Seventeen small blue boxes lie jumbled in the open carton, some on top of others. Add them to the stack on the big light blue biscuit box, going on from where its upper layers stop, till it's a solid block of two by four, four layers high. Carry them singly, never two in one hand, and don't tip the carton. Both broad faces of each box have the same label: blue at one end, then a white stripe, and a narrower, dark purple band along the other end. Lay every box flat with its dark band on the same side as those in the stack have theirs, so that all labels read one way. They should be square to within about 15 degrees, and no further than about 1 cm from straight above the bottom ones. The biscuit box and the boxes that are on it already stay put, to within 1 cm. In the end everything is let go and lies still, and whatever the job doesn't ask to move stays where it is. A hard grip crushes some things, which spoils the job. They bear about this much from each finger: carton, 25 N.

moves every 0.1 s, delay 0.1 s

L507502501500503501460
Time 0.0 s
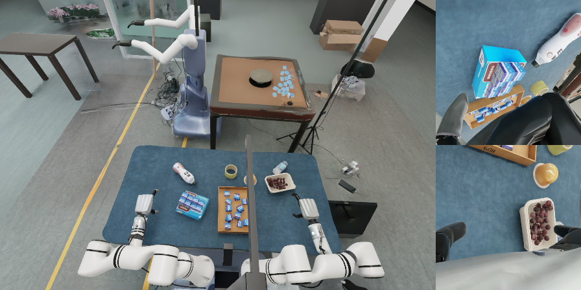C552 R612768357461580545495449586095e635698277 L422773362555574538496457590095e398703285

L515504502499507502460
L532509503498514505482
L544512504497520508500
L556514506497525508500
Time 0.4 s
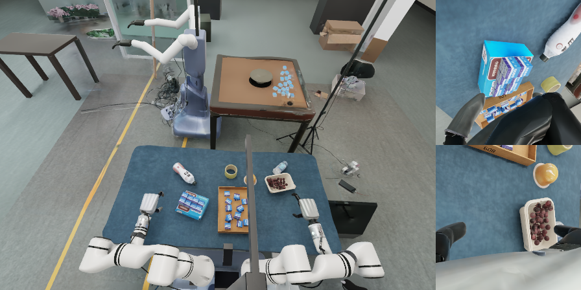C552 R612768357461580545495449586095e635698277 L434776363555579527515459590055e399703290

L561516507496528509500
L564518506496529510500
L563518506497528510500
L563518506497528510500
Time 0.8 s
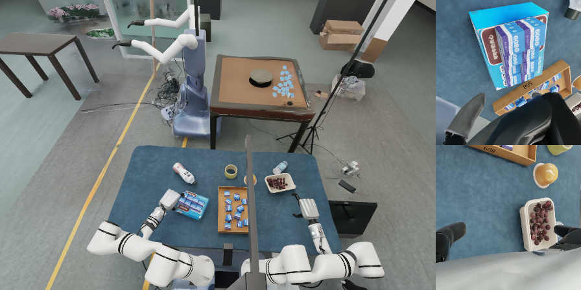C552 R612768357461580545495449586095e635698277 L459783365550587501554468578055e404701305

L563518506496529510500
L563518506496529510500
L563518506497528511500
L562519505497528511500
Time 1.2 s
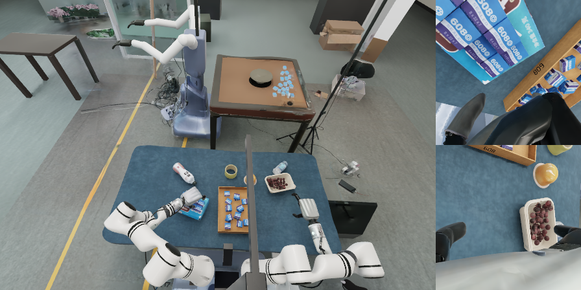C552 R612768357461580545495449586095e635698277 L486791368532592479584482551055e417701323

L560519505497528510500
L552518505499525509500
L547517504499522508500
L536515502499517507500
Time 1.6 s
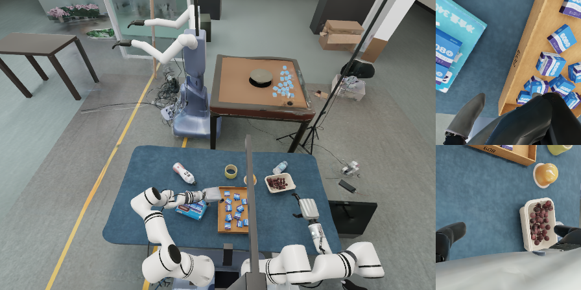C552 R612768357461580545495449586095e635698277 L507798370512594467598495520055e437702336

L530512501500514505500
L518510500500509503500
L512509500501507502500
L505506499500503501500
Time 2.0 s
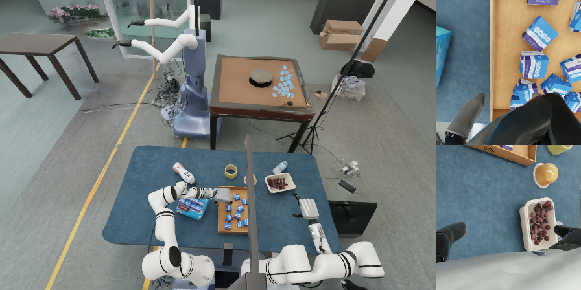C552 R612768357461580545495449586095e635698277 L516802370502594466600500506055e450705340

L502502498
hold
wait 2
L504504500
L508508501502499500500
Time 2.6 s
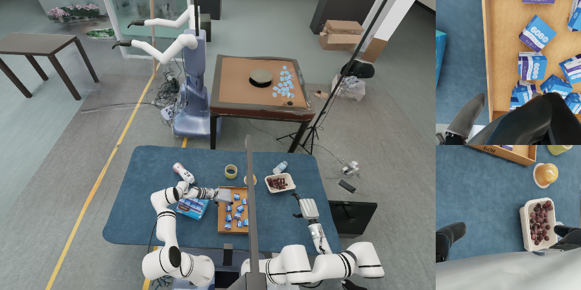C552 R612768357461580545495449586095e635698277 L517803370502594466600500505055e452708340

L515515502504498501500
L520519502504497500500
L519519501504498500500
L515517502503498500500
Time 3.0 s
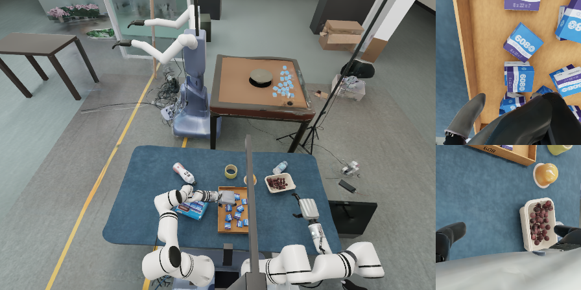C552 R612768357461580545495449586095e635698277 L523809371502596472600500506055e454712339

L508515502
L503514501
L500510500
L500507499
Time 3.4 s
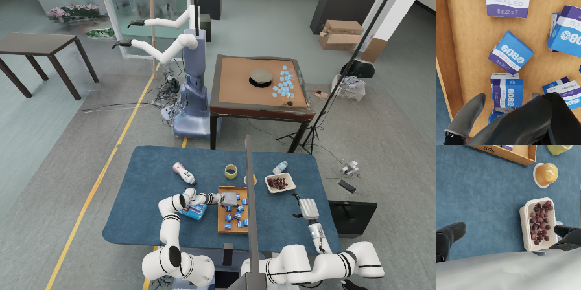C552 R612768357461580545495449586095e635698277 L526815371502597474600500508055e458719337

L500503500500500500471
L499501500500500500471
L499500500500500500492
L500500500500500500495
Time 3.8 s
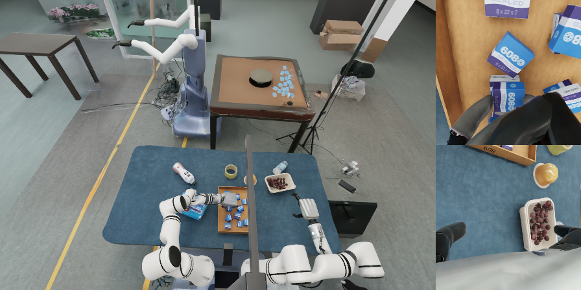C552 R612768357461580545495449586095e635698277 L526816372502597474600500508032e457719336

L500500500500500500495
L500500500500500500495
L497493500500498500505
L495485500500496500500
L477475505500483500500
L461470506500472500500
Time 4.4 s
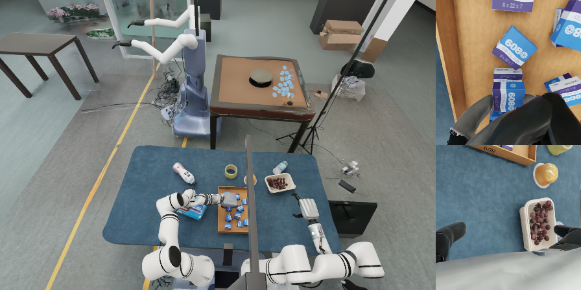C552 R612768357461580545495449586095e635698277 L523810371504597477599500516024e449715336

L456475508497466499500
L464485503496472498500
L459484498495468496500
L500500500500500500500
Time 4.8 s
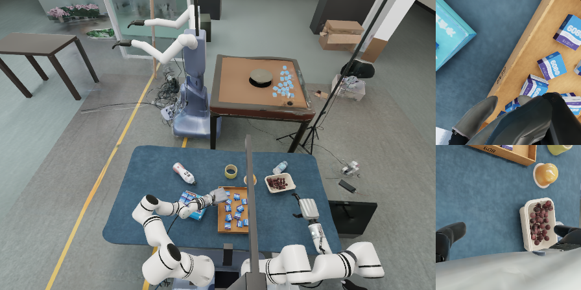C552 R612768357461580545495449586095e635698277 L507801373513597481584499554023e429712330

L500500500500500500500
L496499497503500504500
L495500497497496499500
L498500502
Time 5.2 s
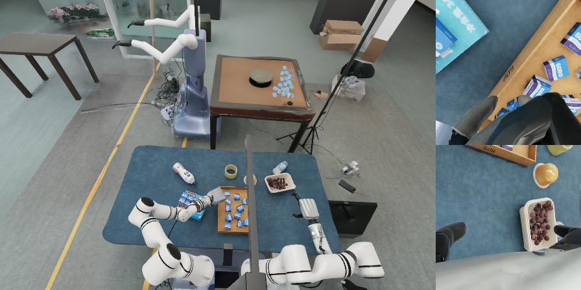C552 R612768357461580545495449586095e635698277 L507801373513597481584499554023e426712329

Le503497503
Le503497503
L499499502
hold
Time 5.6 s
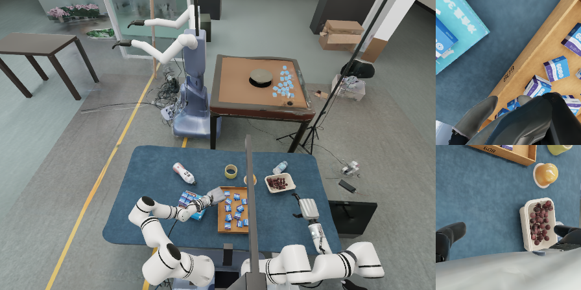C552 R612768357461580545495449586095e635698277 L507801373513597481584499553023e427711329

hold
hold
hold
L505503500501503500531
L510506499503506501531
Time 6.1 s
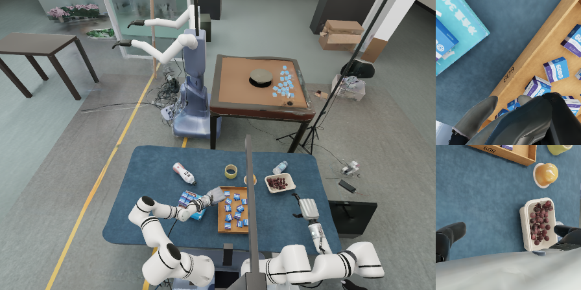C552 R612768357461580545495449586095e635698277 L507801374513597482585499553033e428712329

L522512496505514502516
L531517495506520503506
L529518496507520504505
L525517495506518504500
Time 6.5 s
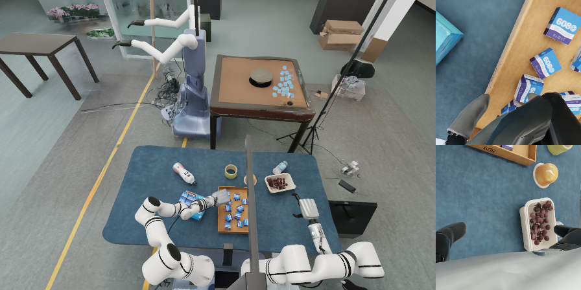C552 R612768357461580545495449586095e635698277 L517807373507599486594498533045e434716331

L517512496505513503500
L512507497503508502500
L506504497501503500500
L503501498
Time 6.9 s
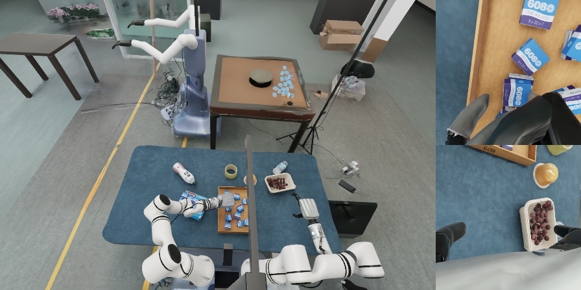C552 R612768357461580545495449586095e635698277 L522811372503600490598500522045e441717334

L501501498
L500501498
L501501498
L501501498
L501501498
hold
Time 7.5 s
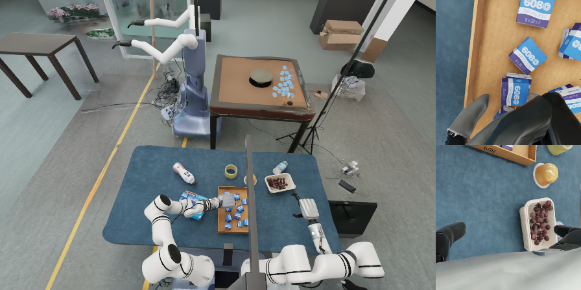C552 R612768357461580545495449586095e635698277 L522811372503600491598499521045e442717334

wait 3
L503504499500502501500
L507508499501505501500
L507509499502504501500
L504510500
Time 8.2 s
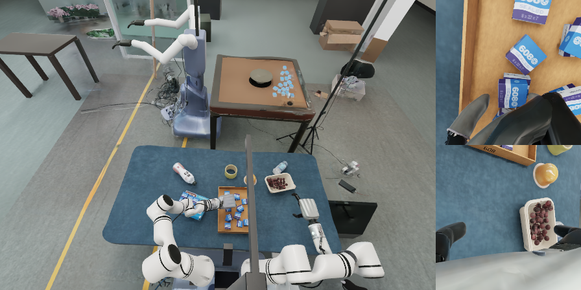C552 R612768357461580545495449586095e635698277 L523814371502600491598500518045e444719334

L501509500
L500506500
L501502501500501500472
L500500502500501500472
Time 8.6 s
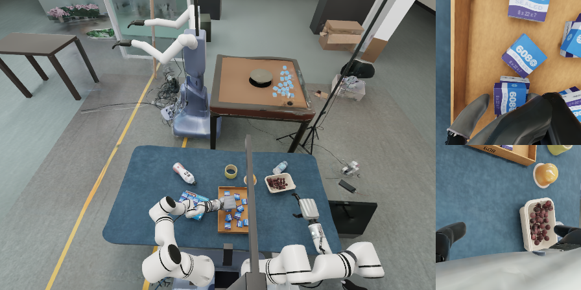C552 R612768357461580545495449586095e635698277 L523816371501600490598500517037e446721334

L500498502501501500489
L501498501501500500495
L501499501501500500495
L500499502500499500495
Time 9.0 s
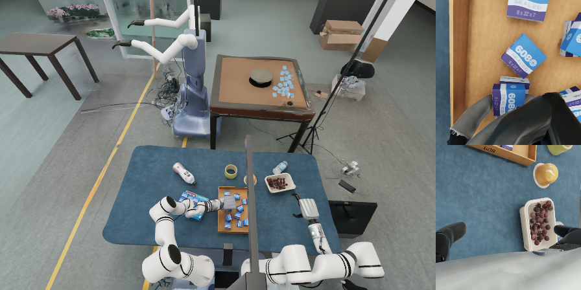C552 R612768357461580545495449586095e635698277 L524816371501600492599500516032e447721334

L499499502500499500505
hold
hold
hold
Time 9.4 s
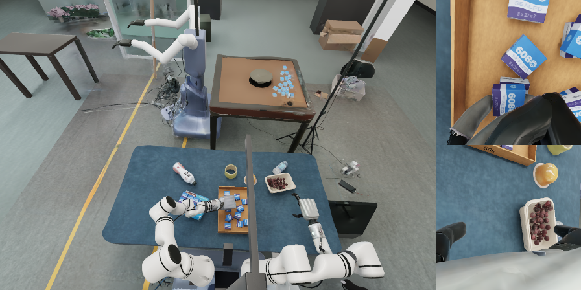C552 R612768357461580545495449586095e635698277 L524816371501600492599500517032e445720334

hold
L498494500
L496487500
L482479503500497500500
L468474504500493500500
L452474506499481500500
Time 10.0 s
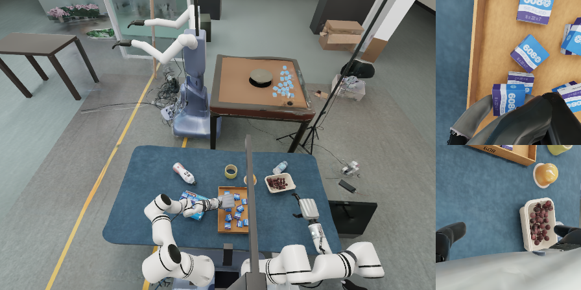C552 R612768357461580545495449586095e635698277 L517808372502600493598500521032e437716332

L445475505499471500500
L446482501496463497500
L467492499495473497500
L465494500496470498500
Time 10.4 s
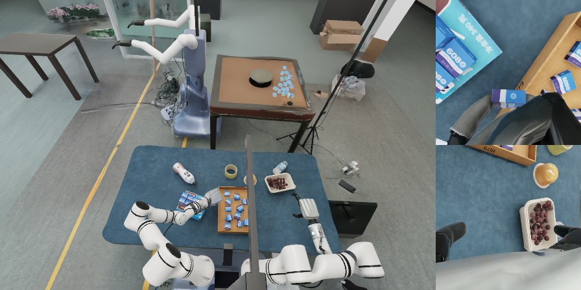C552 R612768357461580545495449586095e635698277 L498800374505600493582500557033e422715324

L464492502500466499500
L463497500498464498500
L474501499498472499500
L481502501500477499500
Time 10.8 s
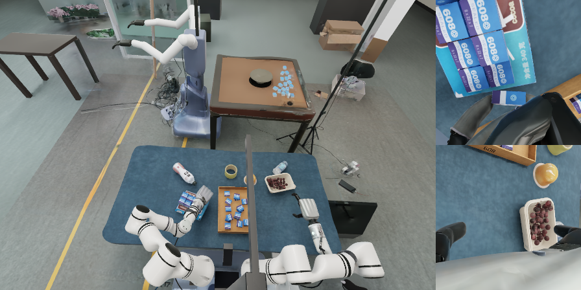C552 R612768357461580545495449586095e635698277 L484798375507600496549500587032e423720322

L489505500500485499500
L493507500500491500500
L496505500500496501500
L499502499
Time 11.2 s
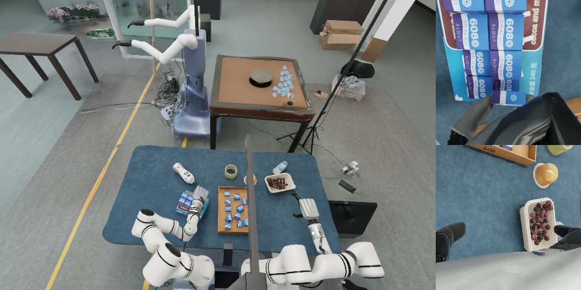C552 R612768357461580545495449586095e635698277 L481800375508600497535500594032e426726321

hold
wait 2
L502501500499500496500
L503501499497500492500
L502500499496500489500
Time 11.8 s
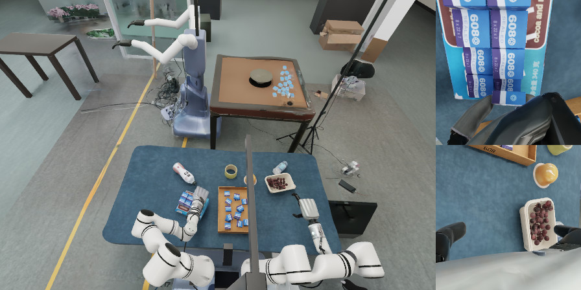C552 R612768357461580545495449586095e635698277 L481800375514599495535500594032e424725319

L503500498496500487500
L503500498497500489500
L502500499497500492500
L501500500498501495500
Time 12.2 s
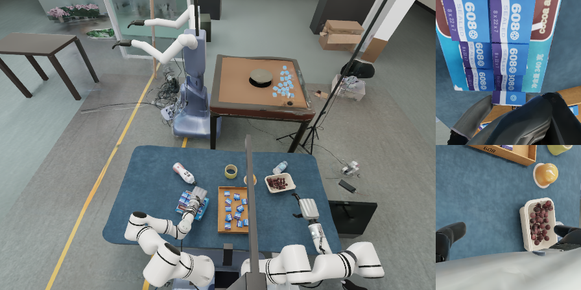C552 R612768357461580545495449586095e635698277 L483800374530595489534500594032e419723317

L499501501
hold
hold
hold
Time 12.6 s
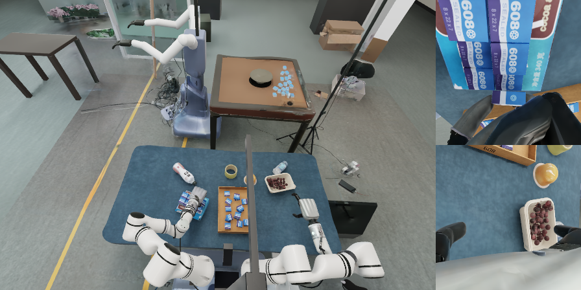C552 R612768357461580545495449586095e635698277 L483801374531594488535500594032e418722316

hold
L499501501498500496500
L498501501496500492500
L495501502495501489500
L495502502493502486500
L494502502493502488500
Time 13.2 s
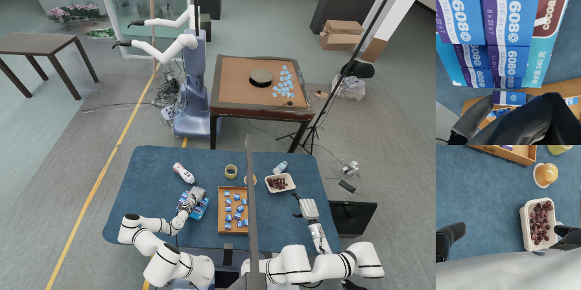C552 R612768357461580545495449586095e635698277 L482801374548586480536502593032e413719312

L495502502494502490500
L498502501496501492500
L497503500497501494500
L500503499498501496500
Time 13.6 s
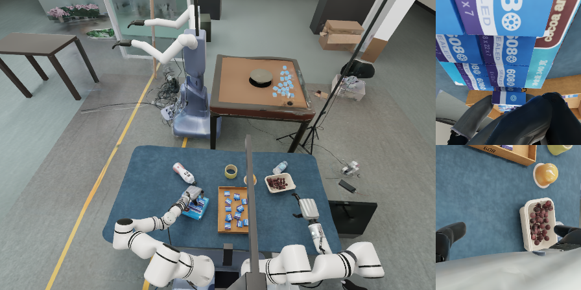C552 R612768357461580545495449586095e635698277 L481802375558577473537504593032e410719307

L501504499
L502503500500500499527
L501501500500500499527
L501500500500500500513
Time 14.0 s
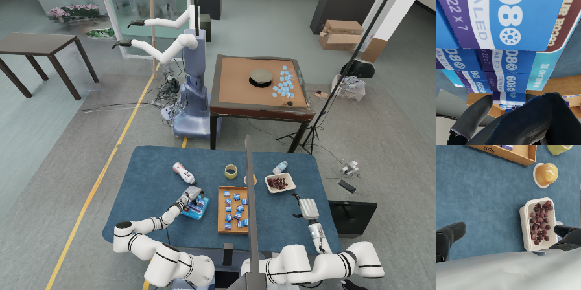C552 R612768357461580545495449586095e635698277 L480803375558576473538504593044e410720305

L501500500500500500505
hold
hold
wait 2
R493503501498499500460 L501498500
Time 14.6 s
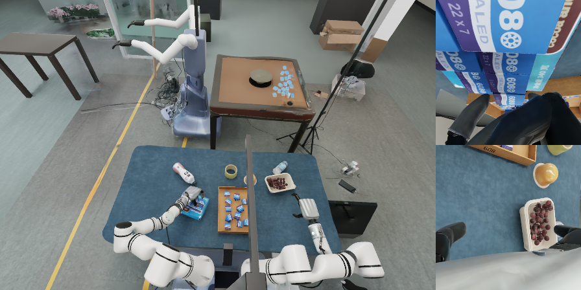C552 R612768357461580545495449586095e635697278 L480803375558577473537504593045e410720305

R486506503496497500460 L501496500
R471511506491494500482 L499493500500501501500
R461517509487493499500 L497492499501501502500
R448520511485491500500 L494491497504503505500
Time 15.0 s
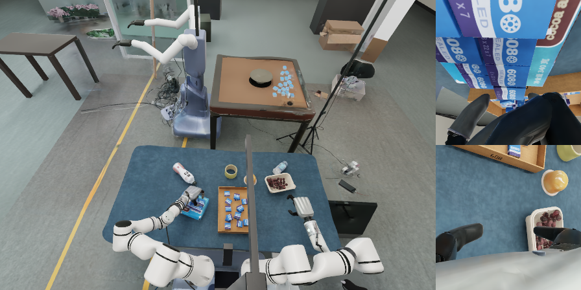C552 R602773360459585532488460591054e634696284 L481801375558577472539504592045e409718306

R442523512484490501500 L491492494505506508500
R439523512485490501500 L488492492506507510500
R438524512486491501500 L486492491508507511500
R437524512487492502500 L487493491508507511500
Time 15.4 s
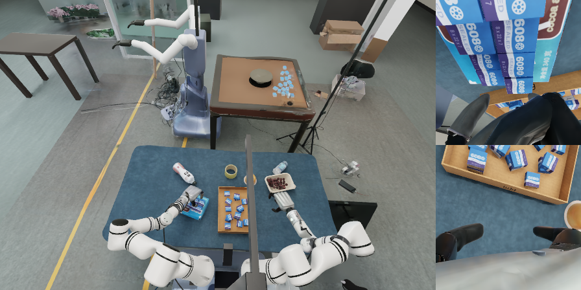C552 R579783365457590508476480595054e629695298 L478797372544586475548501588045e406713305

R437524512488492501500 L487494492507506510500
R438525512490493501500 L489494493506506509500
R439526512491494501500 L490496494505505509500
R444525510493496501500 L491497495504504507500
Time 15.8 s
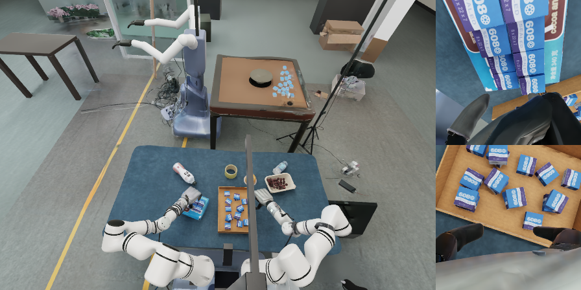C552 R555794371456589490468495595054e619702315 L473795369530593480556500583045e404709304

R449523510495497501500 L493497495504504505500
R460520508497498500500 L493497496503503505500
R469517507 L494498496502502505500
R480513504 L495498499502502503500
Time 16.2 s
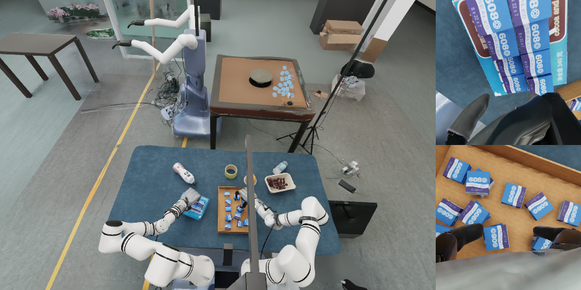C552 R538803375457589484465499594054e607709325 L471794367522596483559500580045e403708303

R488510502 L497499499
R495505502 L497500500
R499502501 L497501501
L498500501
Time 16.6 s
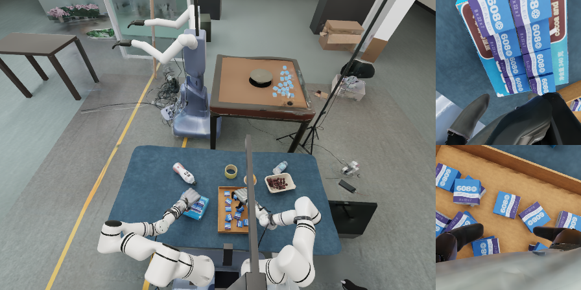C552 R535805375457589484465499594054e603712326 L471793367522596484561500580045e403707302

L498500500
hold
hold
hold
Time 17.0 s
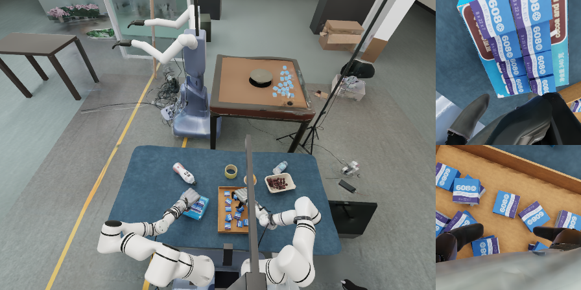C552 R535805375457589484465499594054e601711327 L471793367521596484560500580045e403707302

hold
Re490491508
Re479484515
Re474481516
R502500501e470482516
R502499502e465481515
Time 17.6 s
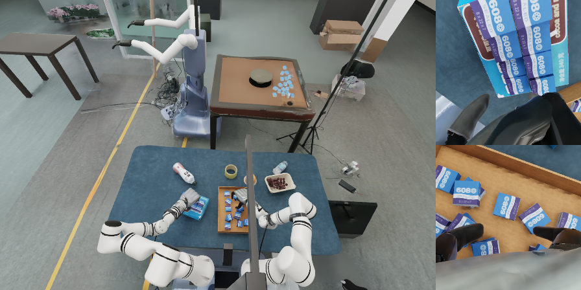C552 R535805375456588484465500594054e596708331 L471793367521596484560500580045e403707302

R501498502e460482515
R501498503e461484512
R501497503
R501496504
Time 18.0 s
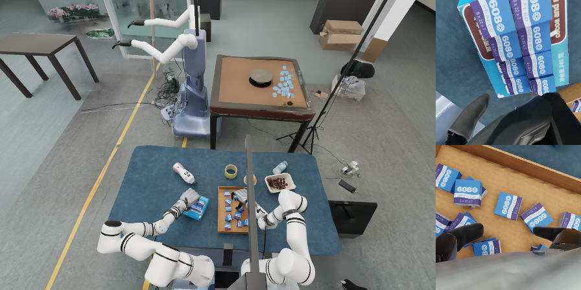C552 R535806375457589484464500593054e586704335 L471793367521596484560500580045e403707302

R501496504
R501498502
hold
hold
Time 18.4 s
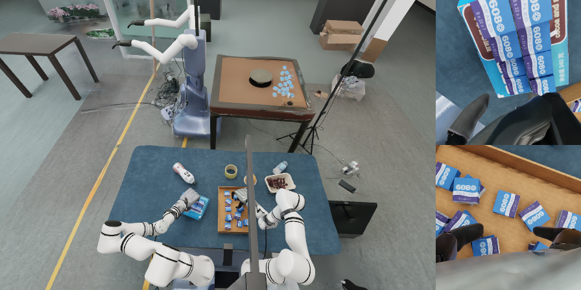C552 R535805375457589484465499594054e583703336 L471793367521596484560500580045e403707302

hold
hold
hold
hold
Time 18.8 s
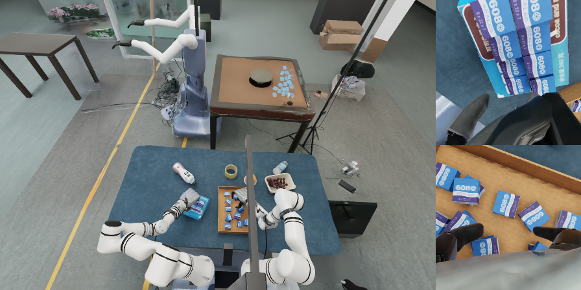C552 R535805375457589484465499594054e583702336 L471793367521596484560500580045e403706303

hold
Le504492513
Le508484525
L501499502e512482530
Le515482531
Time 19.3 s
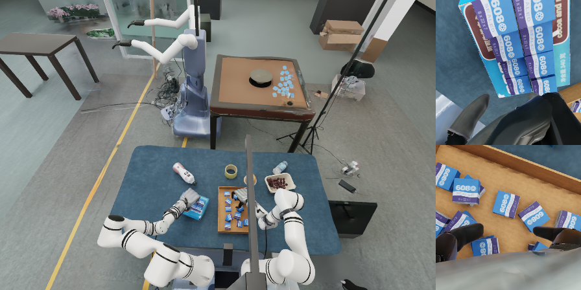C552 R535805375457589484465499594054e582702336 L471794366521596483560500580045e406703309

L499498502e518481533
L498497503e522480535
L498497503e524482533
L497497503
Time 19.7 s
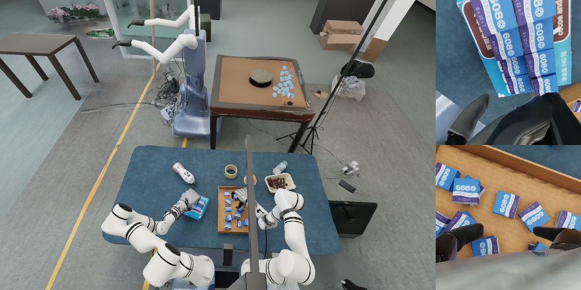C552 R535805375457589484465499594054e582702336 L471794366521596483561501579045e410698317

L496497503
L498498502
L499498502
L499499501
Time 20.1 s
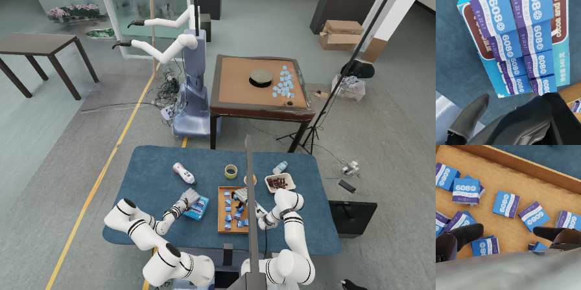C552 R535805375457589484465499594054e582702336 L471793366521596484561500580045e413696320

hold
hold
hold
hold
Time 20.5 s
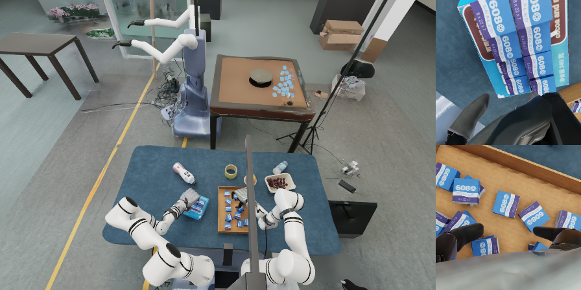C552 R535805375457589484465499594054e582702336 L471793367521596484560500580046e414696322

hold
R504502498502498496500
R508505496504496492500
R512510492506494486500
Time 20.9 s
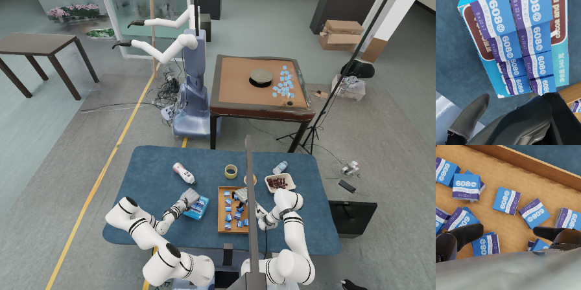C552 R537806375462592486462499593054e580703336 L471793367521596484560500580046e414696322

R516514490508493482500
R515515489508493483500
R514514490507494485500
R508514493504496491500
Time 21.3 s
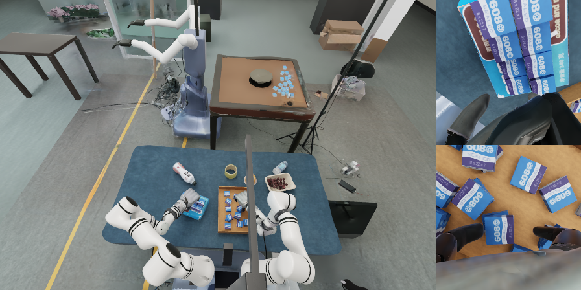C552 R544812372488599495453499588054e575707336 L471793367521596484560500580046e414696322

R504515496502498495500
R503511499
R501508499
R501503501500500500466
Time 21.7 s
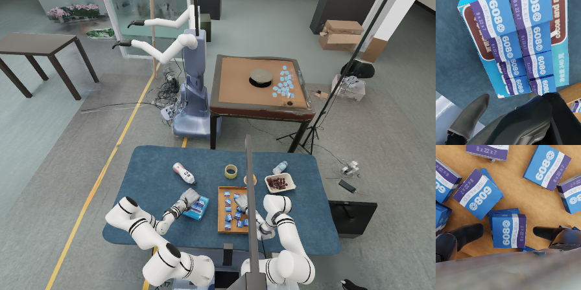C552 R544816370493600496451500587054e573712335 L471793367521596484560500580046e414696322

R501500501500500500466
R501500501500500500489
R501500500500500500489
R500500500500500500489
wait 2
R499492499500499500490
R497485498500498500490
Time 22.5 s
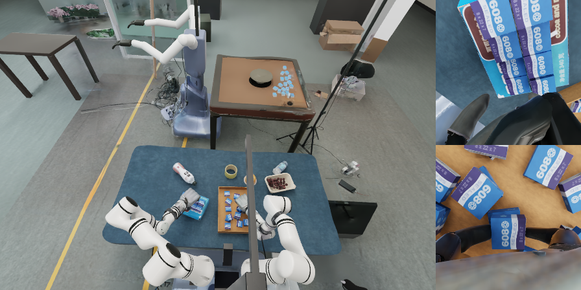C552 R545816370493600496451500587033e572711335 L471793367521596484560500580046e414696322

R483480490501488500490
R469479481500478500490
R458484471500470500490
R453489467500465500490
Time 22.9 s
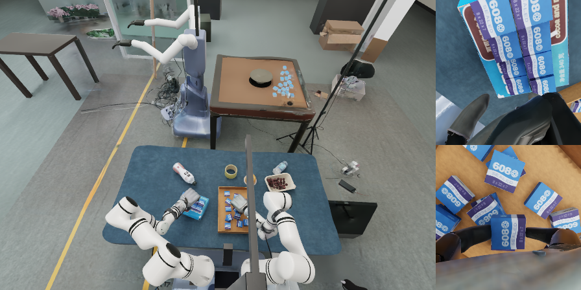C552 R533808364494600495429499570033e569704337 L471793367521596484560500580046e414696322

R450497462499463500490
R450499465501463499490
R450504465501463499490
R449507465501462499490
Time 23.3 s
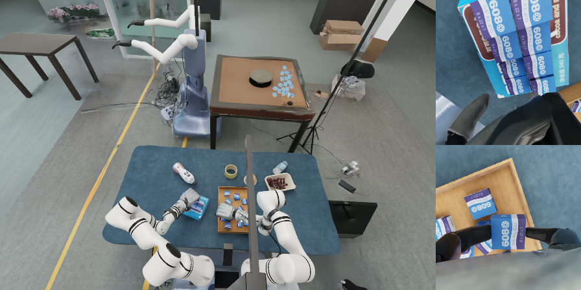C552 R510807348497600491403499523033e560701336 L471793367521596484560500580046e414696322

R455510469501466499490
R459511473502469500490
R468514479502475500490
R475515484502481500490
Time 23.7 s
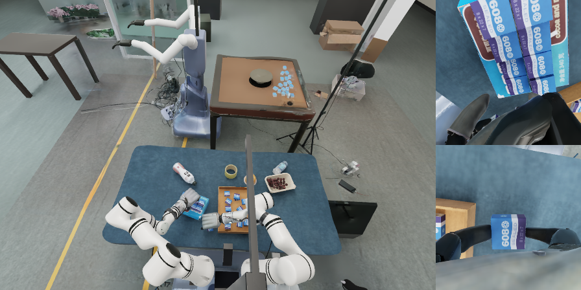C552 R493811336501600491402499480033e550705333 L471793367521596484560500580046e414696322

R486514491502489499490
R492512496501494500490
R497507499
R500503499
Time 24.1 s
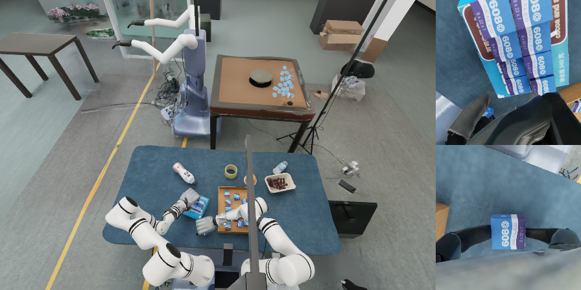C552 R489816334502600492405499469033e546710330 L471793367521596484560500580046e414696322

hold
hold
R500504500
R500508500
R500510500
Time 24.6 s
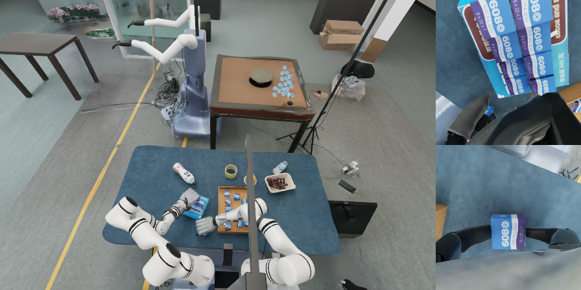C552 R488817334502600492405499469033e546712330 L471793367521596484560500580046e414696322

R500509499
R501506499
R501504500
R500502501500500499526
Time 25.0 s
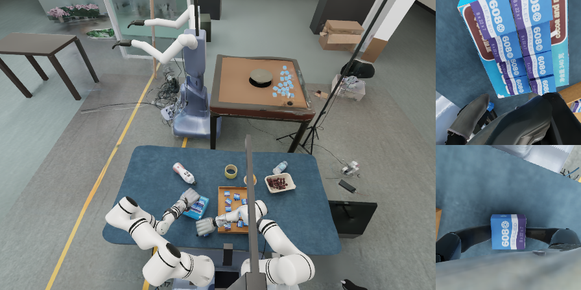C552 R489820333502600492405499469033e547715330 L471793367521596484560500580046e414696322

R500501500500500499526e507500503
R500501500500500500514e508500503
R500500502500501501505
hold
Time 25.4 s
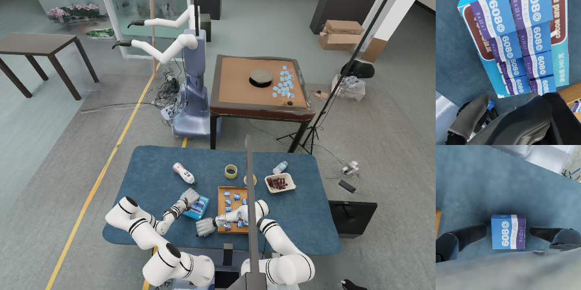C552 R489820334502600492405499469046e548715330 L471793367521596484560500580046e414696322

hold
hold
R500493500
R500486501
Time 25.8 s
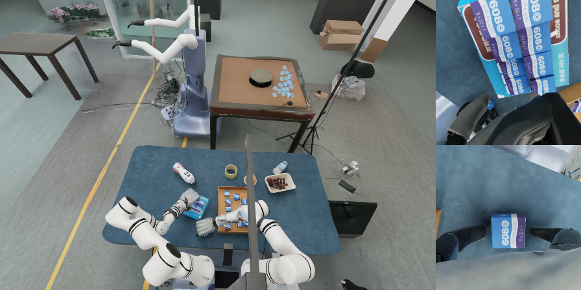C552 R489819333502600492405500469047e549713331 L471793367521596484560500580046e414696322

R509478512500511500500
R518473522500521500500
R530478533498533500500
R537484541498540500500
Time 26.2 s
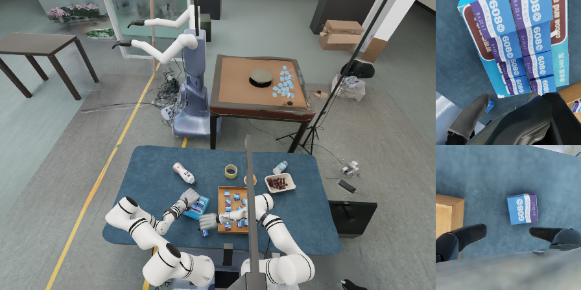C552 R495810343499600494400499495047e555705335 L471793367521596484560500580046e414696322

R542492542497543500500 L503503495500503500500
R539495542498543501500 L506506490500505500500
R538498542498543501500 L512513478498511499500
R537499542499543501500 L517518469497516499500
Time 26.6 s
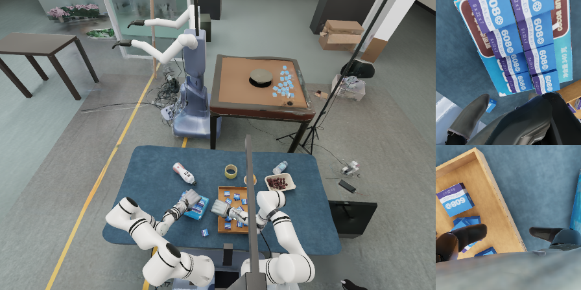C552 R514808362496600494417500555047e564703337 L474795363521596482567499575046e414698322

R537501542499542501500 L522525460498521499500
R536503541499541502500e500511498 L525529455498523498500
R532503540500537501500 L523529456497521499500
R529503536500534501500 L521526463498519499500
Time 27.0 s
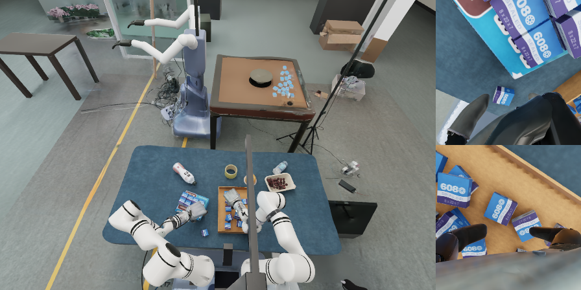C552 R531809379493600497462501593047e563706336 L483806346516595473585500552046e416705322

R521502529501527501500 L517522472499515499500
R516502524501522501500 L514518478499512500500
R510502515500515501500 L509512486499508500500
R507501510500509501500 L505509491500505500500
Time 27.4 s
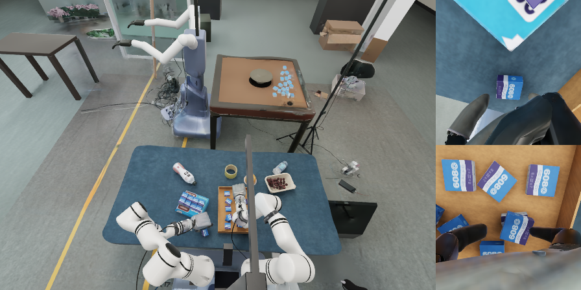C552 R539810389492600500494500600047e561709335 L488814336512594468593500537046e419711323

R502501505500504501500 L502505496
L501501498
hold
hold
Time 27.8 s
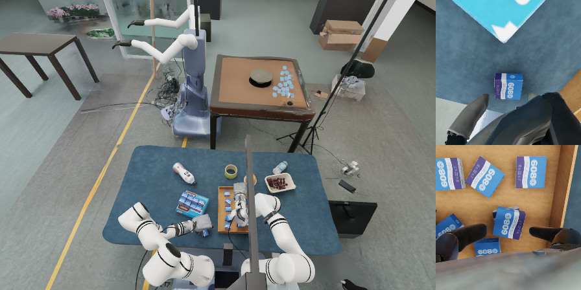C552 R540810390492600500498499600047e559710335 L489815335511594468594500535046e421713324

hold
R500502499500505500500 L500504498500501500500
R500504499500509500500 L501506496499503500500
R498506500500512500500 L502509495499503499500
R499507501500514500500 L502510498
R498509500500510501500 L502510498
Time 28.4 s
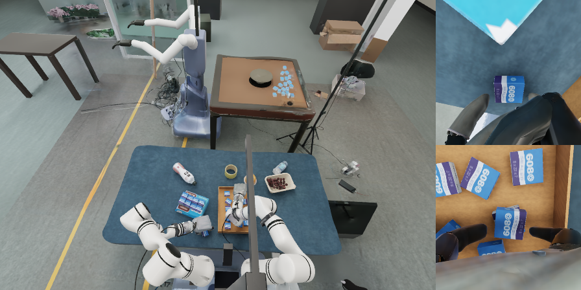C552 R540813390493600501514500599047e556714333 L489818334511594468595500532046e422715324

R498511500501506501500 L501508498
R500510500 L501505499
R500508500 L500504499
R501503501500500500466 L500502500500501500467
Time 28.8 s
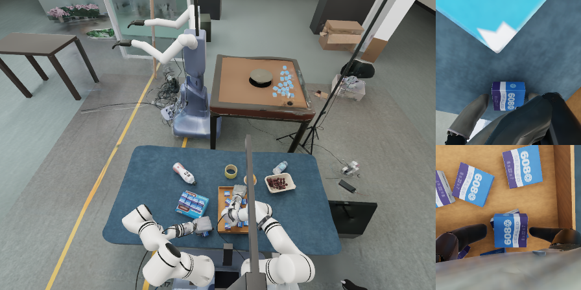C552 R540816390492600502520500598047e553719330 L489820334511594468595500532046e423718323

R501500501500500500466 L500500500500501500467
R501499500500500500488 L501499500500500500487
R500499500500500500489 L501499500500500500490
R500499501500500500489 L500500500500500500490
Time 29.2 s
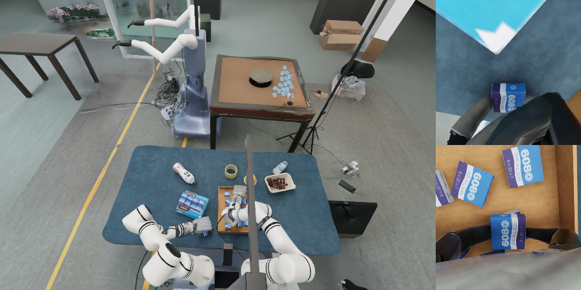C552 R540817390492600502520500598033e553719330 L489821334511594467595500531032e423718323

R500499501500500500489 L500500501500500500490
hold
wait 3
R499493499500498500490 L499492502500498500490
R498486498 L498485503500497500490
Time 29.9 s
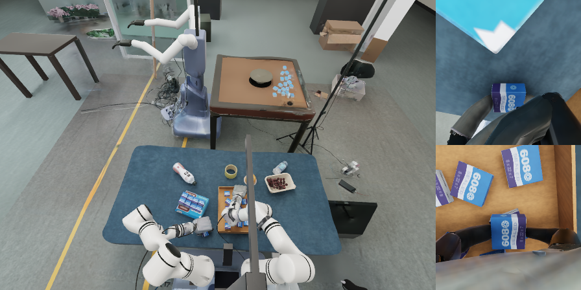C552 R540816389491600501519500598033e553717331 L489819334511594467595500532032e421716323

R488480488501487499490 L491474516501488499490
R477478476500477500490 L483466527502480498490
R468484463499467499490 L474465539503470496490
R463489458500461499490 L471466546504464496490
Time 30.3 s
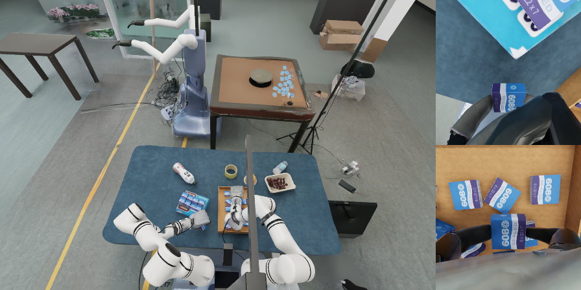C552 R531807381491600500489499599033e555709334 L483807345521595475583496555032e415710319

R460497452500458499490 L470472547503464495490
R461500452500459499490 L472478544503466495490
R461503452500459499490 L476487536502471496490
R461505453500459499490 L483494528501476495490
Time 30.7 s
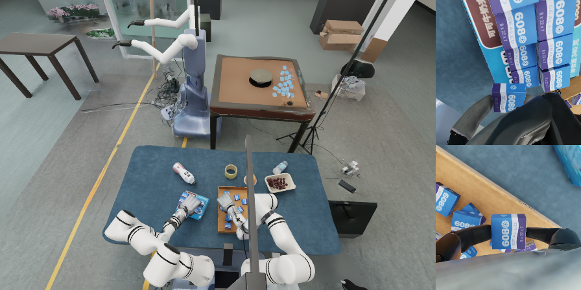C552 R512807362492600495434499575033e555705335 L472797364534594494549488587032e410711313

R462508454500459498490 L489502518501485497490
R462509455500460499490 L495507509500492498490
R465511460500463499490 L497506502500496500490
R469513464501467499490 L498502500
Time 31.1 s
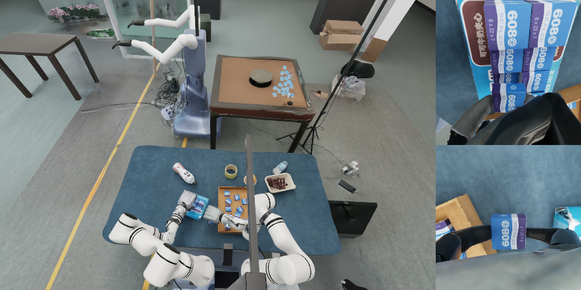C552 R494810344496600491404499527033e552705334 L469798369536593500536486592032e411715313

R476513473501474499490
R481513478501479499490
R489512487502487499490
R494511492501493500490
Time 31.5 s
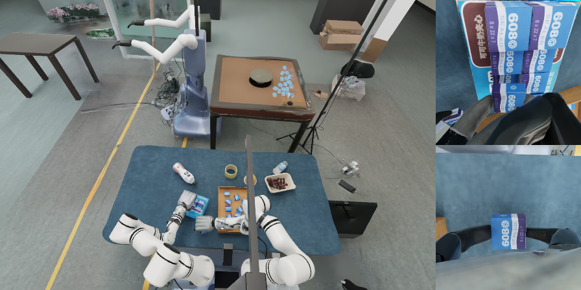C552 R485814335500600492400499498033e548707332 L469798369536593500535486593032e412716312

R498507496500497500490
R500503499
hold
hold
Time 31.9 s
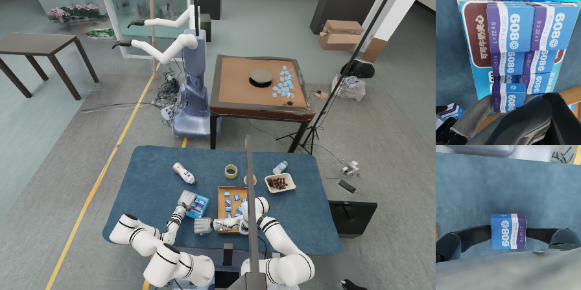C552 R485816334500600492400499495033e547710331 L469798369536593500535486593032e412716312

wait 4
R501504500 L501504499
R501508500 L502508499500499499490
R500509499 L502509499
R500508499 L500508499
R500506500 L500506499
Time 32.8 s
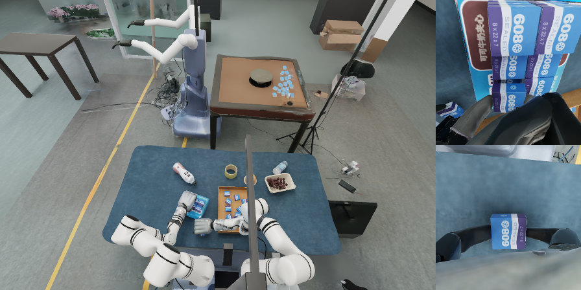C552 R485819334500600492400499495033e547712331 L469801369538593501533486593032e413719312

R500504500 L500504499
R500501500500500500526 L501502499500501500527
R500501500499500500526e508501503 L501502498500501501527
R500501500499500500513e508501503 L501502498500501501514
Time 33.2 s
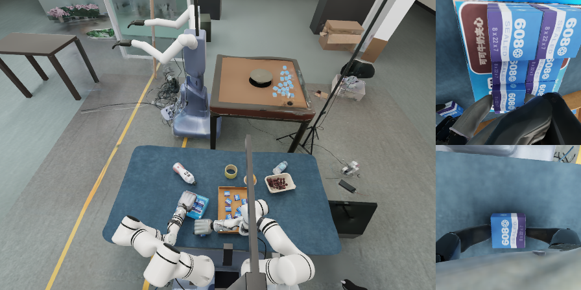C552 R485820333500600492400500494045e548713330 L469802369537593501534485593044e413719311

R500499502500501500505 L501501499500500500505
R499498502
hold
hold
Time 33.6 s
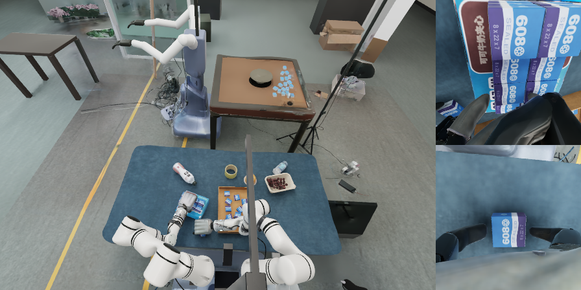C552 R485820334500600492400500495046e549714331 L469802369537593501534485593045e413720311

hold
hold
hold
R501493501
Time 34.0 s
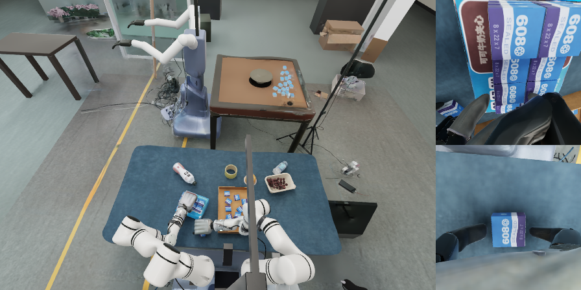C552 R485820334500600491400500495046e549712331 L469802369537593501534485593045e413720311

R501486501
R512479512504500500500 L500493498499502500500
R523474522508499501500 L500487495499504500500
R536479535511500501500 L500492482499518502500
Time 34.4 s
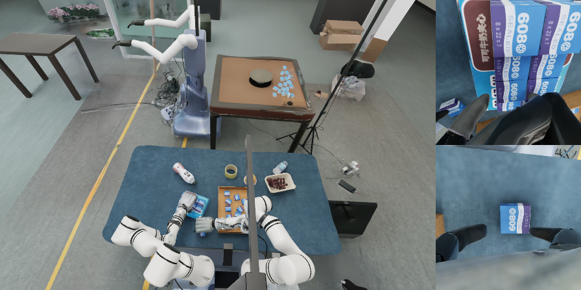C552 R490812338500600498400500494046e553707334 L469800368537593500536486592045e412716312

R543486540513500501500 L501500468498532504500
R548493543513500501500 L503512458497541507500
R547496543513499501500 L512518454497546507500
R544499542514499501500 L524522455498544507500
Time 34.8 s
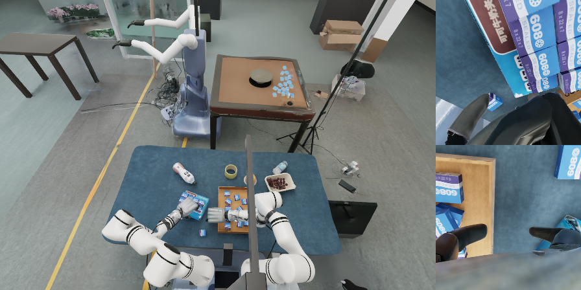C552 R508808355498599517400499492046e563705336 L472804351527594477578492562045e411707316

R540501538513499501500 L532522461499539506500
R532503529509500501500 L531520468498531503500
R526503524508500500500 L523519475499525502500
R516504515505499500500 L514514484500516502500
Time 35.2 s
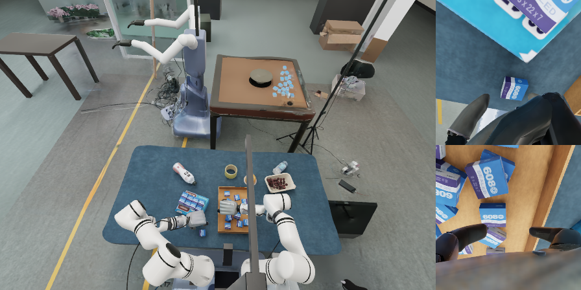C552 R522808368497595532400500492046e572709336 L482813338508594467598499520045e420708325

R510505508503500500500 L509509489499510501500
R503503503 L503505496499505501500
hold
hold
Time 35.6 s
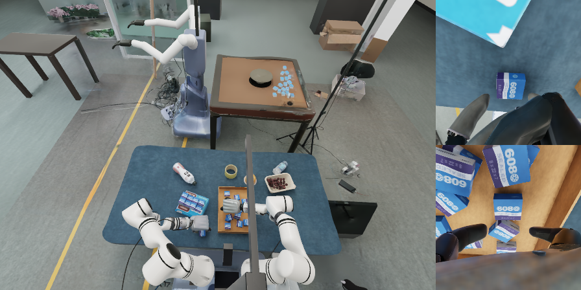C552 R525809370497594535400500492046e575712335 L485815335504594466599500511045e424711327

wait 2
R500506499 L501502499500502500500
R500511500 L502505497500504500500
R501516499 L502508497500504500500
R500519499 L502510497
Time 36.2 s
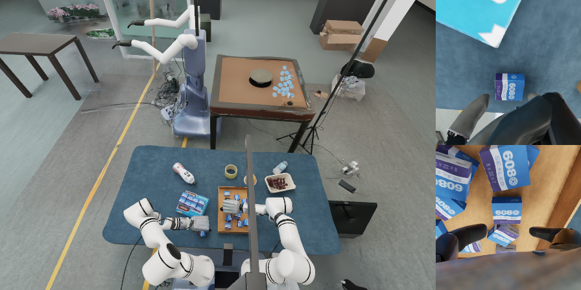C552 R524813371497594535400500492047e575716334 L485817334503594466600500507045e426713328

R500518498 L501510499
R500514499 L500508499
R501509500 L499505499
R501507499 L500504499
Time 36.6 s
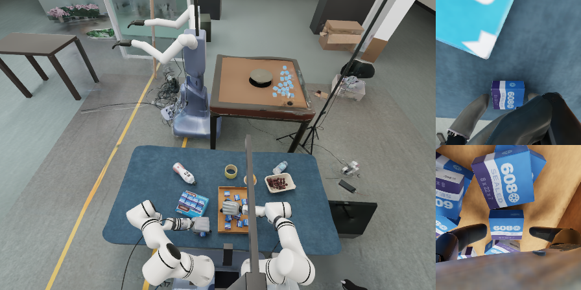C552 R524819370497594535400500492047e575721332 L485820334502594466600500507045e427716327

R500504499500499500466 L500502500500501500467
R500501500500499500466 L499500500500501500467
R500499501500500500487 L500499501500500500487
R500500500500500500488 L500499501500500500489
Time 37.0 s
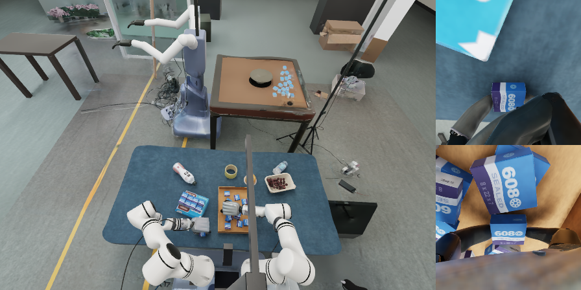C552 R524820370497594535400500491033e575722332 L485821334502594466600500506032e427716327

R500500500500500500489 L500499501500500500489
R500500500500500500489 L500499501500500500489
R500492499 L499493502500498500490
R499484498 L498487503500496500490
R489474486500493500490 L491479514501486499490
R480469473500486500490 L485473523502478498490
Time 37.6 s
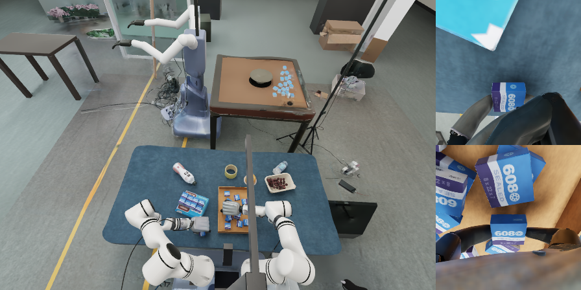C552 R523814368496594535401501488033e573717334 L485815335506594467599499514032e423712325

R470476457499480501490 L476470532502468497490
R466485449499476500490 L473468537503462496490
R463495444499474500490 L481471539502459496490
R462500444500474500490 L493474538501459495490
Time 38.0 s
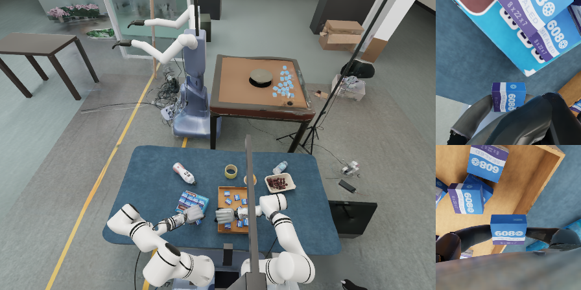C552 R509807349485594531410500457033e564710335 L476802351524595480580493560032e412708317

R465507448500476500490 L503481532500464495490
R467510453500478500490 L506488527500468495490
R474514463500482500490 L506495520500475495490
R480516471500486501490 L503500516500480495490
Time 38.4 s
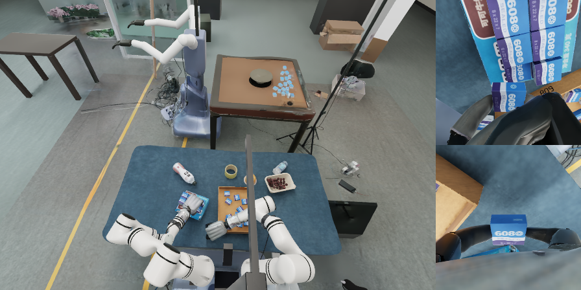C552 R497810332477594525425500433033e554713333 L478797362533594494550488586032e410714311

R489514484501492501490 L501505510500488497490
R495512491501496500490 L501507505500494499490
R499507497 L498505502500497500490
R500503498
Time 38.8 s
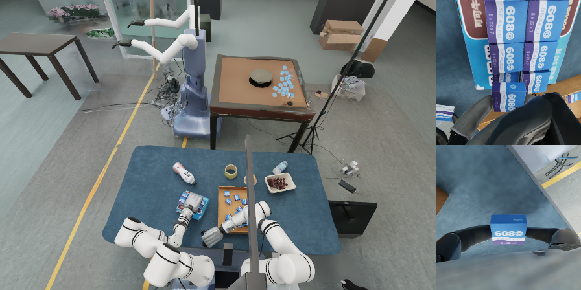C552 R492815325474594523433500426033e551719330 L478798365537593499535487593032e414722311

hold
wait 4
R500504500 L501504498
R500508500 L503508496
R501510500 L503510496
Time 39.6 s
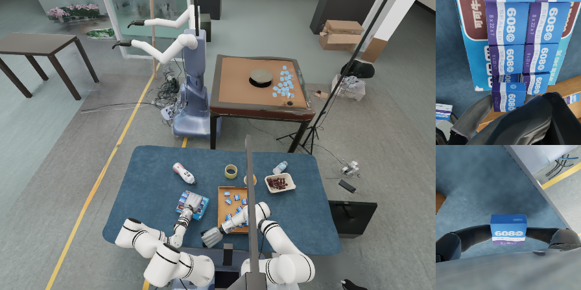C552 R492817325474594523433500426033e551721329 L478800365537593500535486593032e415724310

R501509500 L501510498
R500506500 L500507499
R500503499 L501505498
R500501500500500500526e508501502 L501503498500500500526
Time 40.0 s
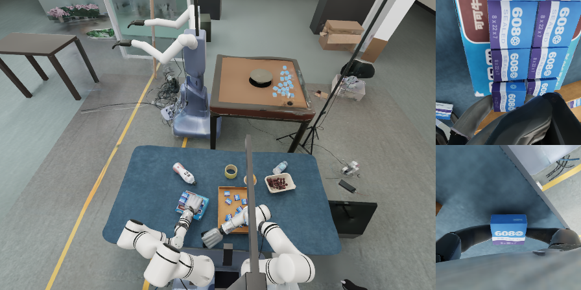C552 R492819325474594523433500426033e553724328 L479802365537593501534486593032e416726309

R500501500500500500526e509501502 L501503498500500500526
R498499503500501501513 L500502498500500500514
R499499502500500500505 L500501499500500501506
hold
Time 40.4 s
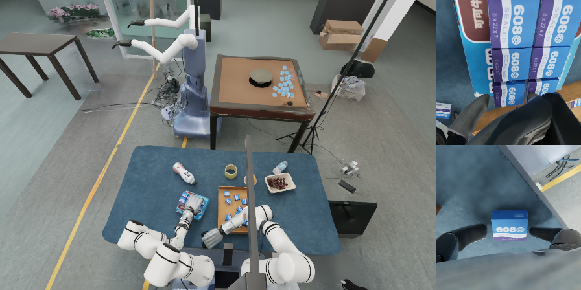C552 R492820325474594523433500426047e554724328 L479803365537593501534485593045e416727309

hold
hold
hold
hold
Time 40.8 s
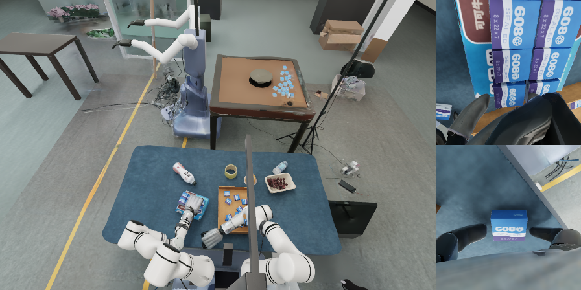C552 R492820325474594523433500425047e554723329 L479803365537593501534486593045e416727309

hold
R501492501500501500500
R501484501499502500500
R508476509496515501500
R515473517493528502500
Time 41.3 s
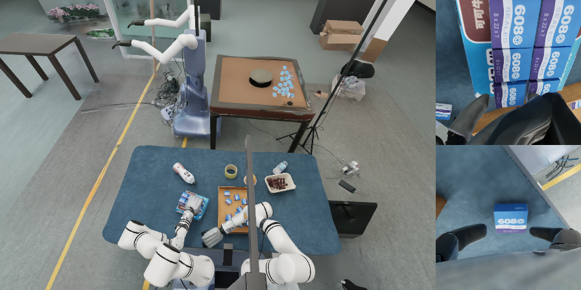C552 R493814327475594524427498431047e557718331 L479803365536593501534486593045e416726309

R523479522488538501500 L500493498500502500500
R525484524487543501500 L500487496500505500500
R527490524487544501500 L495489485502517502500
R525493523487544502500 L493495473503529504500
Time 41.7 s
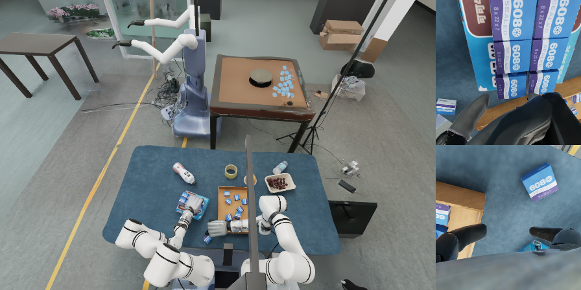C552 R504807338486597522402490484047e571713335 L480799362538593497544484588045e413720310

R525496523487544503500e536515493 L486504463503538507500
R524497522487544504500e528519491 L485507459504544507500
R524499524487545503500 L498511463506547508500
R523500523487544503500 L513512469506548508500
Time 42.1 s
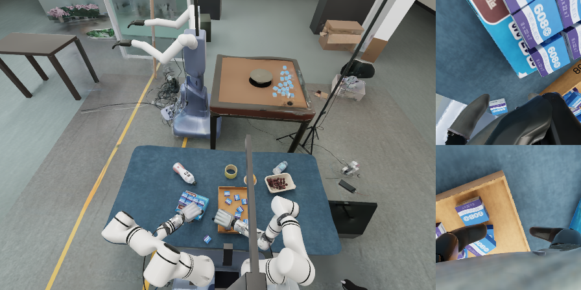C552 R516806350495599512413489549047e582718332 L476802346524595483587487548045e412708316

R520502520488540504500 L527511478505545506500
R518504519490537503500 L532512484505541505500
R514505516492531502500 L527510486504533503500
R511506514494525502500 L518509487503527503500
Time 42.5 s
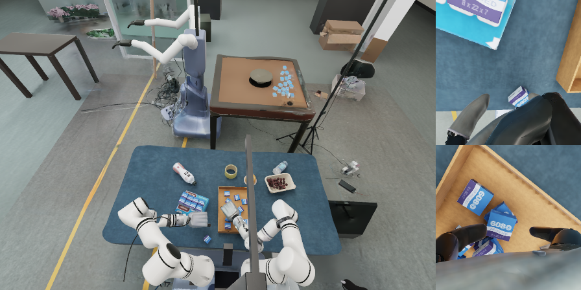C552 R524808358494600500451497587047e582726329 L487806338507598480599491492045e424708328

R508507509496516501500 L509507490502518502500
R505508505498510501500 L505505493501512501500
R502505501499504500500 L500503496500506501500
R501502499e496499501
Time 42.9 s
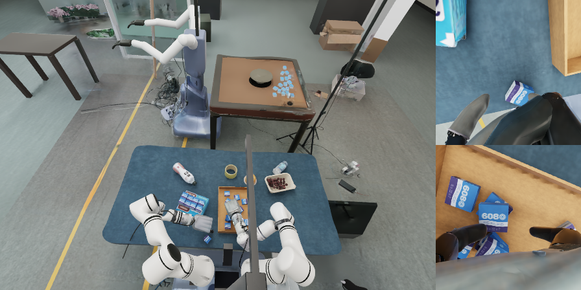C552 R527810361492600498466499594047e580729327 L490808335501598481596494473045e431709332

hold
hold
hold
hold
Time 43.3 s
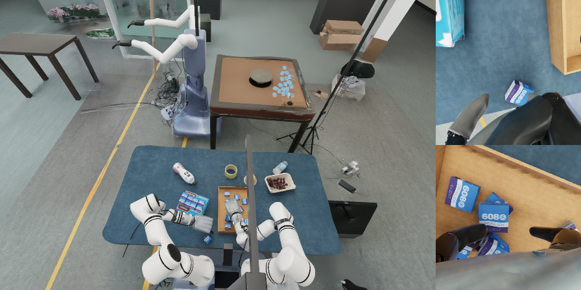C552 R527810360493600498466500594047e579730327 L490808335501598481596494473046e432710333

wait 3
R500501498500503500500 L501503496501505501500
R499502496500506501500 L503505492501510501500
R498504492500509501500 L506509484501518502500
R499506490500512500500 L508513479502524502500
R499508489499511500500 L508514480501523502500
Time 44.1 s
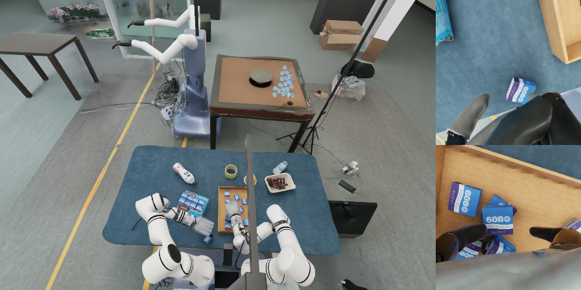C552 R527812358492600499478499597047e575733325 L491812330493599484587498451046e438712335

R499508491499510500500e480509493 L507515482501520502500
R499509495500506500500e484503497 L505515489501513501500
R499509498 L503516493500507500500
R500508499 L501512496
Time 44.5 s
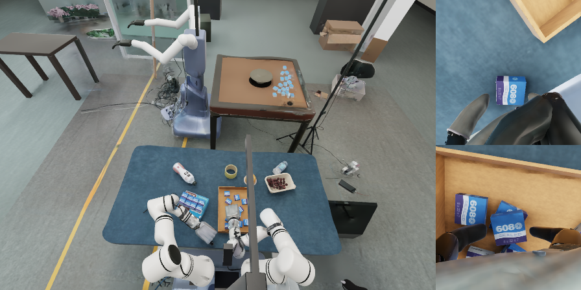C552 R527815355492600499486500599047e569737322 L493818326488599488575501434046e446718335

R499506500 L501508495
R499503500500500500466 L501504498499500500467
R500500500500500501466e495495504 L501501499499500500467
R500500500500500501486e495495504 L501500499500500500487
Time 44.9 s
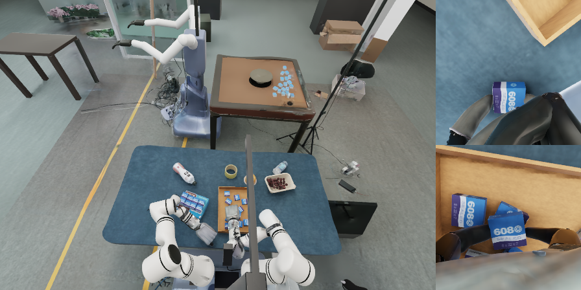C552 R527817355491600499487500599034e568737322 L493820325488598487575500434032e448722334

R501500501500499499488 L500500499500500500490
R500500500500500500488 L500500500500500500490
R500500500500500500488 L500500500500499500490
hold
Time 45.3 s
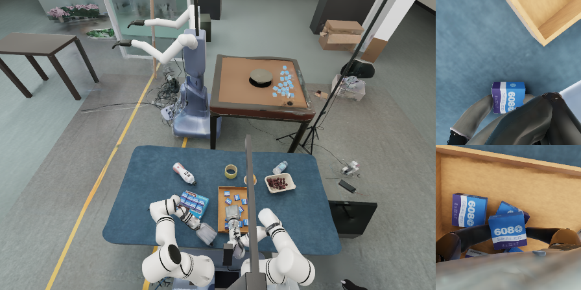C552 R527816355492600499486500599034e568736323 L493820324488598487575500434032e448722334

hold
hold
hold
hold
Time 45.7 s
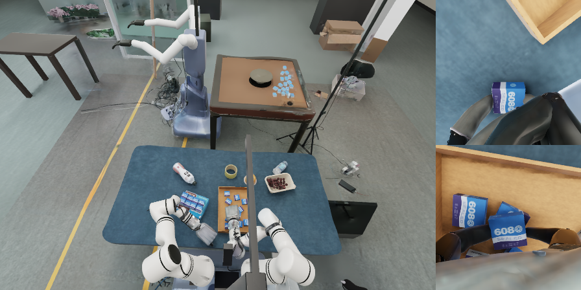C552 R527817355492600499486500599034e568735324 L493820324488598487575500434032e447720334

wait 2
R499493500500498500490 L499492502
R497486499500496500490 L498485503
R491483495500482501490 L490476513501489500490
R485484491500470501490 L482470520500478500490
R483488487500461499490e514458523 L468471529500467501490
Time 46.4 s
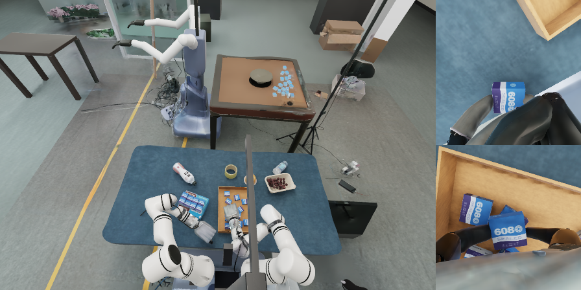C552 R523810354492600497463500593034e571727328 L489811328491598485584499446032e439711334

R480491485500457499490e511452522 L462474532500461501490
R480494484500455499490 L458478535500458501490
R480497484500455499490 L460479537500456500490
R479500484501455498490 L468482541499455500490
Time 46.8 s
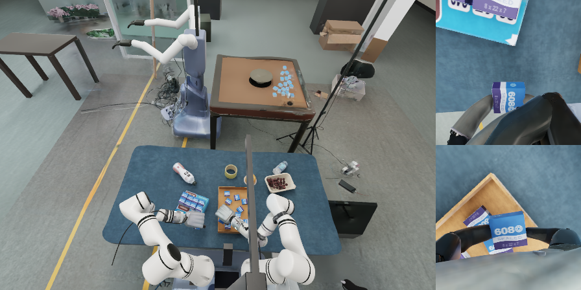C552 R512807347493599492415498552034e575711335 L474801343501599483600500503032e421699328

R478501485502455498490 L476485545499455500490
R474503483503454498490 L486487550500456500490
R472505484504454498490 L490490552499455500490
R467509482505459498490 L495493547498458498490
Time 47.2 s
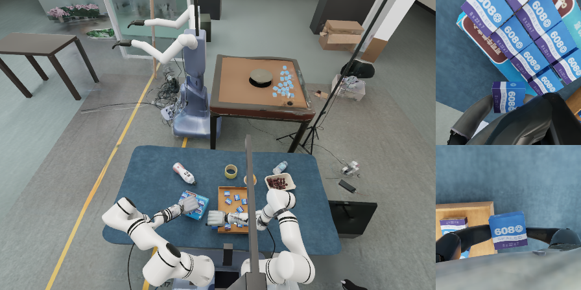C552 R500807339499599488400498491034e569704336 L467795365509599489578500563032e414695321

R464511480505463500490 L497497540497462497490
R467514479502475501490 L497502532498469497490
R474517483502485500490 L497503526499475497490
R485516488501493500490 L497508515499485499490
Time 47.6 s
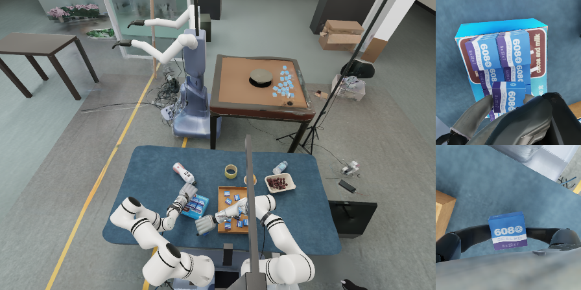C552 R487813331504600491410500456034e553709333 L464795379515598492542501591032e417701324

R492513494501497500490 L499508510500492499490
R498508497 L500505504500497500490
R500503498 L502501502
L502499502
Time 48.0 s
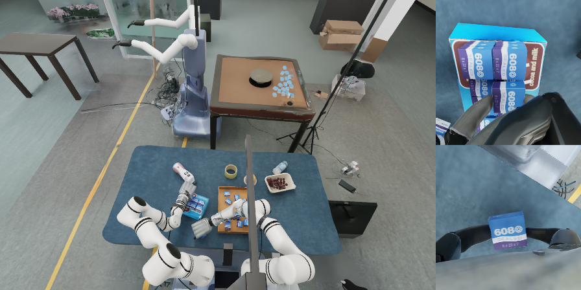C552 R484816330504600492411500454034e550714331 L464797381516598493535501594032e420704326

L501500501
L501499502
L501499502
hold
hold
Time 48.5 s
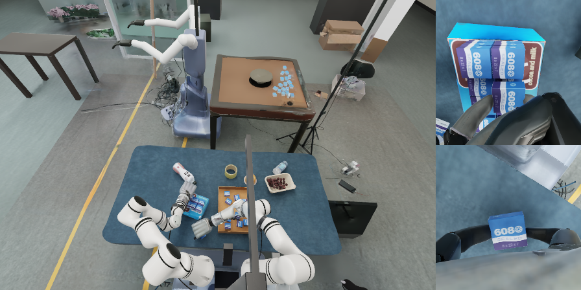C552 R485816330504600492412500453034e550714331 L464797382516598493535501594032e420705326

hold
R500504500 L501504500
R500508500 L502507499
R500509499 L501509498
R500508500 L499509498
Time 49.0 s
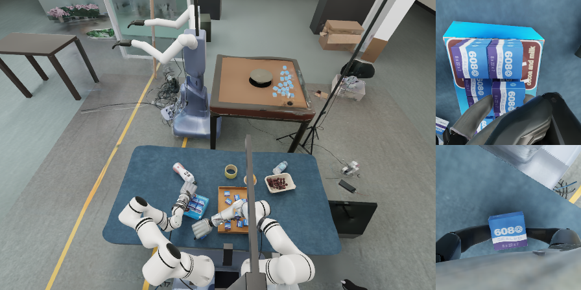C552 R485818330504600492412500453034e550717330 L465799382516598494536500593032e421706326

R500505500 L498507499
R500503500 L499504498
R499501499500500501525 L499503498500500500527
R499501500500500501525 L499503498500500500527
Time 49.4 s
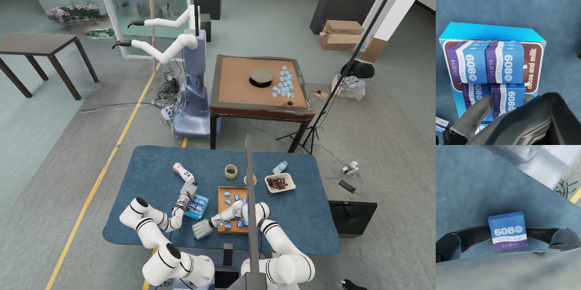C552 R485820330504600493412500453036e550719329 L465801382516598494536500593035e421708326

R499500500500500500513 L499502499500500500513
R500499500500500500505 L498501499500500500505
L498501498500500500505
hold
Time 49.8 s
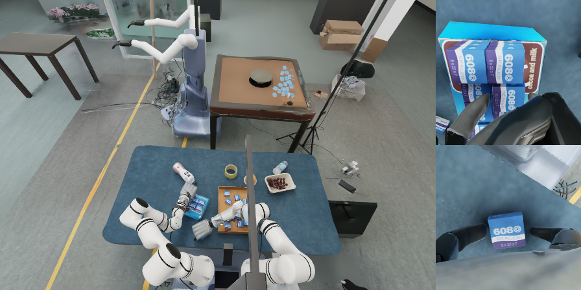C552 R485820330504600493412500453047e550719329 L465801382516598494536500593045e421708326

hold
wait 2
R501492501 L500495500
R502484501500502500500 L501489500
R515477514501515499500 L503485493500509500500
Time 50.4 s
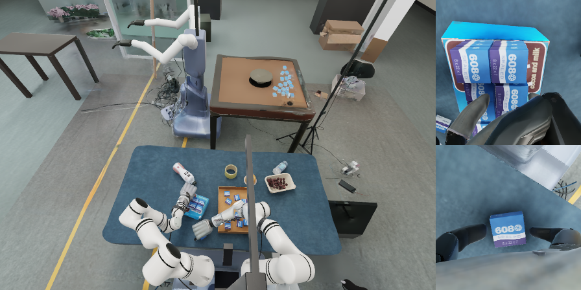C552 R485817330503600493411500454047e554714332 L465799381517598493536500593045e419706325

R530474523502526498500 L508483485500518500500
R547481531501538497500 L509492474500528502500
R553487534500545497500 L512498469500534502500
R558495533498548497500 L510506465500537504500
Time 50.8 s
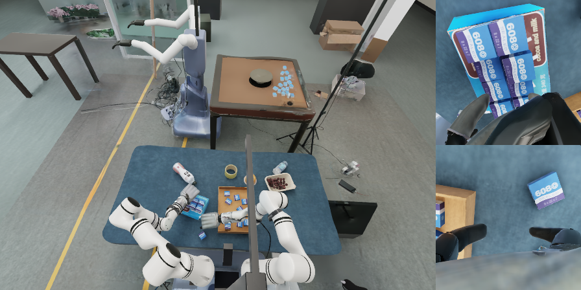C552 R502809345504600500400504501047e570705337 L470795372515598488566499575046e415698322

R554497533499548499500 L510508466501538504500
R554501535501547499500 L510511465501539504500
R553502537503547499500 L512511466502540504500
R552504536503546498500 L515512467502538502500
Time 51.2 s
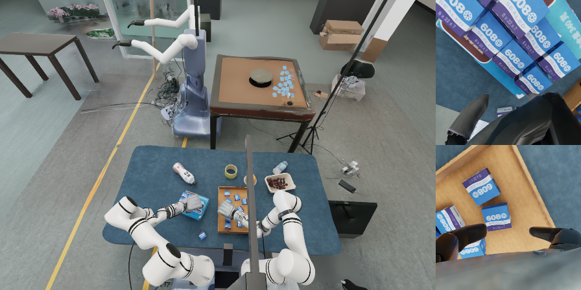C552 R526809361506600500424505565047e581709335 L474799357503598483595502530046e416696324

R551505537503546498500 L516513467501537501500
R548506537504543498500 L514513472501532501500
R545506535505540498500 L513511475501528501500
R536506528504532499500 L510510480500522501500
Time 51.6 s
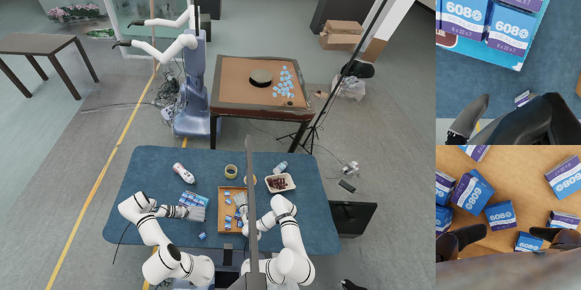C552 R548811375510600500478503598047e579719333 L479804345494599484599504484046e425700331

R528506523503526499500 L509509484500518500500
R519506516501517499500 L506506489500512500500
R511505510501510500500 L505504492500508500500
R504503504501505500500 L502502498501504500500
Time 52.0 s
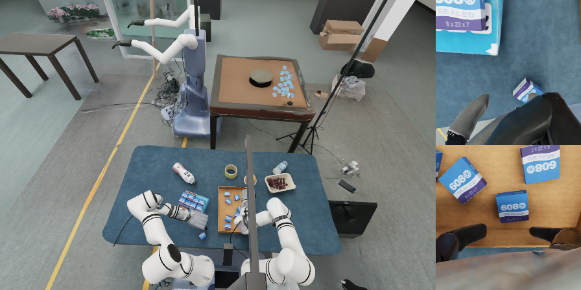C552 R558813382511599500505500600047e575723331 L481807340490598486594504466046e430703333

hold
hold
hold
hold
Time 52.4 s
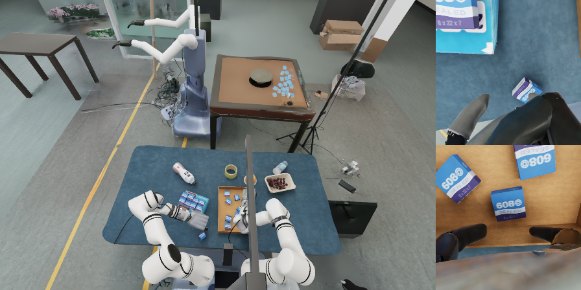C552 R558813382511599500507499600047e574725330 L481807339490599486594504465046e432705334

R496502500 L503503496500505500500
R494503500 L505505492500511501500
R490505500 L508510484499518501500
R487507500 L509515481500523500500
R489509500 L509518480499522500500
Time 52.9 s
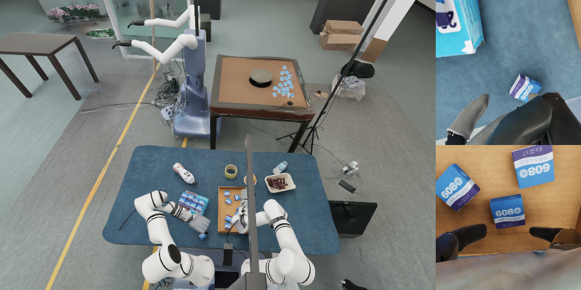C552 R554815383511599500507499600047e571726330 L484811334486599489583505444046e438709335

R493510499 L508519482499518501500
R498509500 L506517489500511500500
R499508500 L503516494499504500500
R500506500e494499500 L500512497
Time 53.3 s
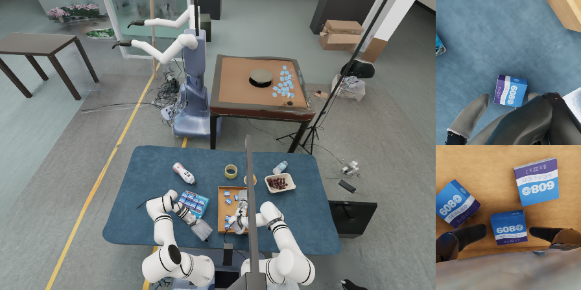C552 R553819383511599500507499600047e568728328 L486819330484598491572506431046e445718335

R500505500e494498501 L500508497
R500501500499499499466 L500503499500500500467
R501499500500500500466 L500500499500500500467
R501499500500500500487 L500500500500500500486
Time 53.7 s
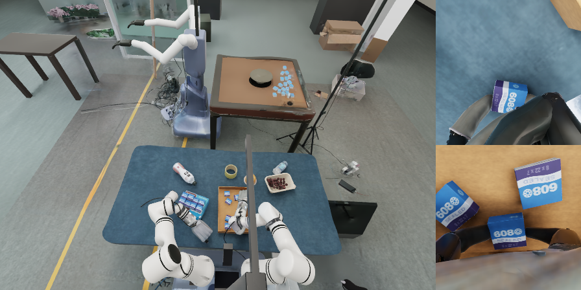C552 R553820382511599499507500600034e567728328 L486820329484598491572505431033e446722333

R501500500500499500488 L499500502500500500488
R501500501500499500488 L500500501500500500488
R500500501500500500488 L500500498500500500488
hold
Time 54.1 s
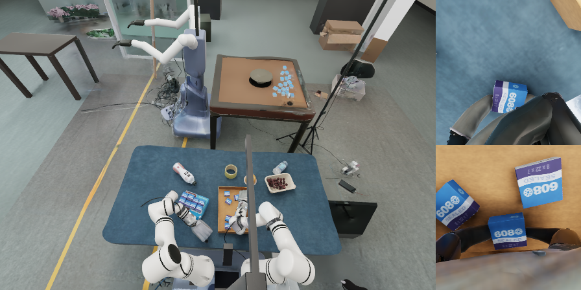C552 R553820383511599499507500600034e567728328 L486820329484598491572505430033e446722333

L499500503
L500500502
hold
hold
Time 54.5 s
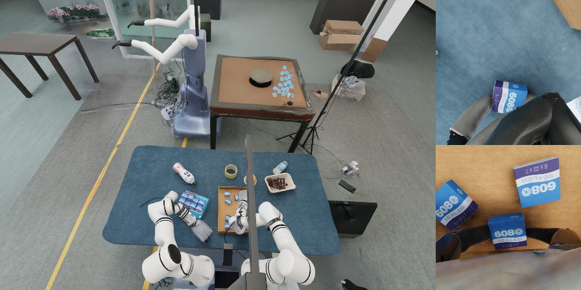C552 R553820383511599499507500600034e568727329 L486820330484598491572506431033e445720334

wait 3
R499492499500499500490 L500494501500497500490
R498484498500497500490 L500487502500494500490
R487476488501484500490 L496479516501483500490
R476473477501471500490 L493475524501474500490
R469480466499462499490 L489475532501466501490
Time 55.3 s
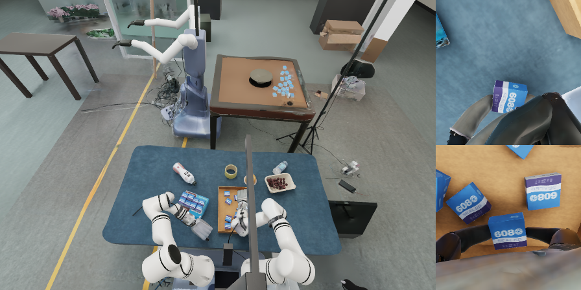C552 R546811378510599502484499599034e572721332 L485812333487598487585504447033e438710334

R467484463500457499490 L489476535500461501490
R464490460499455499490 L488477537500458501490
R466494459499455499490 L487479536500458501490
R466496460500455499490 L486482535500458501490
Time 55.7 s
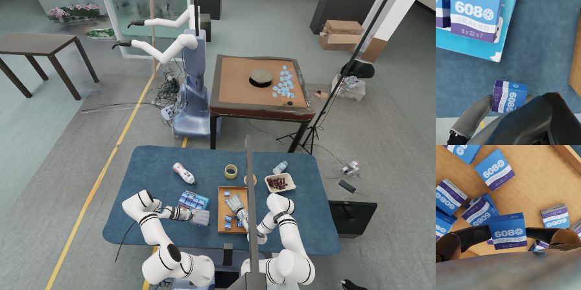C552 R529806362506599508428499569034e575711335 L483803347496598483600505502033e423699329

R466498461500455499490e490478505 L486484535499458501490
R466501462500455499490e483480504 L487486533498457500490
R467502465502454498490 L487486532498457499490
R466505465502454498490 L488490528496457497490
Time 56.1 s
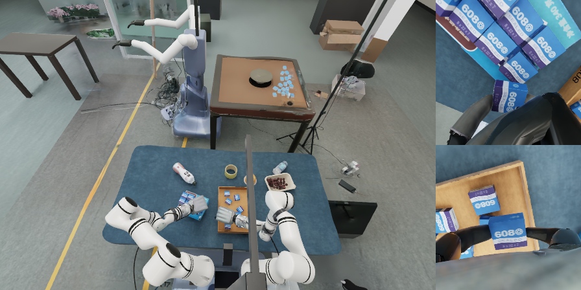C552 R513806345499600509401498510034e570704337 L478796362504599486582505557033e415698322

R465506466503454499490 L490492530497457497490
R467510468503458499490 L492496527498462498490
R469512470503461500490 L494498524499467499490
R474514476502469501490 L495503518499474499490
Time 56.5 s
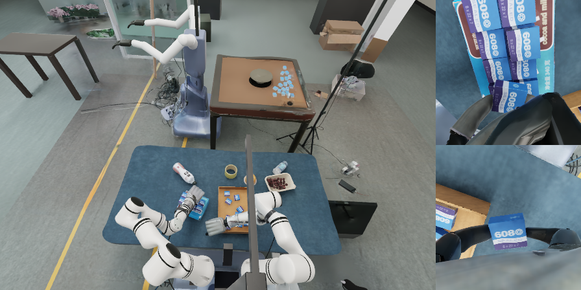C552 R498809331495600508413499452034e557706335 L474793373513598488540505591033e420705326

R480516481502475501490 L497507516500480499490
R489515489502485500490 L496509510500488500490
R494512494501493500490 L499509505500494500490
R499507498 L499505502
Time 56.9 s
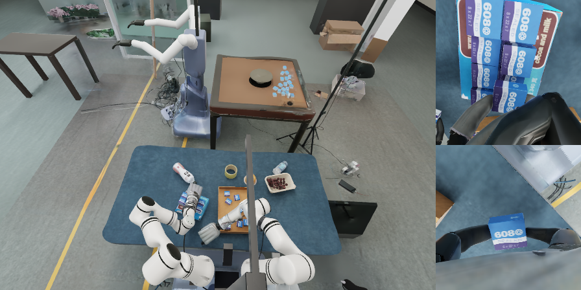C552 R492815326493599508426500433034e549713331 L473797378516598491522506597033e427712329

R501503499
hold
hold
hold
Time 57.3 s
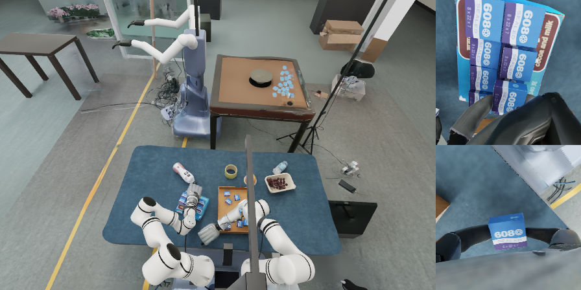C552 R492816326492599508426500432034e549716330 L473797378516598491521505598033e428713329

R501504499 L501503499500501500490
R500508500 L502507497500502500490
R500509500 L501509497
R501508500 L500510498
R501506499 L499507500
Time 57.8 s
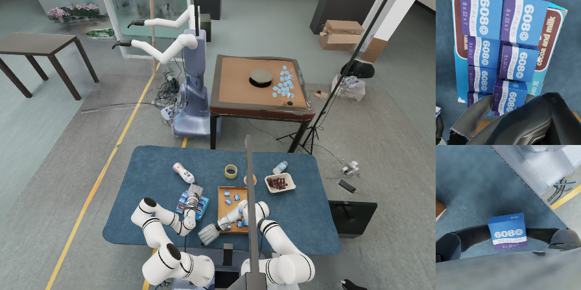C552 R492819326492599508426500432034e550719329 L474800377516598491523505597033e428715329

R500504499 L500505499
R500502500500500500525 L499503499500500500526
R501501500500500500525 L499502499500500500526
R501500500500500500513e506500502 L498501500500500500513
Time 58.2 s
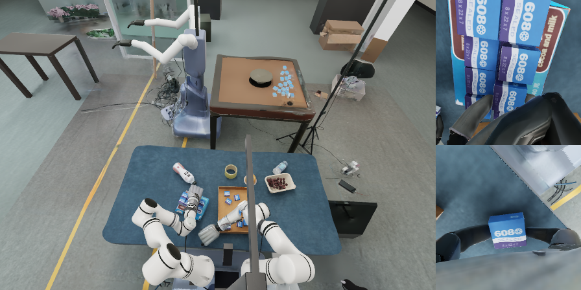C552 R492820326492599508426500432045e550720329 L474801377516598491523505597044e429716329

R500500499500499500505e505500502 L498501499499500500505
L498501499
hold
hold
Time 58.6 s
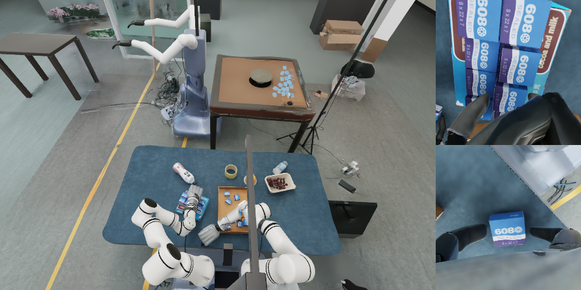C552 R492820326492599508427500432047e551720329 L474801377516598491523506597045e428715329

hold
hold
hold
hold
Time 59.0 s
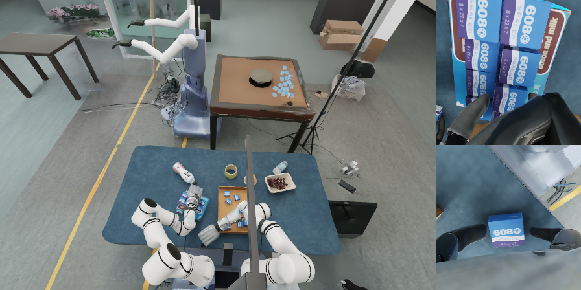C552 R492820325492599508427500432047e551720329 L474801377516598490523506597045e428715329

hold
R501492501 L501493499500502500500
R503483501500502500500 L502486498500503500500
R516474507499512500500 L507488488500516499500
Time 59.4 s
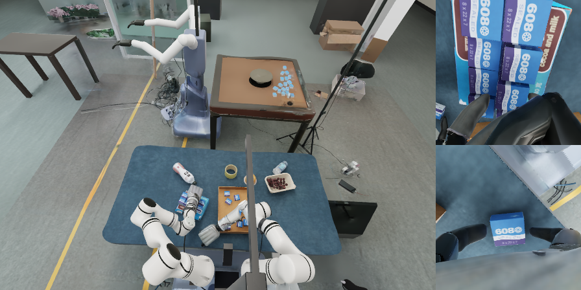C552 R493817326492599508427500432047e554715331 L474799376516598489525506597045e425712328

R530469513498521499500 L512493478500530498500
R547475518496530498500 L512505468499539499500
R556482520495536499500 L515511464499544499500
R561491525494542498500 L515515465499543499500
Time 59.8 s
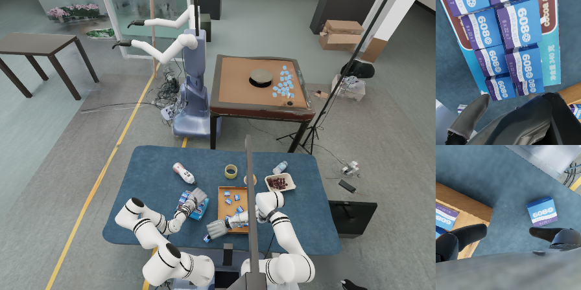C552 R510807333496600509406499465047e568703336 L482798365514597481570504572045e417704323

R535495516496526499500 L505512478500528502500
R534497517496527499500 L506512479502529502500
R522497513498519500500 L506509484501522500500
R526502526496529499500 L510514477502532501500
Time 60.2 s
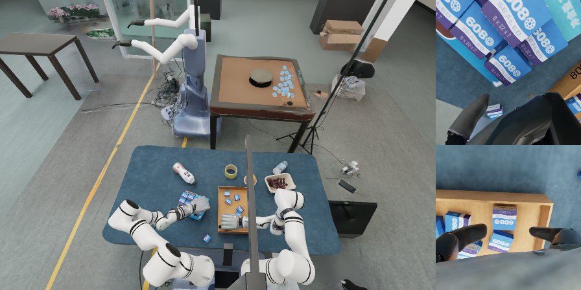C552 R525805341500600505400500504047e584701336 L484803356506597476591505541045e417702323

R528503542497540499500 L518517468500541498500
R531508548496545499500 L519518465502545499500
R523511545496541500500 L519517465500541498500
R517514534497533501500 L515515472500533498500
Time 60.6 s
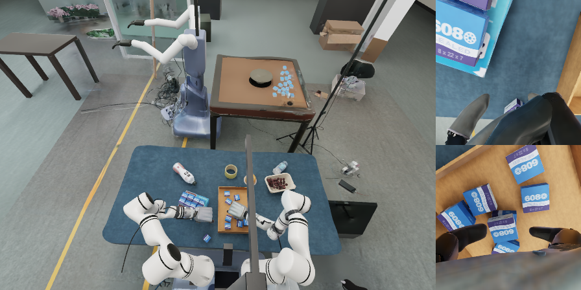C552 R536808358504600501415503553047e589704334 L489809345496597475600503493045e428705331

R515514528498526500500 L513512476499527498500
R511513516498517500500 L509508483499519499500
R506509510500509500500 L507505488499513499500
R503506503500504500500 L503503493499506499500
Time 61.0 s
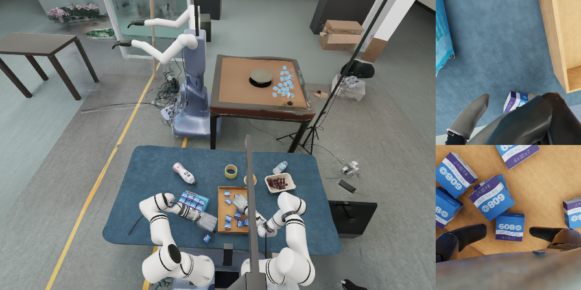C552 R543814368504600497438505578047e587710334 L493814337489597476591500459045e439713335

R501502501 L501501496
hold
hold
hold
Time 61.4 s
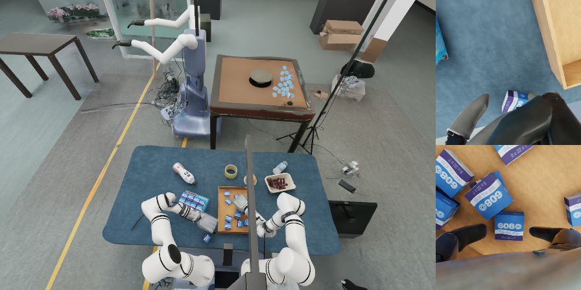C552 R543814369503600497439505579047e587711334 L494814336489597476590500457045e441715335

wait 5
R502503501500501500500 L499501495500506500500
R503506502500502500500 L498502490500511500500
R503509501 L499504480500515500500
R502511501499502500500 L499506474500517500500
R502511500 L500509480500513500500
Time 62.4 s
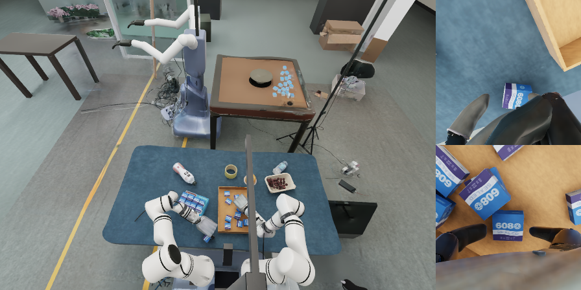C552 R544817370503600497441505581047e586713333 L492816328485597479580500440045e445718335

R501510499 L501512489500507500500
R501507499 L501510496
R500505498 L500508497
R501502499500500500466 L500503500500500500467
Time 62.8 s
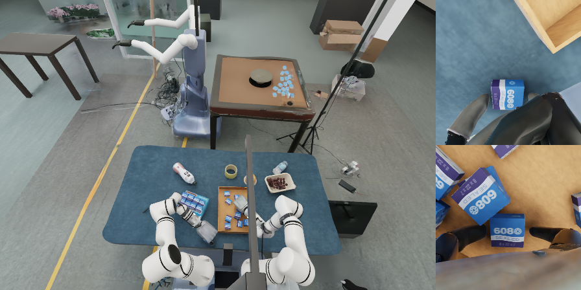C552 R544820370503600496442505581047e586716332 L492820326484597481576500435045e448723333

R501500499500500500466 L501500499499500500467
R501500500500500500487 L501499500499500500487
R501500500500500500489 L501500501500500500490
R501500500500500500489 L500500500500500500490
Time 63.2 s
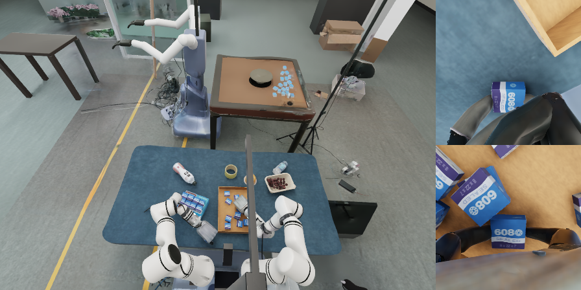C552 R544820370503600496442505581033e586716332 L493820326484597480576500435032e447722333

R501500500500500500489 L500500500500500500490
L499492502500494500490
L498484504500489500490
R499492499 L490476519501477501490
R498484498500498500490 L484472528501467501490
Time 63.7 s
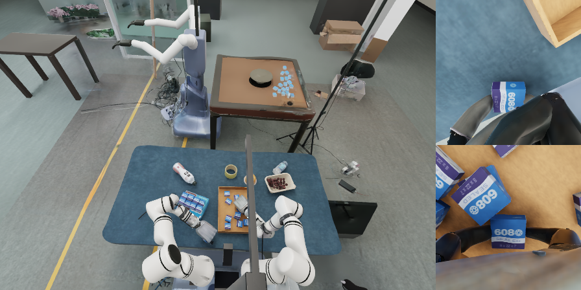C552 R545819369504600496442505581033e586713333 L492815327488597477586499449032e439714333

R485473489500486501490 L473473533500458501490
R474466479500475500490 L468474534500454501490
R462473466500464500490 L471477537500452501490
R455481459500457500490 L478479540499451501490
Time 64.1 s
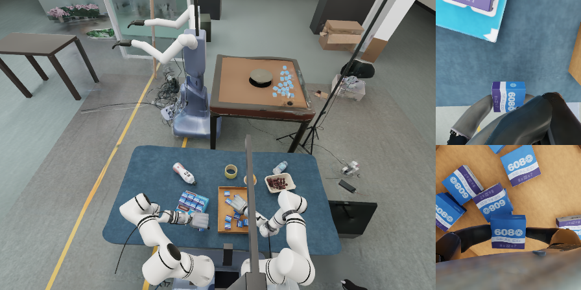C552 R533807362503600498418504558033e585704335 L481804341503597475600500509032e420702326

R454491456500453498490 L491482546498451500490
R455496459501453498490 L500484548499454499490
R476500479502473499490 L503491527497471498490
R474504479503472499490 L506495523495472497490
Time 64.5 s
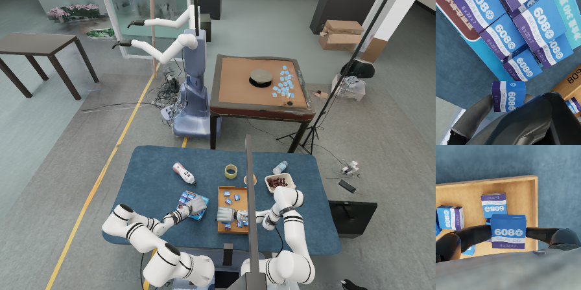C552 R516804346504600500400504504033e576697337 L480797359515597481578500562032e412703317

R460507466501461499490 L509493537498465499490
R453510461502455500490 L510493535498466496490
R458515466502459500490 L505498525498472497490
R468518474503468501490 L502503516499482499490
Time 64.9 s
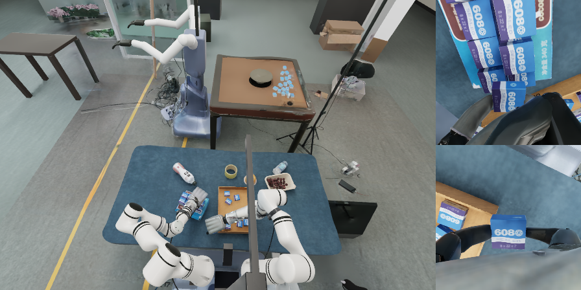C552 R499808331505600501413505450033e560702336 L481796372522597489543500590032e418711322

R475519479502476501490 L502505509500490499490
R486518488501487500490 L499504504500495500490
R492514494501493501490 L501500502
R498508498 L501498502
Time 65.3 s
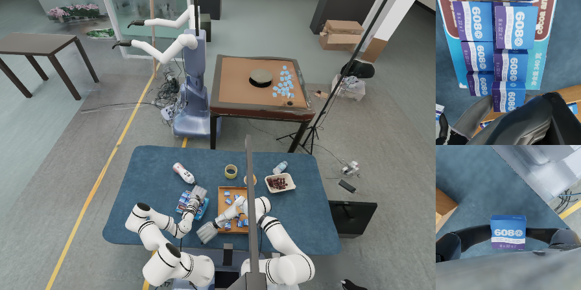C552 R492815326504600504426505433033e549711332 L482797374524597490535501594032e422716324

R499503499 L501499502
hold
hold
hold
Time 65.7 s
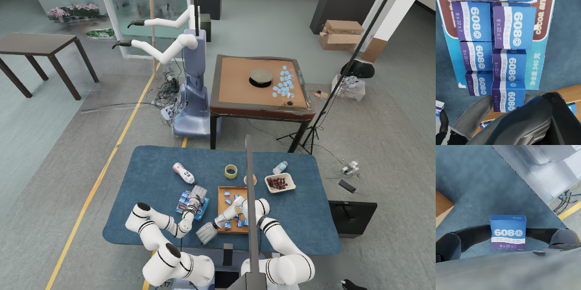C552 R492816326503600504427505432033e549713331 L482797374524597491535500594032e423716324

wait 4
R500502500 L503502498
R500504500 L506504497
R500505499 L504506497
R500506499 L501508499
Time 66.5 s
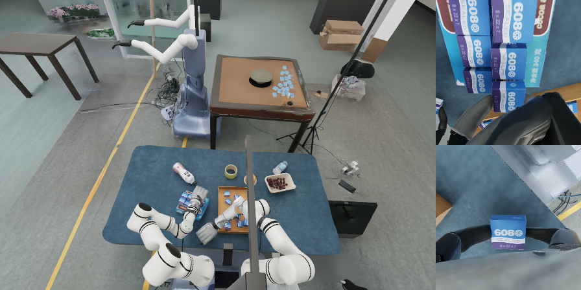C552 R492817326503600504427505432033e549715331 L484798374524597491535500594032e424718324

R500506500 L499508500
R501506500 L499507499
R500504500 L498504499
R500503500 L496502500
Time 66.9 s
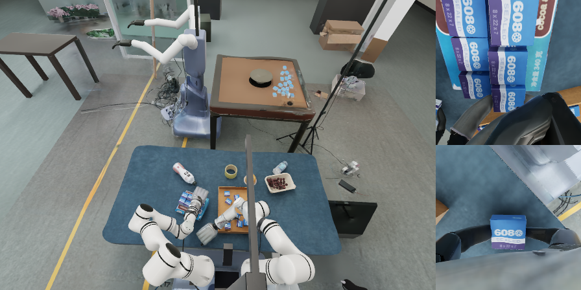C552 R492819326503600504427505432033e549717330 L484801374524597491535500594032e425719324

L495500501
R500501500 L493499501
R500501500500500500526 L496500500501500500527
R500501500500500500526 L498501499500501500527
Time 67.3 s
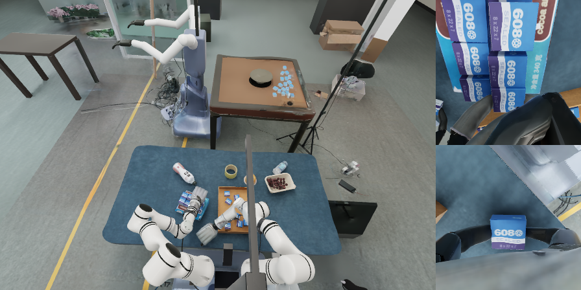C552 R492820326503600504427505432036e550718329 L482800374524597491535500594035e424719324

R500501500500500500513 L499501499500500500513
R500501500500500500505e505500502 L498501500500500500505
Re505500502 L498501500500500500505
R499499502 L498501499
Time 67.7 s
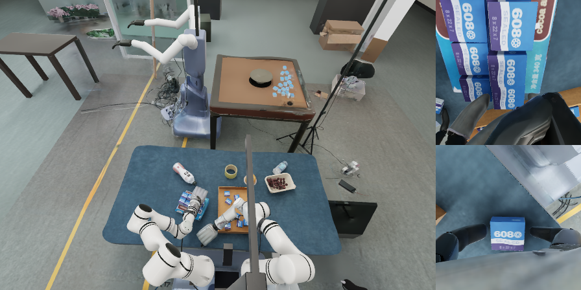C552 R492820325503600503427505432047e550718330 L483801374525597491536500593045e424719323

L498500500
hold
hold
hold
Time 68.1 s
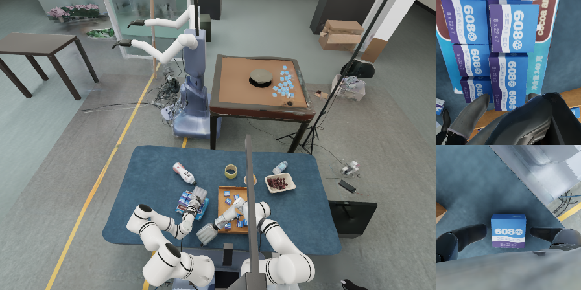C552 R492820326503600504427505432047e550718330 L482801374524597491536500593045e423719323

hold
hold
hold
R500492500
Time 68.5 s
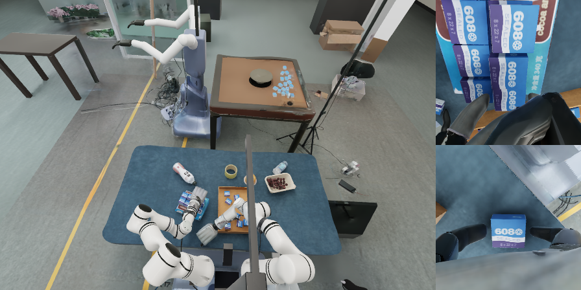C552 R492820326503600504427505432047e551716331 L482801374524597491536500593046e423719323

R501485500500501500500
R509476506499512501500
R518472509497521502500
R530475515495532502500
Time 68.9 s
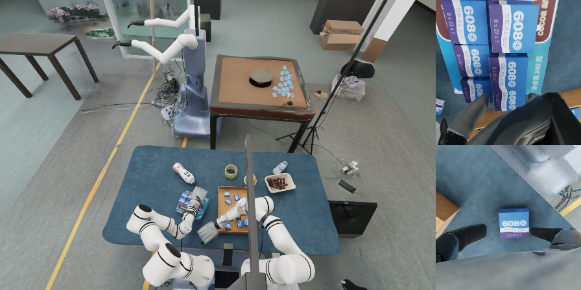C552 R496812328502600502418503443047e560709334 L482801374524597491536500593046e423719323

R536480520494540502500
R542487521492543502500 L500493498500502500500
R541490522492544504500 L501485496500504500500
R541494520491545504500 L503488484501519501500
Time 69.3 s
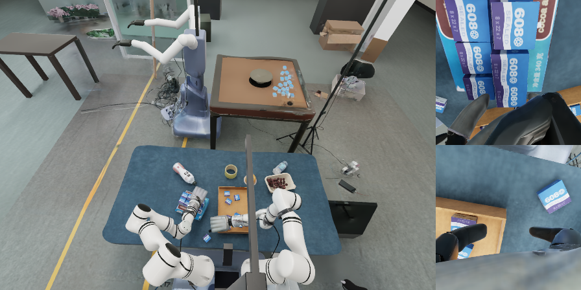C552 R512805338496600497400496499047e586705334 L482798373524596490538500592046e420715322

R540495517491545504500 L507494472502533501500
R538497513492544505500 L506504462502542502500
R538499510493544505500 L507507464504544502500
R522501504495526503500 L500509475503529505500
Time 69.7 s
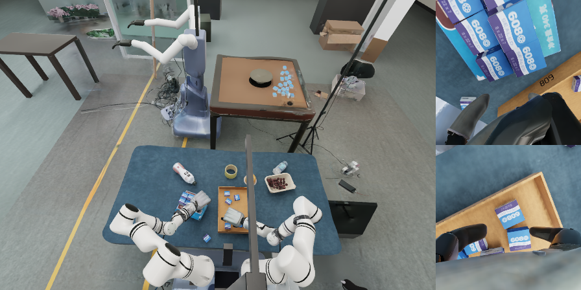C552 R529804345488599493419494559047e604713325 L487797360520596481579496561046e414705320

R521502502495526504500 L502512472504533505500
R531503505496537504500 L508513465503543502500
R536508503494540503500 L508515463506549502500
R530509503495536504500 L511514464506546501500
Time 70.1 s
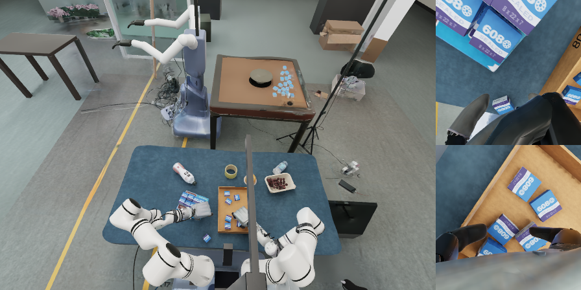C552 R542806346480598494454496589047e607726316 L487803347505597478599498512046e419702325

R524509505497530503500 L512512469504536500500
R521511504497524502500 L510510475502529500500
R514509504498516501500 L507508483501520500500
R510508503498511501500 L506505489501513499500
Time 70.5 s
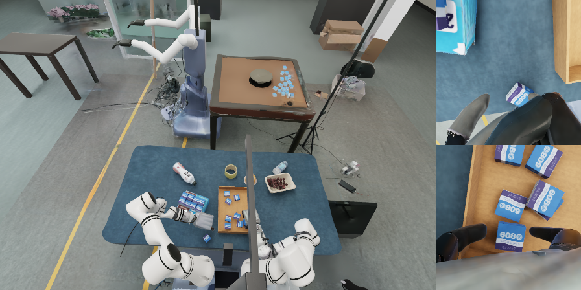C552 R550810347476597498488499599047e606735309 L490808336495598482595499470046e429705332

R504504502499505501500 L504502495500506499500
R502502500 L503500498
L502499500
hold
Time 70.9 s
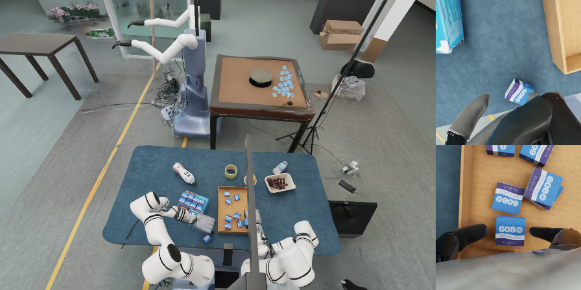C552 R551811348475597499492499600047e605737308 L491808335495598482594499465046e432707333

L502499500
L502499500
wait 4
R502502501500501500500 L501503496501504500500
R503503501500503500500 L501506492501509500500
R503506501500503500500 L502510485500516500500
R502509501499503500500 L503513481501521500500
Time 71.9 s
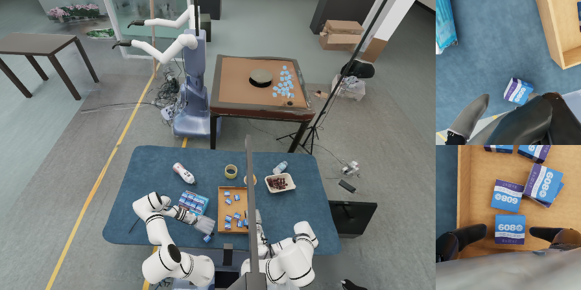C552 R552812348474597500495499600047e605738307 L491810332492598484589499454046e436710334

R502509501 L504516480501520500500
R500508500 L503517483500517501500
R500507500 L502516490500510501500
R499506499 L501514495500504500500
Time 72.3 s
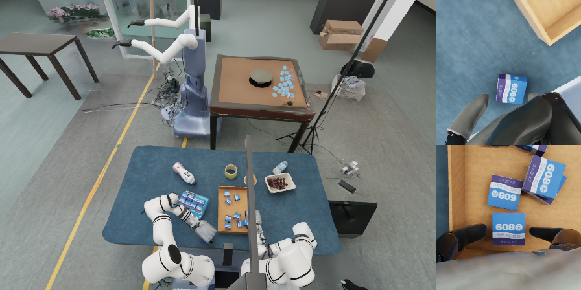C552 R553816348475597499497500600047e604739307 L493817326488599488575501434046e444718335

R499504500 L500511498
R499503500 L499508497
R500501500500500500466 L500503499499500500466
R501499499500500500466 L499500499499500500466
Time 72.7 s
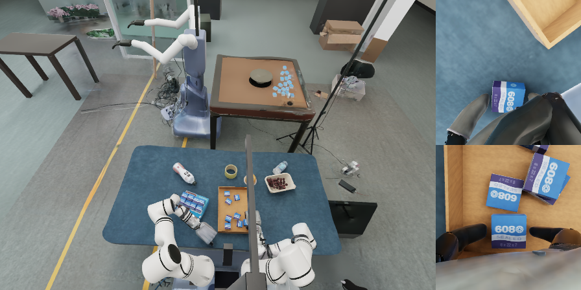C552 R553817348475597499497500600034e603740306 L493820326488598487574501433034e446722333

R501499499500500500487 L500500500500499500487
R500499500500500500489 L500500499500499500489
R500500501500500500489 L499500501500499500489
R500500501500500500489 L499500502500499500489
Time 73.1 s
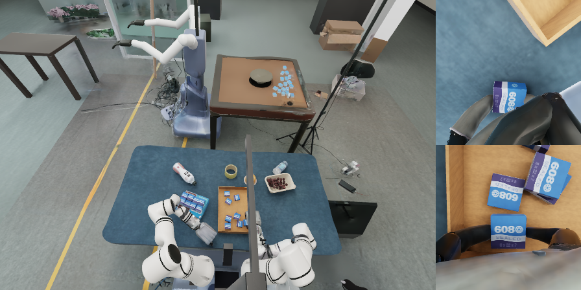C552 R553817348475597499497500600033e603740306 L493820325488598487574500433033e446722333

hold
hold
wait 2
R498492499500498500490 L500492500
R496484498500496500490 L500485501500498500490
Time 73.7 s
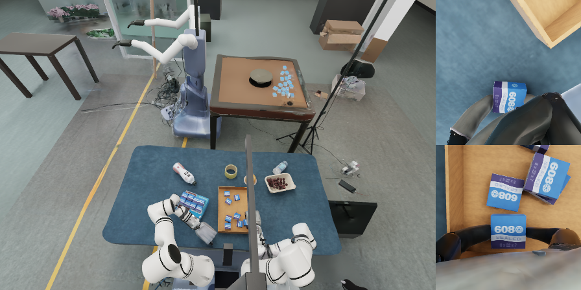C552 R553816348475597499496500600033e604738308 L492819325488598486575499434033e443720333

R481480493500482501490 L493478515501486499490
R468479488500469500490 L486475524501474498490
R458483483500460500490 L477475532502464498490
R454488481500455500490 L474476534501458498490
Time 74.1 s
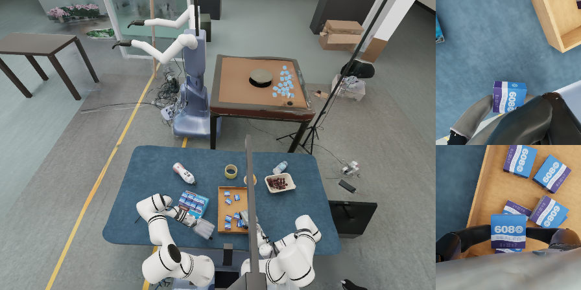C552 R543808345476597491466500594033e606729314 L490810331495599485589497455033e434711333

R454494480500453499490 L471479536501455498490
R455497481501453499490 L472481536501455497490
R456501482501453499490 L472484535499455497490
R457504482502453498490 L472485535499455497490
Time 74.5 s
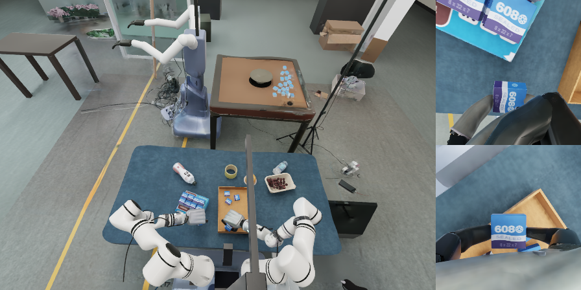C552 R519805336486596475411498545033e598711329 L478800348511599489597492525033e413704318

R459507485503453498490 L472487534499455497490
R460509488504456498490 L472488533499455496490
R476509494505470498490 L484494517498474496490
R478510493505473499490 L489498513498477495490
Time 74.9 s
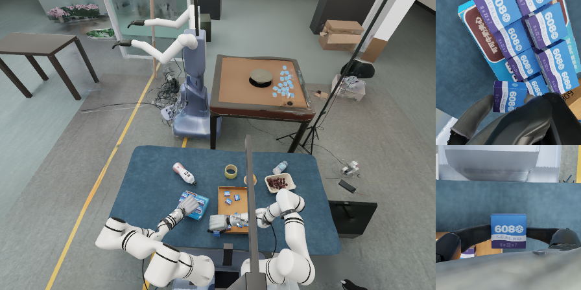C552 R503807331501596474400499492033e578706336 L469795361519598497569489572033e405708304

R474513488501471499490 L484495523501470497490
R472514489503472501490 L485497522499469495490
R480517491502478501490 L487500518499475496490
R490517494501487500490 L493504511500484497490
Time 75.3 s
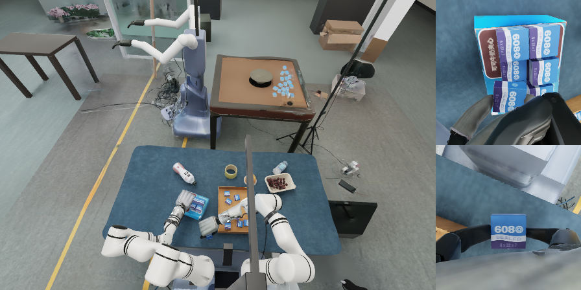C552 R493812327510596475409499459033e559710335 L462794370520598506536487592033e406717301

R494514496501493500490 L498506507500491498490
R499508498 L499504503500496500490
R500503498
R501501499
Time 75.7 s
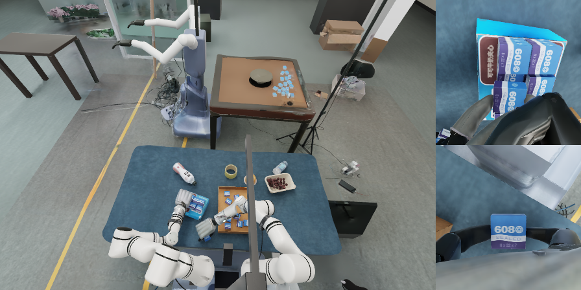C552 R492816326511597477411500454033e554716332 L461796371521597508528487595033e409722301

R501501498
R501501498
R501501498
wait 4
R501504500 L499504501
R501508500 L498508502
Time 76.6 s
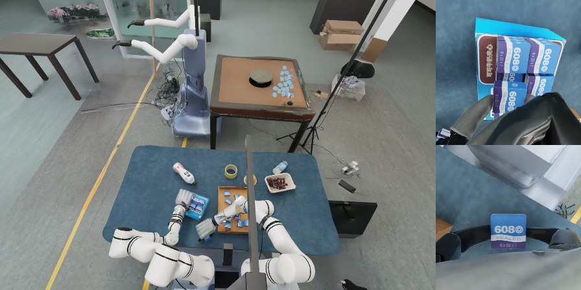C552 R492816326512597477411500454033e554717331 L461796371521597508528486595033e409723301

R500509500 L500509500
R499508500 L501509499
R499506501 L501507499
R500503501 L501505498
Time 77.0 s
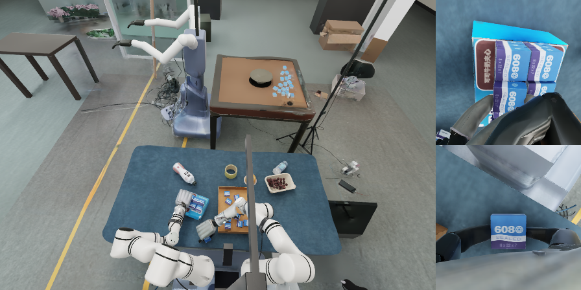C552 R492820326512597477411500454033e554721330 L460799372521597508528486595033e410724301

R500501501501500500526 L501503498499501500526
R500501501501500500526 L501502498499501500526
R499500501500500500513 L499501499500500500514
R499499502500500501505 L499501499500500500505
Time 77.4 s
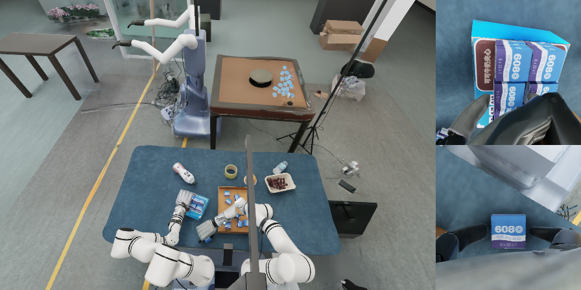C552 R492820326512597477411500454046e554721330 L461799372521597508528486595045e410725301

L499502499
L499502498
hold
hold
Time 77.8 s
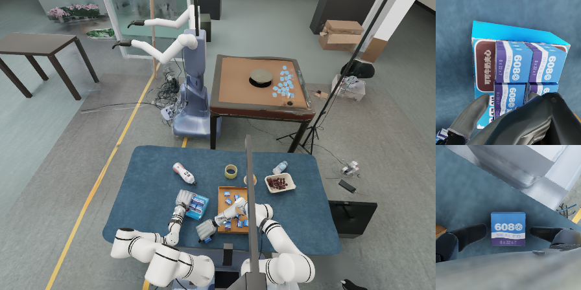C552 R492820326511597477412500453047e554721330 L461800372521597508528486595045e410724301

hold
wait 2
R500492500500500500496 L502493499499502500500
R501484501 L503486498499504500500
R512473512500504500500 L510488492500516502500
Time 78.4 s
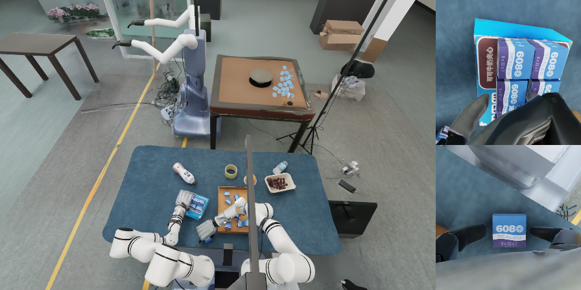C552 R493818326512597477412500453047e557717332 L461797371522597506531487594045e408720302

R525468521501507499500 L518494484500528503500
R540474532503518497500 L524502477499538506500
R550481536504528496500 L525507475500543507500
R555489534504538494500 L526511474501545508500
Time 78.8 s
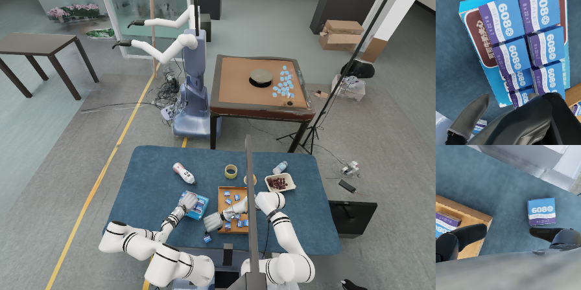C552 R508808337510598480403504474047e572704336 L472797362520598494572490569045e407709307

R551493531505543494500 L526513474502545508500
R538496521503539496500 L529514475502546507500
R525499505498528498500 L518507487502527504500
R521498504498531499500e503499499 L520507485502527503500
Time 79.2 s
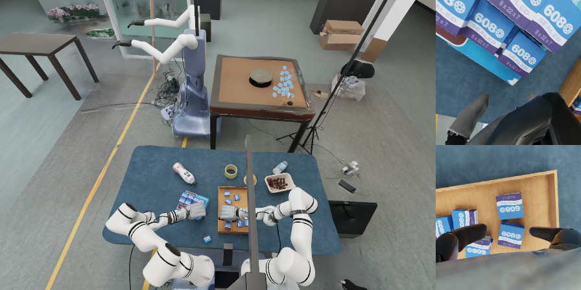C552 R525806348508599485404511524047e595700333 L481802352506599487598496521045e415703321

R519500505500524498500e489495505 L513506489500519502500
R526503509503530496500 L521508485501527502500
R531505511506540495500 L526514478500537504500
R530507508505542495500 L531515476500541504500
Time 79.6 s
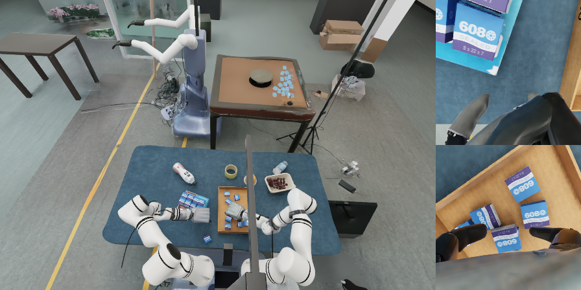C552 R536807353506599488426513566047e592705333 L488807344496599486598502481045e427705330

R525507505505538495500 L528514477500537503500
R517505503504531497500 L521512482500529502500
R513505501503525498500 L517510484499523501500
R509504501503517498500 L511507490500515501500
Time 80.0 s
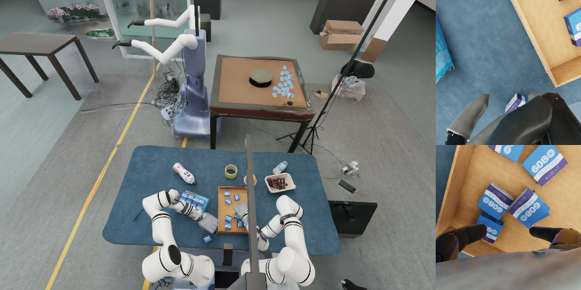C552 R545810355507599491465511593047e585719331 L497813337486598489581505442045e444712337

R506503500502511498500e487513497 L508505492500509500500
R503502500501506499500e492504499 L504502498500504500500
L502500499
hold
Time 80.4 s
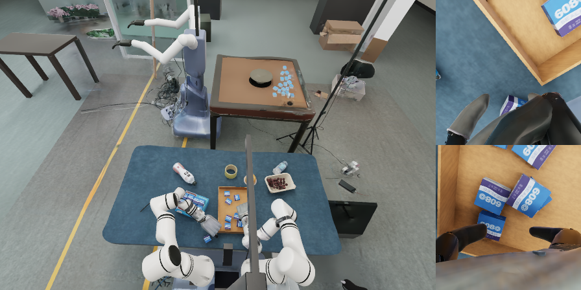C552 R547811355508599492475510596047e581724330 L499814335485598490576505436045e449715337

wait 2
R503501500500505500500 L499500496500503500500
R506503500501509499500 L496501491500505500500
R510507497503516498500 L492503484500509500500
R512510494503522497500 L490504478500512500500
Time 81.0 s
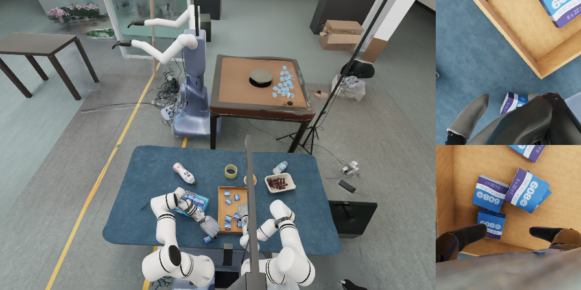C552 R549811355508599493484509598047e579727328 L497815332484598491573505432045e450715337

R510512487502520497500 L491506479500512500500
R508513484502515498500 L492507483499510500500
R505514486501508499500 L496509491500506500500
R502512490501503499500e488506495 L499510496
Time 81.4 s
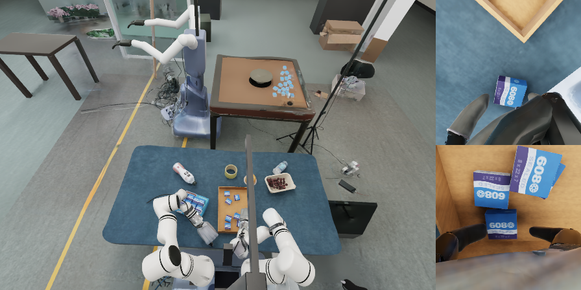C552 R553817349510599494510505599047e572737322 L493818325483598494561506421046e452718336

R500509496e490500499 L499508498
R500507499 L499506498
R501504500500500500470 L500502499499500500467
R501501499499500500470 L501500500499500500467
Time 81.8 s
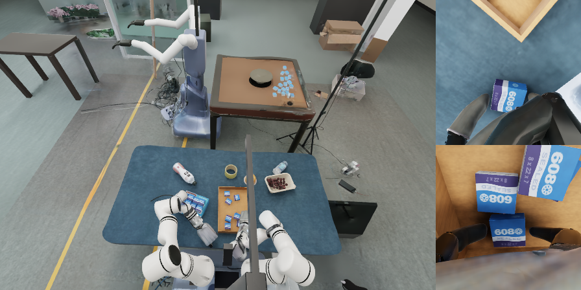C552 R553820348510599494511504599033e569738321 L493820325483598494561506421034e453721335

R501500500499500500489 L501499500500500499487
R501500500500500500489 L500500499500499499488
R500500500500500500489 L500500499500499500488
L500500501500499500488
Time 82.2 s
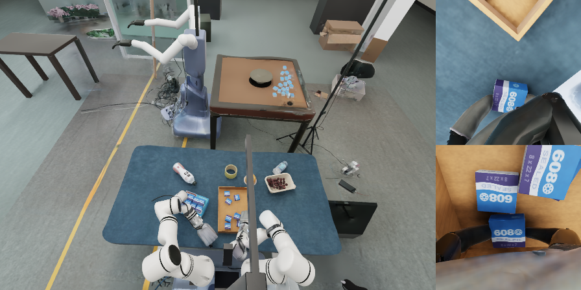C552 R553820348510599494511505599033e569738321 L493821324483598493561505421033e453722335

L501499502
hold
hold
hold
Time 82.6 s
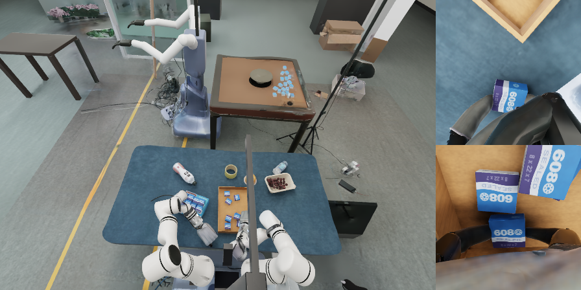C552 R553820348511599494511505599033e570737322 L493820325483598493561505421033e452720335

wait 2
R500486502500499500490 L500494501
R500472504 L499488501500499500490
R493471515501485500490 L496483510501489499490
R486478521501472500490 L493480517501480499490
R482483514500461500490 L487479524501470499490
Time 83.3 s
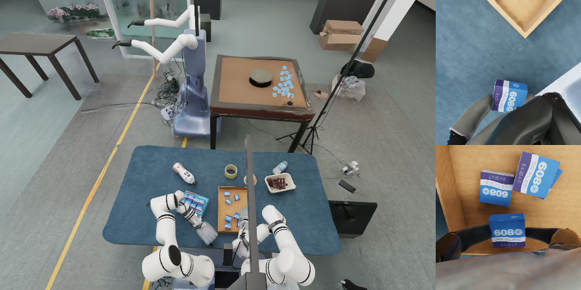C552 R550810353511599497490505599033e573728328 L492814326486598490572503431033e445713336

R479486504500455500490e508453522 L485479527501464498490
R478489495499454499490e502453518 L482482528501461498490
R479491492500454497490 L482483528501460498490
R478493490500454498490 L482484527500460498490
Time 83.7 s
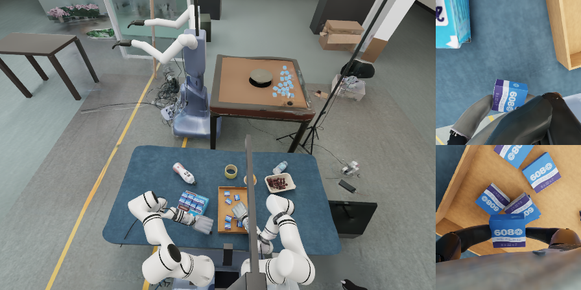C552 R538804353510599504431504572033e576711335 L487805337497599487598500479033e426704330

R478495488501454498490 L482485527499460498490
R477497488502454498490 L482487526499460498490
R474500487502454498490 L482488526499460498490
R471501486502454498490 L482489524498460497490
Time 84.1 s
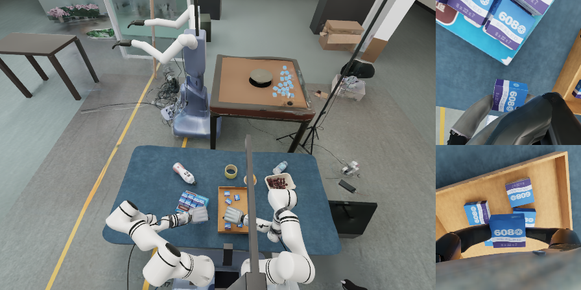C552 R525803346504600508401503513033e572699337 L481799349508599490594496535033e411703316

R468502484503453498490 L483489524498460496490
R461506479503453499490 L485492522498460495490
R456509474503454500490 L487492521498461494490
R454513472503462501490 L488495519498465495490
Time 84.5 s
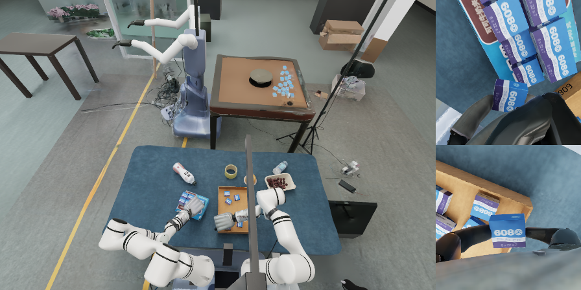C552 R509805337499599510414504450033e558700336 L474794360516599497561493579033e407713305

R455517471502470500490 L489497518499469495490
R464519474501481500490 L492499514499476496490
R473520480501489501490 L494501511499481498490
R486518488500496500490 L497503508500488499490
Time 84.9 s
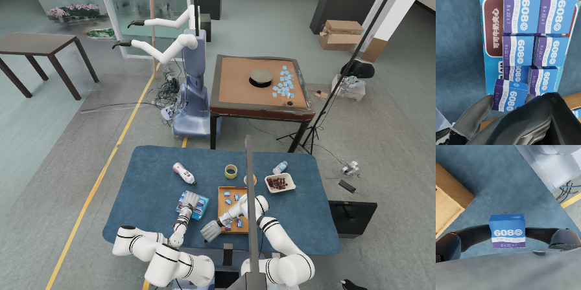C552 R494812327495599511432505427033e546709331 L470794366520598502527492596033e412726303

R493514495 L499505505501493499490
R498508499 L498503503500497500490
R499503500
hold
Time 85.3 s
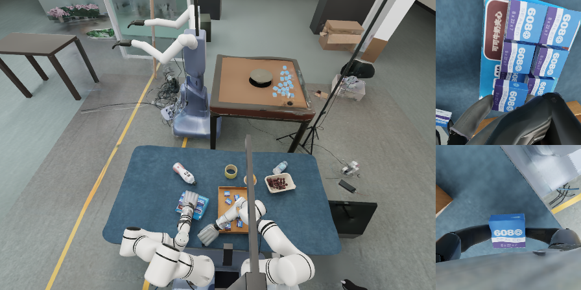C552 R492816325495599511433505426033e545714329 L470795367521598503521492597033e415730304

hold
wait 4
R500504500 L500504501
R500508500 L500508501
R501509499 L500510500
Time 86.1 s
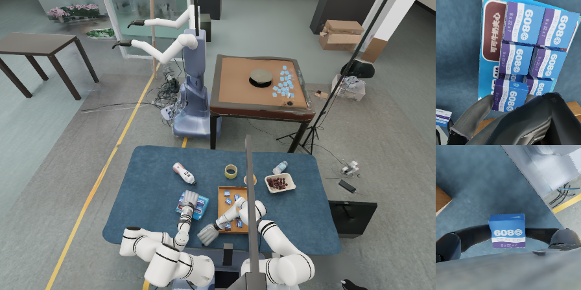C552 R492817326495599511433505426033e545716328 L470796368521598504521492597033e415730304

R501508499 L501510500
R501506499 L500507500
R500503499 L500505499
R500502500500499500526 L500503499500500500525
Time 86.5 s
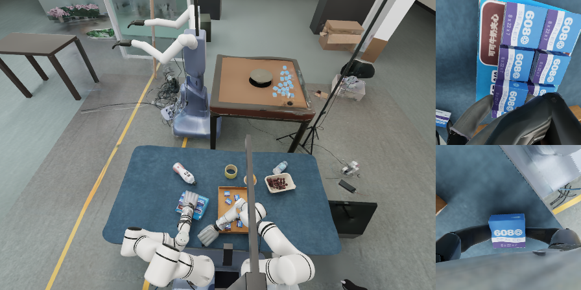C552 R492820325495599511433505426033e546719328 L470798368521598504522492597033e416731304

R500501500500499500526e506502502 L500503498500500500525
R501501499500500500513e506500503 L500502498500500500513
R499499501500501500505 L500502498500500500506
L500502499500500500505
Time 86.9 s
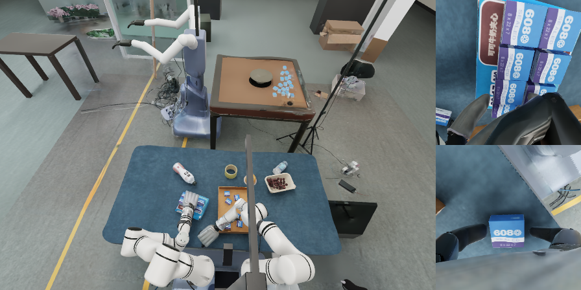C552 R492820325495599511433505426046e547719328 L470798368521598504522491597045e416731304

L499503499
L499502499
hold
hold
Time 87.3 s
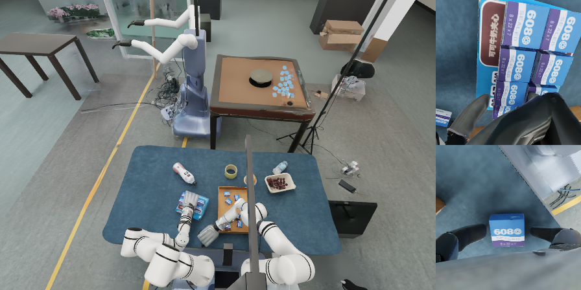C552 R492820325495599511433505426047e547719328 L470799368521598504522491597045e416731303

hold
hold
R501492500 L501494498499502500500
R502484501500501500500 L502487496499505500500
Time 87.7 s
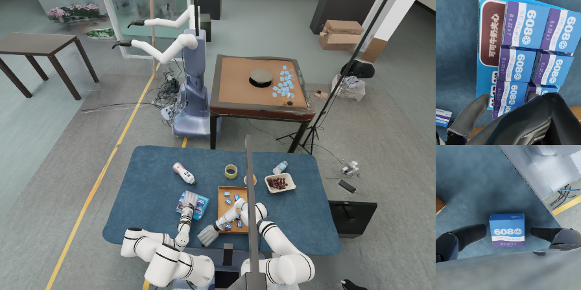C552 R493819325496599511433505426047e549716330 L470799367521598503523492597045e414728303

R514475510498513501500 L502492487499518501500
R527471518496524501500 L503500477499531501500
R542477526494535500500 L498509465498540503500
R548483530493542500500 L495514461498545505500
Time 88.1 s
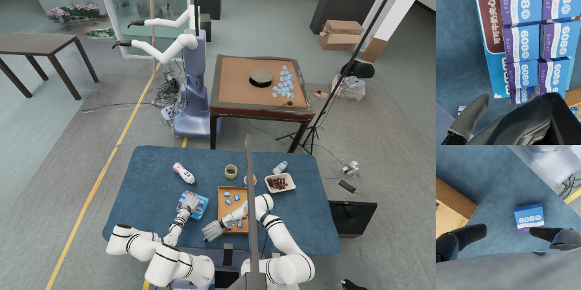C552 R502809332496600509414501449047e558706335 L473797359524597493557492581045e408715305

R546492531491545500500 L500519462499547507500
R536496532491546501500 L510518468500549506500
R525503530492544501500 L526517476501550504500
R517508527492541501500 L537516483501549502500
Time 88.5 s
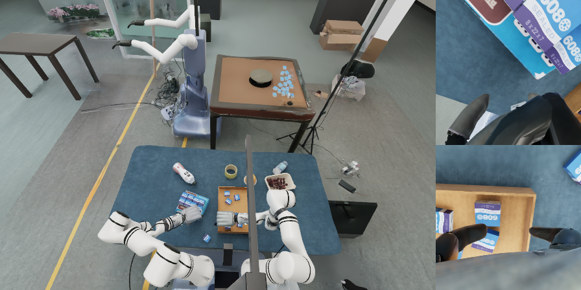C552 R518807347499600500401499512047e575703337 L476806345507597478596499529045e412705315

R513512521493533501500 L542515484500544500500
R511515516495526501500 L538514486500539501500
R507514509497516501500 L529511487499531501500
R504512504498509501500 L523508488499526500500
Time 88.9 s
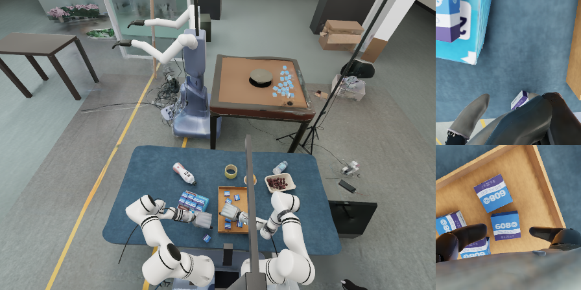C552 R524813354496600494413500549047e580708336 L490812339493597476597501475045e430710331

R502507504500504501500 L513506490499518500500
R501502502 L509504492500512499500
L503502496500505499500
L502499498
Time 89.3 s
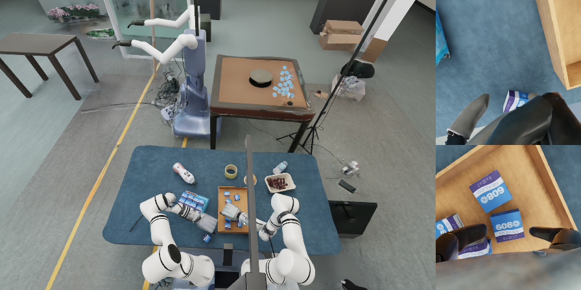C552 R524814355495600494415499552047e581711335 L493815335489597477591500458046e440714335

hold
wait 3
R500503500499501500500 L499500494500506500500
R501506501 L498502488500510500500
R502509502 L499505480500514500500
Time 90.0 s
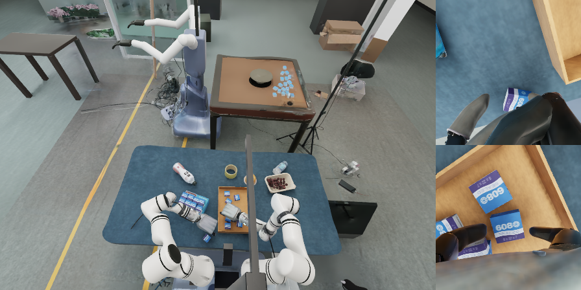C552 R525815355495600493415499553047e581712335 L493815333487597477587500452046e441716335

R501511501500501499500 L500507475500516500500
R501510500 L500510481500512500500
R500508500 L500512490500507500500
R500505501 L501511496
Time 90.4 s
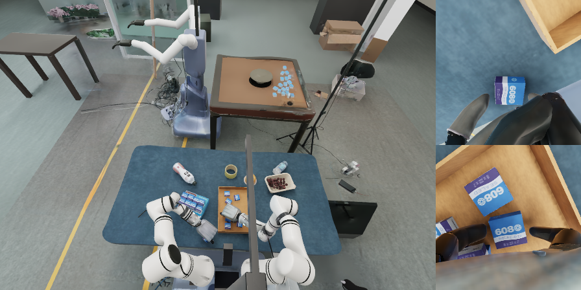C552 R525819355496600493415500553047e580715334 L492818327483597480578501438046e445719334

R500504499 L501508497
R500502500500500500466 L500504499500500500467
R501500501500500500466 L500500499500500500467
R501499501500500500487 L500500499500500500487
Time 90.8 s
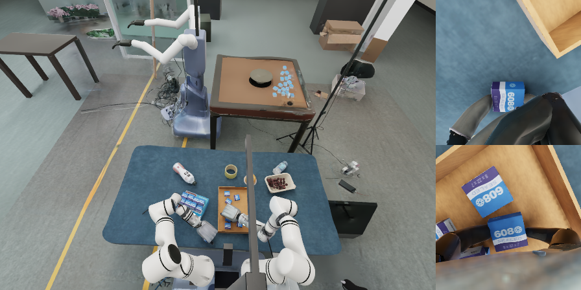C552 R525820355496600493415500553035e580716334 L493820325483596480578500437032e447722333

R501500501500500500487 L500500501500500500489
R500500501500500500487 L500500502500500500489
L501500499500500500489
hold
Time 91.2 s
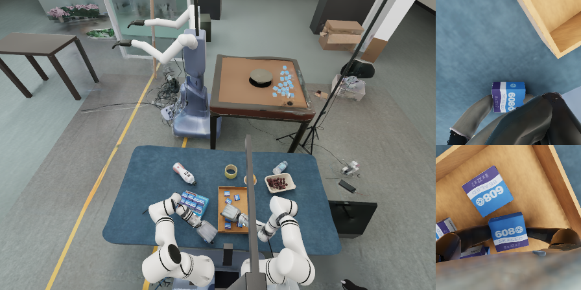C552 R525820355496600493415500553035e580716334 L493820325483596480578500437032e447722333

hold
L500500502
hold
hold
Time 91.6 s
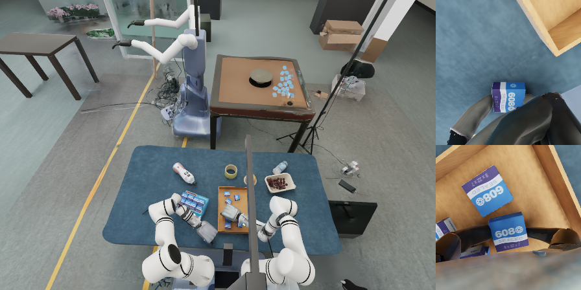C552 R525820355496600493415500553034e580716334 L493820326483596480578500437032e446721334

hold
L500492502500496499490
L500484503500492499490
L496477514501479498490
L492473524501468498490
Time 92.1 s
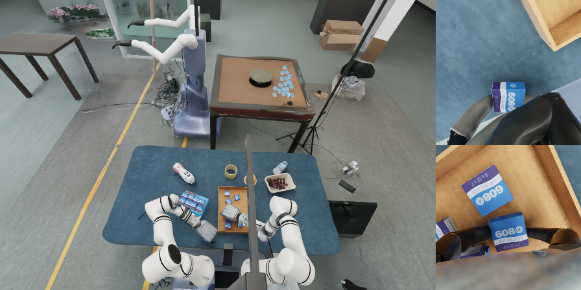C552 R525820355496600493415500553034e580716334 L493814327489597478586498449032e438715333

R500499500 L486474531501458498490
R500498500 L486475534501454497490
R500491499 L483478533499452497490
R499484498 L484479534500452496490
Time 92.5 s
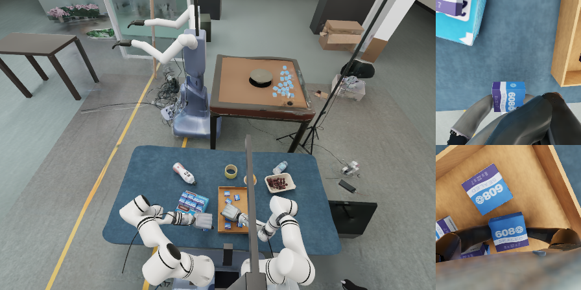C552 R525819355496600493415500553034e580713334 L488803341507598480599494509032e419706323

R489477490500490501490 L484481532499452496490
R480474482500480501490 L485483531498452495490
R470481471500468499490 L486486528497455494490
R465488465501461499490 L490490524497458492490
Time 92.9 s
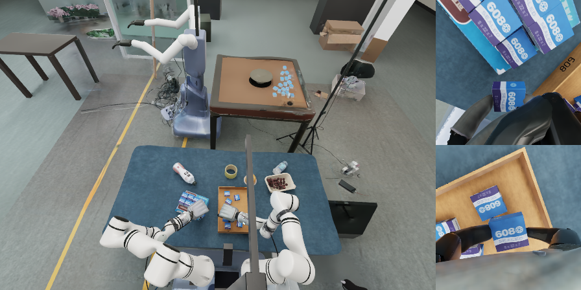C552 R516809348496599491404499529034e576705336 L482796356521598493573489568032e407713305

R463496464502457499490 L492494521498465493490
R463502466502458499490 L494498516499471494490
R466508468503462499490 L497501511500481497490
R469511471503465500490 L500505506499489497490
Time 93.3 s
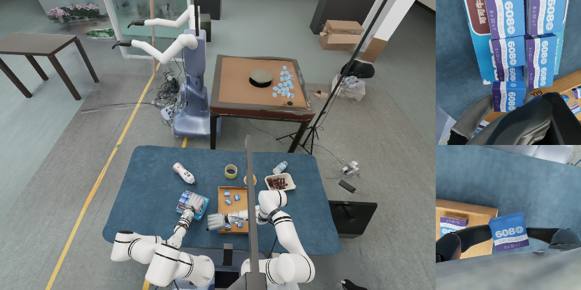C552 R500809333502600491404499472034e562703336 L479794363528596502539486591032e411727299

R477514478502473500490 L499504503500495499490
R482516483502480500490 L499501501
R491515490501489500490
R496512494500494501490
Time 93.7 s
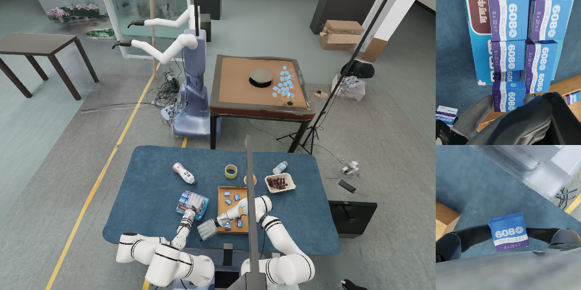C552 R492814326504600493416500446034e551710332 L479795364529596503535486593032e413731298

R500507498
R501503498
R501501498
R501501498
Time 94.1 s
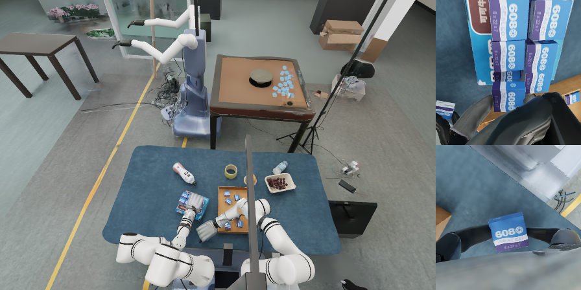C552 R492816326504600493417499444034e550714331 L479795364529596504535486593032e413731298

R501501498
R501501498
R501501499
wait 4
R500504500 L499504500
R500508500 L499508500
R501509499 L500510500
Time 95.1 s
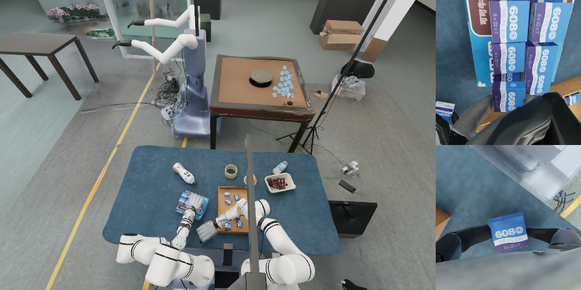C552 R492817326504600493417499444034e550716331 L478797364528596504535486593032e413731298

R500508499 L501509500499501499490
R500506500 L501506499
R500503500 L501503499
R500501500501500500525 L501502500500500500527
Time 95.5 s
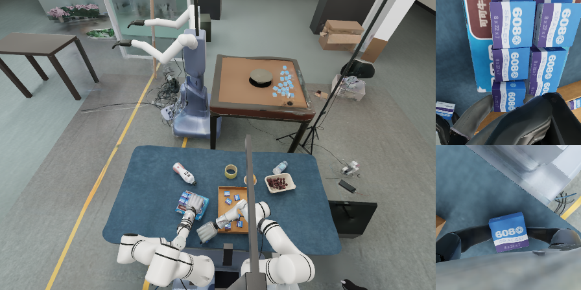C552 R492820326504600493417499444034e550718330 L478799364529596503535486593032e414732298

R500501500501500500525 L501501500500500500527
R499500501500501500512 L501500500500500500514
R499500502 L500500500500500500505
hold
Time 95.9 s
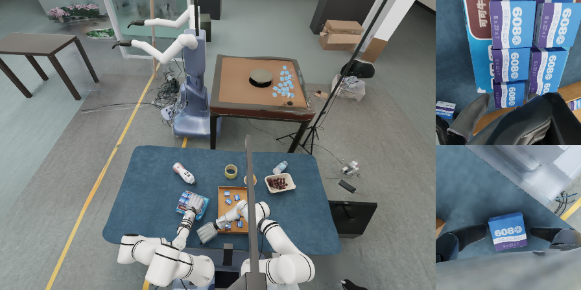C552 R492820326504600493417500444046e550718330 L479799364529596503535486593045e414732298

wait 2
R501492501 L500495500
R502484501 L500490499500501500500
R516473505500503500500 L503491494499510500500
R530466508500505500500 L506495490499519501500
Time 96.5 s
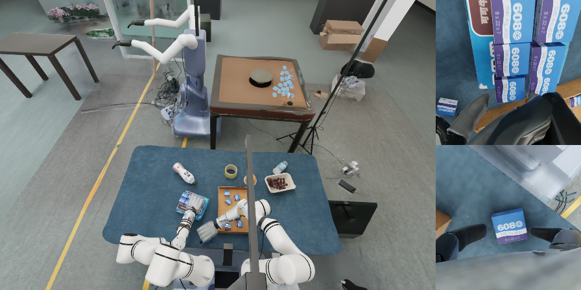C552 R495814326503600494416499445046e553711332 L480797363530595501540487591045e411728299

R547467512499508499500 L510502483498528503500
R556471514499510499500 L513506479498533504500
R564477515499511499500 L511511477499536505500
R564479515499511500500 L512512477499537505500
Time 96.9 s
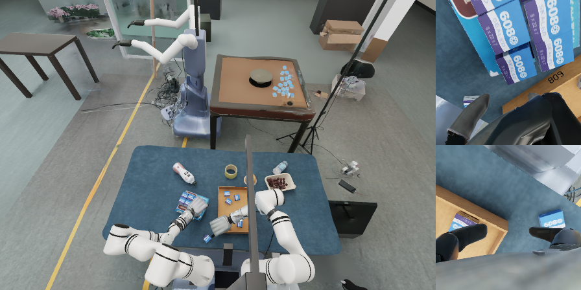C552 R516802332503600493410500456046e566697337 L485799354527595484574490566045e408714306

R565482515499511499500 L511514477500538506500
R565484515499510500500 L513513478501538505500
R565485515500510500500 L513513479501538504500
R566487516500511499500 L516513478500538503500
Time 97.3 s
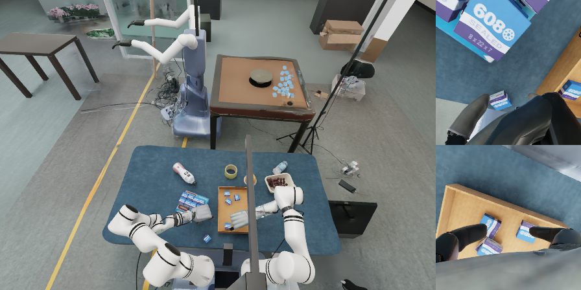C552 R542795338502600492405499470046e584692336 L490805344510595471598496521045e417707322

R565488517500511500500 L517514477500537502500
R566489516500510500500 L516513477499535501500
R562490514500509499500 L514511479499530501500
R558491514501509499500 L513510482499526501500
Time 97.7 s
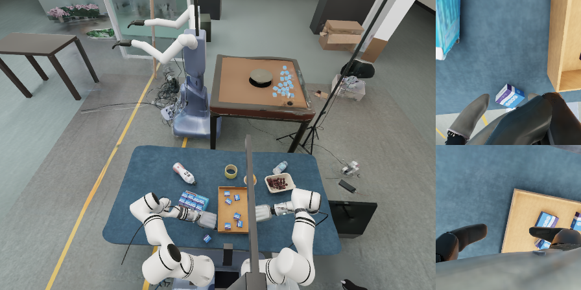C552 R569790344501600491401500485046e599693331 L495811336492595469596499473045e434709334

R546493511501507500500 L510508485499520501500
R538495509501506500500 L508506488499516501500
R525496506500504500500 L505504492499511500500
R517498504 L504503495500508500500
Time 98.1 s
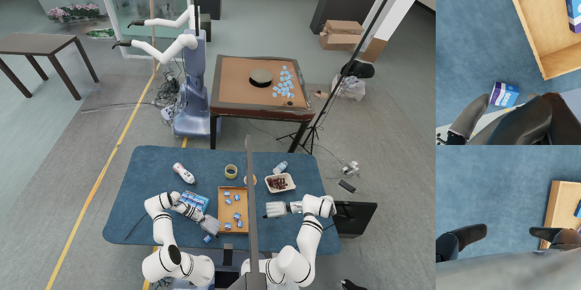C552 R585788348500600491400500495046e607696326 L498814331484594470588500452045e445714336

R508499502 L502501496499504500500
L502500498
hold
hold
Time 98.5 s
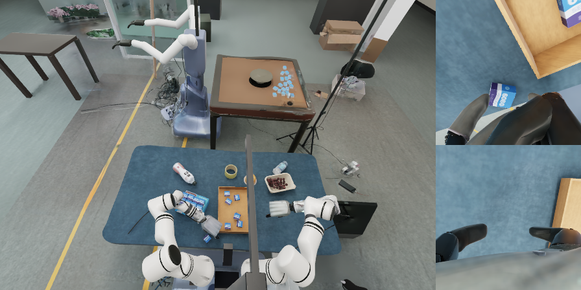C552 R587788348500600492400500495046e609698325 L498814330482594470586500449045e447715336

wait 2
L497501497503505498500
L493502494505509497500
L488505489507512495500
L487507488509515493500
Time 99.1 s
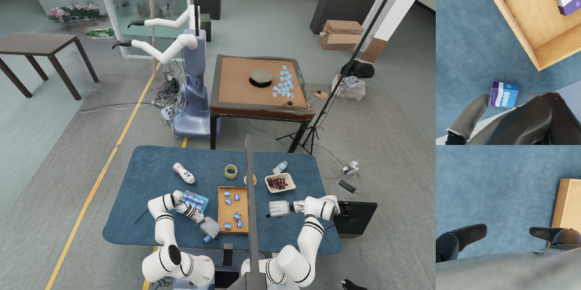C552 R587788348500600492400500494046e609698325 L496815328485597480579500439045e447717336

L489510489506511495500
L494512493503506497500
L498510496501503498500
L500507497
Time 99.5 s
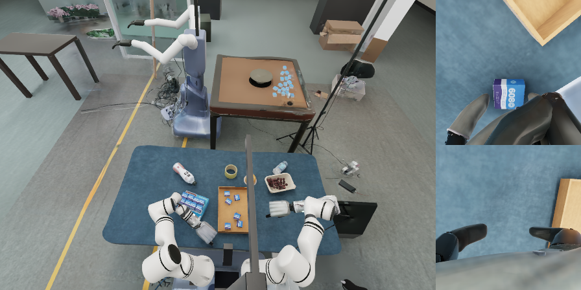C552 R587788348500600491400500494046e609698325 L493820325488598488572500430045e447722333

L501503499500500500467
L501500500500500500467
L500499501500500500487
L500500502501500500490
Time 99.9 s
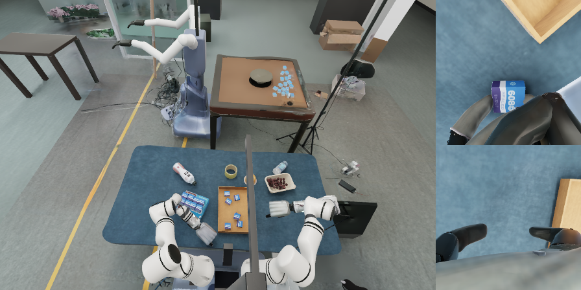C552 R587788348500600491400500494046e609698325 L493820325488598487572500430032e447724332

L500500501500500500490
L500499502500500500490
hold
hold
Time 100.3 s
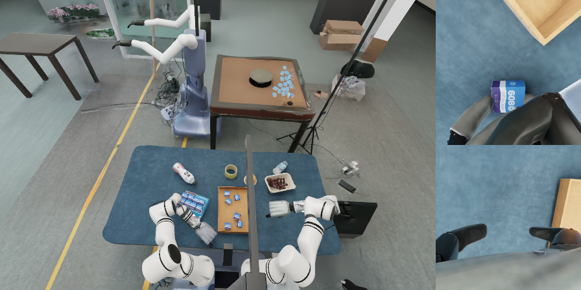C552 R587788348500600491400500494046e609698325 L493820325488598487571500430032e447723333

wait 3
L500493501500497500490
L500485502500495500490
L491474516501484501490
L484467527501475501490
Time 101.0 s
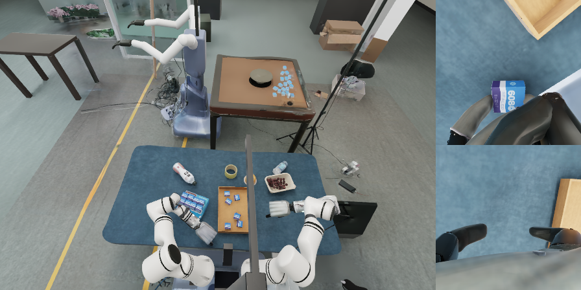C552 R587788348500600491400500494047e609698325 L492814326490598485578499438032e440715334

L474465540501465501490
L470466546501458500490
L465470549500455501490
L465473548499455501490
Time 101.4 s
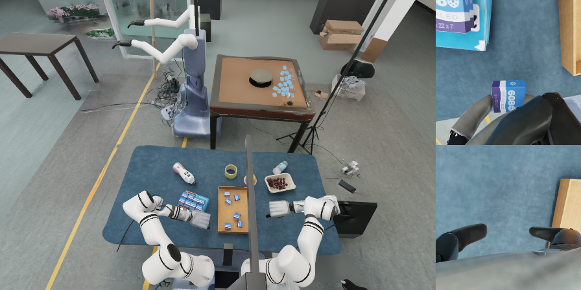C552 R587788348500600491400500494047e609698325 L482799344499598483599499489032e423699329

L466476548500454501490
L465479547500454501490
L465484545498454500490
L465486545498454499490
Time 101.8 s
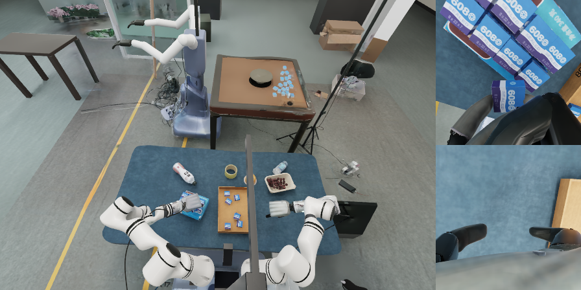C552 R587788348500600491400500494047e609698325 L469790365508599488586500551032e412691319

L469493540497457498490
L473498535497460497490
L482508527498469496490
L488513522499477497490
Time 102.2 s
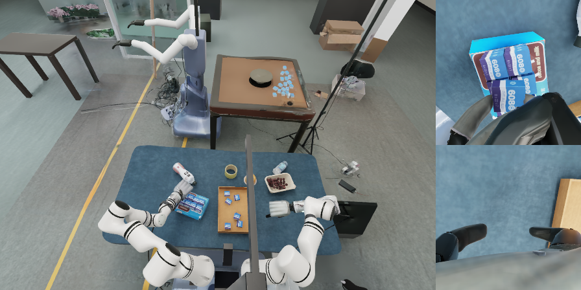C552 R587788348500600491400500494047e609698325 L457789381515599492546500589032e410694317

L492515512499487499490
L498512506500494499490
L500507502
L500502500
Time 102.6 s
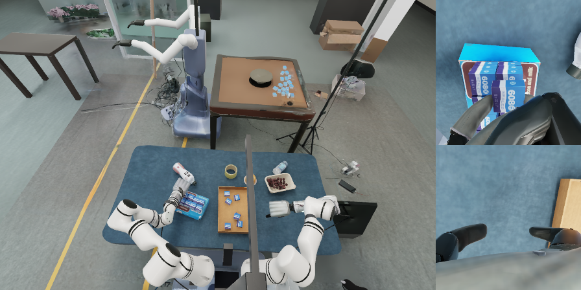C552 R587788348500600491400500494047e609698325 L455794384517598493535500594032e413700320

hold
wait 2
L500504501500501500490
L500508501500502500490
L500511499
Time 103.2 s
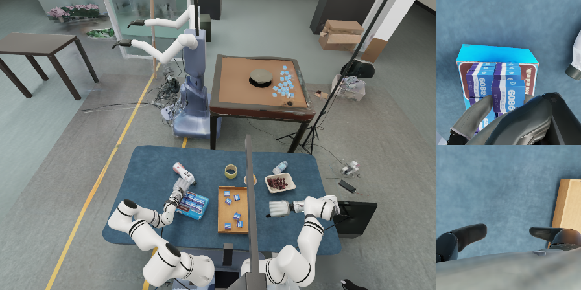C552 R587788348500600491400500494047e609698325 L455795385516598494536500593032e413701320

L500510499
L500507499
L500504499
L500503499500501500527
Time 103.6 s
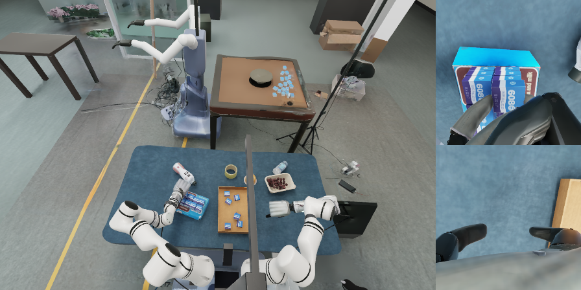C552 R587788348500600491400500494047e609698325 L455797385516598494537500593032e414703320

L500503499500501500527
L500502498500500500514
L500502498499500499505
hold
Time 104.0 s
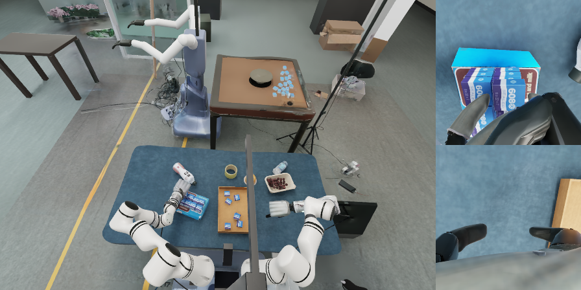C552 R587788348500600491400500494047e609698325 L455798385517598494537500593045e414703320

hold
hold
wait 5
L502492500
L503483500
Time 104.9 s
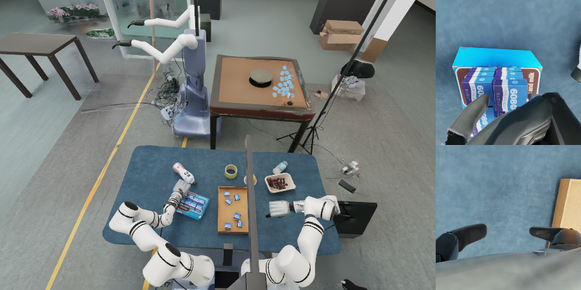C552 R587788348500600491400500494047e609698325 L455797384517598493537501593045e414702321

L524479503502507502500
L542480505503513504500
L561489505503518504500
L566499505504520504500
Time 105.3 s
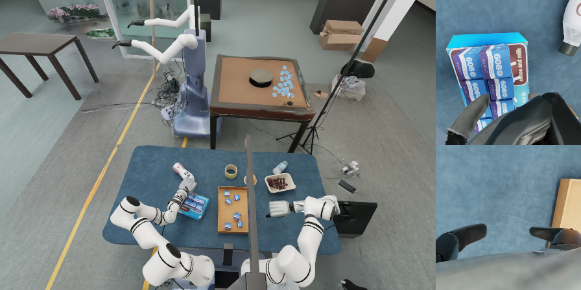C552 R587788348500600491400500494047e609698325 L469790386510599495551499586045e419699326

L571508503503521504500
L570511503503521505500
L569514503504522505500
L569518502504522505500
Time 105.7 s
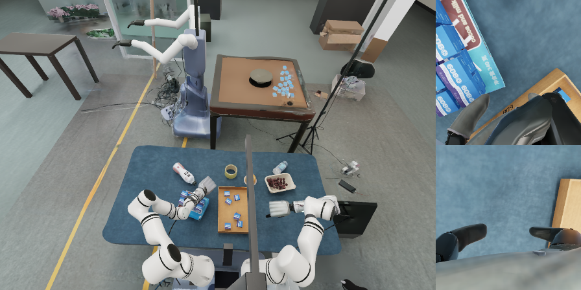C552 R587788348500600491400500494047e609698325 L497794388503600499575499566045e433704334

L568521501503521505500
L568523501503521505500
L562524501503519505500
L557525500503517505500
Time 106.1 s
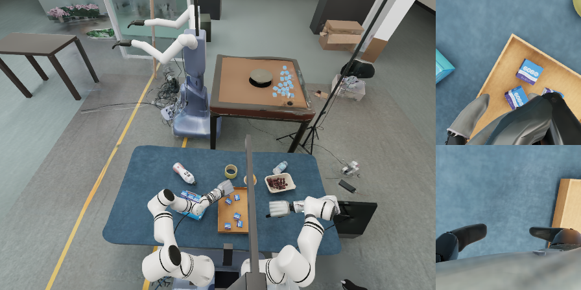C552 R587788348500600491400500494047e609698325 L523803390496600504590502543045e450713337

L545524499502514504500
L535523498502512503500
L522518498502508502500
L514513496503506503500
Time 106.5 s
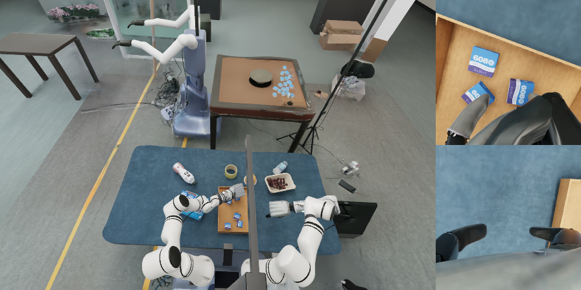C552 R587788348500600491400500494047e609698325 L537812390493600507595504530045e462721336

L507507497501503501500
L504502498
L503500499
L503500498
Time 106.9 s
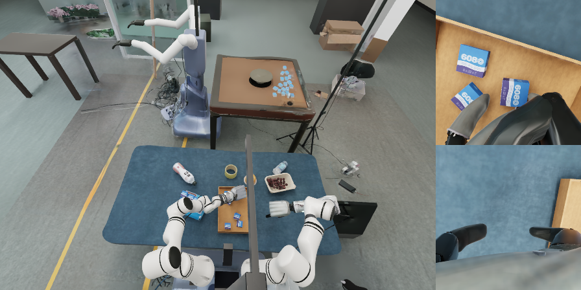C552 R587788348500600491400500494047e609698325 L538813390493599508596505528045e465723335

L503500498
L503500498
L502500498
hold
hold
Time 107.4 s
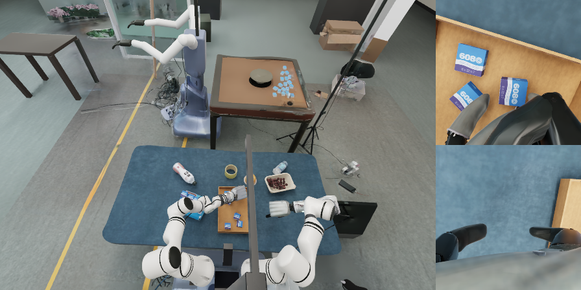C552 R587788348500600491400500494047e609698325 L539813390493599508596505528045e466723334

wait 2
L502505500500501501500
L504510501
L504512500
L502513499
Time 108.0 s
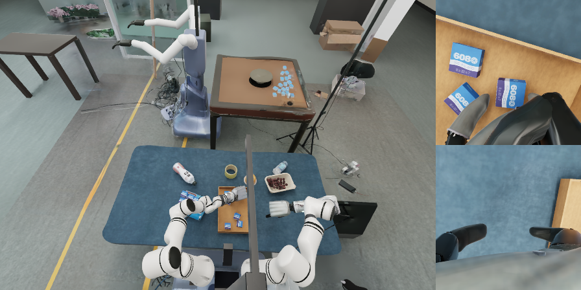C552 R587788348500600491400500494047e609698325 L540817390492599508596505527045e469725333

L501510500
L500507500
L500502500501501500467
L500500501501501500467
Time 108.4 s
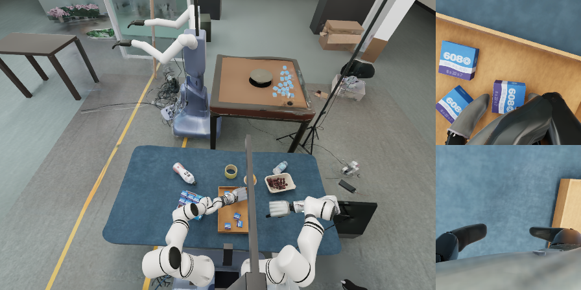C552 R587788348500600491400500494047e609698325 L540820390492599508596505526034e471728331

L499500501500500500487
L499500501500500500489
L499500501500500500489
L499500501501500500489
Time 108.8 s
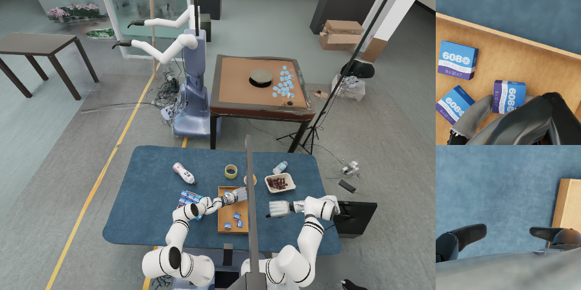C552 R587788348500600491400500494047e609698325 L540820390492599508596505526033e471728331

hold
hold
hold
hold
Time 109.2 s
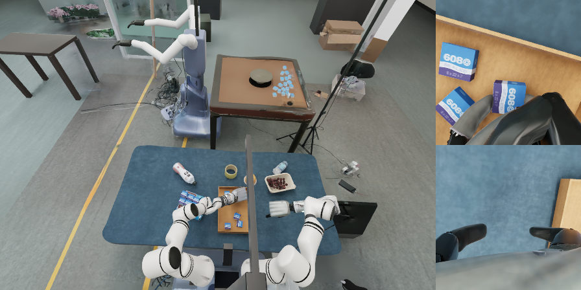C552 R587788348500600491400500494047e609698325 L540820390492599509596505526033e471728331

L499493499
L499485499
L484475500499498500490
L470470498499496500490
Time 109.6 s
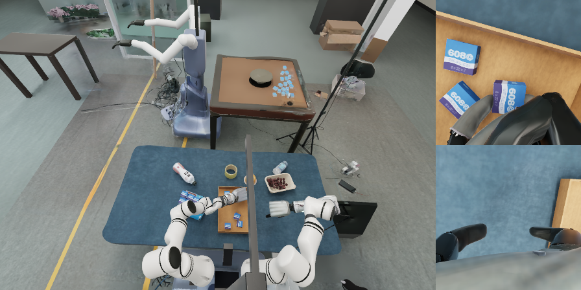C552 R587788348500600491400500494047e609698325 L539814388492599510597505525033e464723334

L453470497499491499490
L444472495498488499490
L440476494498484499490
L439477495500481500490
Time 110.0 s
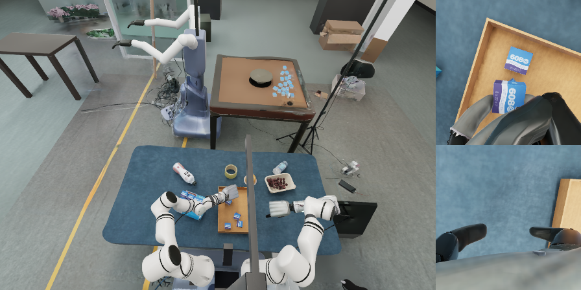C552 R587788348500600491400500494047e609698325 L518802387491599509592505538032e445713336

L437483492498478499490
L436484494499475499490
L436486494500472501490
L437487492500470501490
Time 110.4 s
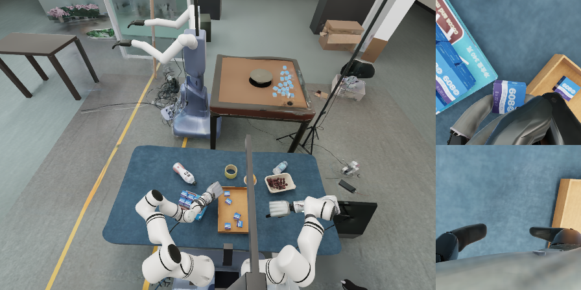C552 R587788348500600491400500494047e609698325 L493795384489599504573505568032e434707334

L441490493500470500490
L446493494500471500490
L459497494500476500490
L468501494500480500490
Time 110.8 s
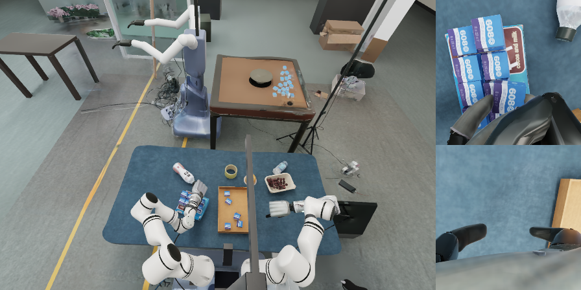C552 R587788348500600491400500494047e609698325 L471792382488599500541505591032e430709332

L480504496500487500490
L488507498499493500490
L495504500
hold
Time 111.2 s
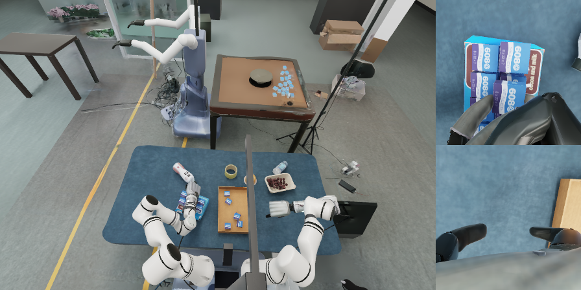C552 R587788348500600491400500494047e609698325 L465794381489599498528506596032e430712331

hold
hold
L499504500
L498507501
L498509501
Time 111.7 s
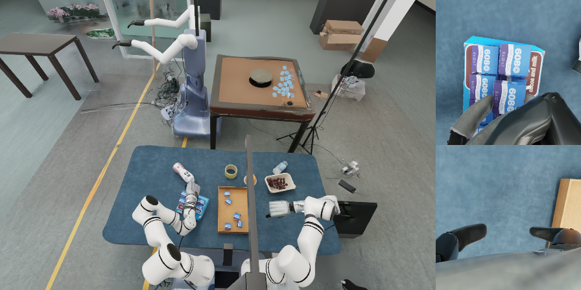C552 R587788348500600491400500494047e609698325 L464795381489599497528506596032e430713330

L499509501501501500490
L500506500
L500504499
L501502500500501500526
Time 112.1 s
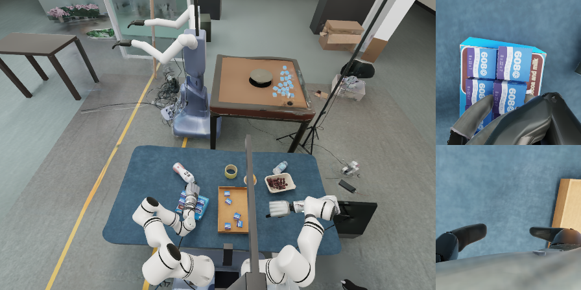C552 R587788348500600491400500494047e609698325 L464797381489599498529505596032e430715330

L500502500500501500526
L500501500500500500514
L499500500500500501506
hold
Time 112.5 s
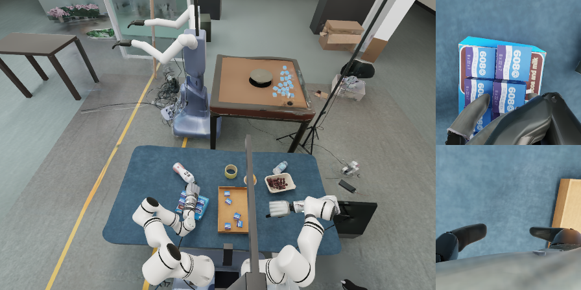C552 R587788348500600491400500494047e609698325 L464798381489599498529505596045e430715330

hold
hold
L501493500
L502487500
L519485502499502496500
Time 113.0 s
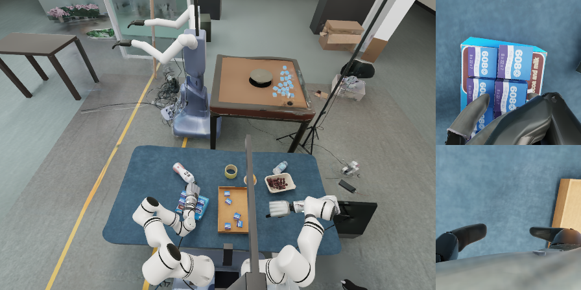C552 R587788348500600491400500494047e609698325 L465796381489599498529505595045e431714331

L534487503498505494500
L551497503498507492500
L558507503497508490500
L562515501496508489500
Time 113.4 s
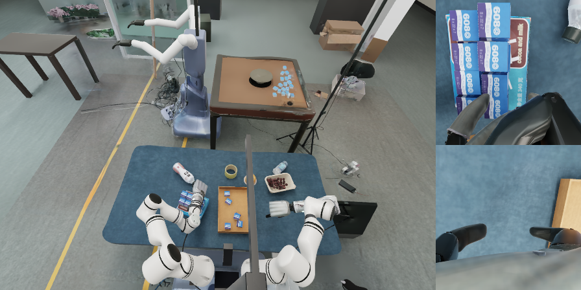C552 R587788348500600491400500494047e609698325 L480793382497600496536504593045e435713333

L559517502497508490500
L559521501497508491500
L558522502497508491500
L553523501498508491500
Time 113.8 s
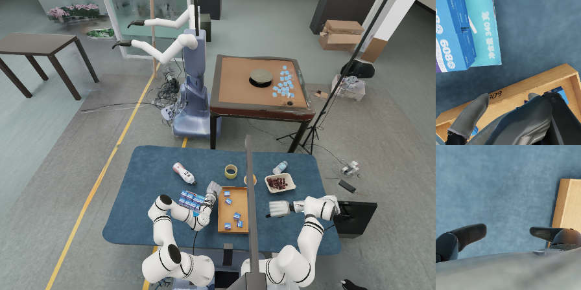C552 R587788348500600491400500494047e609698325 L507803383512599490547503588045e446720334

L546523500498507493500
L535521499498505495500
L528517500499504496500
L517513500499503497500
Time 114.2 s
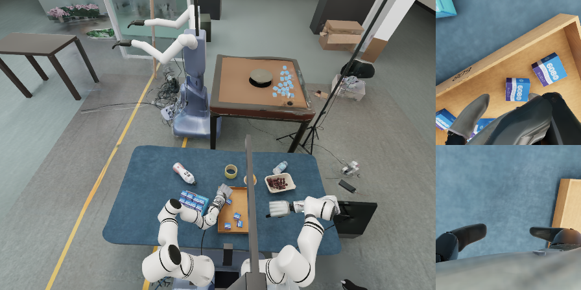C552 R587788348500600491400500494047e609698325 L521812383520597487553501585045e454726332

L512509499499502498500
L505504500
L503501499
L502500500
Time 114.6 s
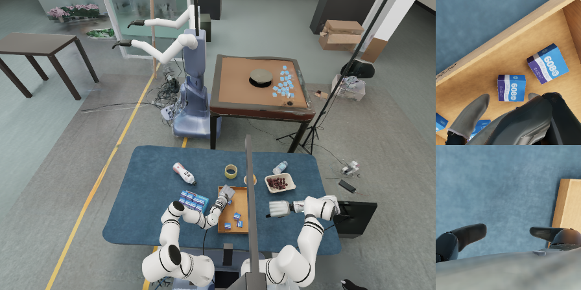C552 R587788348500600491400500494047e609698325 L524814383521597486555501584046e456728331

hold
hold
L502499500
hold
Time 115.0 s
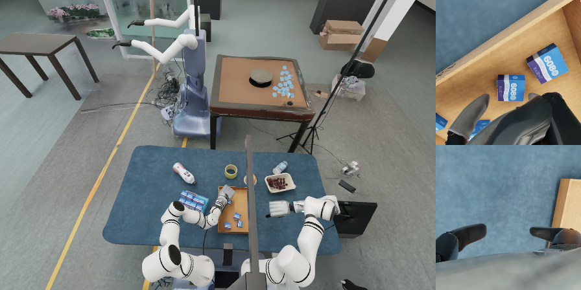C552 R587788348500600491400500494047e609698325 L524814383521597486555501584046e456729331

hold
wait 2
L502505500
L504509500500501499500
L504512499
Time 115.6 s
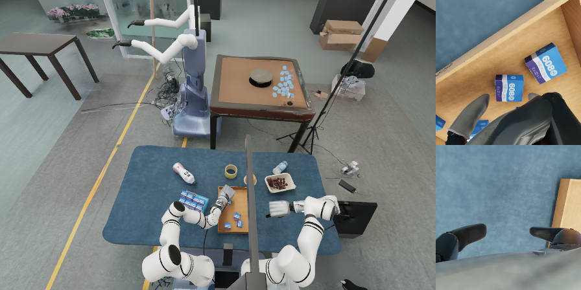C552 R587788348500600491400500494047e609698325 L525815383522596486555500583046e457730330

L500514499
L499512499
L499508499
L498504499500501501467e504496503
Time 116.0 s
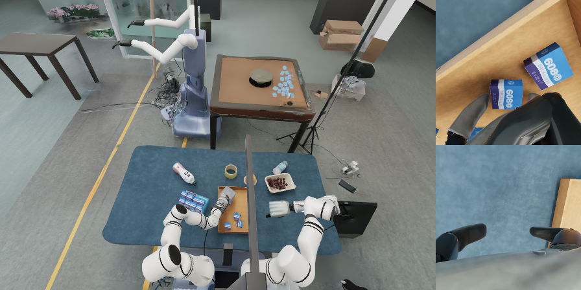C552 R587788348500600491400500494047e609698325 L526819383522596486556500583046e459731329

L497501499500501501467e503494505
L497499502501500501487
L498499502500499500489
L498500501500500500489
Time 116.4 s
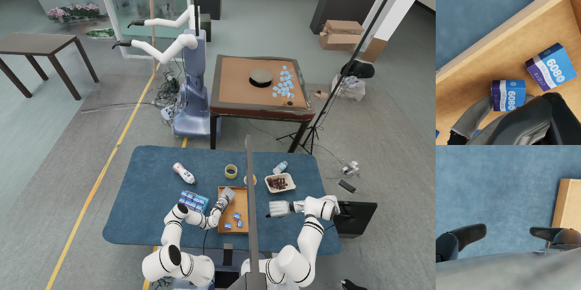C552 R587788348500600491400500494048e609698325 L526820383522596485556500583032e460731330

L498500501500500500489
hold
hold
hold
hold
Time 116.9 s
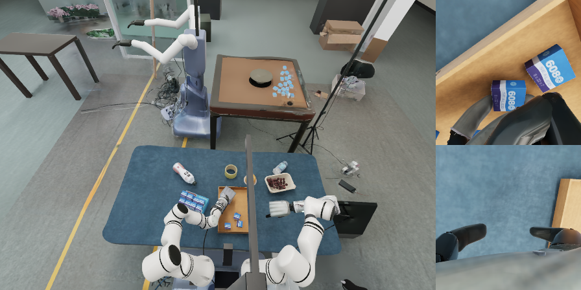C552 R587788348500600491400500494048e609698325 L525820383522597485556500583032e460730330

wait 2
L500492499
L499484499500499500490
L486470501501496500490
L474460500501495500490
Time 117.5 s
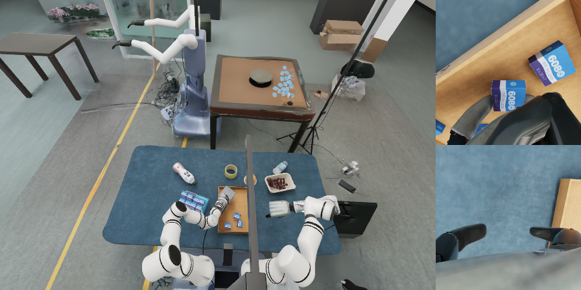C552 R587788348500600491400500494048e609698325 L524813381521596485556501583032e455726332

L455460499501493500490
L444463498501492500490
L437470497500492500490
L436474496501492501490
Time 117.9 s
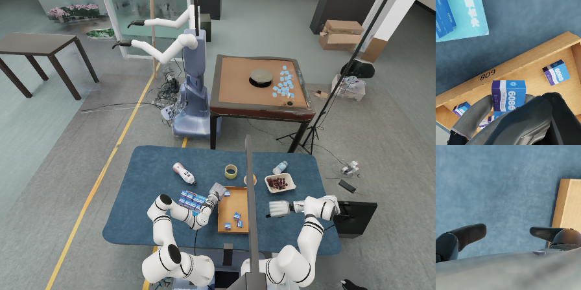C552 R587788348500600491400500494048e609698325 L503798380524596487548500588032e439715333

L438480495501492501490
L444484495501492500490
L453492497501494501490e474482486
L462497497500495501490e481486488
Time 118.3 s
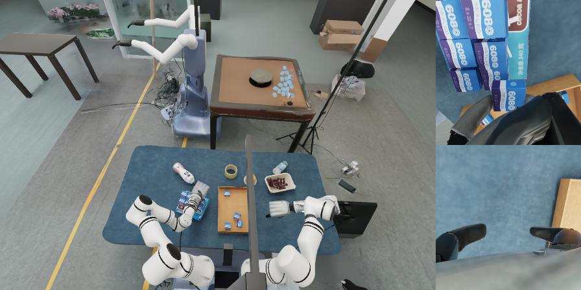C552 R587788348500600491400500494048e609698325 L480792378524596490538500593032e424707328

L477502498
L488506499
L496504500
L498501501
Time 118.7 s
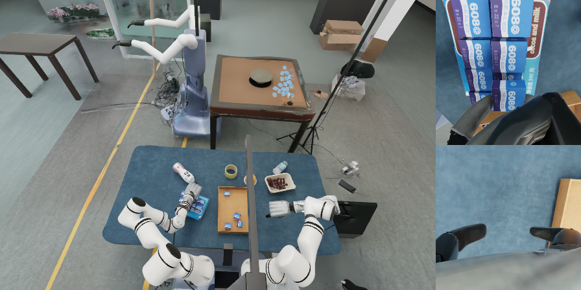C552 R587788348500600491400500494048e609698325 L473793377524597490536501593032e419705325

hold
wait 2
L500504502501499499490
L501508501
L501511499
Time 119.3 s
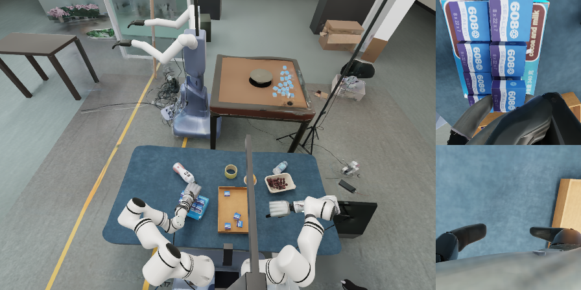C552 R587788348500600491400500494048e609698325 L473795378525596491535500594032e419707325

L501509500
L501507499
L502504499
L501503499500500500526
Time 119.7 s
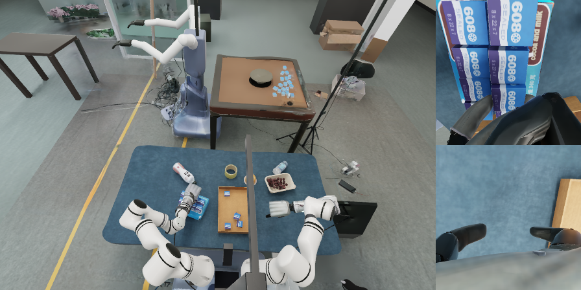C552 R587788348500600491400500494048e609698325 L473797378525596491535500594032e420709324

L501502500500500500526
L501501500500500500514
L501500500500500500506
L501500499500500500505
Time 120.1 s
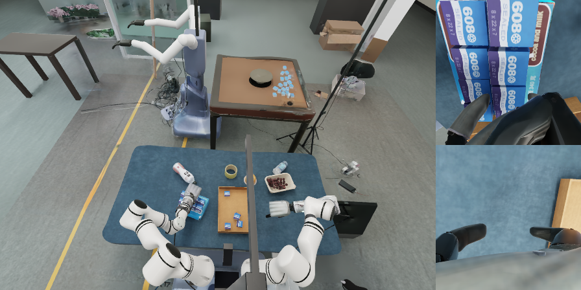C552 R587788348500600491400500494048e609698325 L473798378525596491535500594045e420710324

hold
L502493499
L503486499500501500500
L518482497504511502500
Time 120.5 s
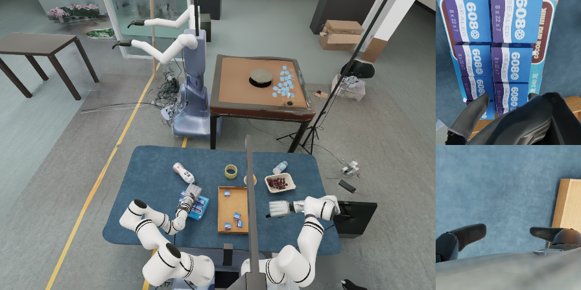C552 R587788348500600491400500494048e609698325 L474796377525596490535500593045e420708325

L534483492506520504500
L551493485507529505500
L558501484508533505500
L561509480508534506500
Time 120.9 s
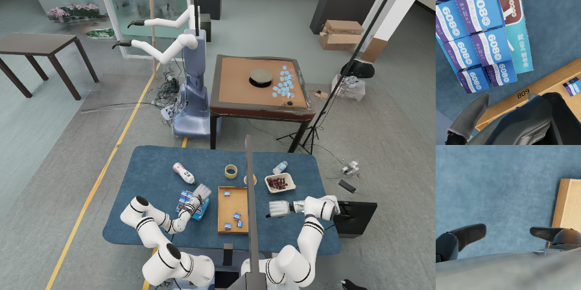C552 R587788348500600491400500494048e609698325 L493792372515599493567495574045e424707328

L561512481509534506500
L560516481509534506500
L558518482508534506500
L552520483507530505500
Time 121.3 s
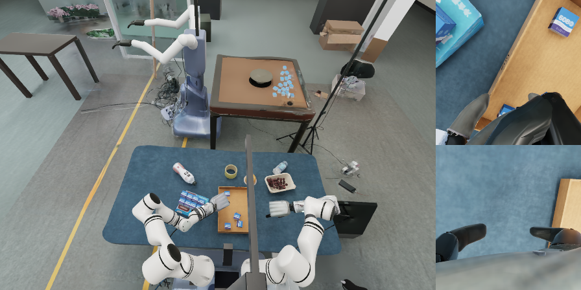C552 R587788348500600491400500494048e609698325 L517798364506600500594494533045e435711333

L546520485508527505500
L537519487506522504500
L529517490505517503500
L518513494504511503500
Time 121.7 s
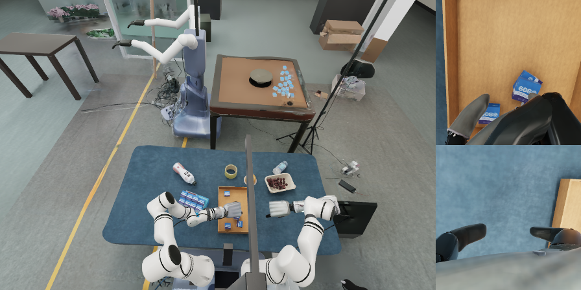C552 R587788348500600491400500494048e609698325 L533806359502600507600498503045e447714337

L512509495502507502500
L505504499501503501500
L502501499
L500501500
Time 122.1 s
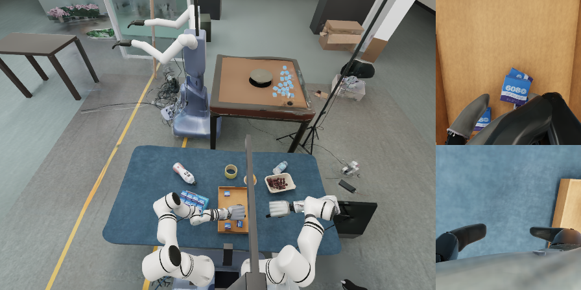C552 R587788348500600491400500494048e609698325 L535808358501600509600500497046e452716337

L500500499
L500500500
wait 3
L504506499501503500500
L508511498501505500500
L508514496501504500500
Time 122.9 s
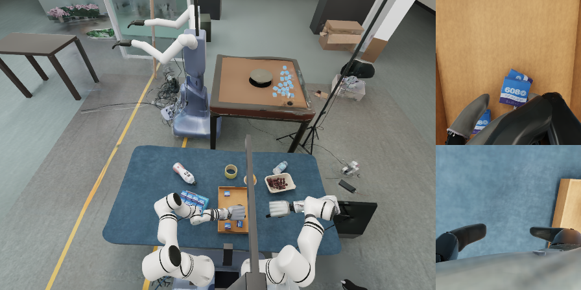C552 R587788348500600491400500494048e609698325 L537811357501600509600500494046e454718337

L505515498
L502513498
L501508498
L500503499500500500467
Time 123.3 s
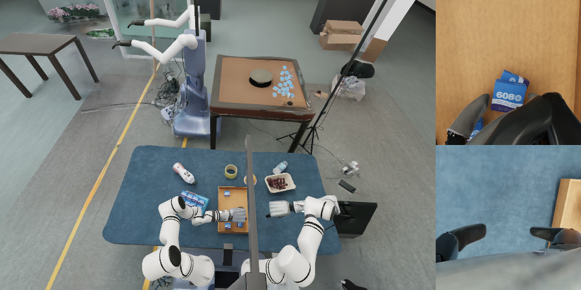C552 R587788348500600491400500494048e609698325 L538816357501599510600500492046e457721335

L500500501500500500467
L500500501500500500486
L500500501500500500487
L500500500500500500488
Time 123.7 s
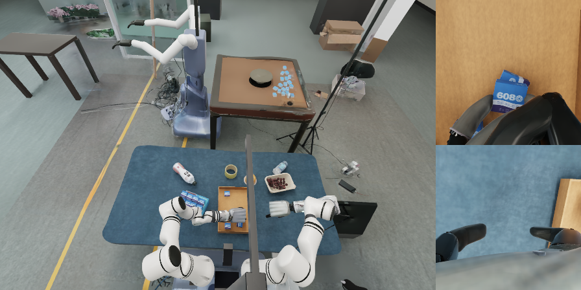C552 R587788348500600491400500494048e609698325 L538816357501599510600500492034e457722335

L500500500501500500488
R494503501499502500500 L499492501
R488505502499504500500 L497484500499500500490
R474510506497507500500 L481473508500501501490
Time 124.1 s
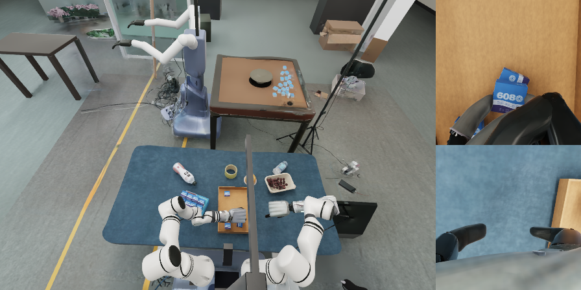C552 R584789348500600491400500497048e607697326 L538813356501599510600500491034e455717336

R464514508494509500500 L466466512501502503490
R453520509493511500500 L450466517502503504490
R447525509492513500500 L444468518502504504490
R445527509491514500500 L439472520503505505490
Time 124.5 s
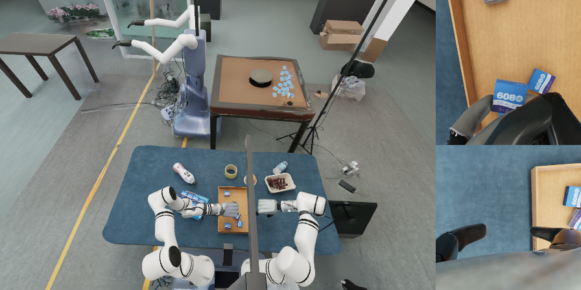C552 R567797353498598481401500514048e599697331 L519800362496599510599505488034e446702339

R446528509491513500500 L439474519503505504490
R453527507492511500500 L441479518503505504490
R458525506494510500500 L444483517503504504490
R468522504495508499500 L454490513502504503490
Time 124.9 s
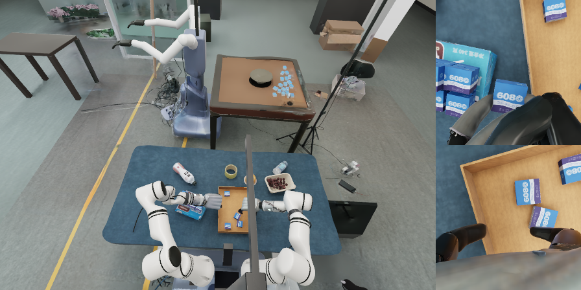C552 R548808358494596472405503531048e589701334 L495791370491599513598511482034e440691338

R474519503496506500500 L461496511502503503490
R484514503497504500500 L476502506
R490510502 L486506503
R496505502 L495505500
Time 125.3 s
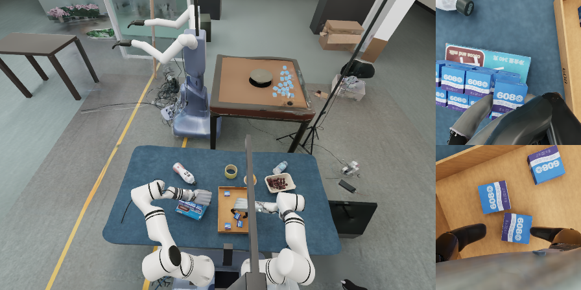C552 R540814359492594468407505536048e585706335 L484791374489598516597514479034e437690337

R498501500 L498502498
hold
hold
hold
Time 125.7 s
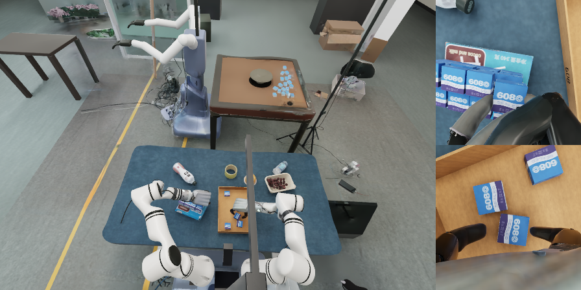C552 R540814358492594468407504536048e584707335 L484792373489598515597514479034e436692337

hold
R498504502500502500500 L498504501
R496509502499503500500 L496507502
R496513500 L497510501
R498514500 L499510500499501500490
R500511500 L500507499
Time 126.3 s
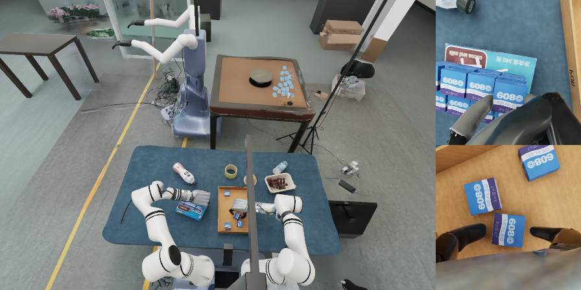C552 R539819359491594467408505539048e584710335 L483795374489598515597514479034e436695337

R500508499 L500504499
R501503499500501500466 L500502499500500500525
R501501499500501500466 L500502500500500500525
R501500500500500500488 L500502500500500500513
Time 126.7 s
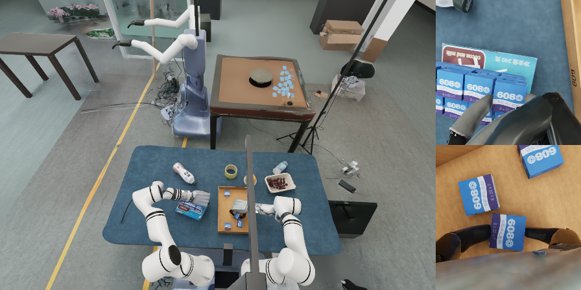C552 R539820359491594467408505539033e584712334 L483796374489598515597514479044e436696337

R500500501500500500489 L500501500500500500505
R500500500500500500489
R500500500500500500489
hold
R499493503 L500496500499499500500
R498485506 L501491500499497499500
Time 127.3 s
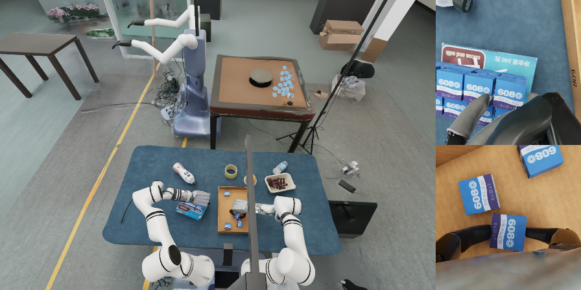C552 R539819359491594467408505539033e584711334 L483795374489598514597513479045e436695337

R493482518500516500490 L503489503497486497500
R488484528500532500490 L505490506494477495500
R486488523498542501490 L506490508491469492500
R486492518497546502490 L506490509490463491500
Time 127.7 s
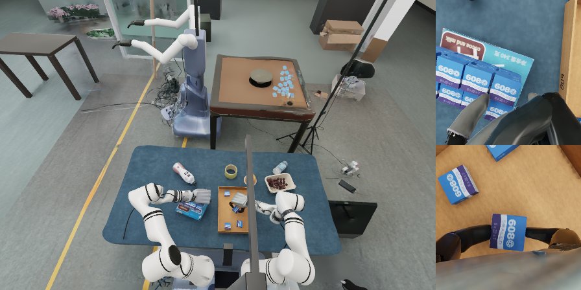C552 R536813371481595476429504571033e581705336 L485791375494600503600505507045e433691335

R487496513497548503490 L506490507489462491500
R487498512498548502490 L506491506488462491500
R488501509499543502490 L506493505489466492500
R488502508500538502490 L506494504490469492500
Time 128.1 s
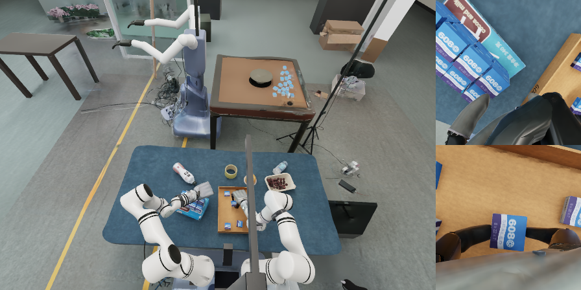C552 R534812377468594492490505599033e569708336 L488788378508599490583499556045e429688333

R491504508500531501490 L505495503492475493500
R492505507500525501490 L507496502494481494500
R495506505500516501490 L505497502496488496500
R496507503500509500490 L505498501497492497500
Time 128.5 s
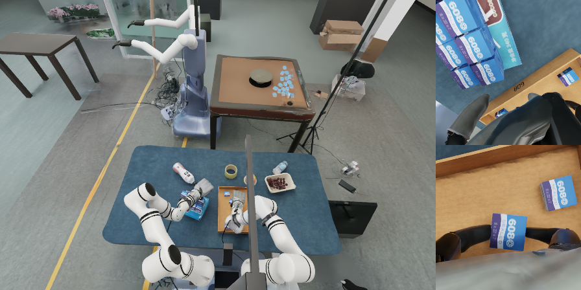C552 R531814380466594504526505596033e557714333 L489786379519597485563500577045e431689334

R499504501500504500490 L503498500499496499500
L503499499
L502499500
hold
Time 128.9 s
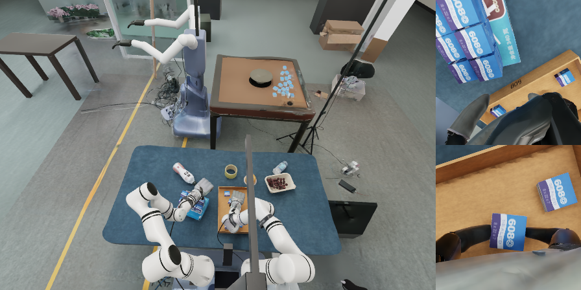C552 R531815380466594505529505595033e555717332 L490786379521597484561500580045e432689335

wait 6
R500504500
R500508500
R500510500
R500510500
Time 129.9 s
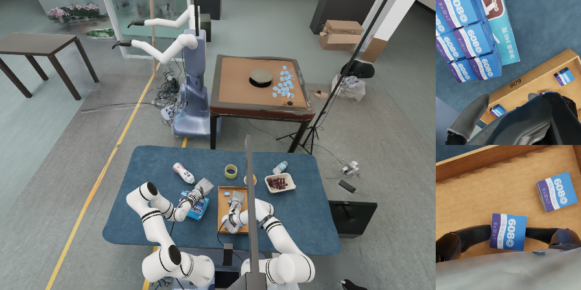C552 R531818380466594505530505595033e555718331 L490786379521597484561500579045e432689335

R500507500
R500505499
R500502499500500499526
R501502499500500499526
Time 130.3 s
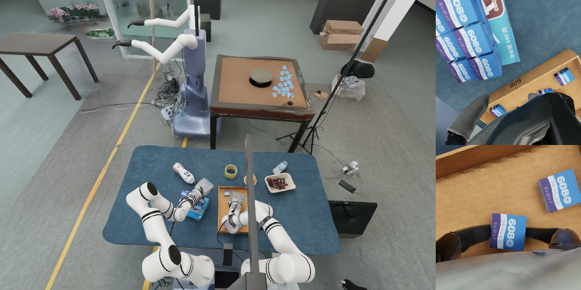C552 R531819380466594505530505595035e554720330 L490786379521597484561500579045e432689335

R500501500500500500514
R500501500500500500505
hold
hold
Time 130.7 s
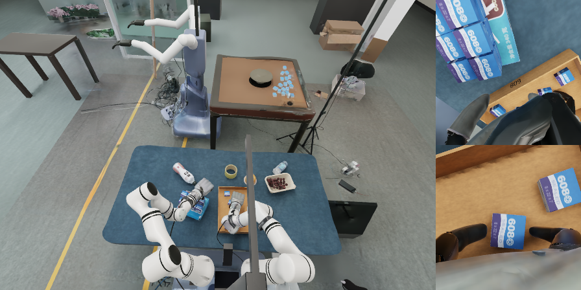C552 R531820380466594506530505595047e555719331 L490786379521597484561500579045e433690335

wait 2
R501492499500499500500 L502502500
R502484498500498500500 L505503500
R512476495502489499500 L511506500500499499500
R520473490503480498500 L514508502500498499500
R532477485503475495500 L520512502499498499500
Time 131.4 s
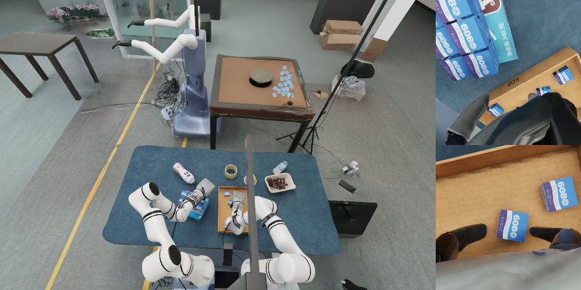C552 R534811378466594503514503599047e562712334 L494788379522596484560500580045e436693337

R534479484503472496500 L524515502499497499500
R537482482503471496500 L529518501499496498500
R539483482504470495500 L531520501499496498500
R539484481504469495500 L532522501499496498500
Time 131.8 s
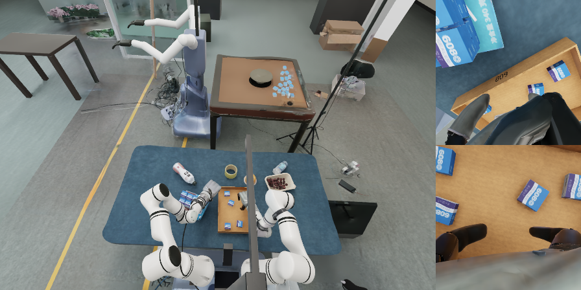C552 R546803371471596494471497596047e577702337 L505795380524596484555500583045e445701339

R540485481504469495500 L533522501499496498500
R542486481504468494500 L531522501499497499500
R544486482505467494500 L528520500499497499500
R545485482506465495500 L524519499499497499500
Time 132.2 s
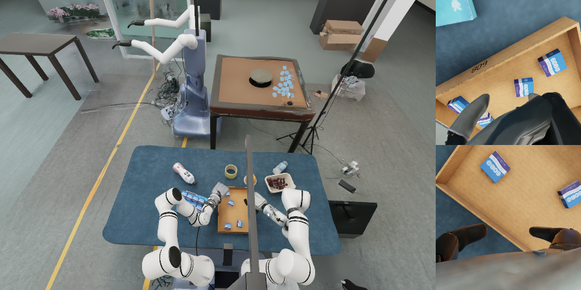C552 R559797363479597488434495575047e589696335 L516803381527595484551499586045e455710339

R546485481506463495500 L522518499499498499500
R545486482506463495500 L519516500499498499500
R543486482506464495500 L516515499
R535488484505469496500 L512512498
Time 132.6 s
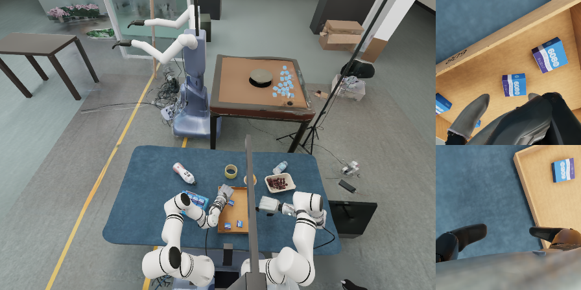C552 R578791353494599488403497524047e600696331 L525810381529594484548500588045e463718337

R529490487504474497500 L510510498499499499500
R519494491503482498500 L507507500
R512496493502488499500 L504506499
R505498496501494500500 L502503499
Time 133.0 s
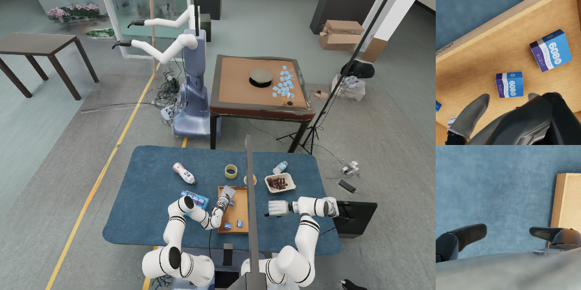C552 R586788349500600492400500496047e605700328 L527813381530594484547500588045e466721335

R502500499 L501502498
hold
hold
hold
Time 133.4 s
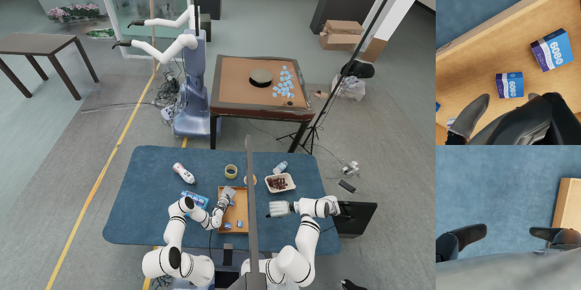C552 R587788348500600492400500495047e605701327 L528813381530594484547500588046e467721335

hold
hold
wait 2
L503505500
L506510500
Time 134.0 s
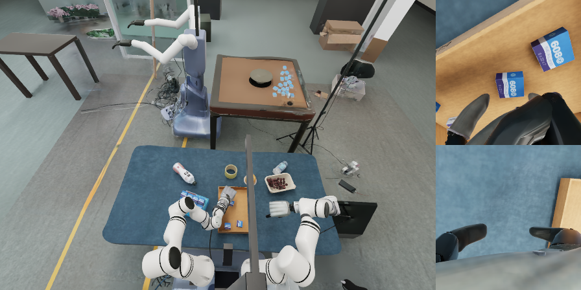C552 R587788348500600492400500495047e605701327 L528814381530594485547500588046e468723334

L506514498
L505515498500500500500
L502512498
L501508497
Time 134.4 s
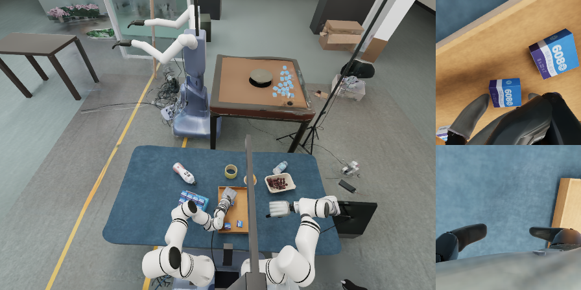C552 R587788348500600492400500495047e605701327 L530819381530594485546499589046e470726332

L499503499499500500467
L498501500499500500467
L499500500500500500488
L499500500500500500488e503497502
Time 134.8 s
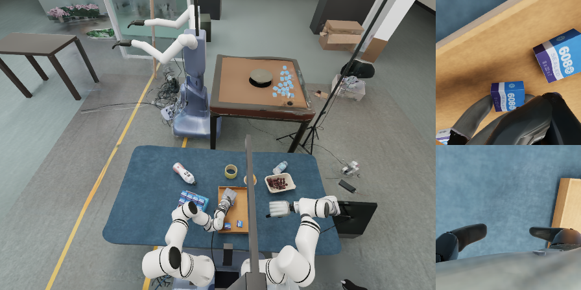C552 R587788348500600492400500495047e605701327 L530820381530594484546500589033e470727332

L499500500500500500489e503497502
hold
hold
hold
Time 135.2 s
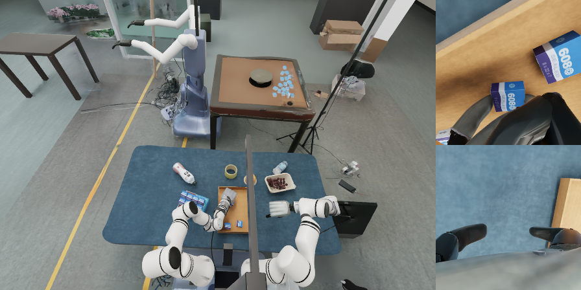C552 R587788348500600492400500495047e605701327 L529820381530594484546500589033e471726332

hold
L500492500
L500484500
L489468501
L478458500502499499490
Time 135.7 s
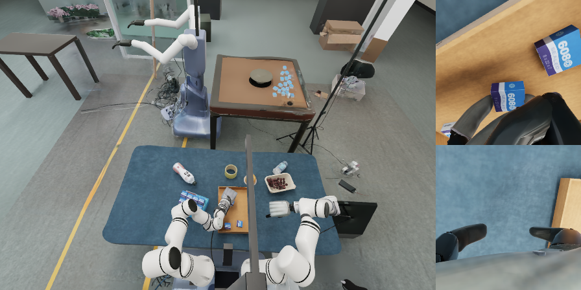C552 R587788348500600492400500495047e605701327 L528813379530594483548501588033e466720335

L458457503503497499490
L446461501503498499490
L438468500504498499490
L436473498504498500490
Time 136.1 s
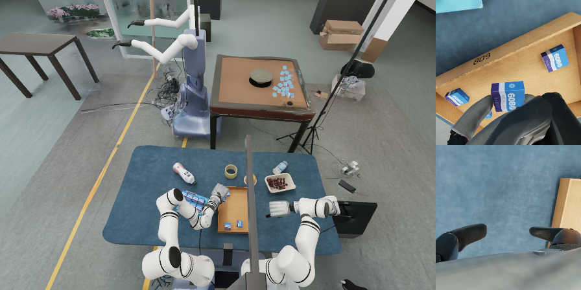C552 R587788348500600492400500495047e605701327 L509797379533594487546496589033e450708338

L434480496504498500490
L433483497504498499490
L432488495504499499490
L432490495504499500490
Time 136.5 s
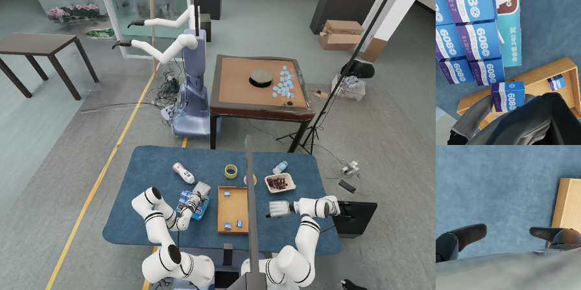C552 R587788348500600492400500495047e605701327 L482790378535593493543491590033e430699333

L437496493503499500490
L442499494
L452504495502500501490
L461506496
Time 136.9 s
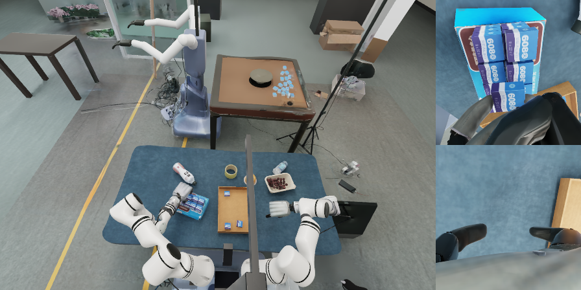C552 R587788348500600492400500495047e605701327 L458789376536593496542487590033e417695324

L478509497502500500490
L487510499
L498506498
hold
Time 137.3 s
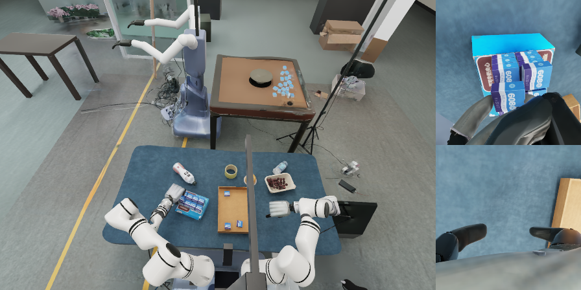C552 R587788348500600492400500495047e605701327 L452792375535594498542486590033e414697321

hold
hold
L500504501
L499509501
L499510500
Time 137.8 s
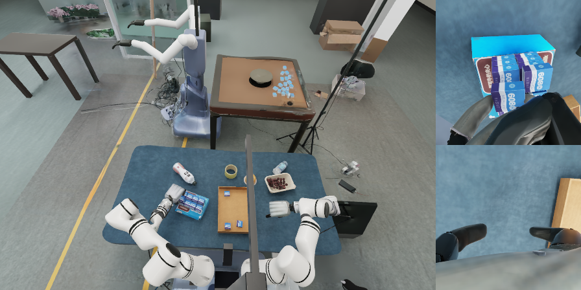C552 R587788348500600492400500495047e605701327 L452794376536593498542486590033e414699321

L499509499
L500507499
L500505499
L500502499500500500526
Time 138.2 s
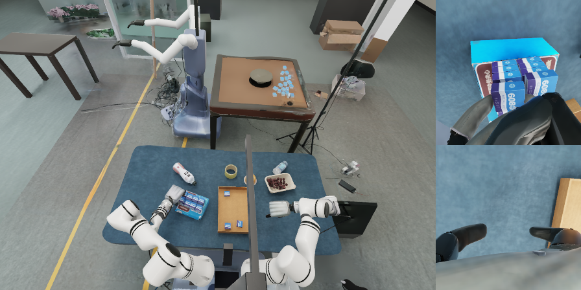C552 R587788348500600492400500495047e605701327 L451796376536593498542486590033e414701321

L500501499500500500526
L500501500500500500514
L500501500500500500505
hold
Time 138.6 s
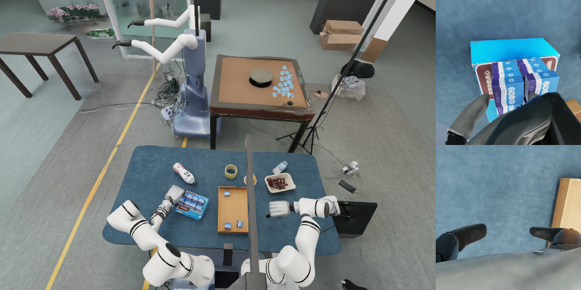C552 R587788348500600492400500495047e605701327 L451796376536593498542486590045e414702321

hold
L501492499
L502484499
L519478496500508501500
L536477492500516502500
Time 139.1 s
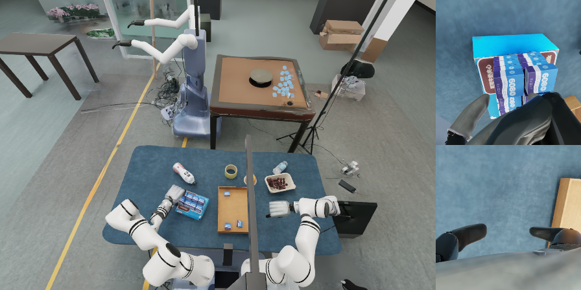C552 R587788348500600492400500495047e605701327 L454791374535594497545486588045e415698322

L553486486500522503500
L560495483500525504500
L565503481500526503500
L566507481500526503500
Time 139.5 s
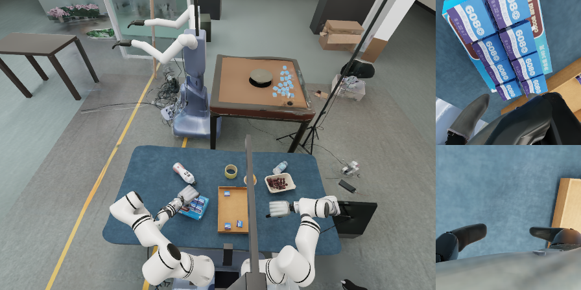C552 R587788348500600492400500495047e605701327 L478788368528595486573488568045e422693329

L564512480499526503500
L564513482500526503500
L563515482500526504500
L563517481500526504500
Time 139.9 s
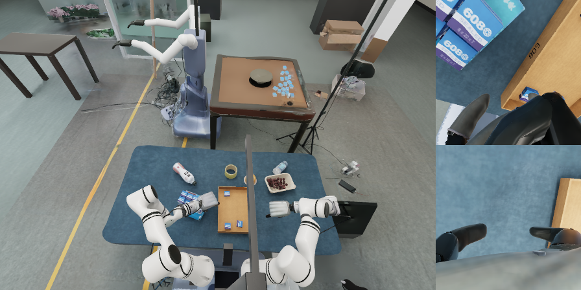C552 R587788348500600492400500495047e605701327 L504794359516596477593493537045e437696336

L562520482501525503500
L562523482501525503500
L556525483500523503500
L550526484501521503500
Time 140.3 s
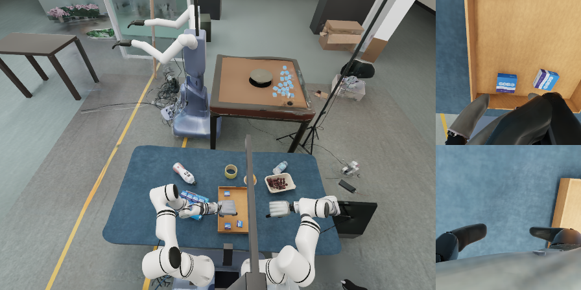C552 R587788348500600492400500495047e605701327 L528803352504596473600496504045e456703340

L537526487501516503500
L528524489501512502500
L516518494501508501500
L510512495501505501500
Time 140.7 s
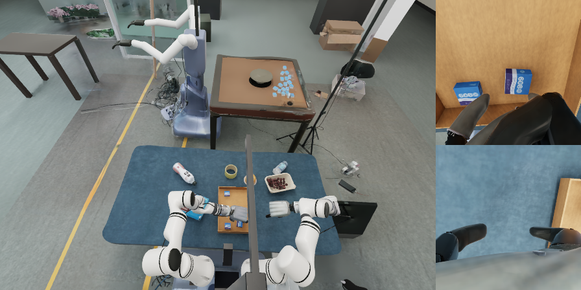C552 R587788348500600492400500495047e605701327 L540813348497596474599499486045e469711339

L505506498
L502502499
hold
hold
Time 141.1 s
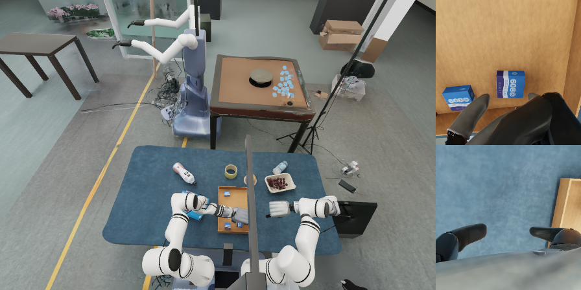C552 R587788348500600492400500495047e605701327 L541814347496597475599500484045e472714338

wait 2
L502504500
L503509499500501500500
L502512498
L500512498
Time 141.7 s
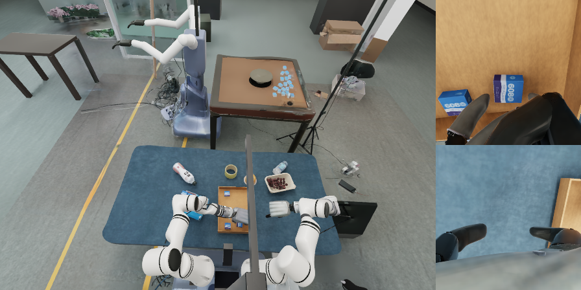C552 R587788348500600492400500495047e605701327 L542817347495597475599500483045e473716336

L499509499
L500506499
L500502500499500500467
L500499500499500500467
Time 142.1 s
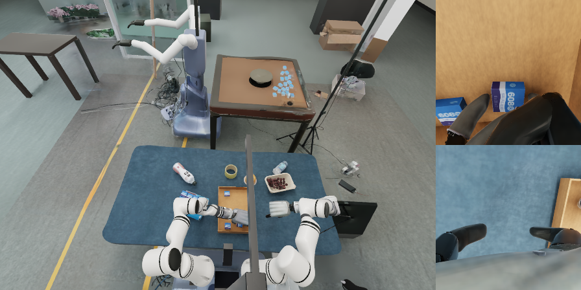C552 R587788348500600492400500495047e605701327 L542820347495596474599500484034e473720335

L500499501500501499487
L500499501501501499489
L500499500500500500489
L500499499499499500489
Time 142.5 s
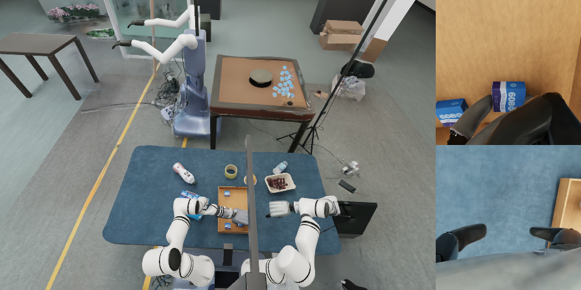C552 R587788348500600492400500495047e605701327 L542820346495596474598500482032e473720335

L501499503
hold
hold
hold
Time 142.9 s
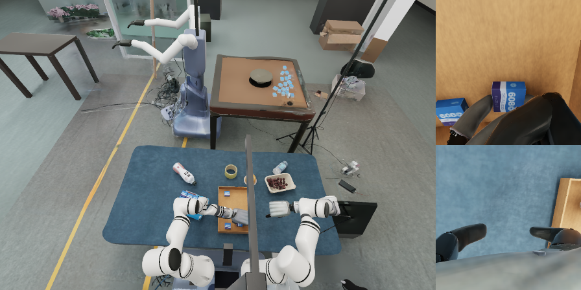C552 R587788348500600492400500495047e605701327 L542820347495597474599500483032e473719335

hold
L499492499
L498483500
L484471508501491499490
L469463512502484499490
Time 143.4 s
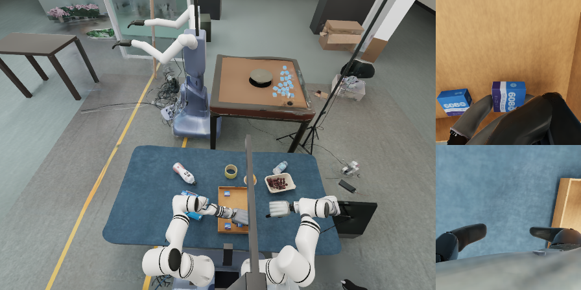C552 R587788348500600492400500495047e605701327 L540813347497597476599499486032e467713337

L452465516500476498490
L443468520500471497490
L437475519499469497490
L437476520500468497490
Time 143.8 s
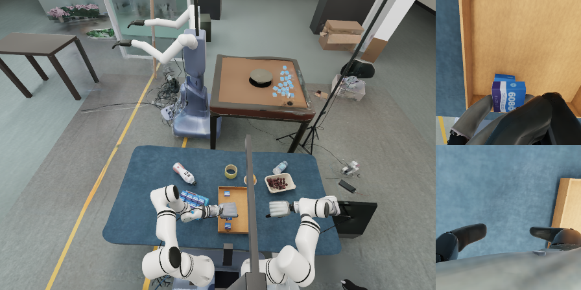C552 R587788348500600492400500495047e605701327 L521802353507597478598497518032e449702340

L435480519501468497490
L435483519501468496490e452499477
L434486518501468497490e457502475
L434487519501468497490
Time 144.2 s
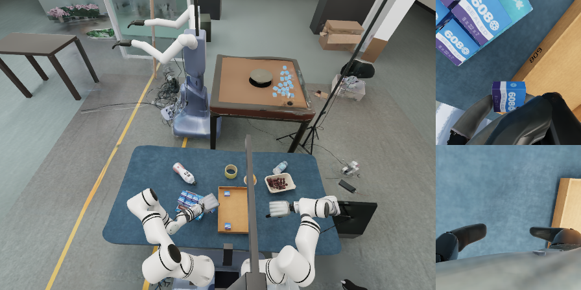C552 R587788348500600492400500495047e605701327 L491793362521597487577491564032e427701332

L438490518502470497490
L441493517502472498490
L452497513501478498490
L460500511501482498490
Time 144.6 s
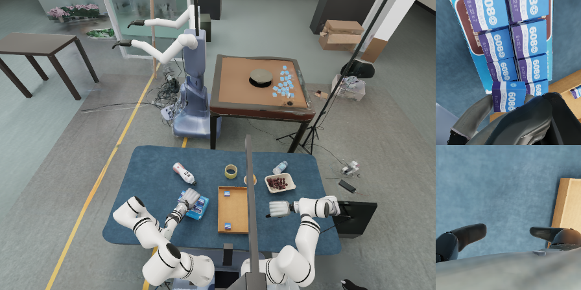C552 R587788348500600492400500495048e605701327 L468790369528596499546488588032e418703324

L475504507501488499490
L485506505501493500490
L496504502
L498501501
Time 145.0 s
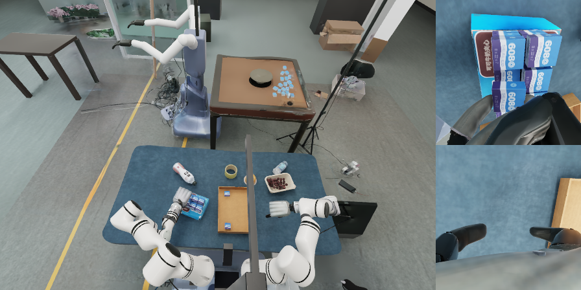C552 R587788348500600492400500495048e605701327 L461792371529596503535486593032e416705322

hold
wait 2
L500504501
L500508501
L500509500
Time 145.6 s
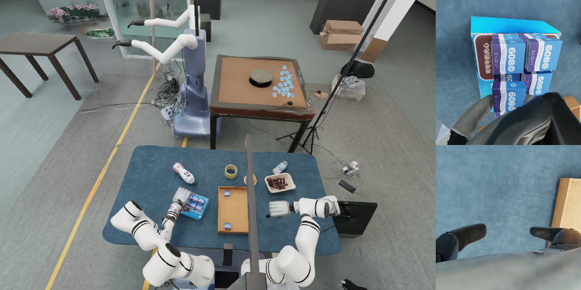C552 R587788348500600492400500495048e605701327 L460794372529596504535486593032e416706322

L501509500500499500490
L501507499
L500503499
L499501501500500500526
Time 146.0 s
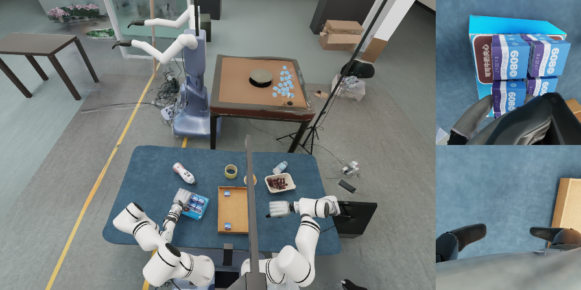C552 R587788348500600492400500495048e605701327 L461796372529596504534486593032e416709321

L500501500500500500526
L500501500500501500514
L500500500500501500506
hold
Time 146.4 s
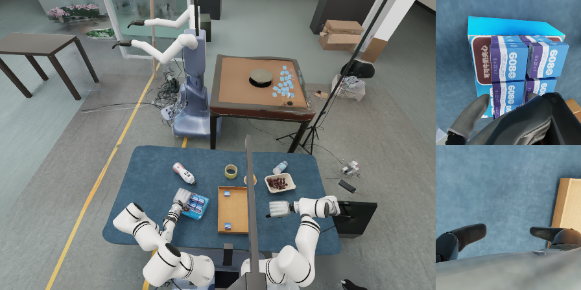C552 R587788348500600492400500495048e605701327 L461796372529596504534486593045e416709321

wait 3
L501492500
L502485500
L519481509503508505500
L535479517506515509500
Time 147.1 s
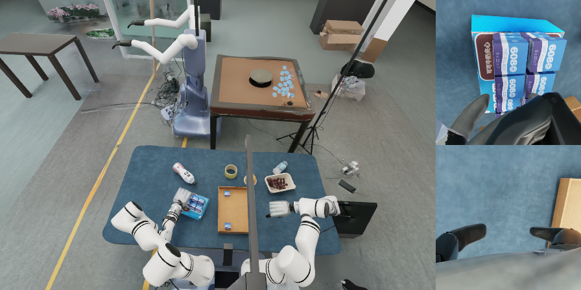C552 R587788348500600492400500495048e605701327 L463792373525597504539486591045e418706324

L554489522508522511500
L559501525509525514500
L564510524509526514500
L563514523509526514500
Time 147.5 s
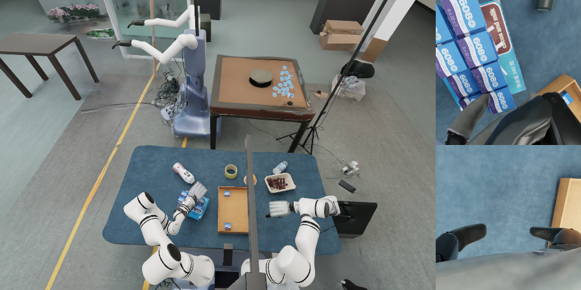C552 R587788348500600492400500495048e605701327 L486791382509599511570486571045e431705333

L562520521508525514500
L560524521508525515500
L554527518508523513500
L548528515507520511500
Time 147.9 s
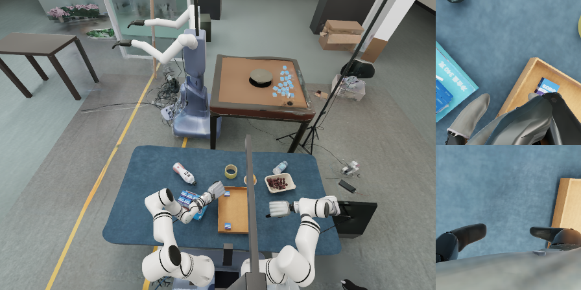C552 R587788348500600492400500495048e605701327 L509800392495597523591495541045e448710338

L537527510505516509500
L529524507504512507500
L518518504503508505500
L512513501501505503500
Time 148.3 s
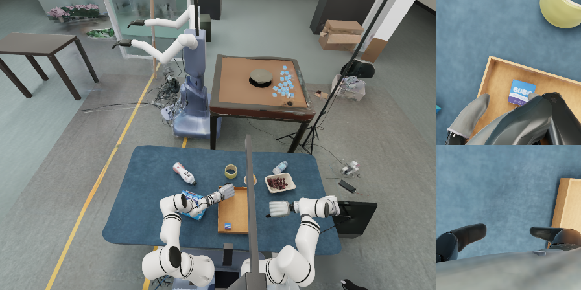C552 R587788348500600492400500495048e605701327 L521810395489595530597503525045e460718337

L506506501
L503501499
L502500499
L502500500
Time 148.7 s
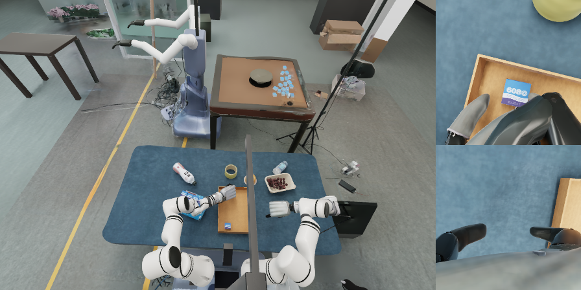C552 R587788348500600492400500495048e605701327 L522811396489594531597504523045e462720336

hold
L502500500
hold
hold
hold
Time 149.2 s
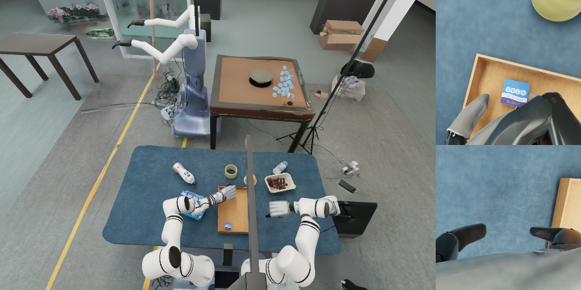C552 R587788348500600492400500495048e605701327 L522811396489594531597504523045e463721335

hold
L503507501501501501500
L506513502501502502500
L505518499
L502519499
L499516499
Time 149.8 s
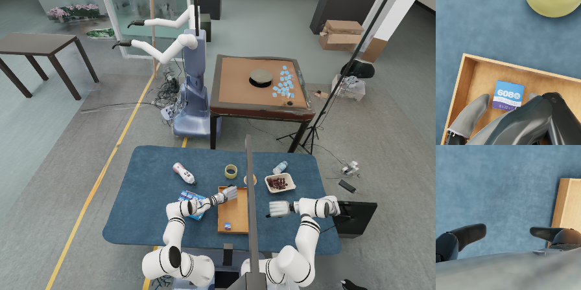C552 R587788348500600492400500495048e605701327 L525817396488594532598505521045e465726333

L499511498
L498504500500501500467
L498501500500501500467
L498499502501500500486
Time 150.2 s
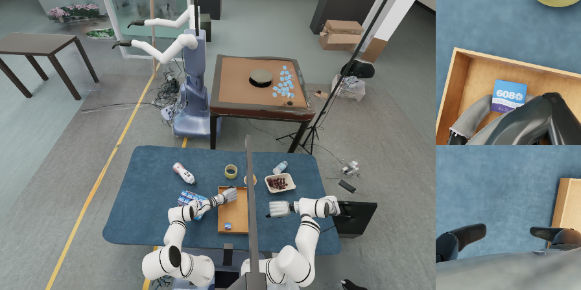C552 R587788348500600492400500495048e605701327 L524820396488594532598506520034e467730330

L499500501501500500488
L499500501500500500488
L499500500500500500488
hold
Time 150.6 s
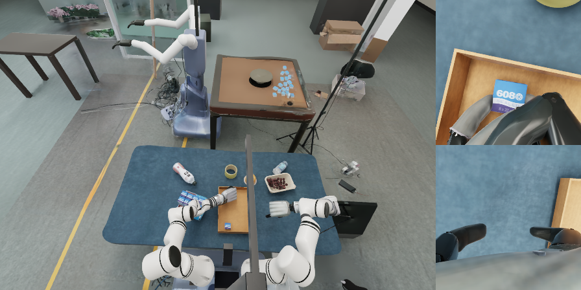C552 R587788348500600492400500495048e605701327 L524820396488594532598506520033e466730330

hold
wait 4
L500492499
L500485499
L493469497500502500490
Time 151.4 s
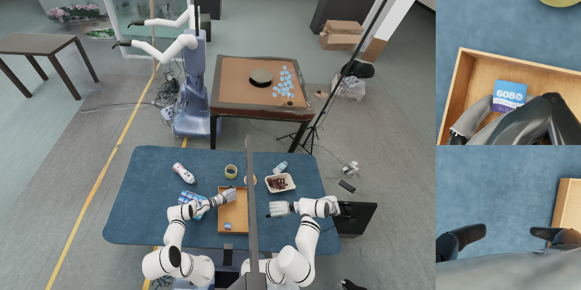C552 R587788348500600492400500495048e605701327 L524817395488594532598506520033e463724333

L484458492500504501490
L470455488501506501490
L460457482501509502490
L450467475501511504490
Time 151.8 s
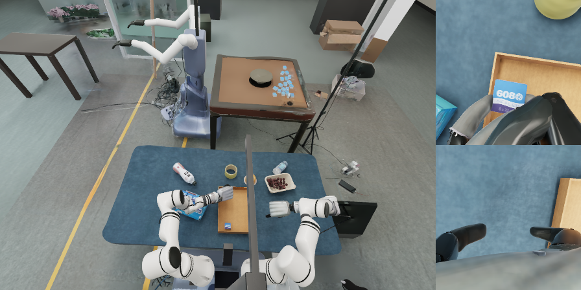C552 R587788348500600492400500495048e605701327 L512800389489594533599508511033e453707339

L447472473502512504490
L445479470501512505490
L445482470501512505490
L448489471500512504490
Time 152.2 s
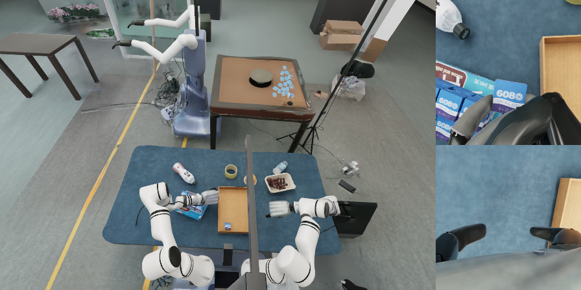C552 R587788348500600492400500495048e605701327 L490790378489592537599514494033e441693339

L452494472500511504490
L461501478501509504490
L469505483500507503490
L481509489500505501490
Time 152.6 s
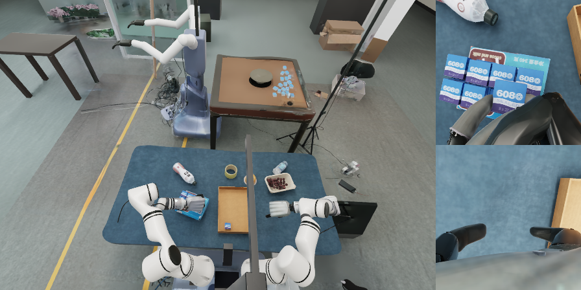C552 R587788348500600492400500495048e605701327 L473790369490592539597518482033e433691336

L491510494
L498508495
L499503498
hold
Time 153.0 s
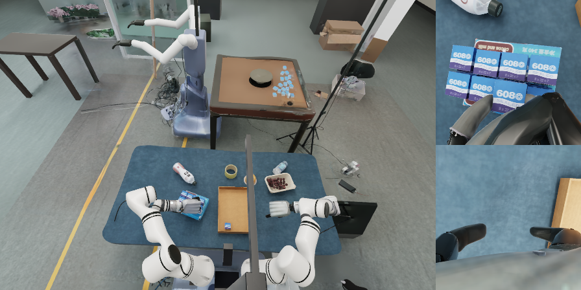C552 R587788348500600492400500495048e605701327 L471792368491592539596518480033e431694335

L500502499
L500502498
L500502498
hold
hold
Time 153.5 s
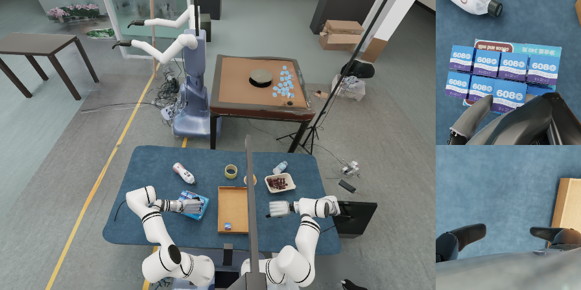C552 R587788348500600492400500495048e605701327 L471792368491592539596518480033e431694335

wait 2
L498504500500501501490
L497508501
L498509500
L499508500
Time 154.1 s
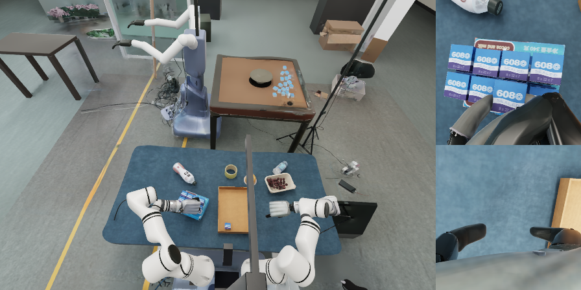C552 R587788348500600492400500495048e605701327 L470795368490591539596520479033e431696335

L500505500
L501502500
L501501501500500500525
L501500501500500500525
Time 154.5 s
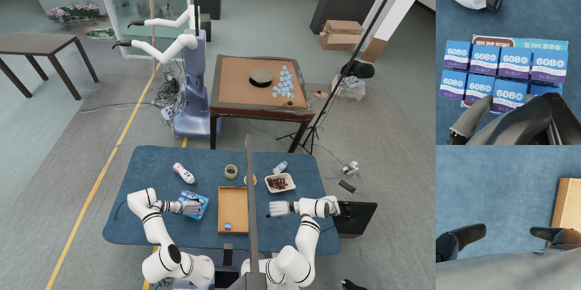C552 R587788348500600492400500495048e605701327 L470797368490592539596520479034e431698335

L501500501500500500513
L501500501500500500506
L501500501500500500505
hold
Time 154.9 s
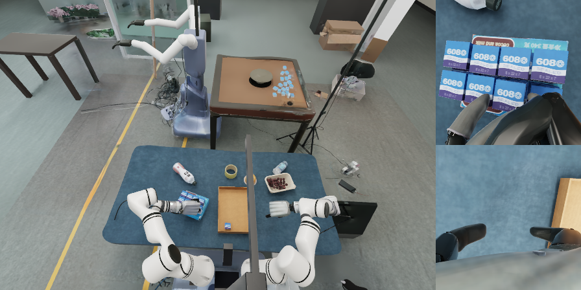C552 R587788348500600492400500495048e605701327 L470797368490592539596520478045e432697335

L503492500
L504484499499499500500
L523486492494494498500
L541493484488490497500
L555504478485489496500
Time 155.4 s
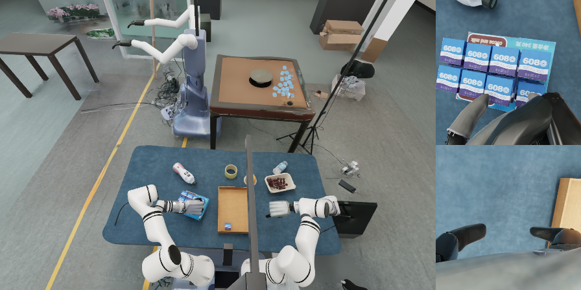C552 R587788348500600492400500495048e605701327 L479793363490595529598515484045e435693337

L557513478484487496500
L559522473483487496500
L559525474483487496500
L554527475484488497500
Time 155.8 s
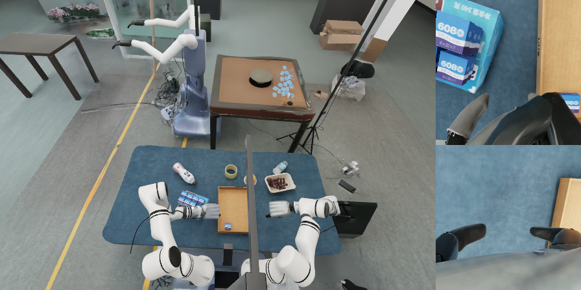C552 R587788348500600492400500495048e605701327 L503800353492600503600508500045e445696340

L549528478486489497500
L538526482488491497500
L529523487491493498500
L518517492495496499500
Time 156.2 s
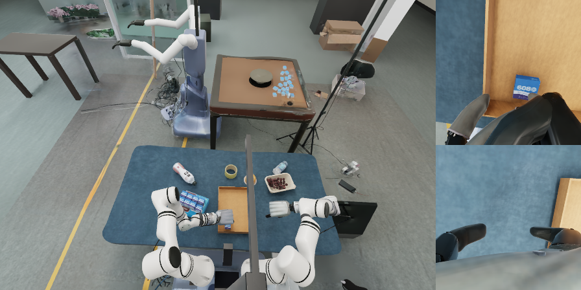C552 R587788348500600492400500495048e605701327 L520811345496599486599506513045e453707340

L512512494497498499500
L505506498
L501502499
hold
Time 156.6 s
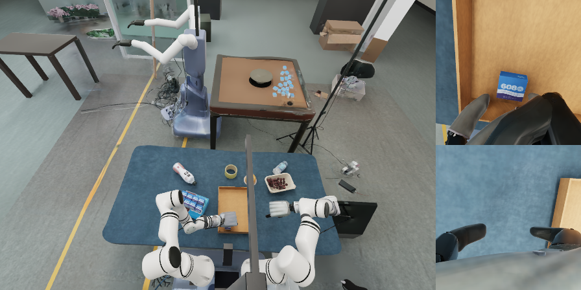C552 R587788348500600492400500495048e605701327 L523814344497599483599505514045e456711339

hold
L501505500
L503510499499499500500
L503512498
L501512498
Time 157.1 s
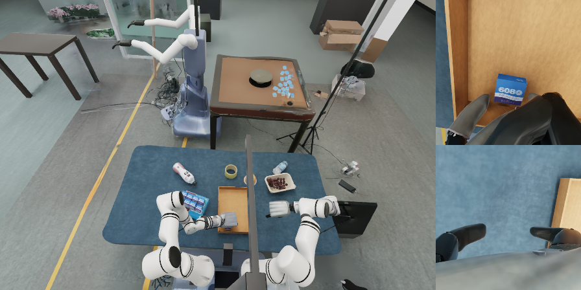C552 R587788348500600492400500495048e605701327 L524817344497598482599505515045e456714338

L500510499
L499507498
L499503499500500500467
L499501500500500500467
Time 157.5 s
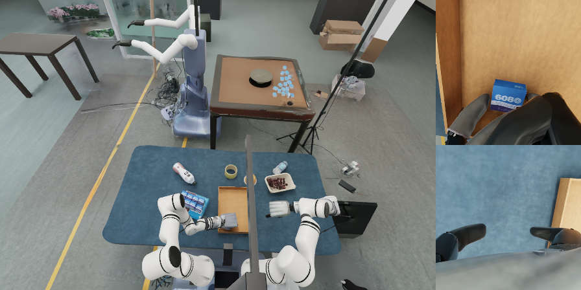C552 R587788348500600492400500495048e605701327 L524820344498598482599505515034e457716338

L499500500500500500487
L500500500500500500488
L500500500500500500488
L500500500500500500488
L499492500
L498485500500501500490
L487473509501504501490
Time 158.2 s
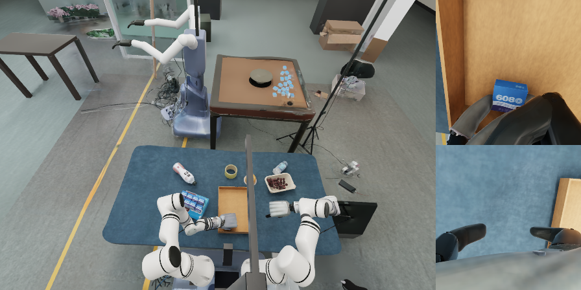C552 R587788348500600492400500495048e605701327 L523817343497598481599506515034e455712339

L477465515501506502490
L462463522502509504490
L454464523502511505490
L448467526503513506490
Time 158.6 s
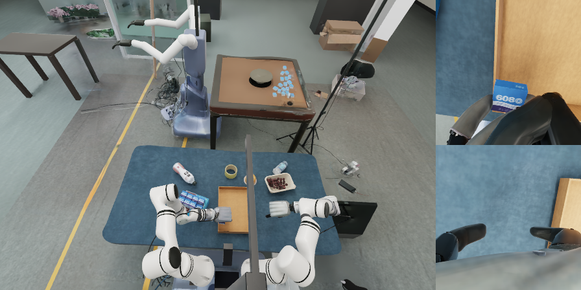C552 R587788348500600492400500495048e605701327 L509803350491598481599510504034e451696341

L448469527503514505490
L451475526504513504490
L455480522503512504490
L463488516501510503490
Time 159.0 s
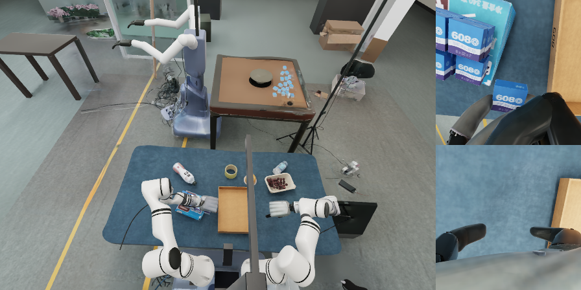C552 R587788348500600492400500495048e605701327 L489793360482597486598516487034e447685340

L469493514502508503490
L481501507501506502490
L491505503500503501490
L497504500
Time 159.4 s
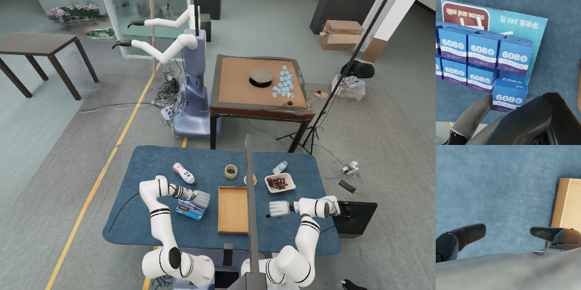C552 R587788348500600492400500495048e605701327 L480792365478597489596519480034e445686340

hold
hold
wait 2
L499504500
L498508501
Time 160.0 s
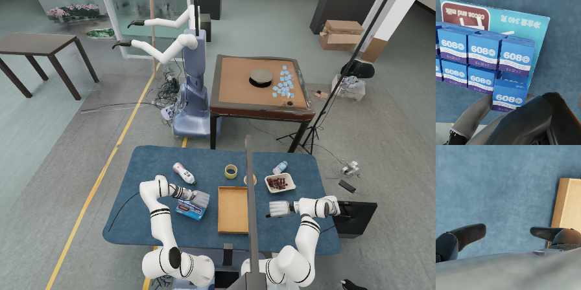C552 R587788348500600492400500495048e605701327 L479793365478597489596519479034e445688340

L499509501
L500508500
L500505500
L501503501
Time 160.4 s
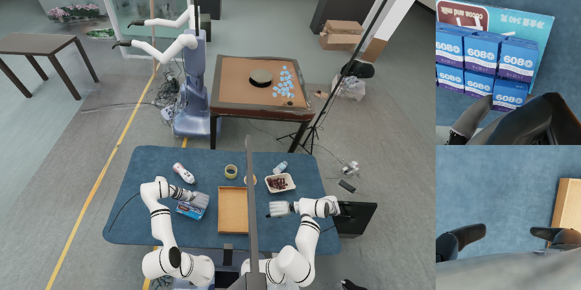C552 R587788348500600492400500495048e605701327 L478796365478597488596520479034e445691340

L502501501501501499525
L502501501500500499525
L501500501500500499513
L501499501500500500505
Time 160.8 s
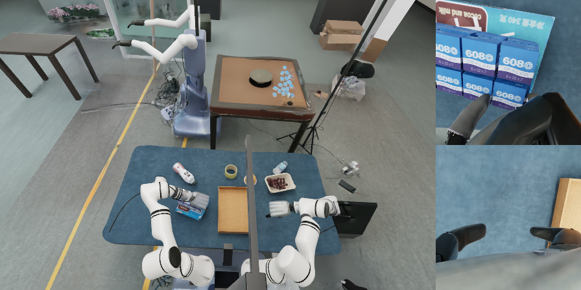C552 R587788348500600492400500495048e605701327 L479797365478597489596519479045e444692340

hold
hold
hold
hold
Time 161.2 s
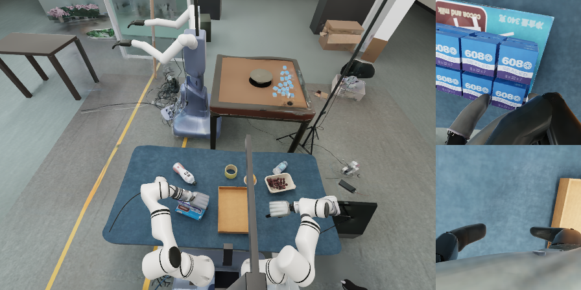C552 R587788348500600492400500495048e605701327 L479797365478597489596519479045e444691340

L500493500
L500486500
L487478493500497497500
L475474484500494495500
L460477476499491494500
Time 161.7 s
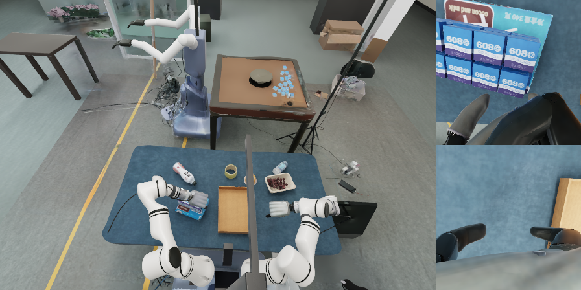C552 R587788348500600492400500495048e605701327 L474789362482598488597515483045e439686337

L454480472498489493500
L454485471497489493500
L460487473498490493500
L467491479499492494500
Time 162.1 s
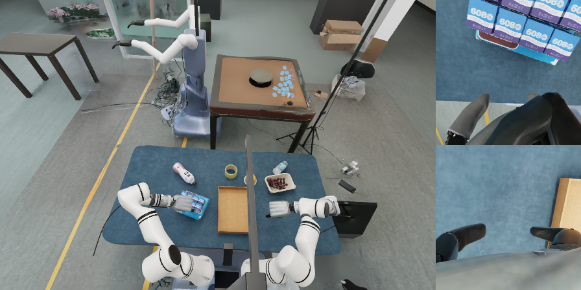C552 R587788348500600492400500495048e605701327 L457781352495599484600505497045e426683331

L472493483499493496500
L482495488499496497500
L488497492499498498500
L494499496
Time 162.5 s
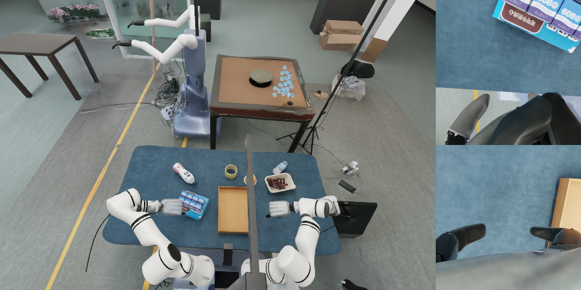C552 R587788348500600492400500495049e605701327 L449779347501598483600500504045e420684326

L497501497
L499501499
hold
hold
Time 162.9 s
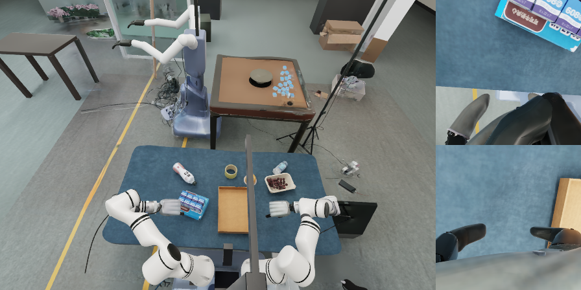C552 R587788348500600492400500495049e605701327 L448779347501598483600500504045e419685326

hold
hold
hold
hold
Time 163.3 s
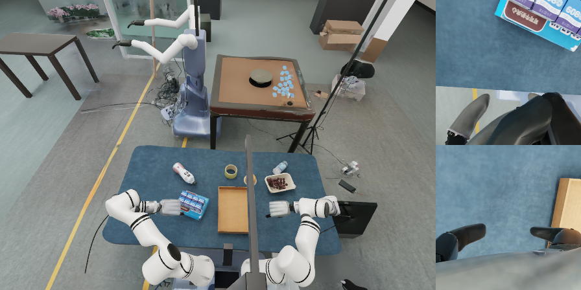C552 R587788348500600492400500495049e605701327 L448779347501598482600500504045e419685326

hold
hold
hold
hold
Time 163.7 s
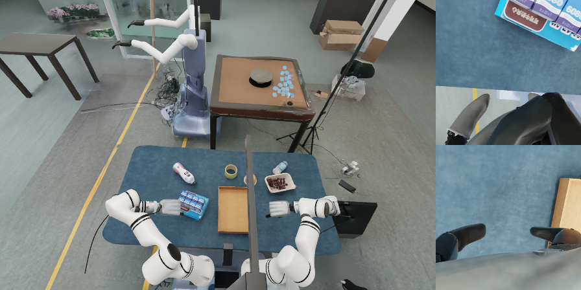C552 R587788348500600492400500495049e605701327 L448779346501598482600500504045e419685326

hold
hold
hold
hold
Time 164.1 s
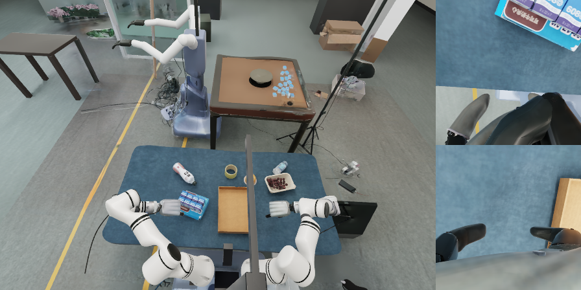C552 R587788348500600492400500495049e605701327 L448779346501598482600500504045e419685326

done
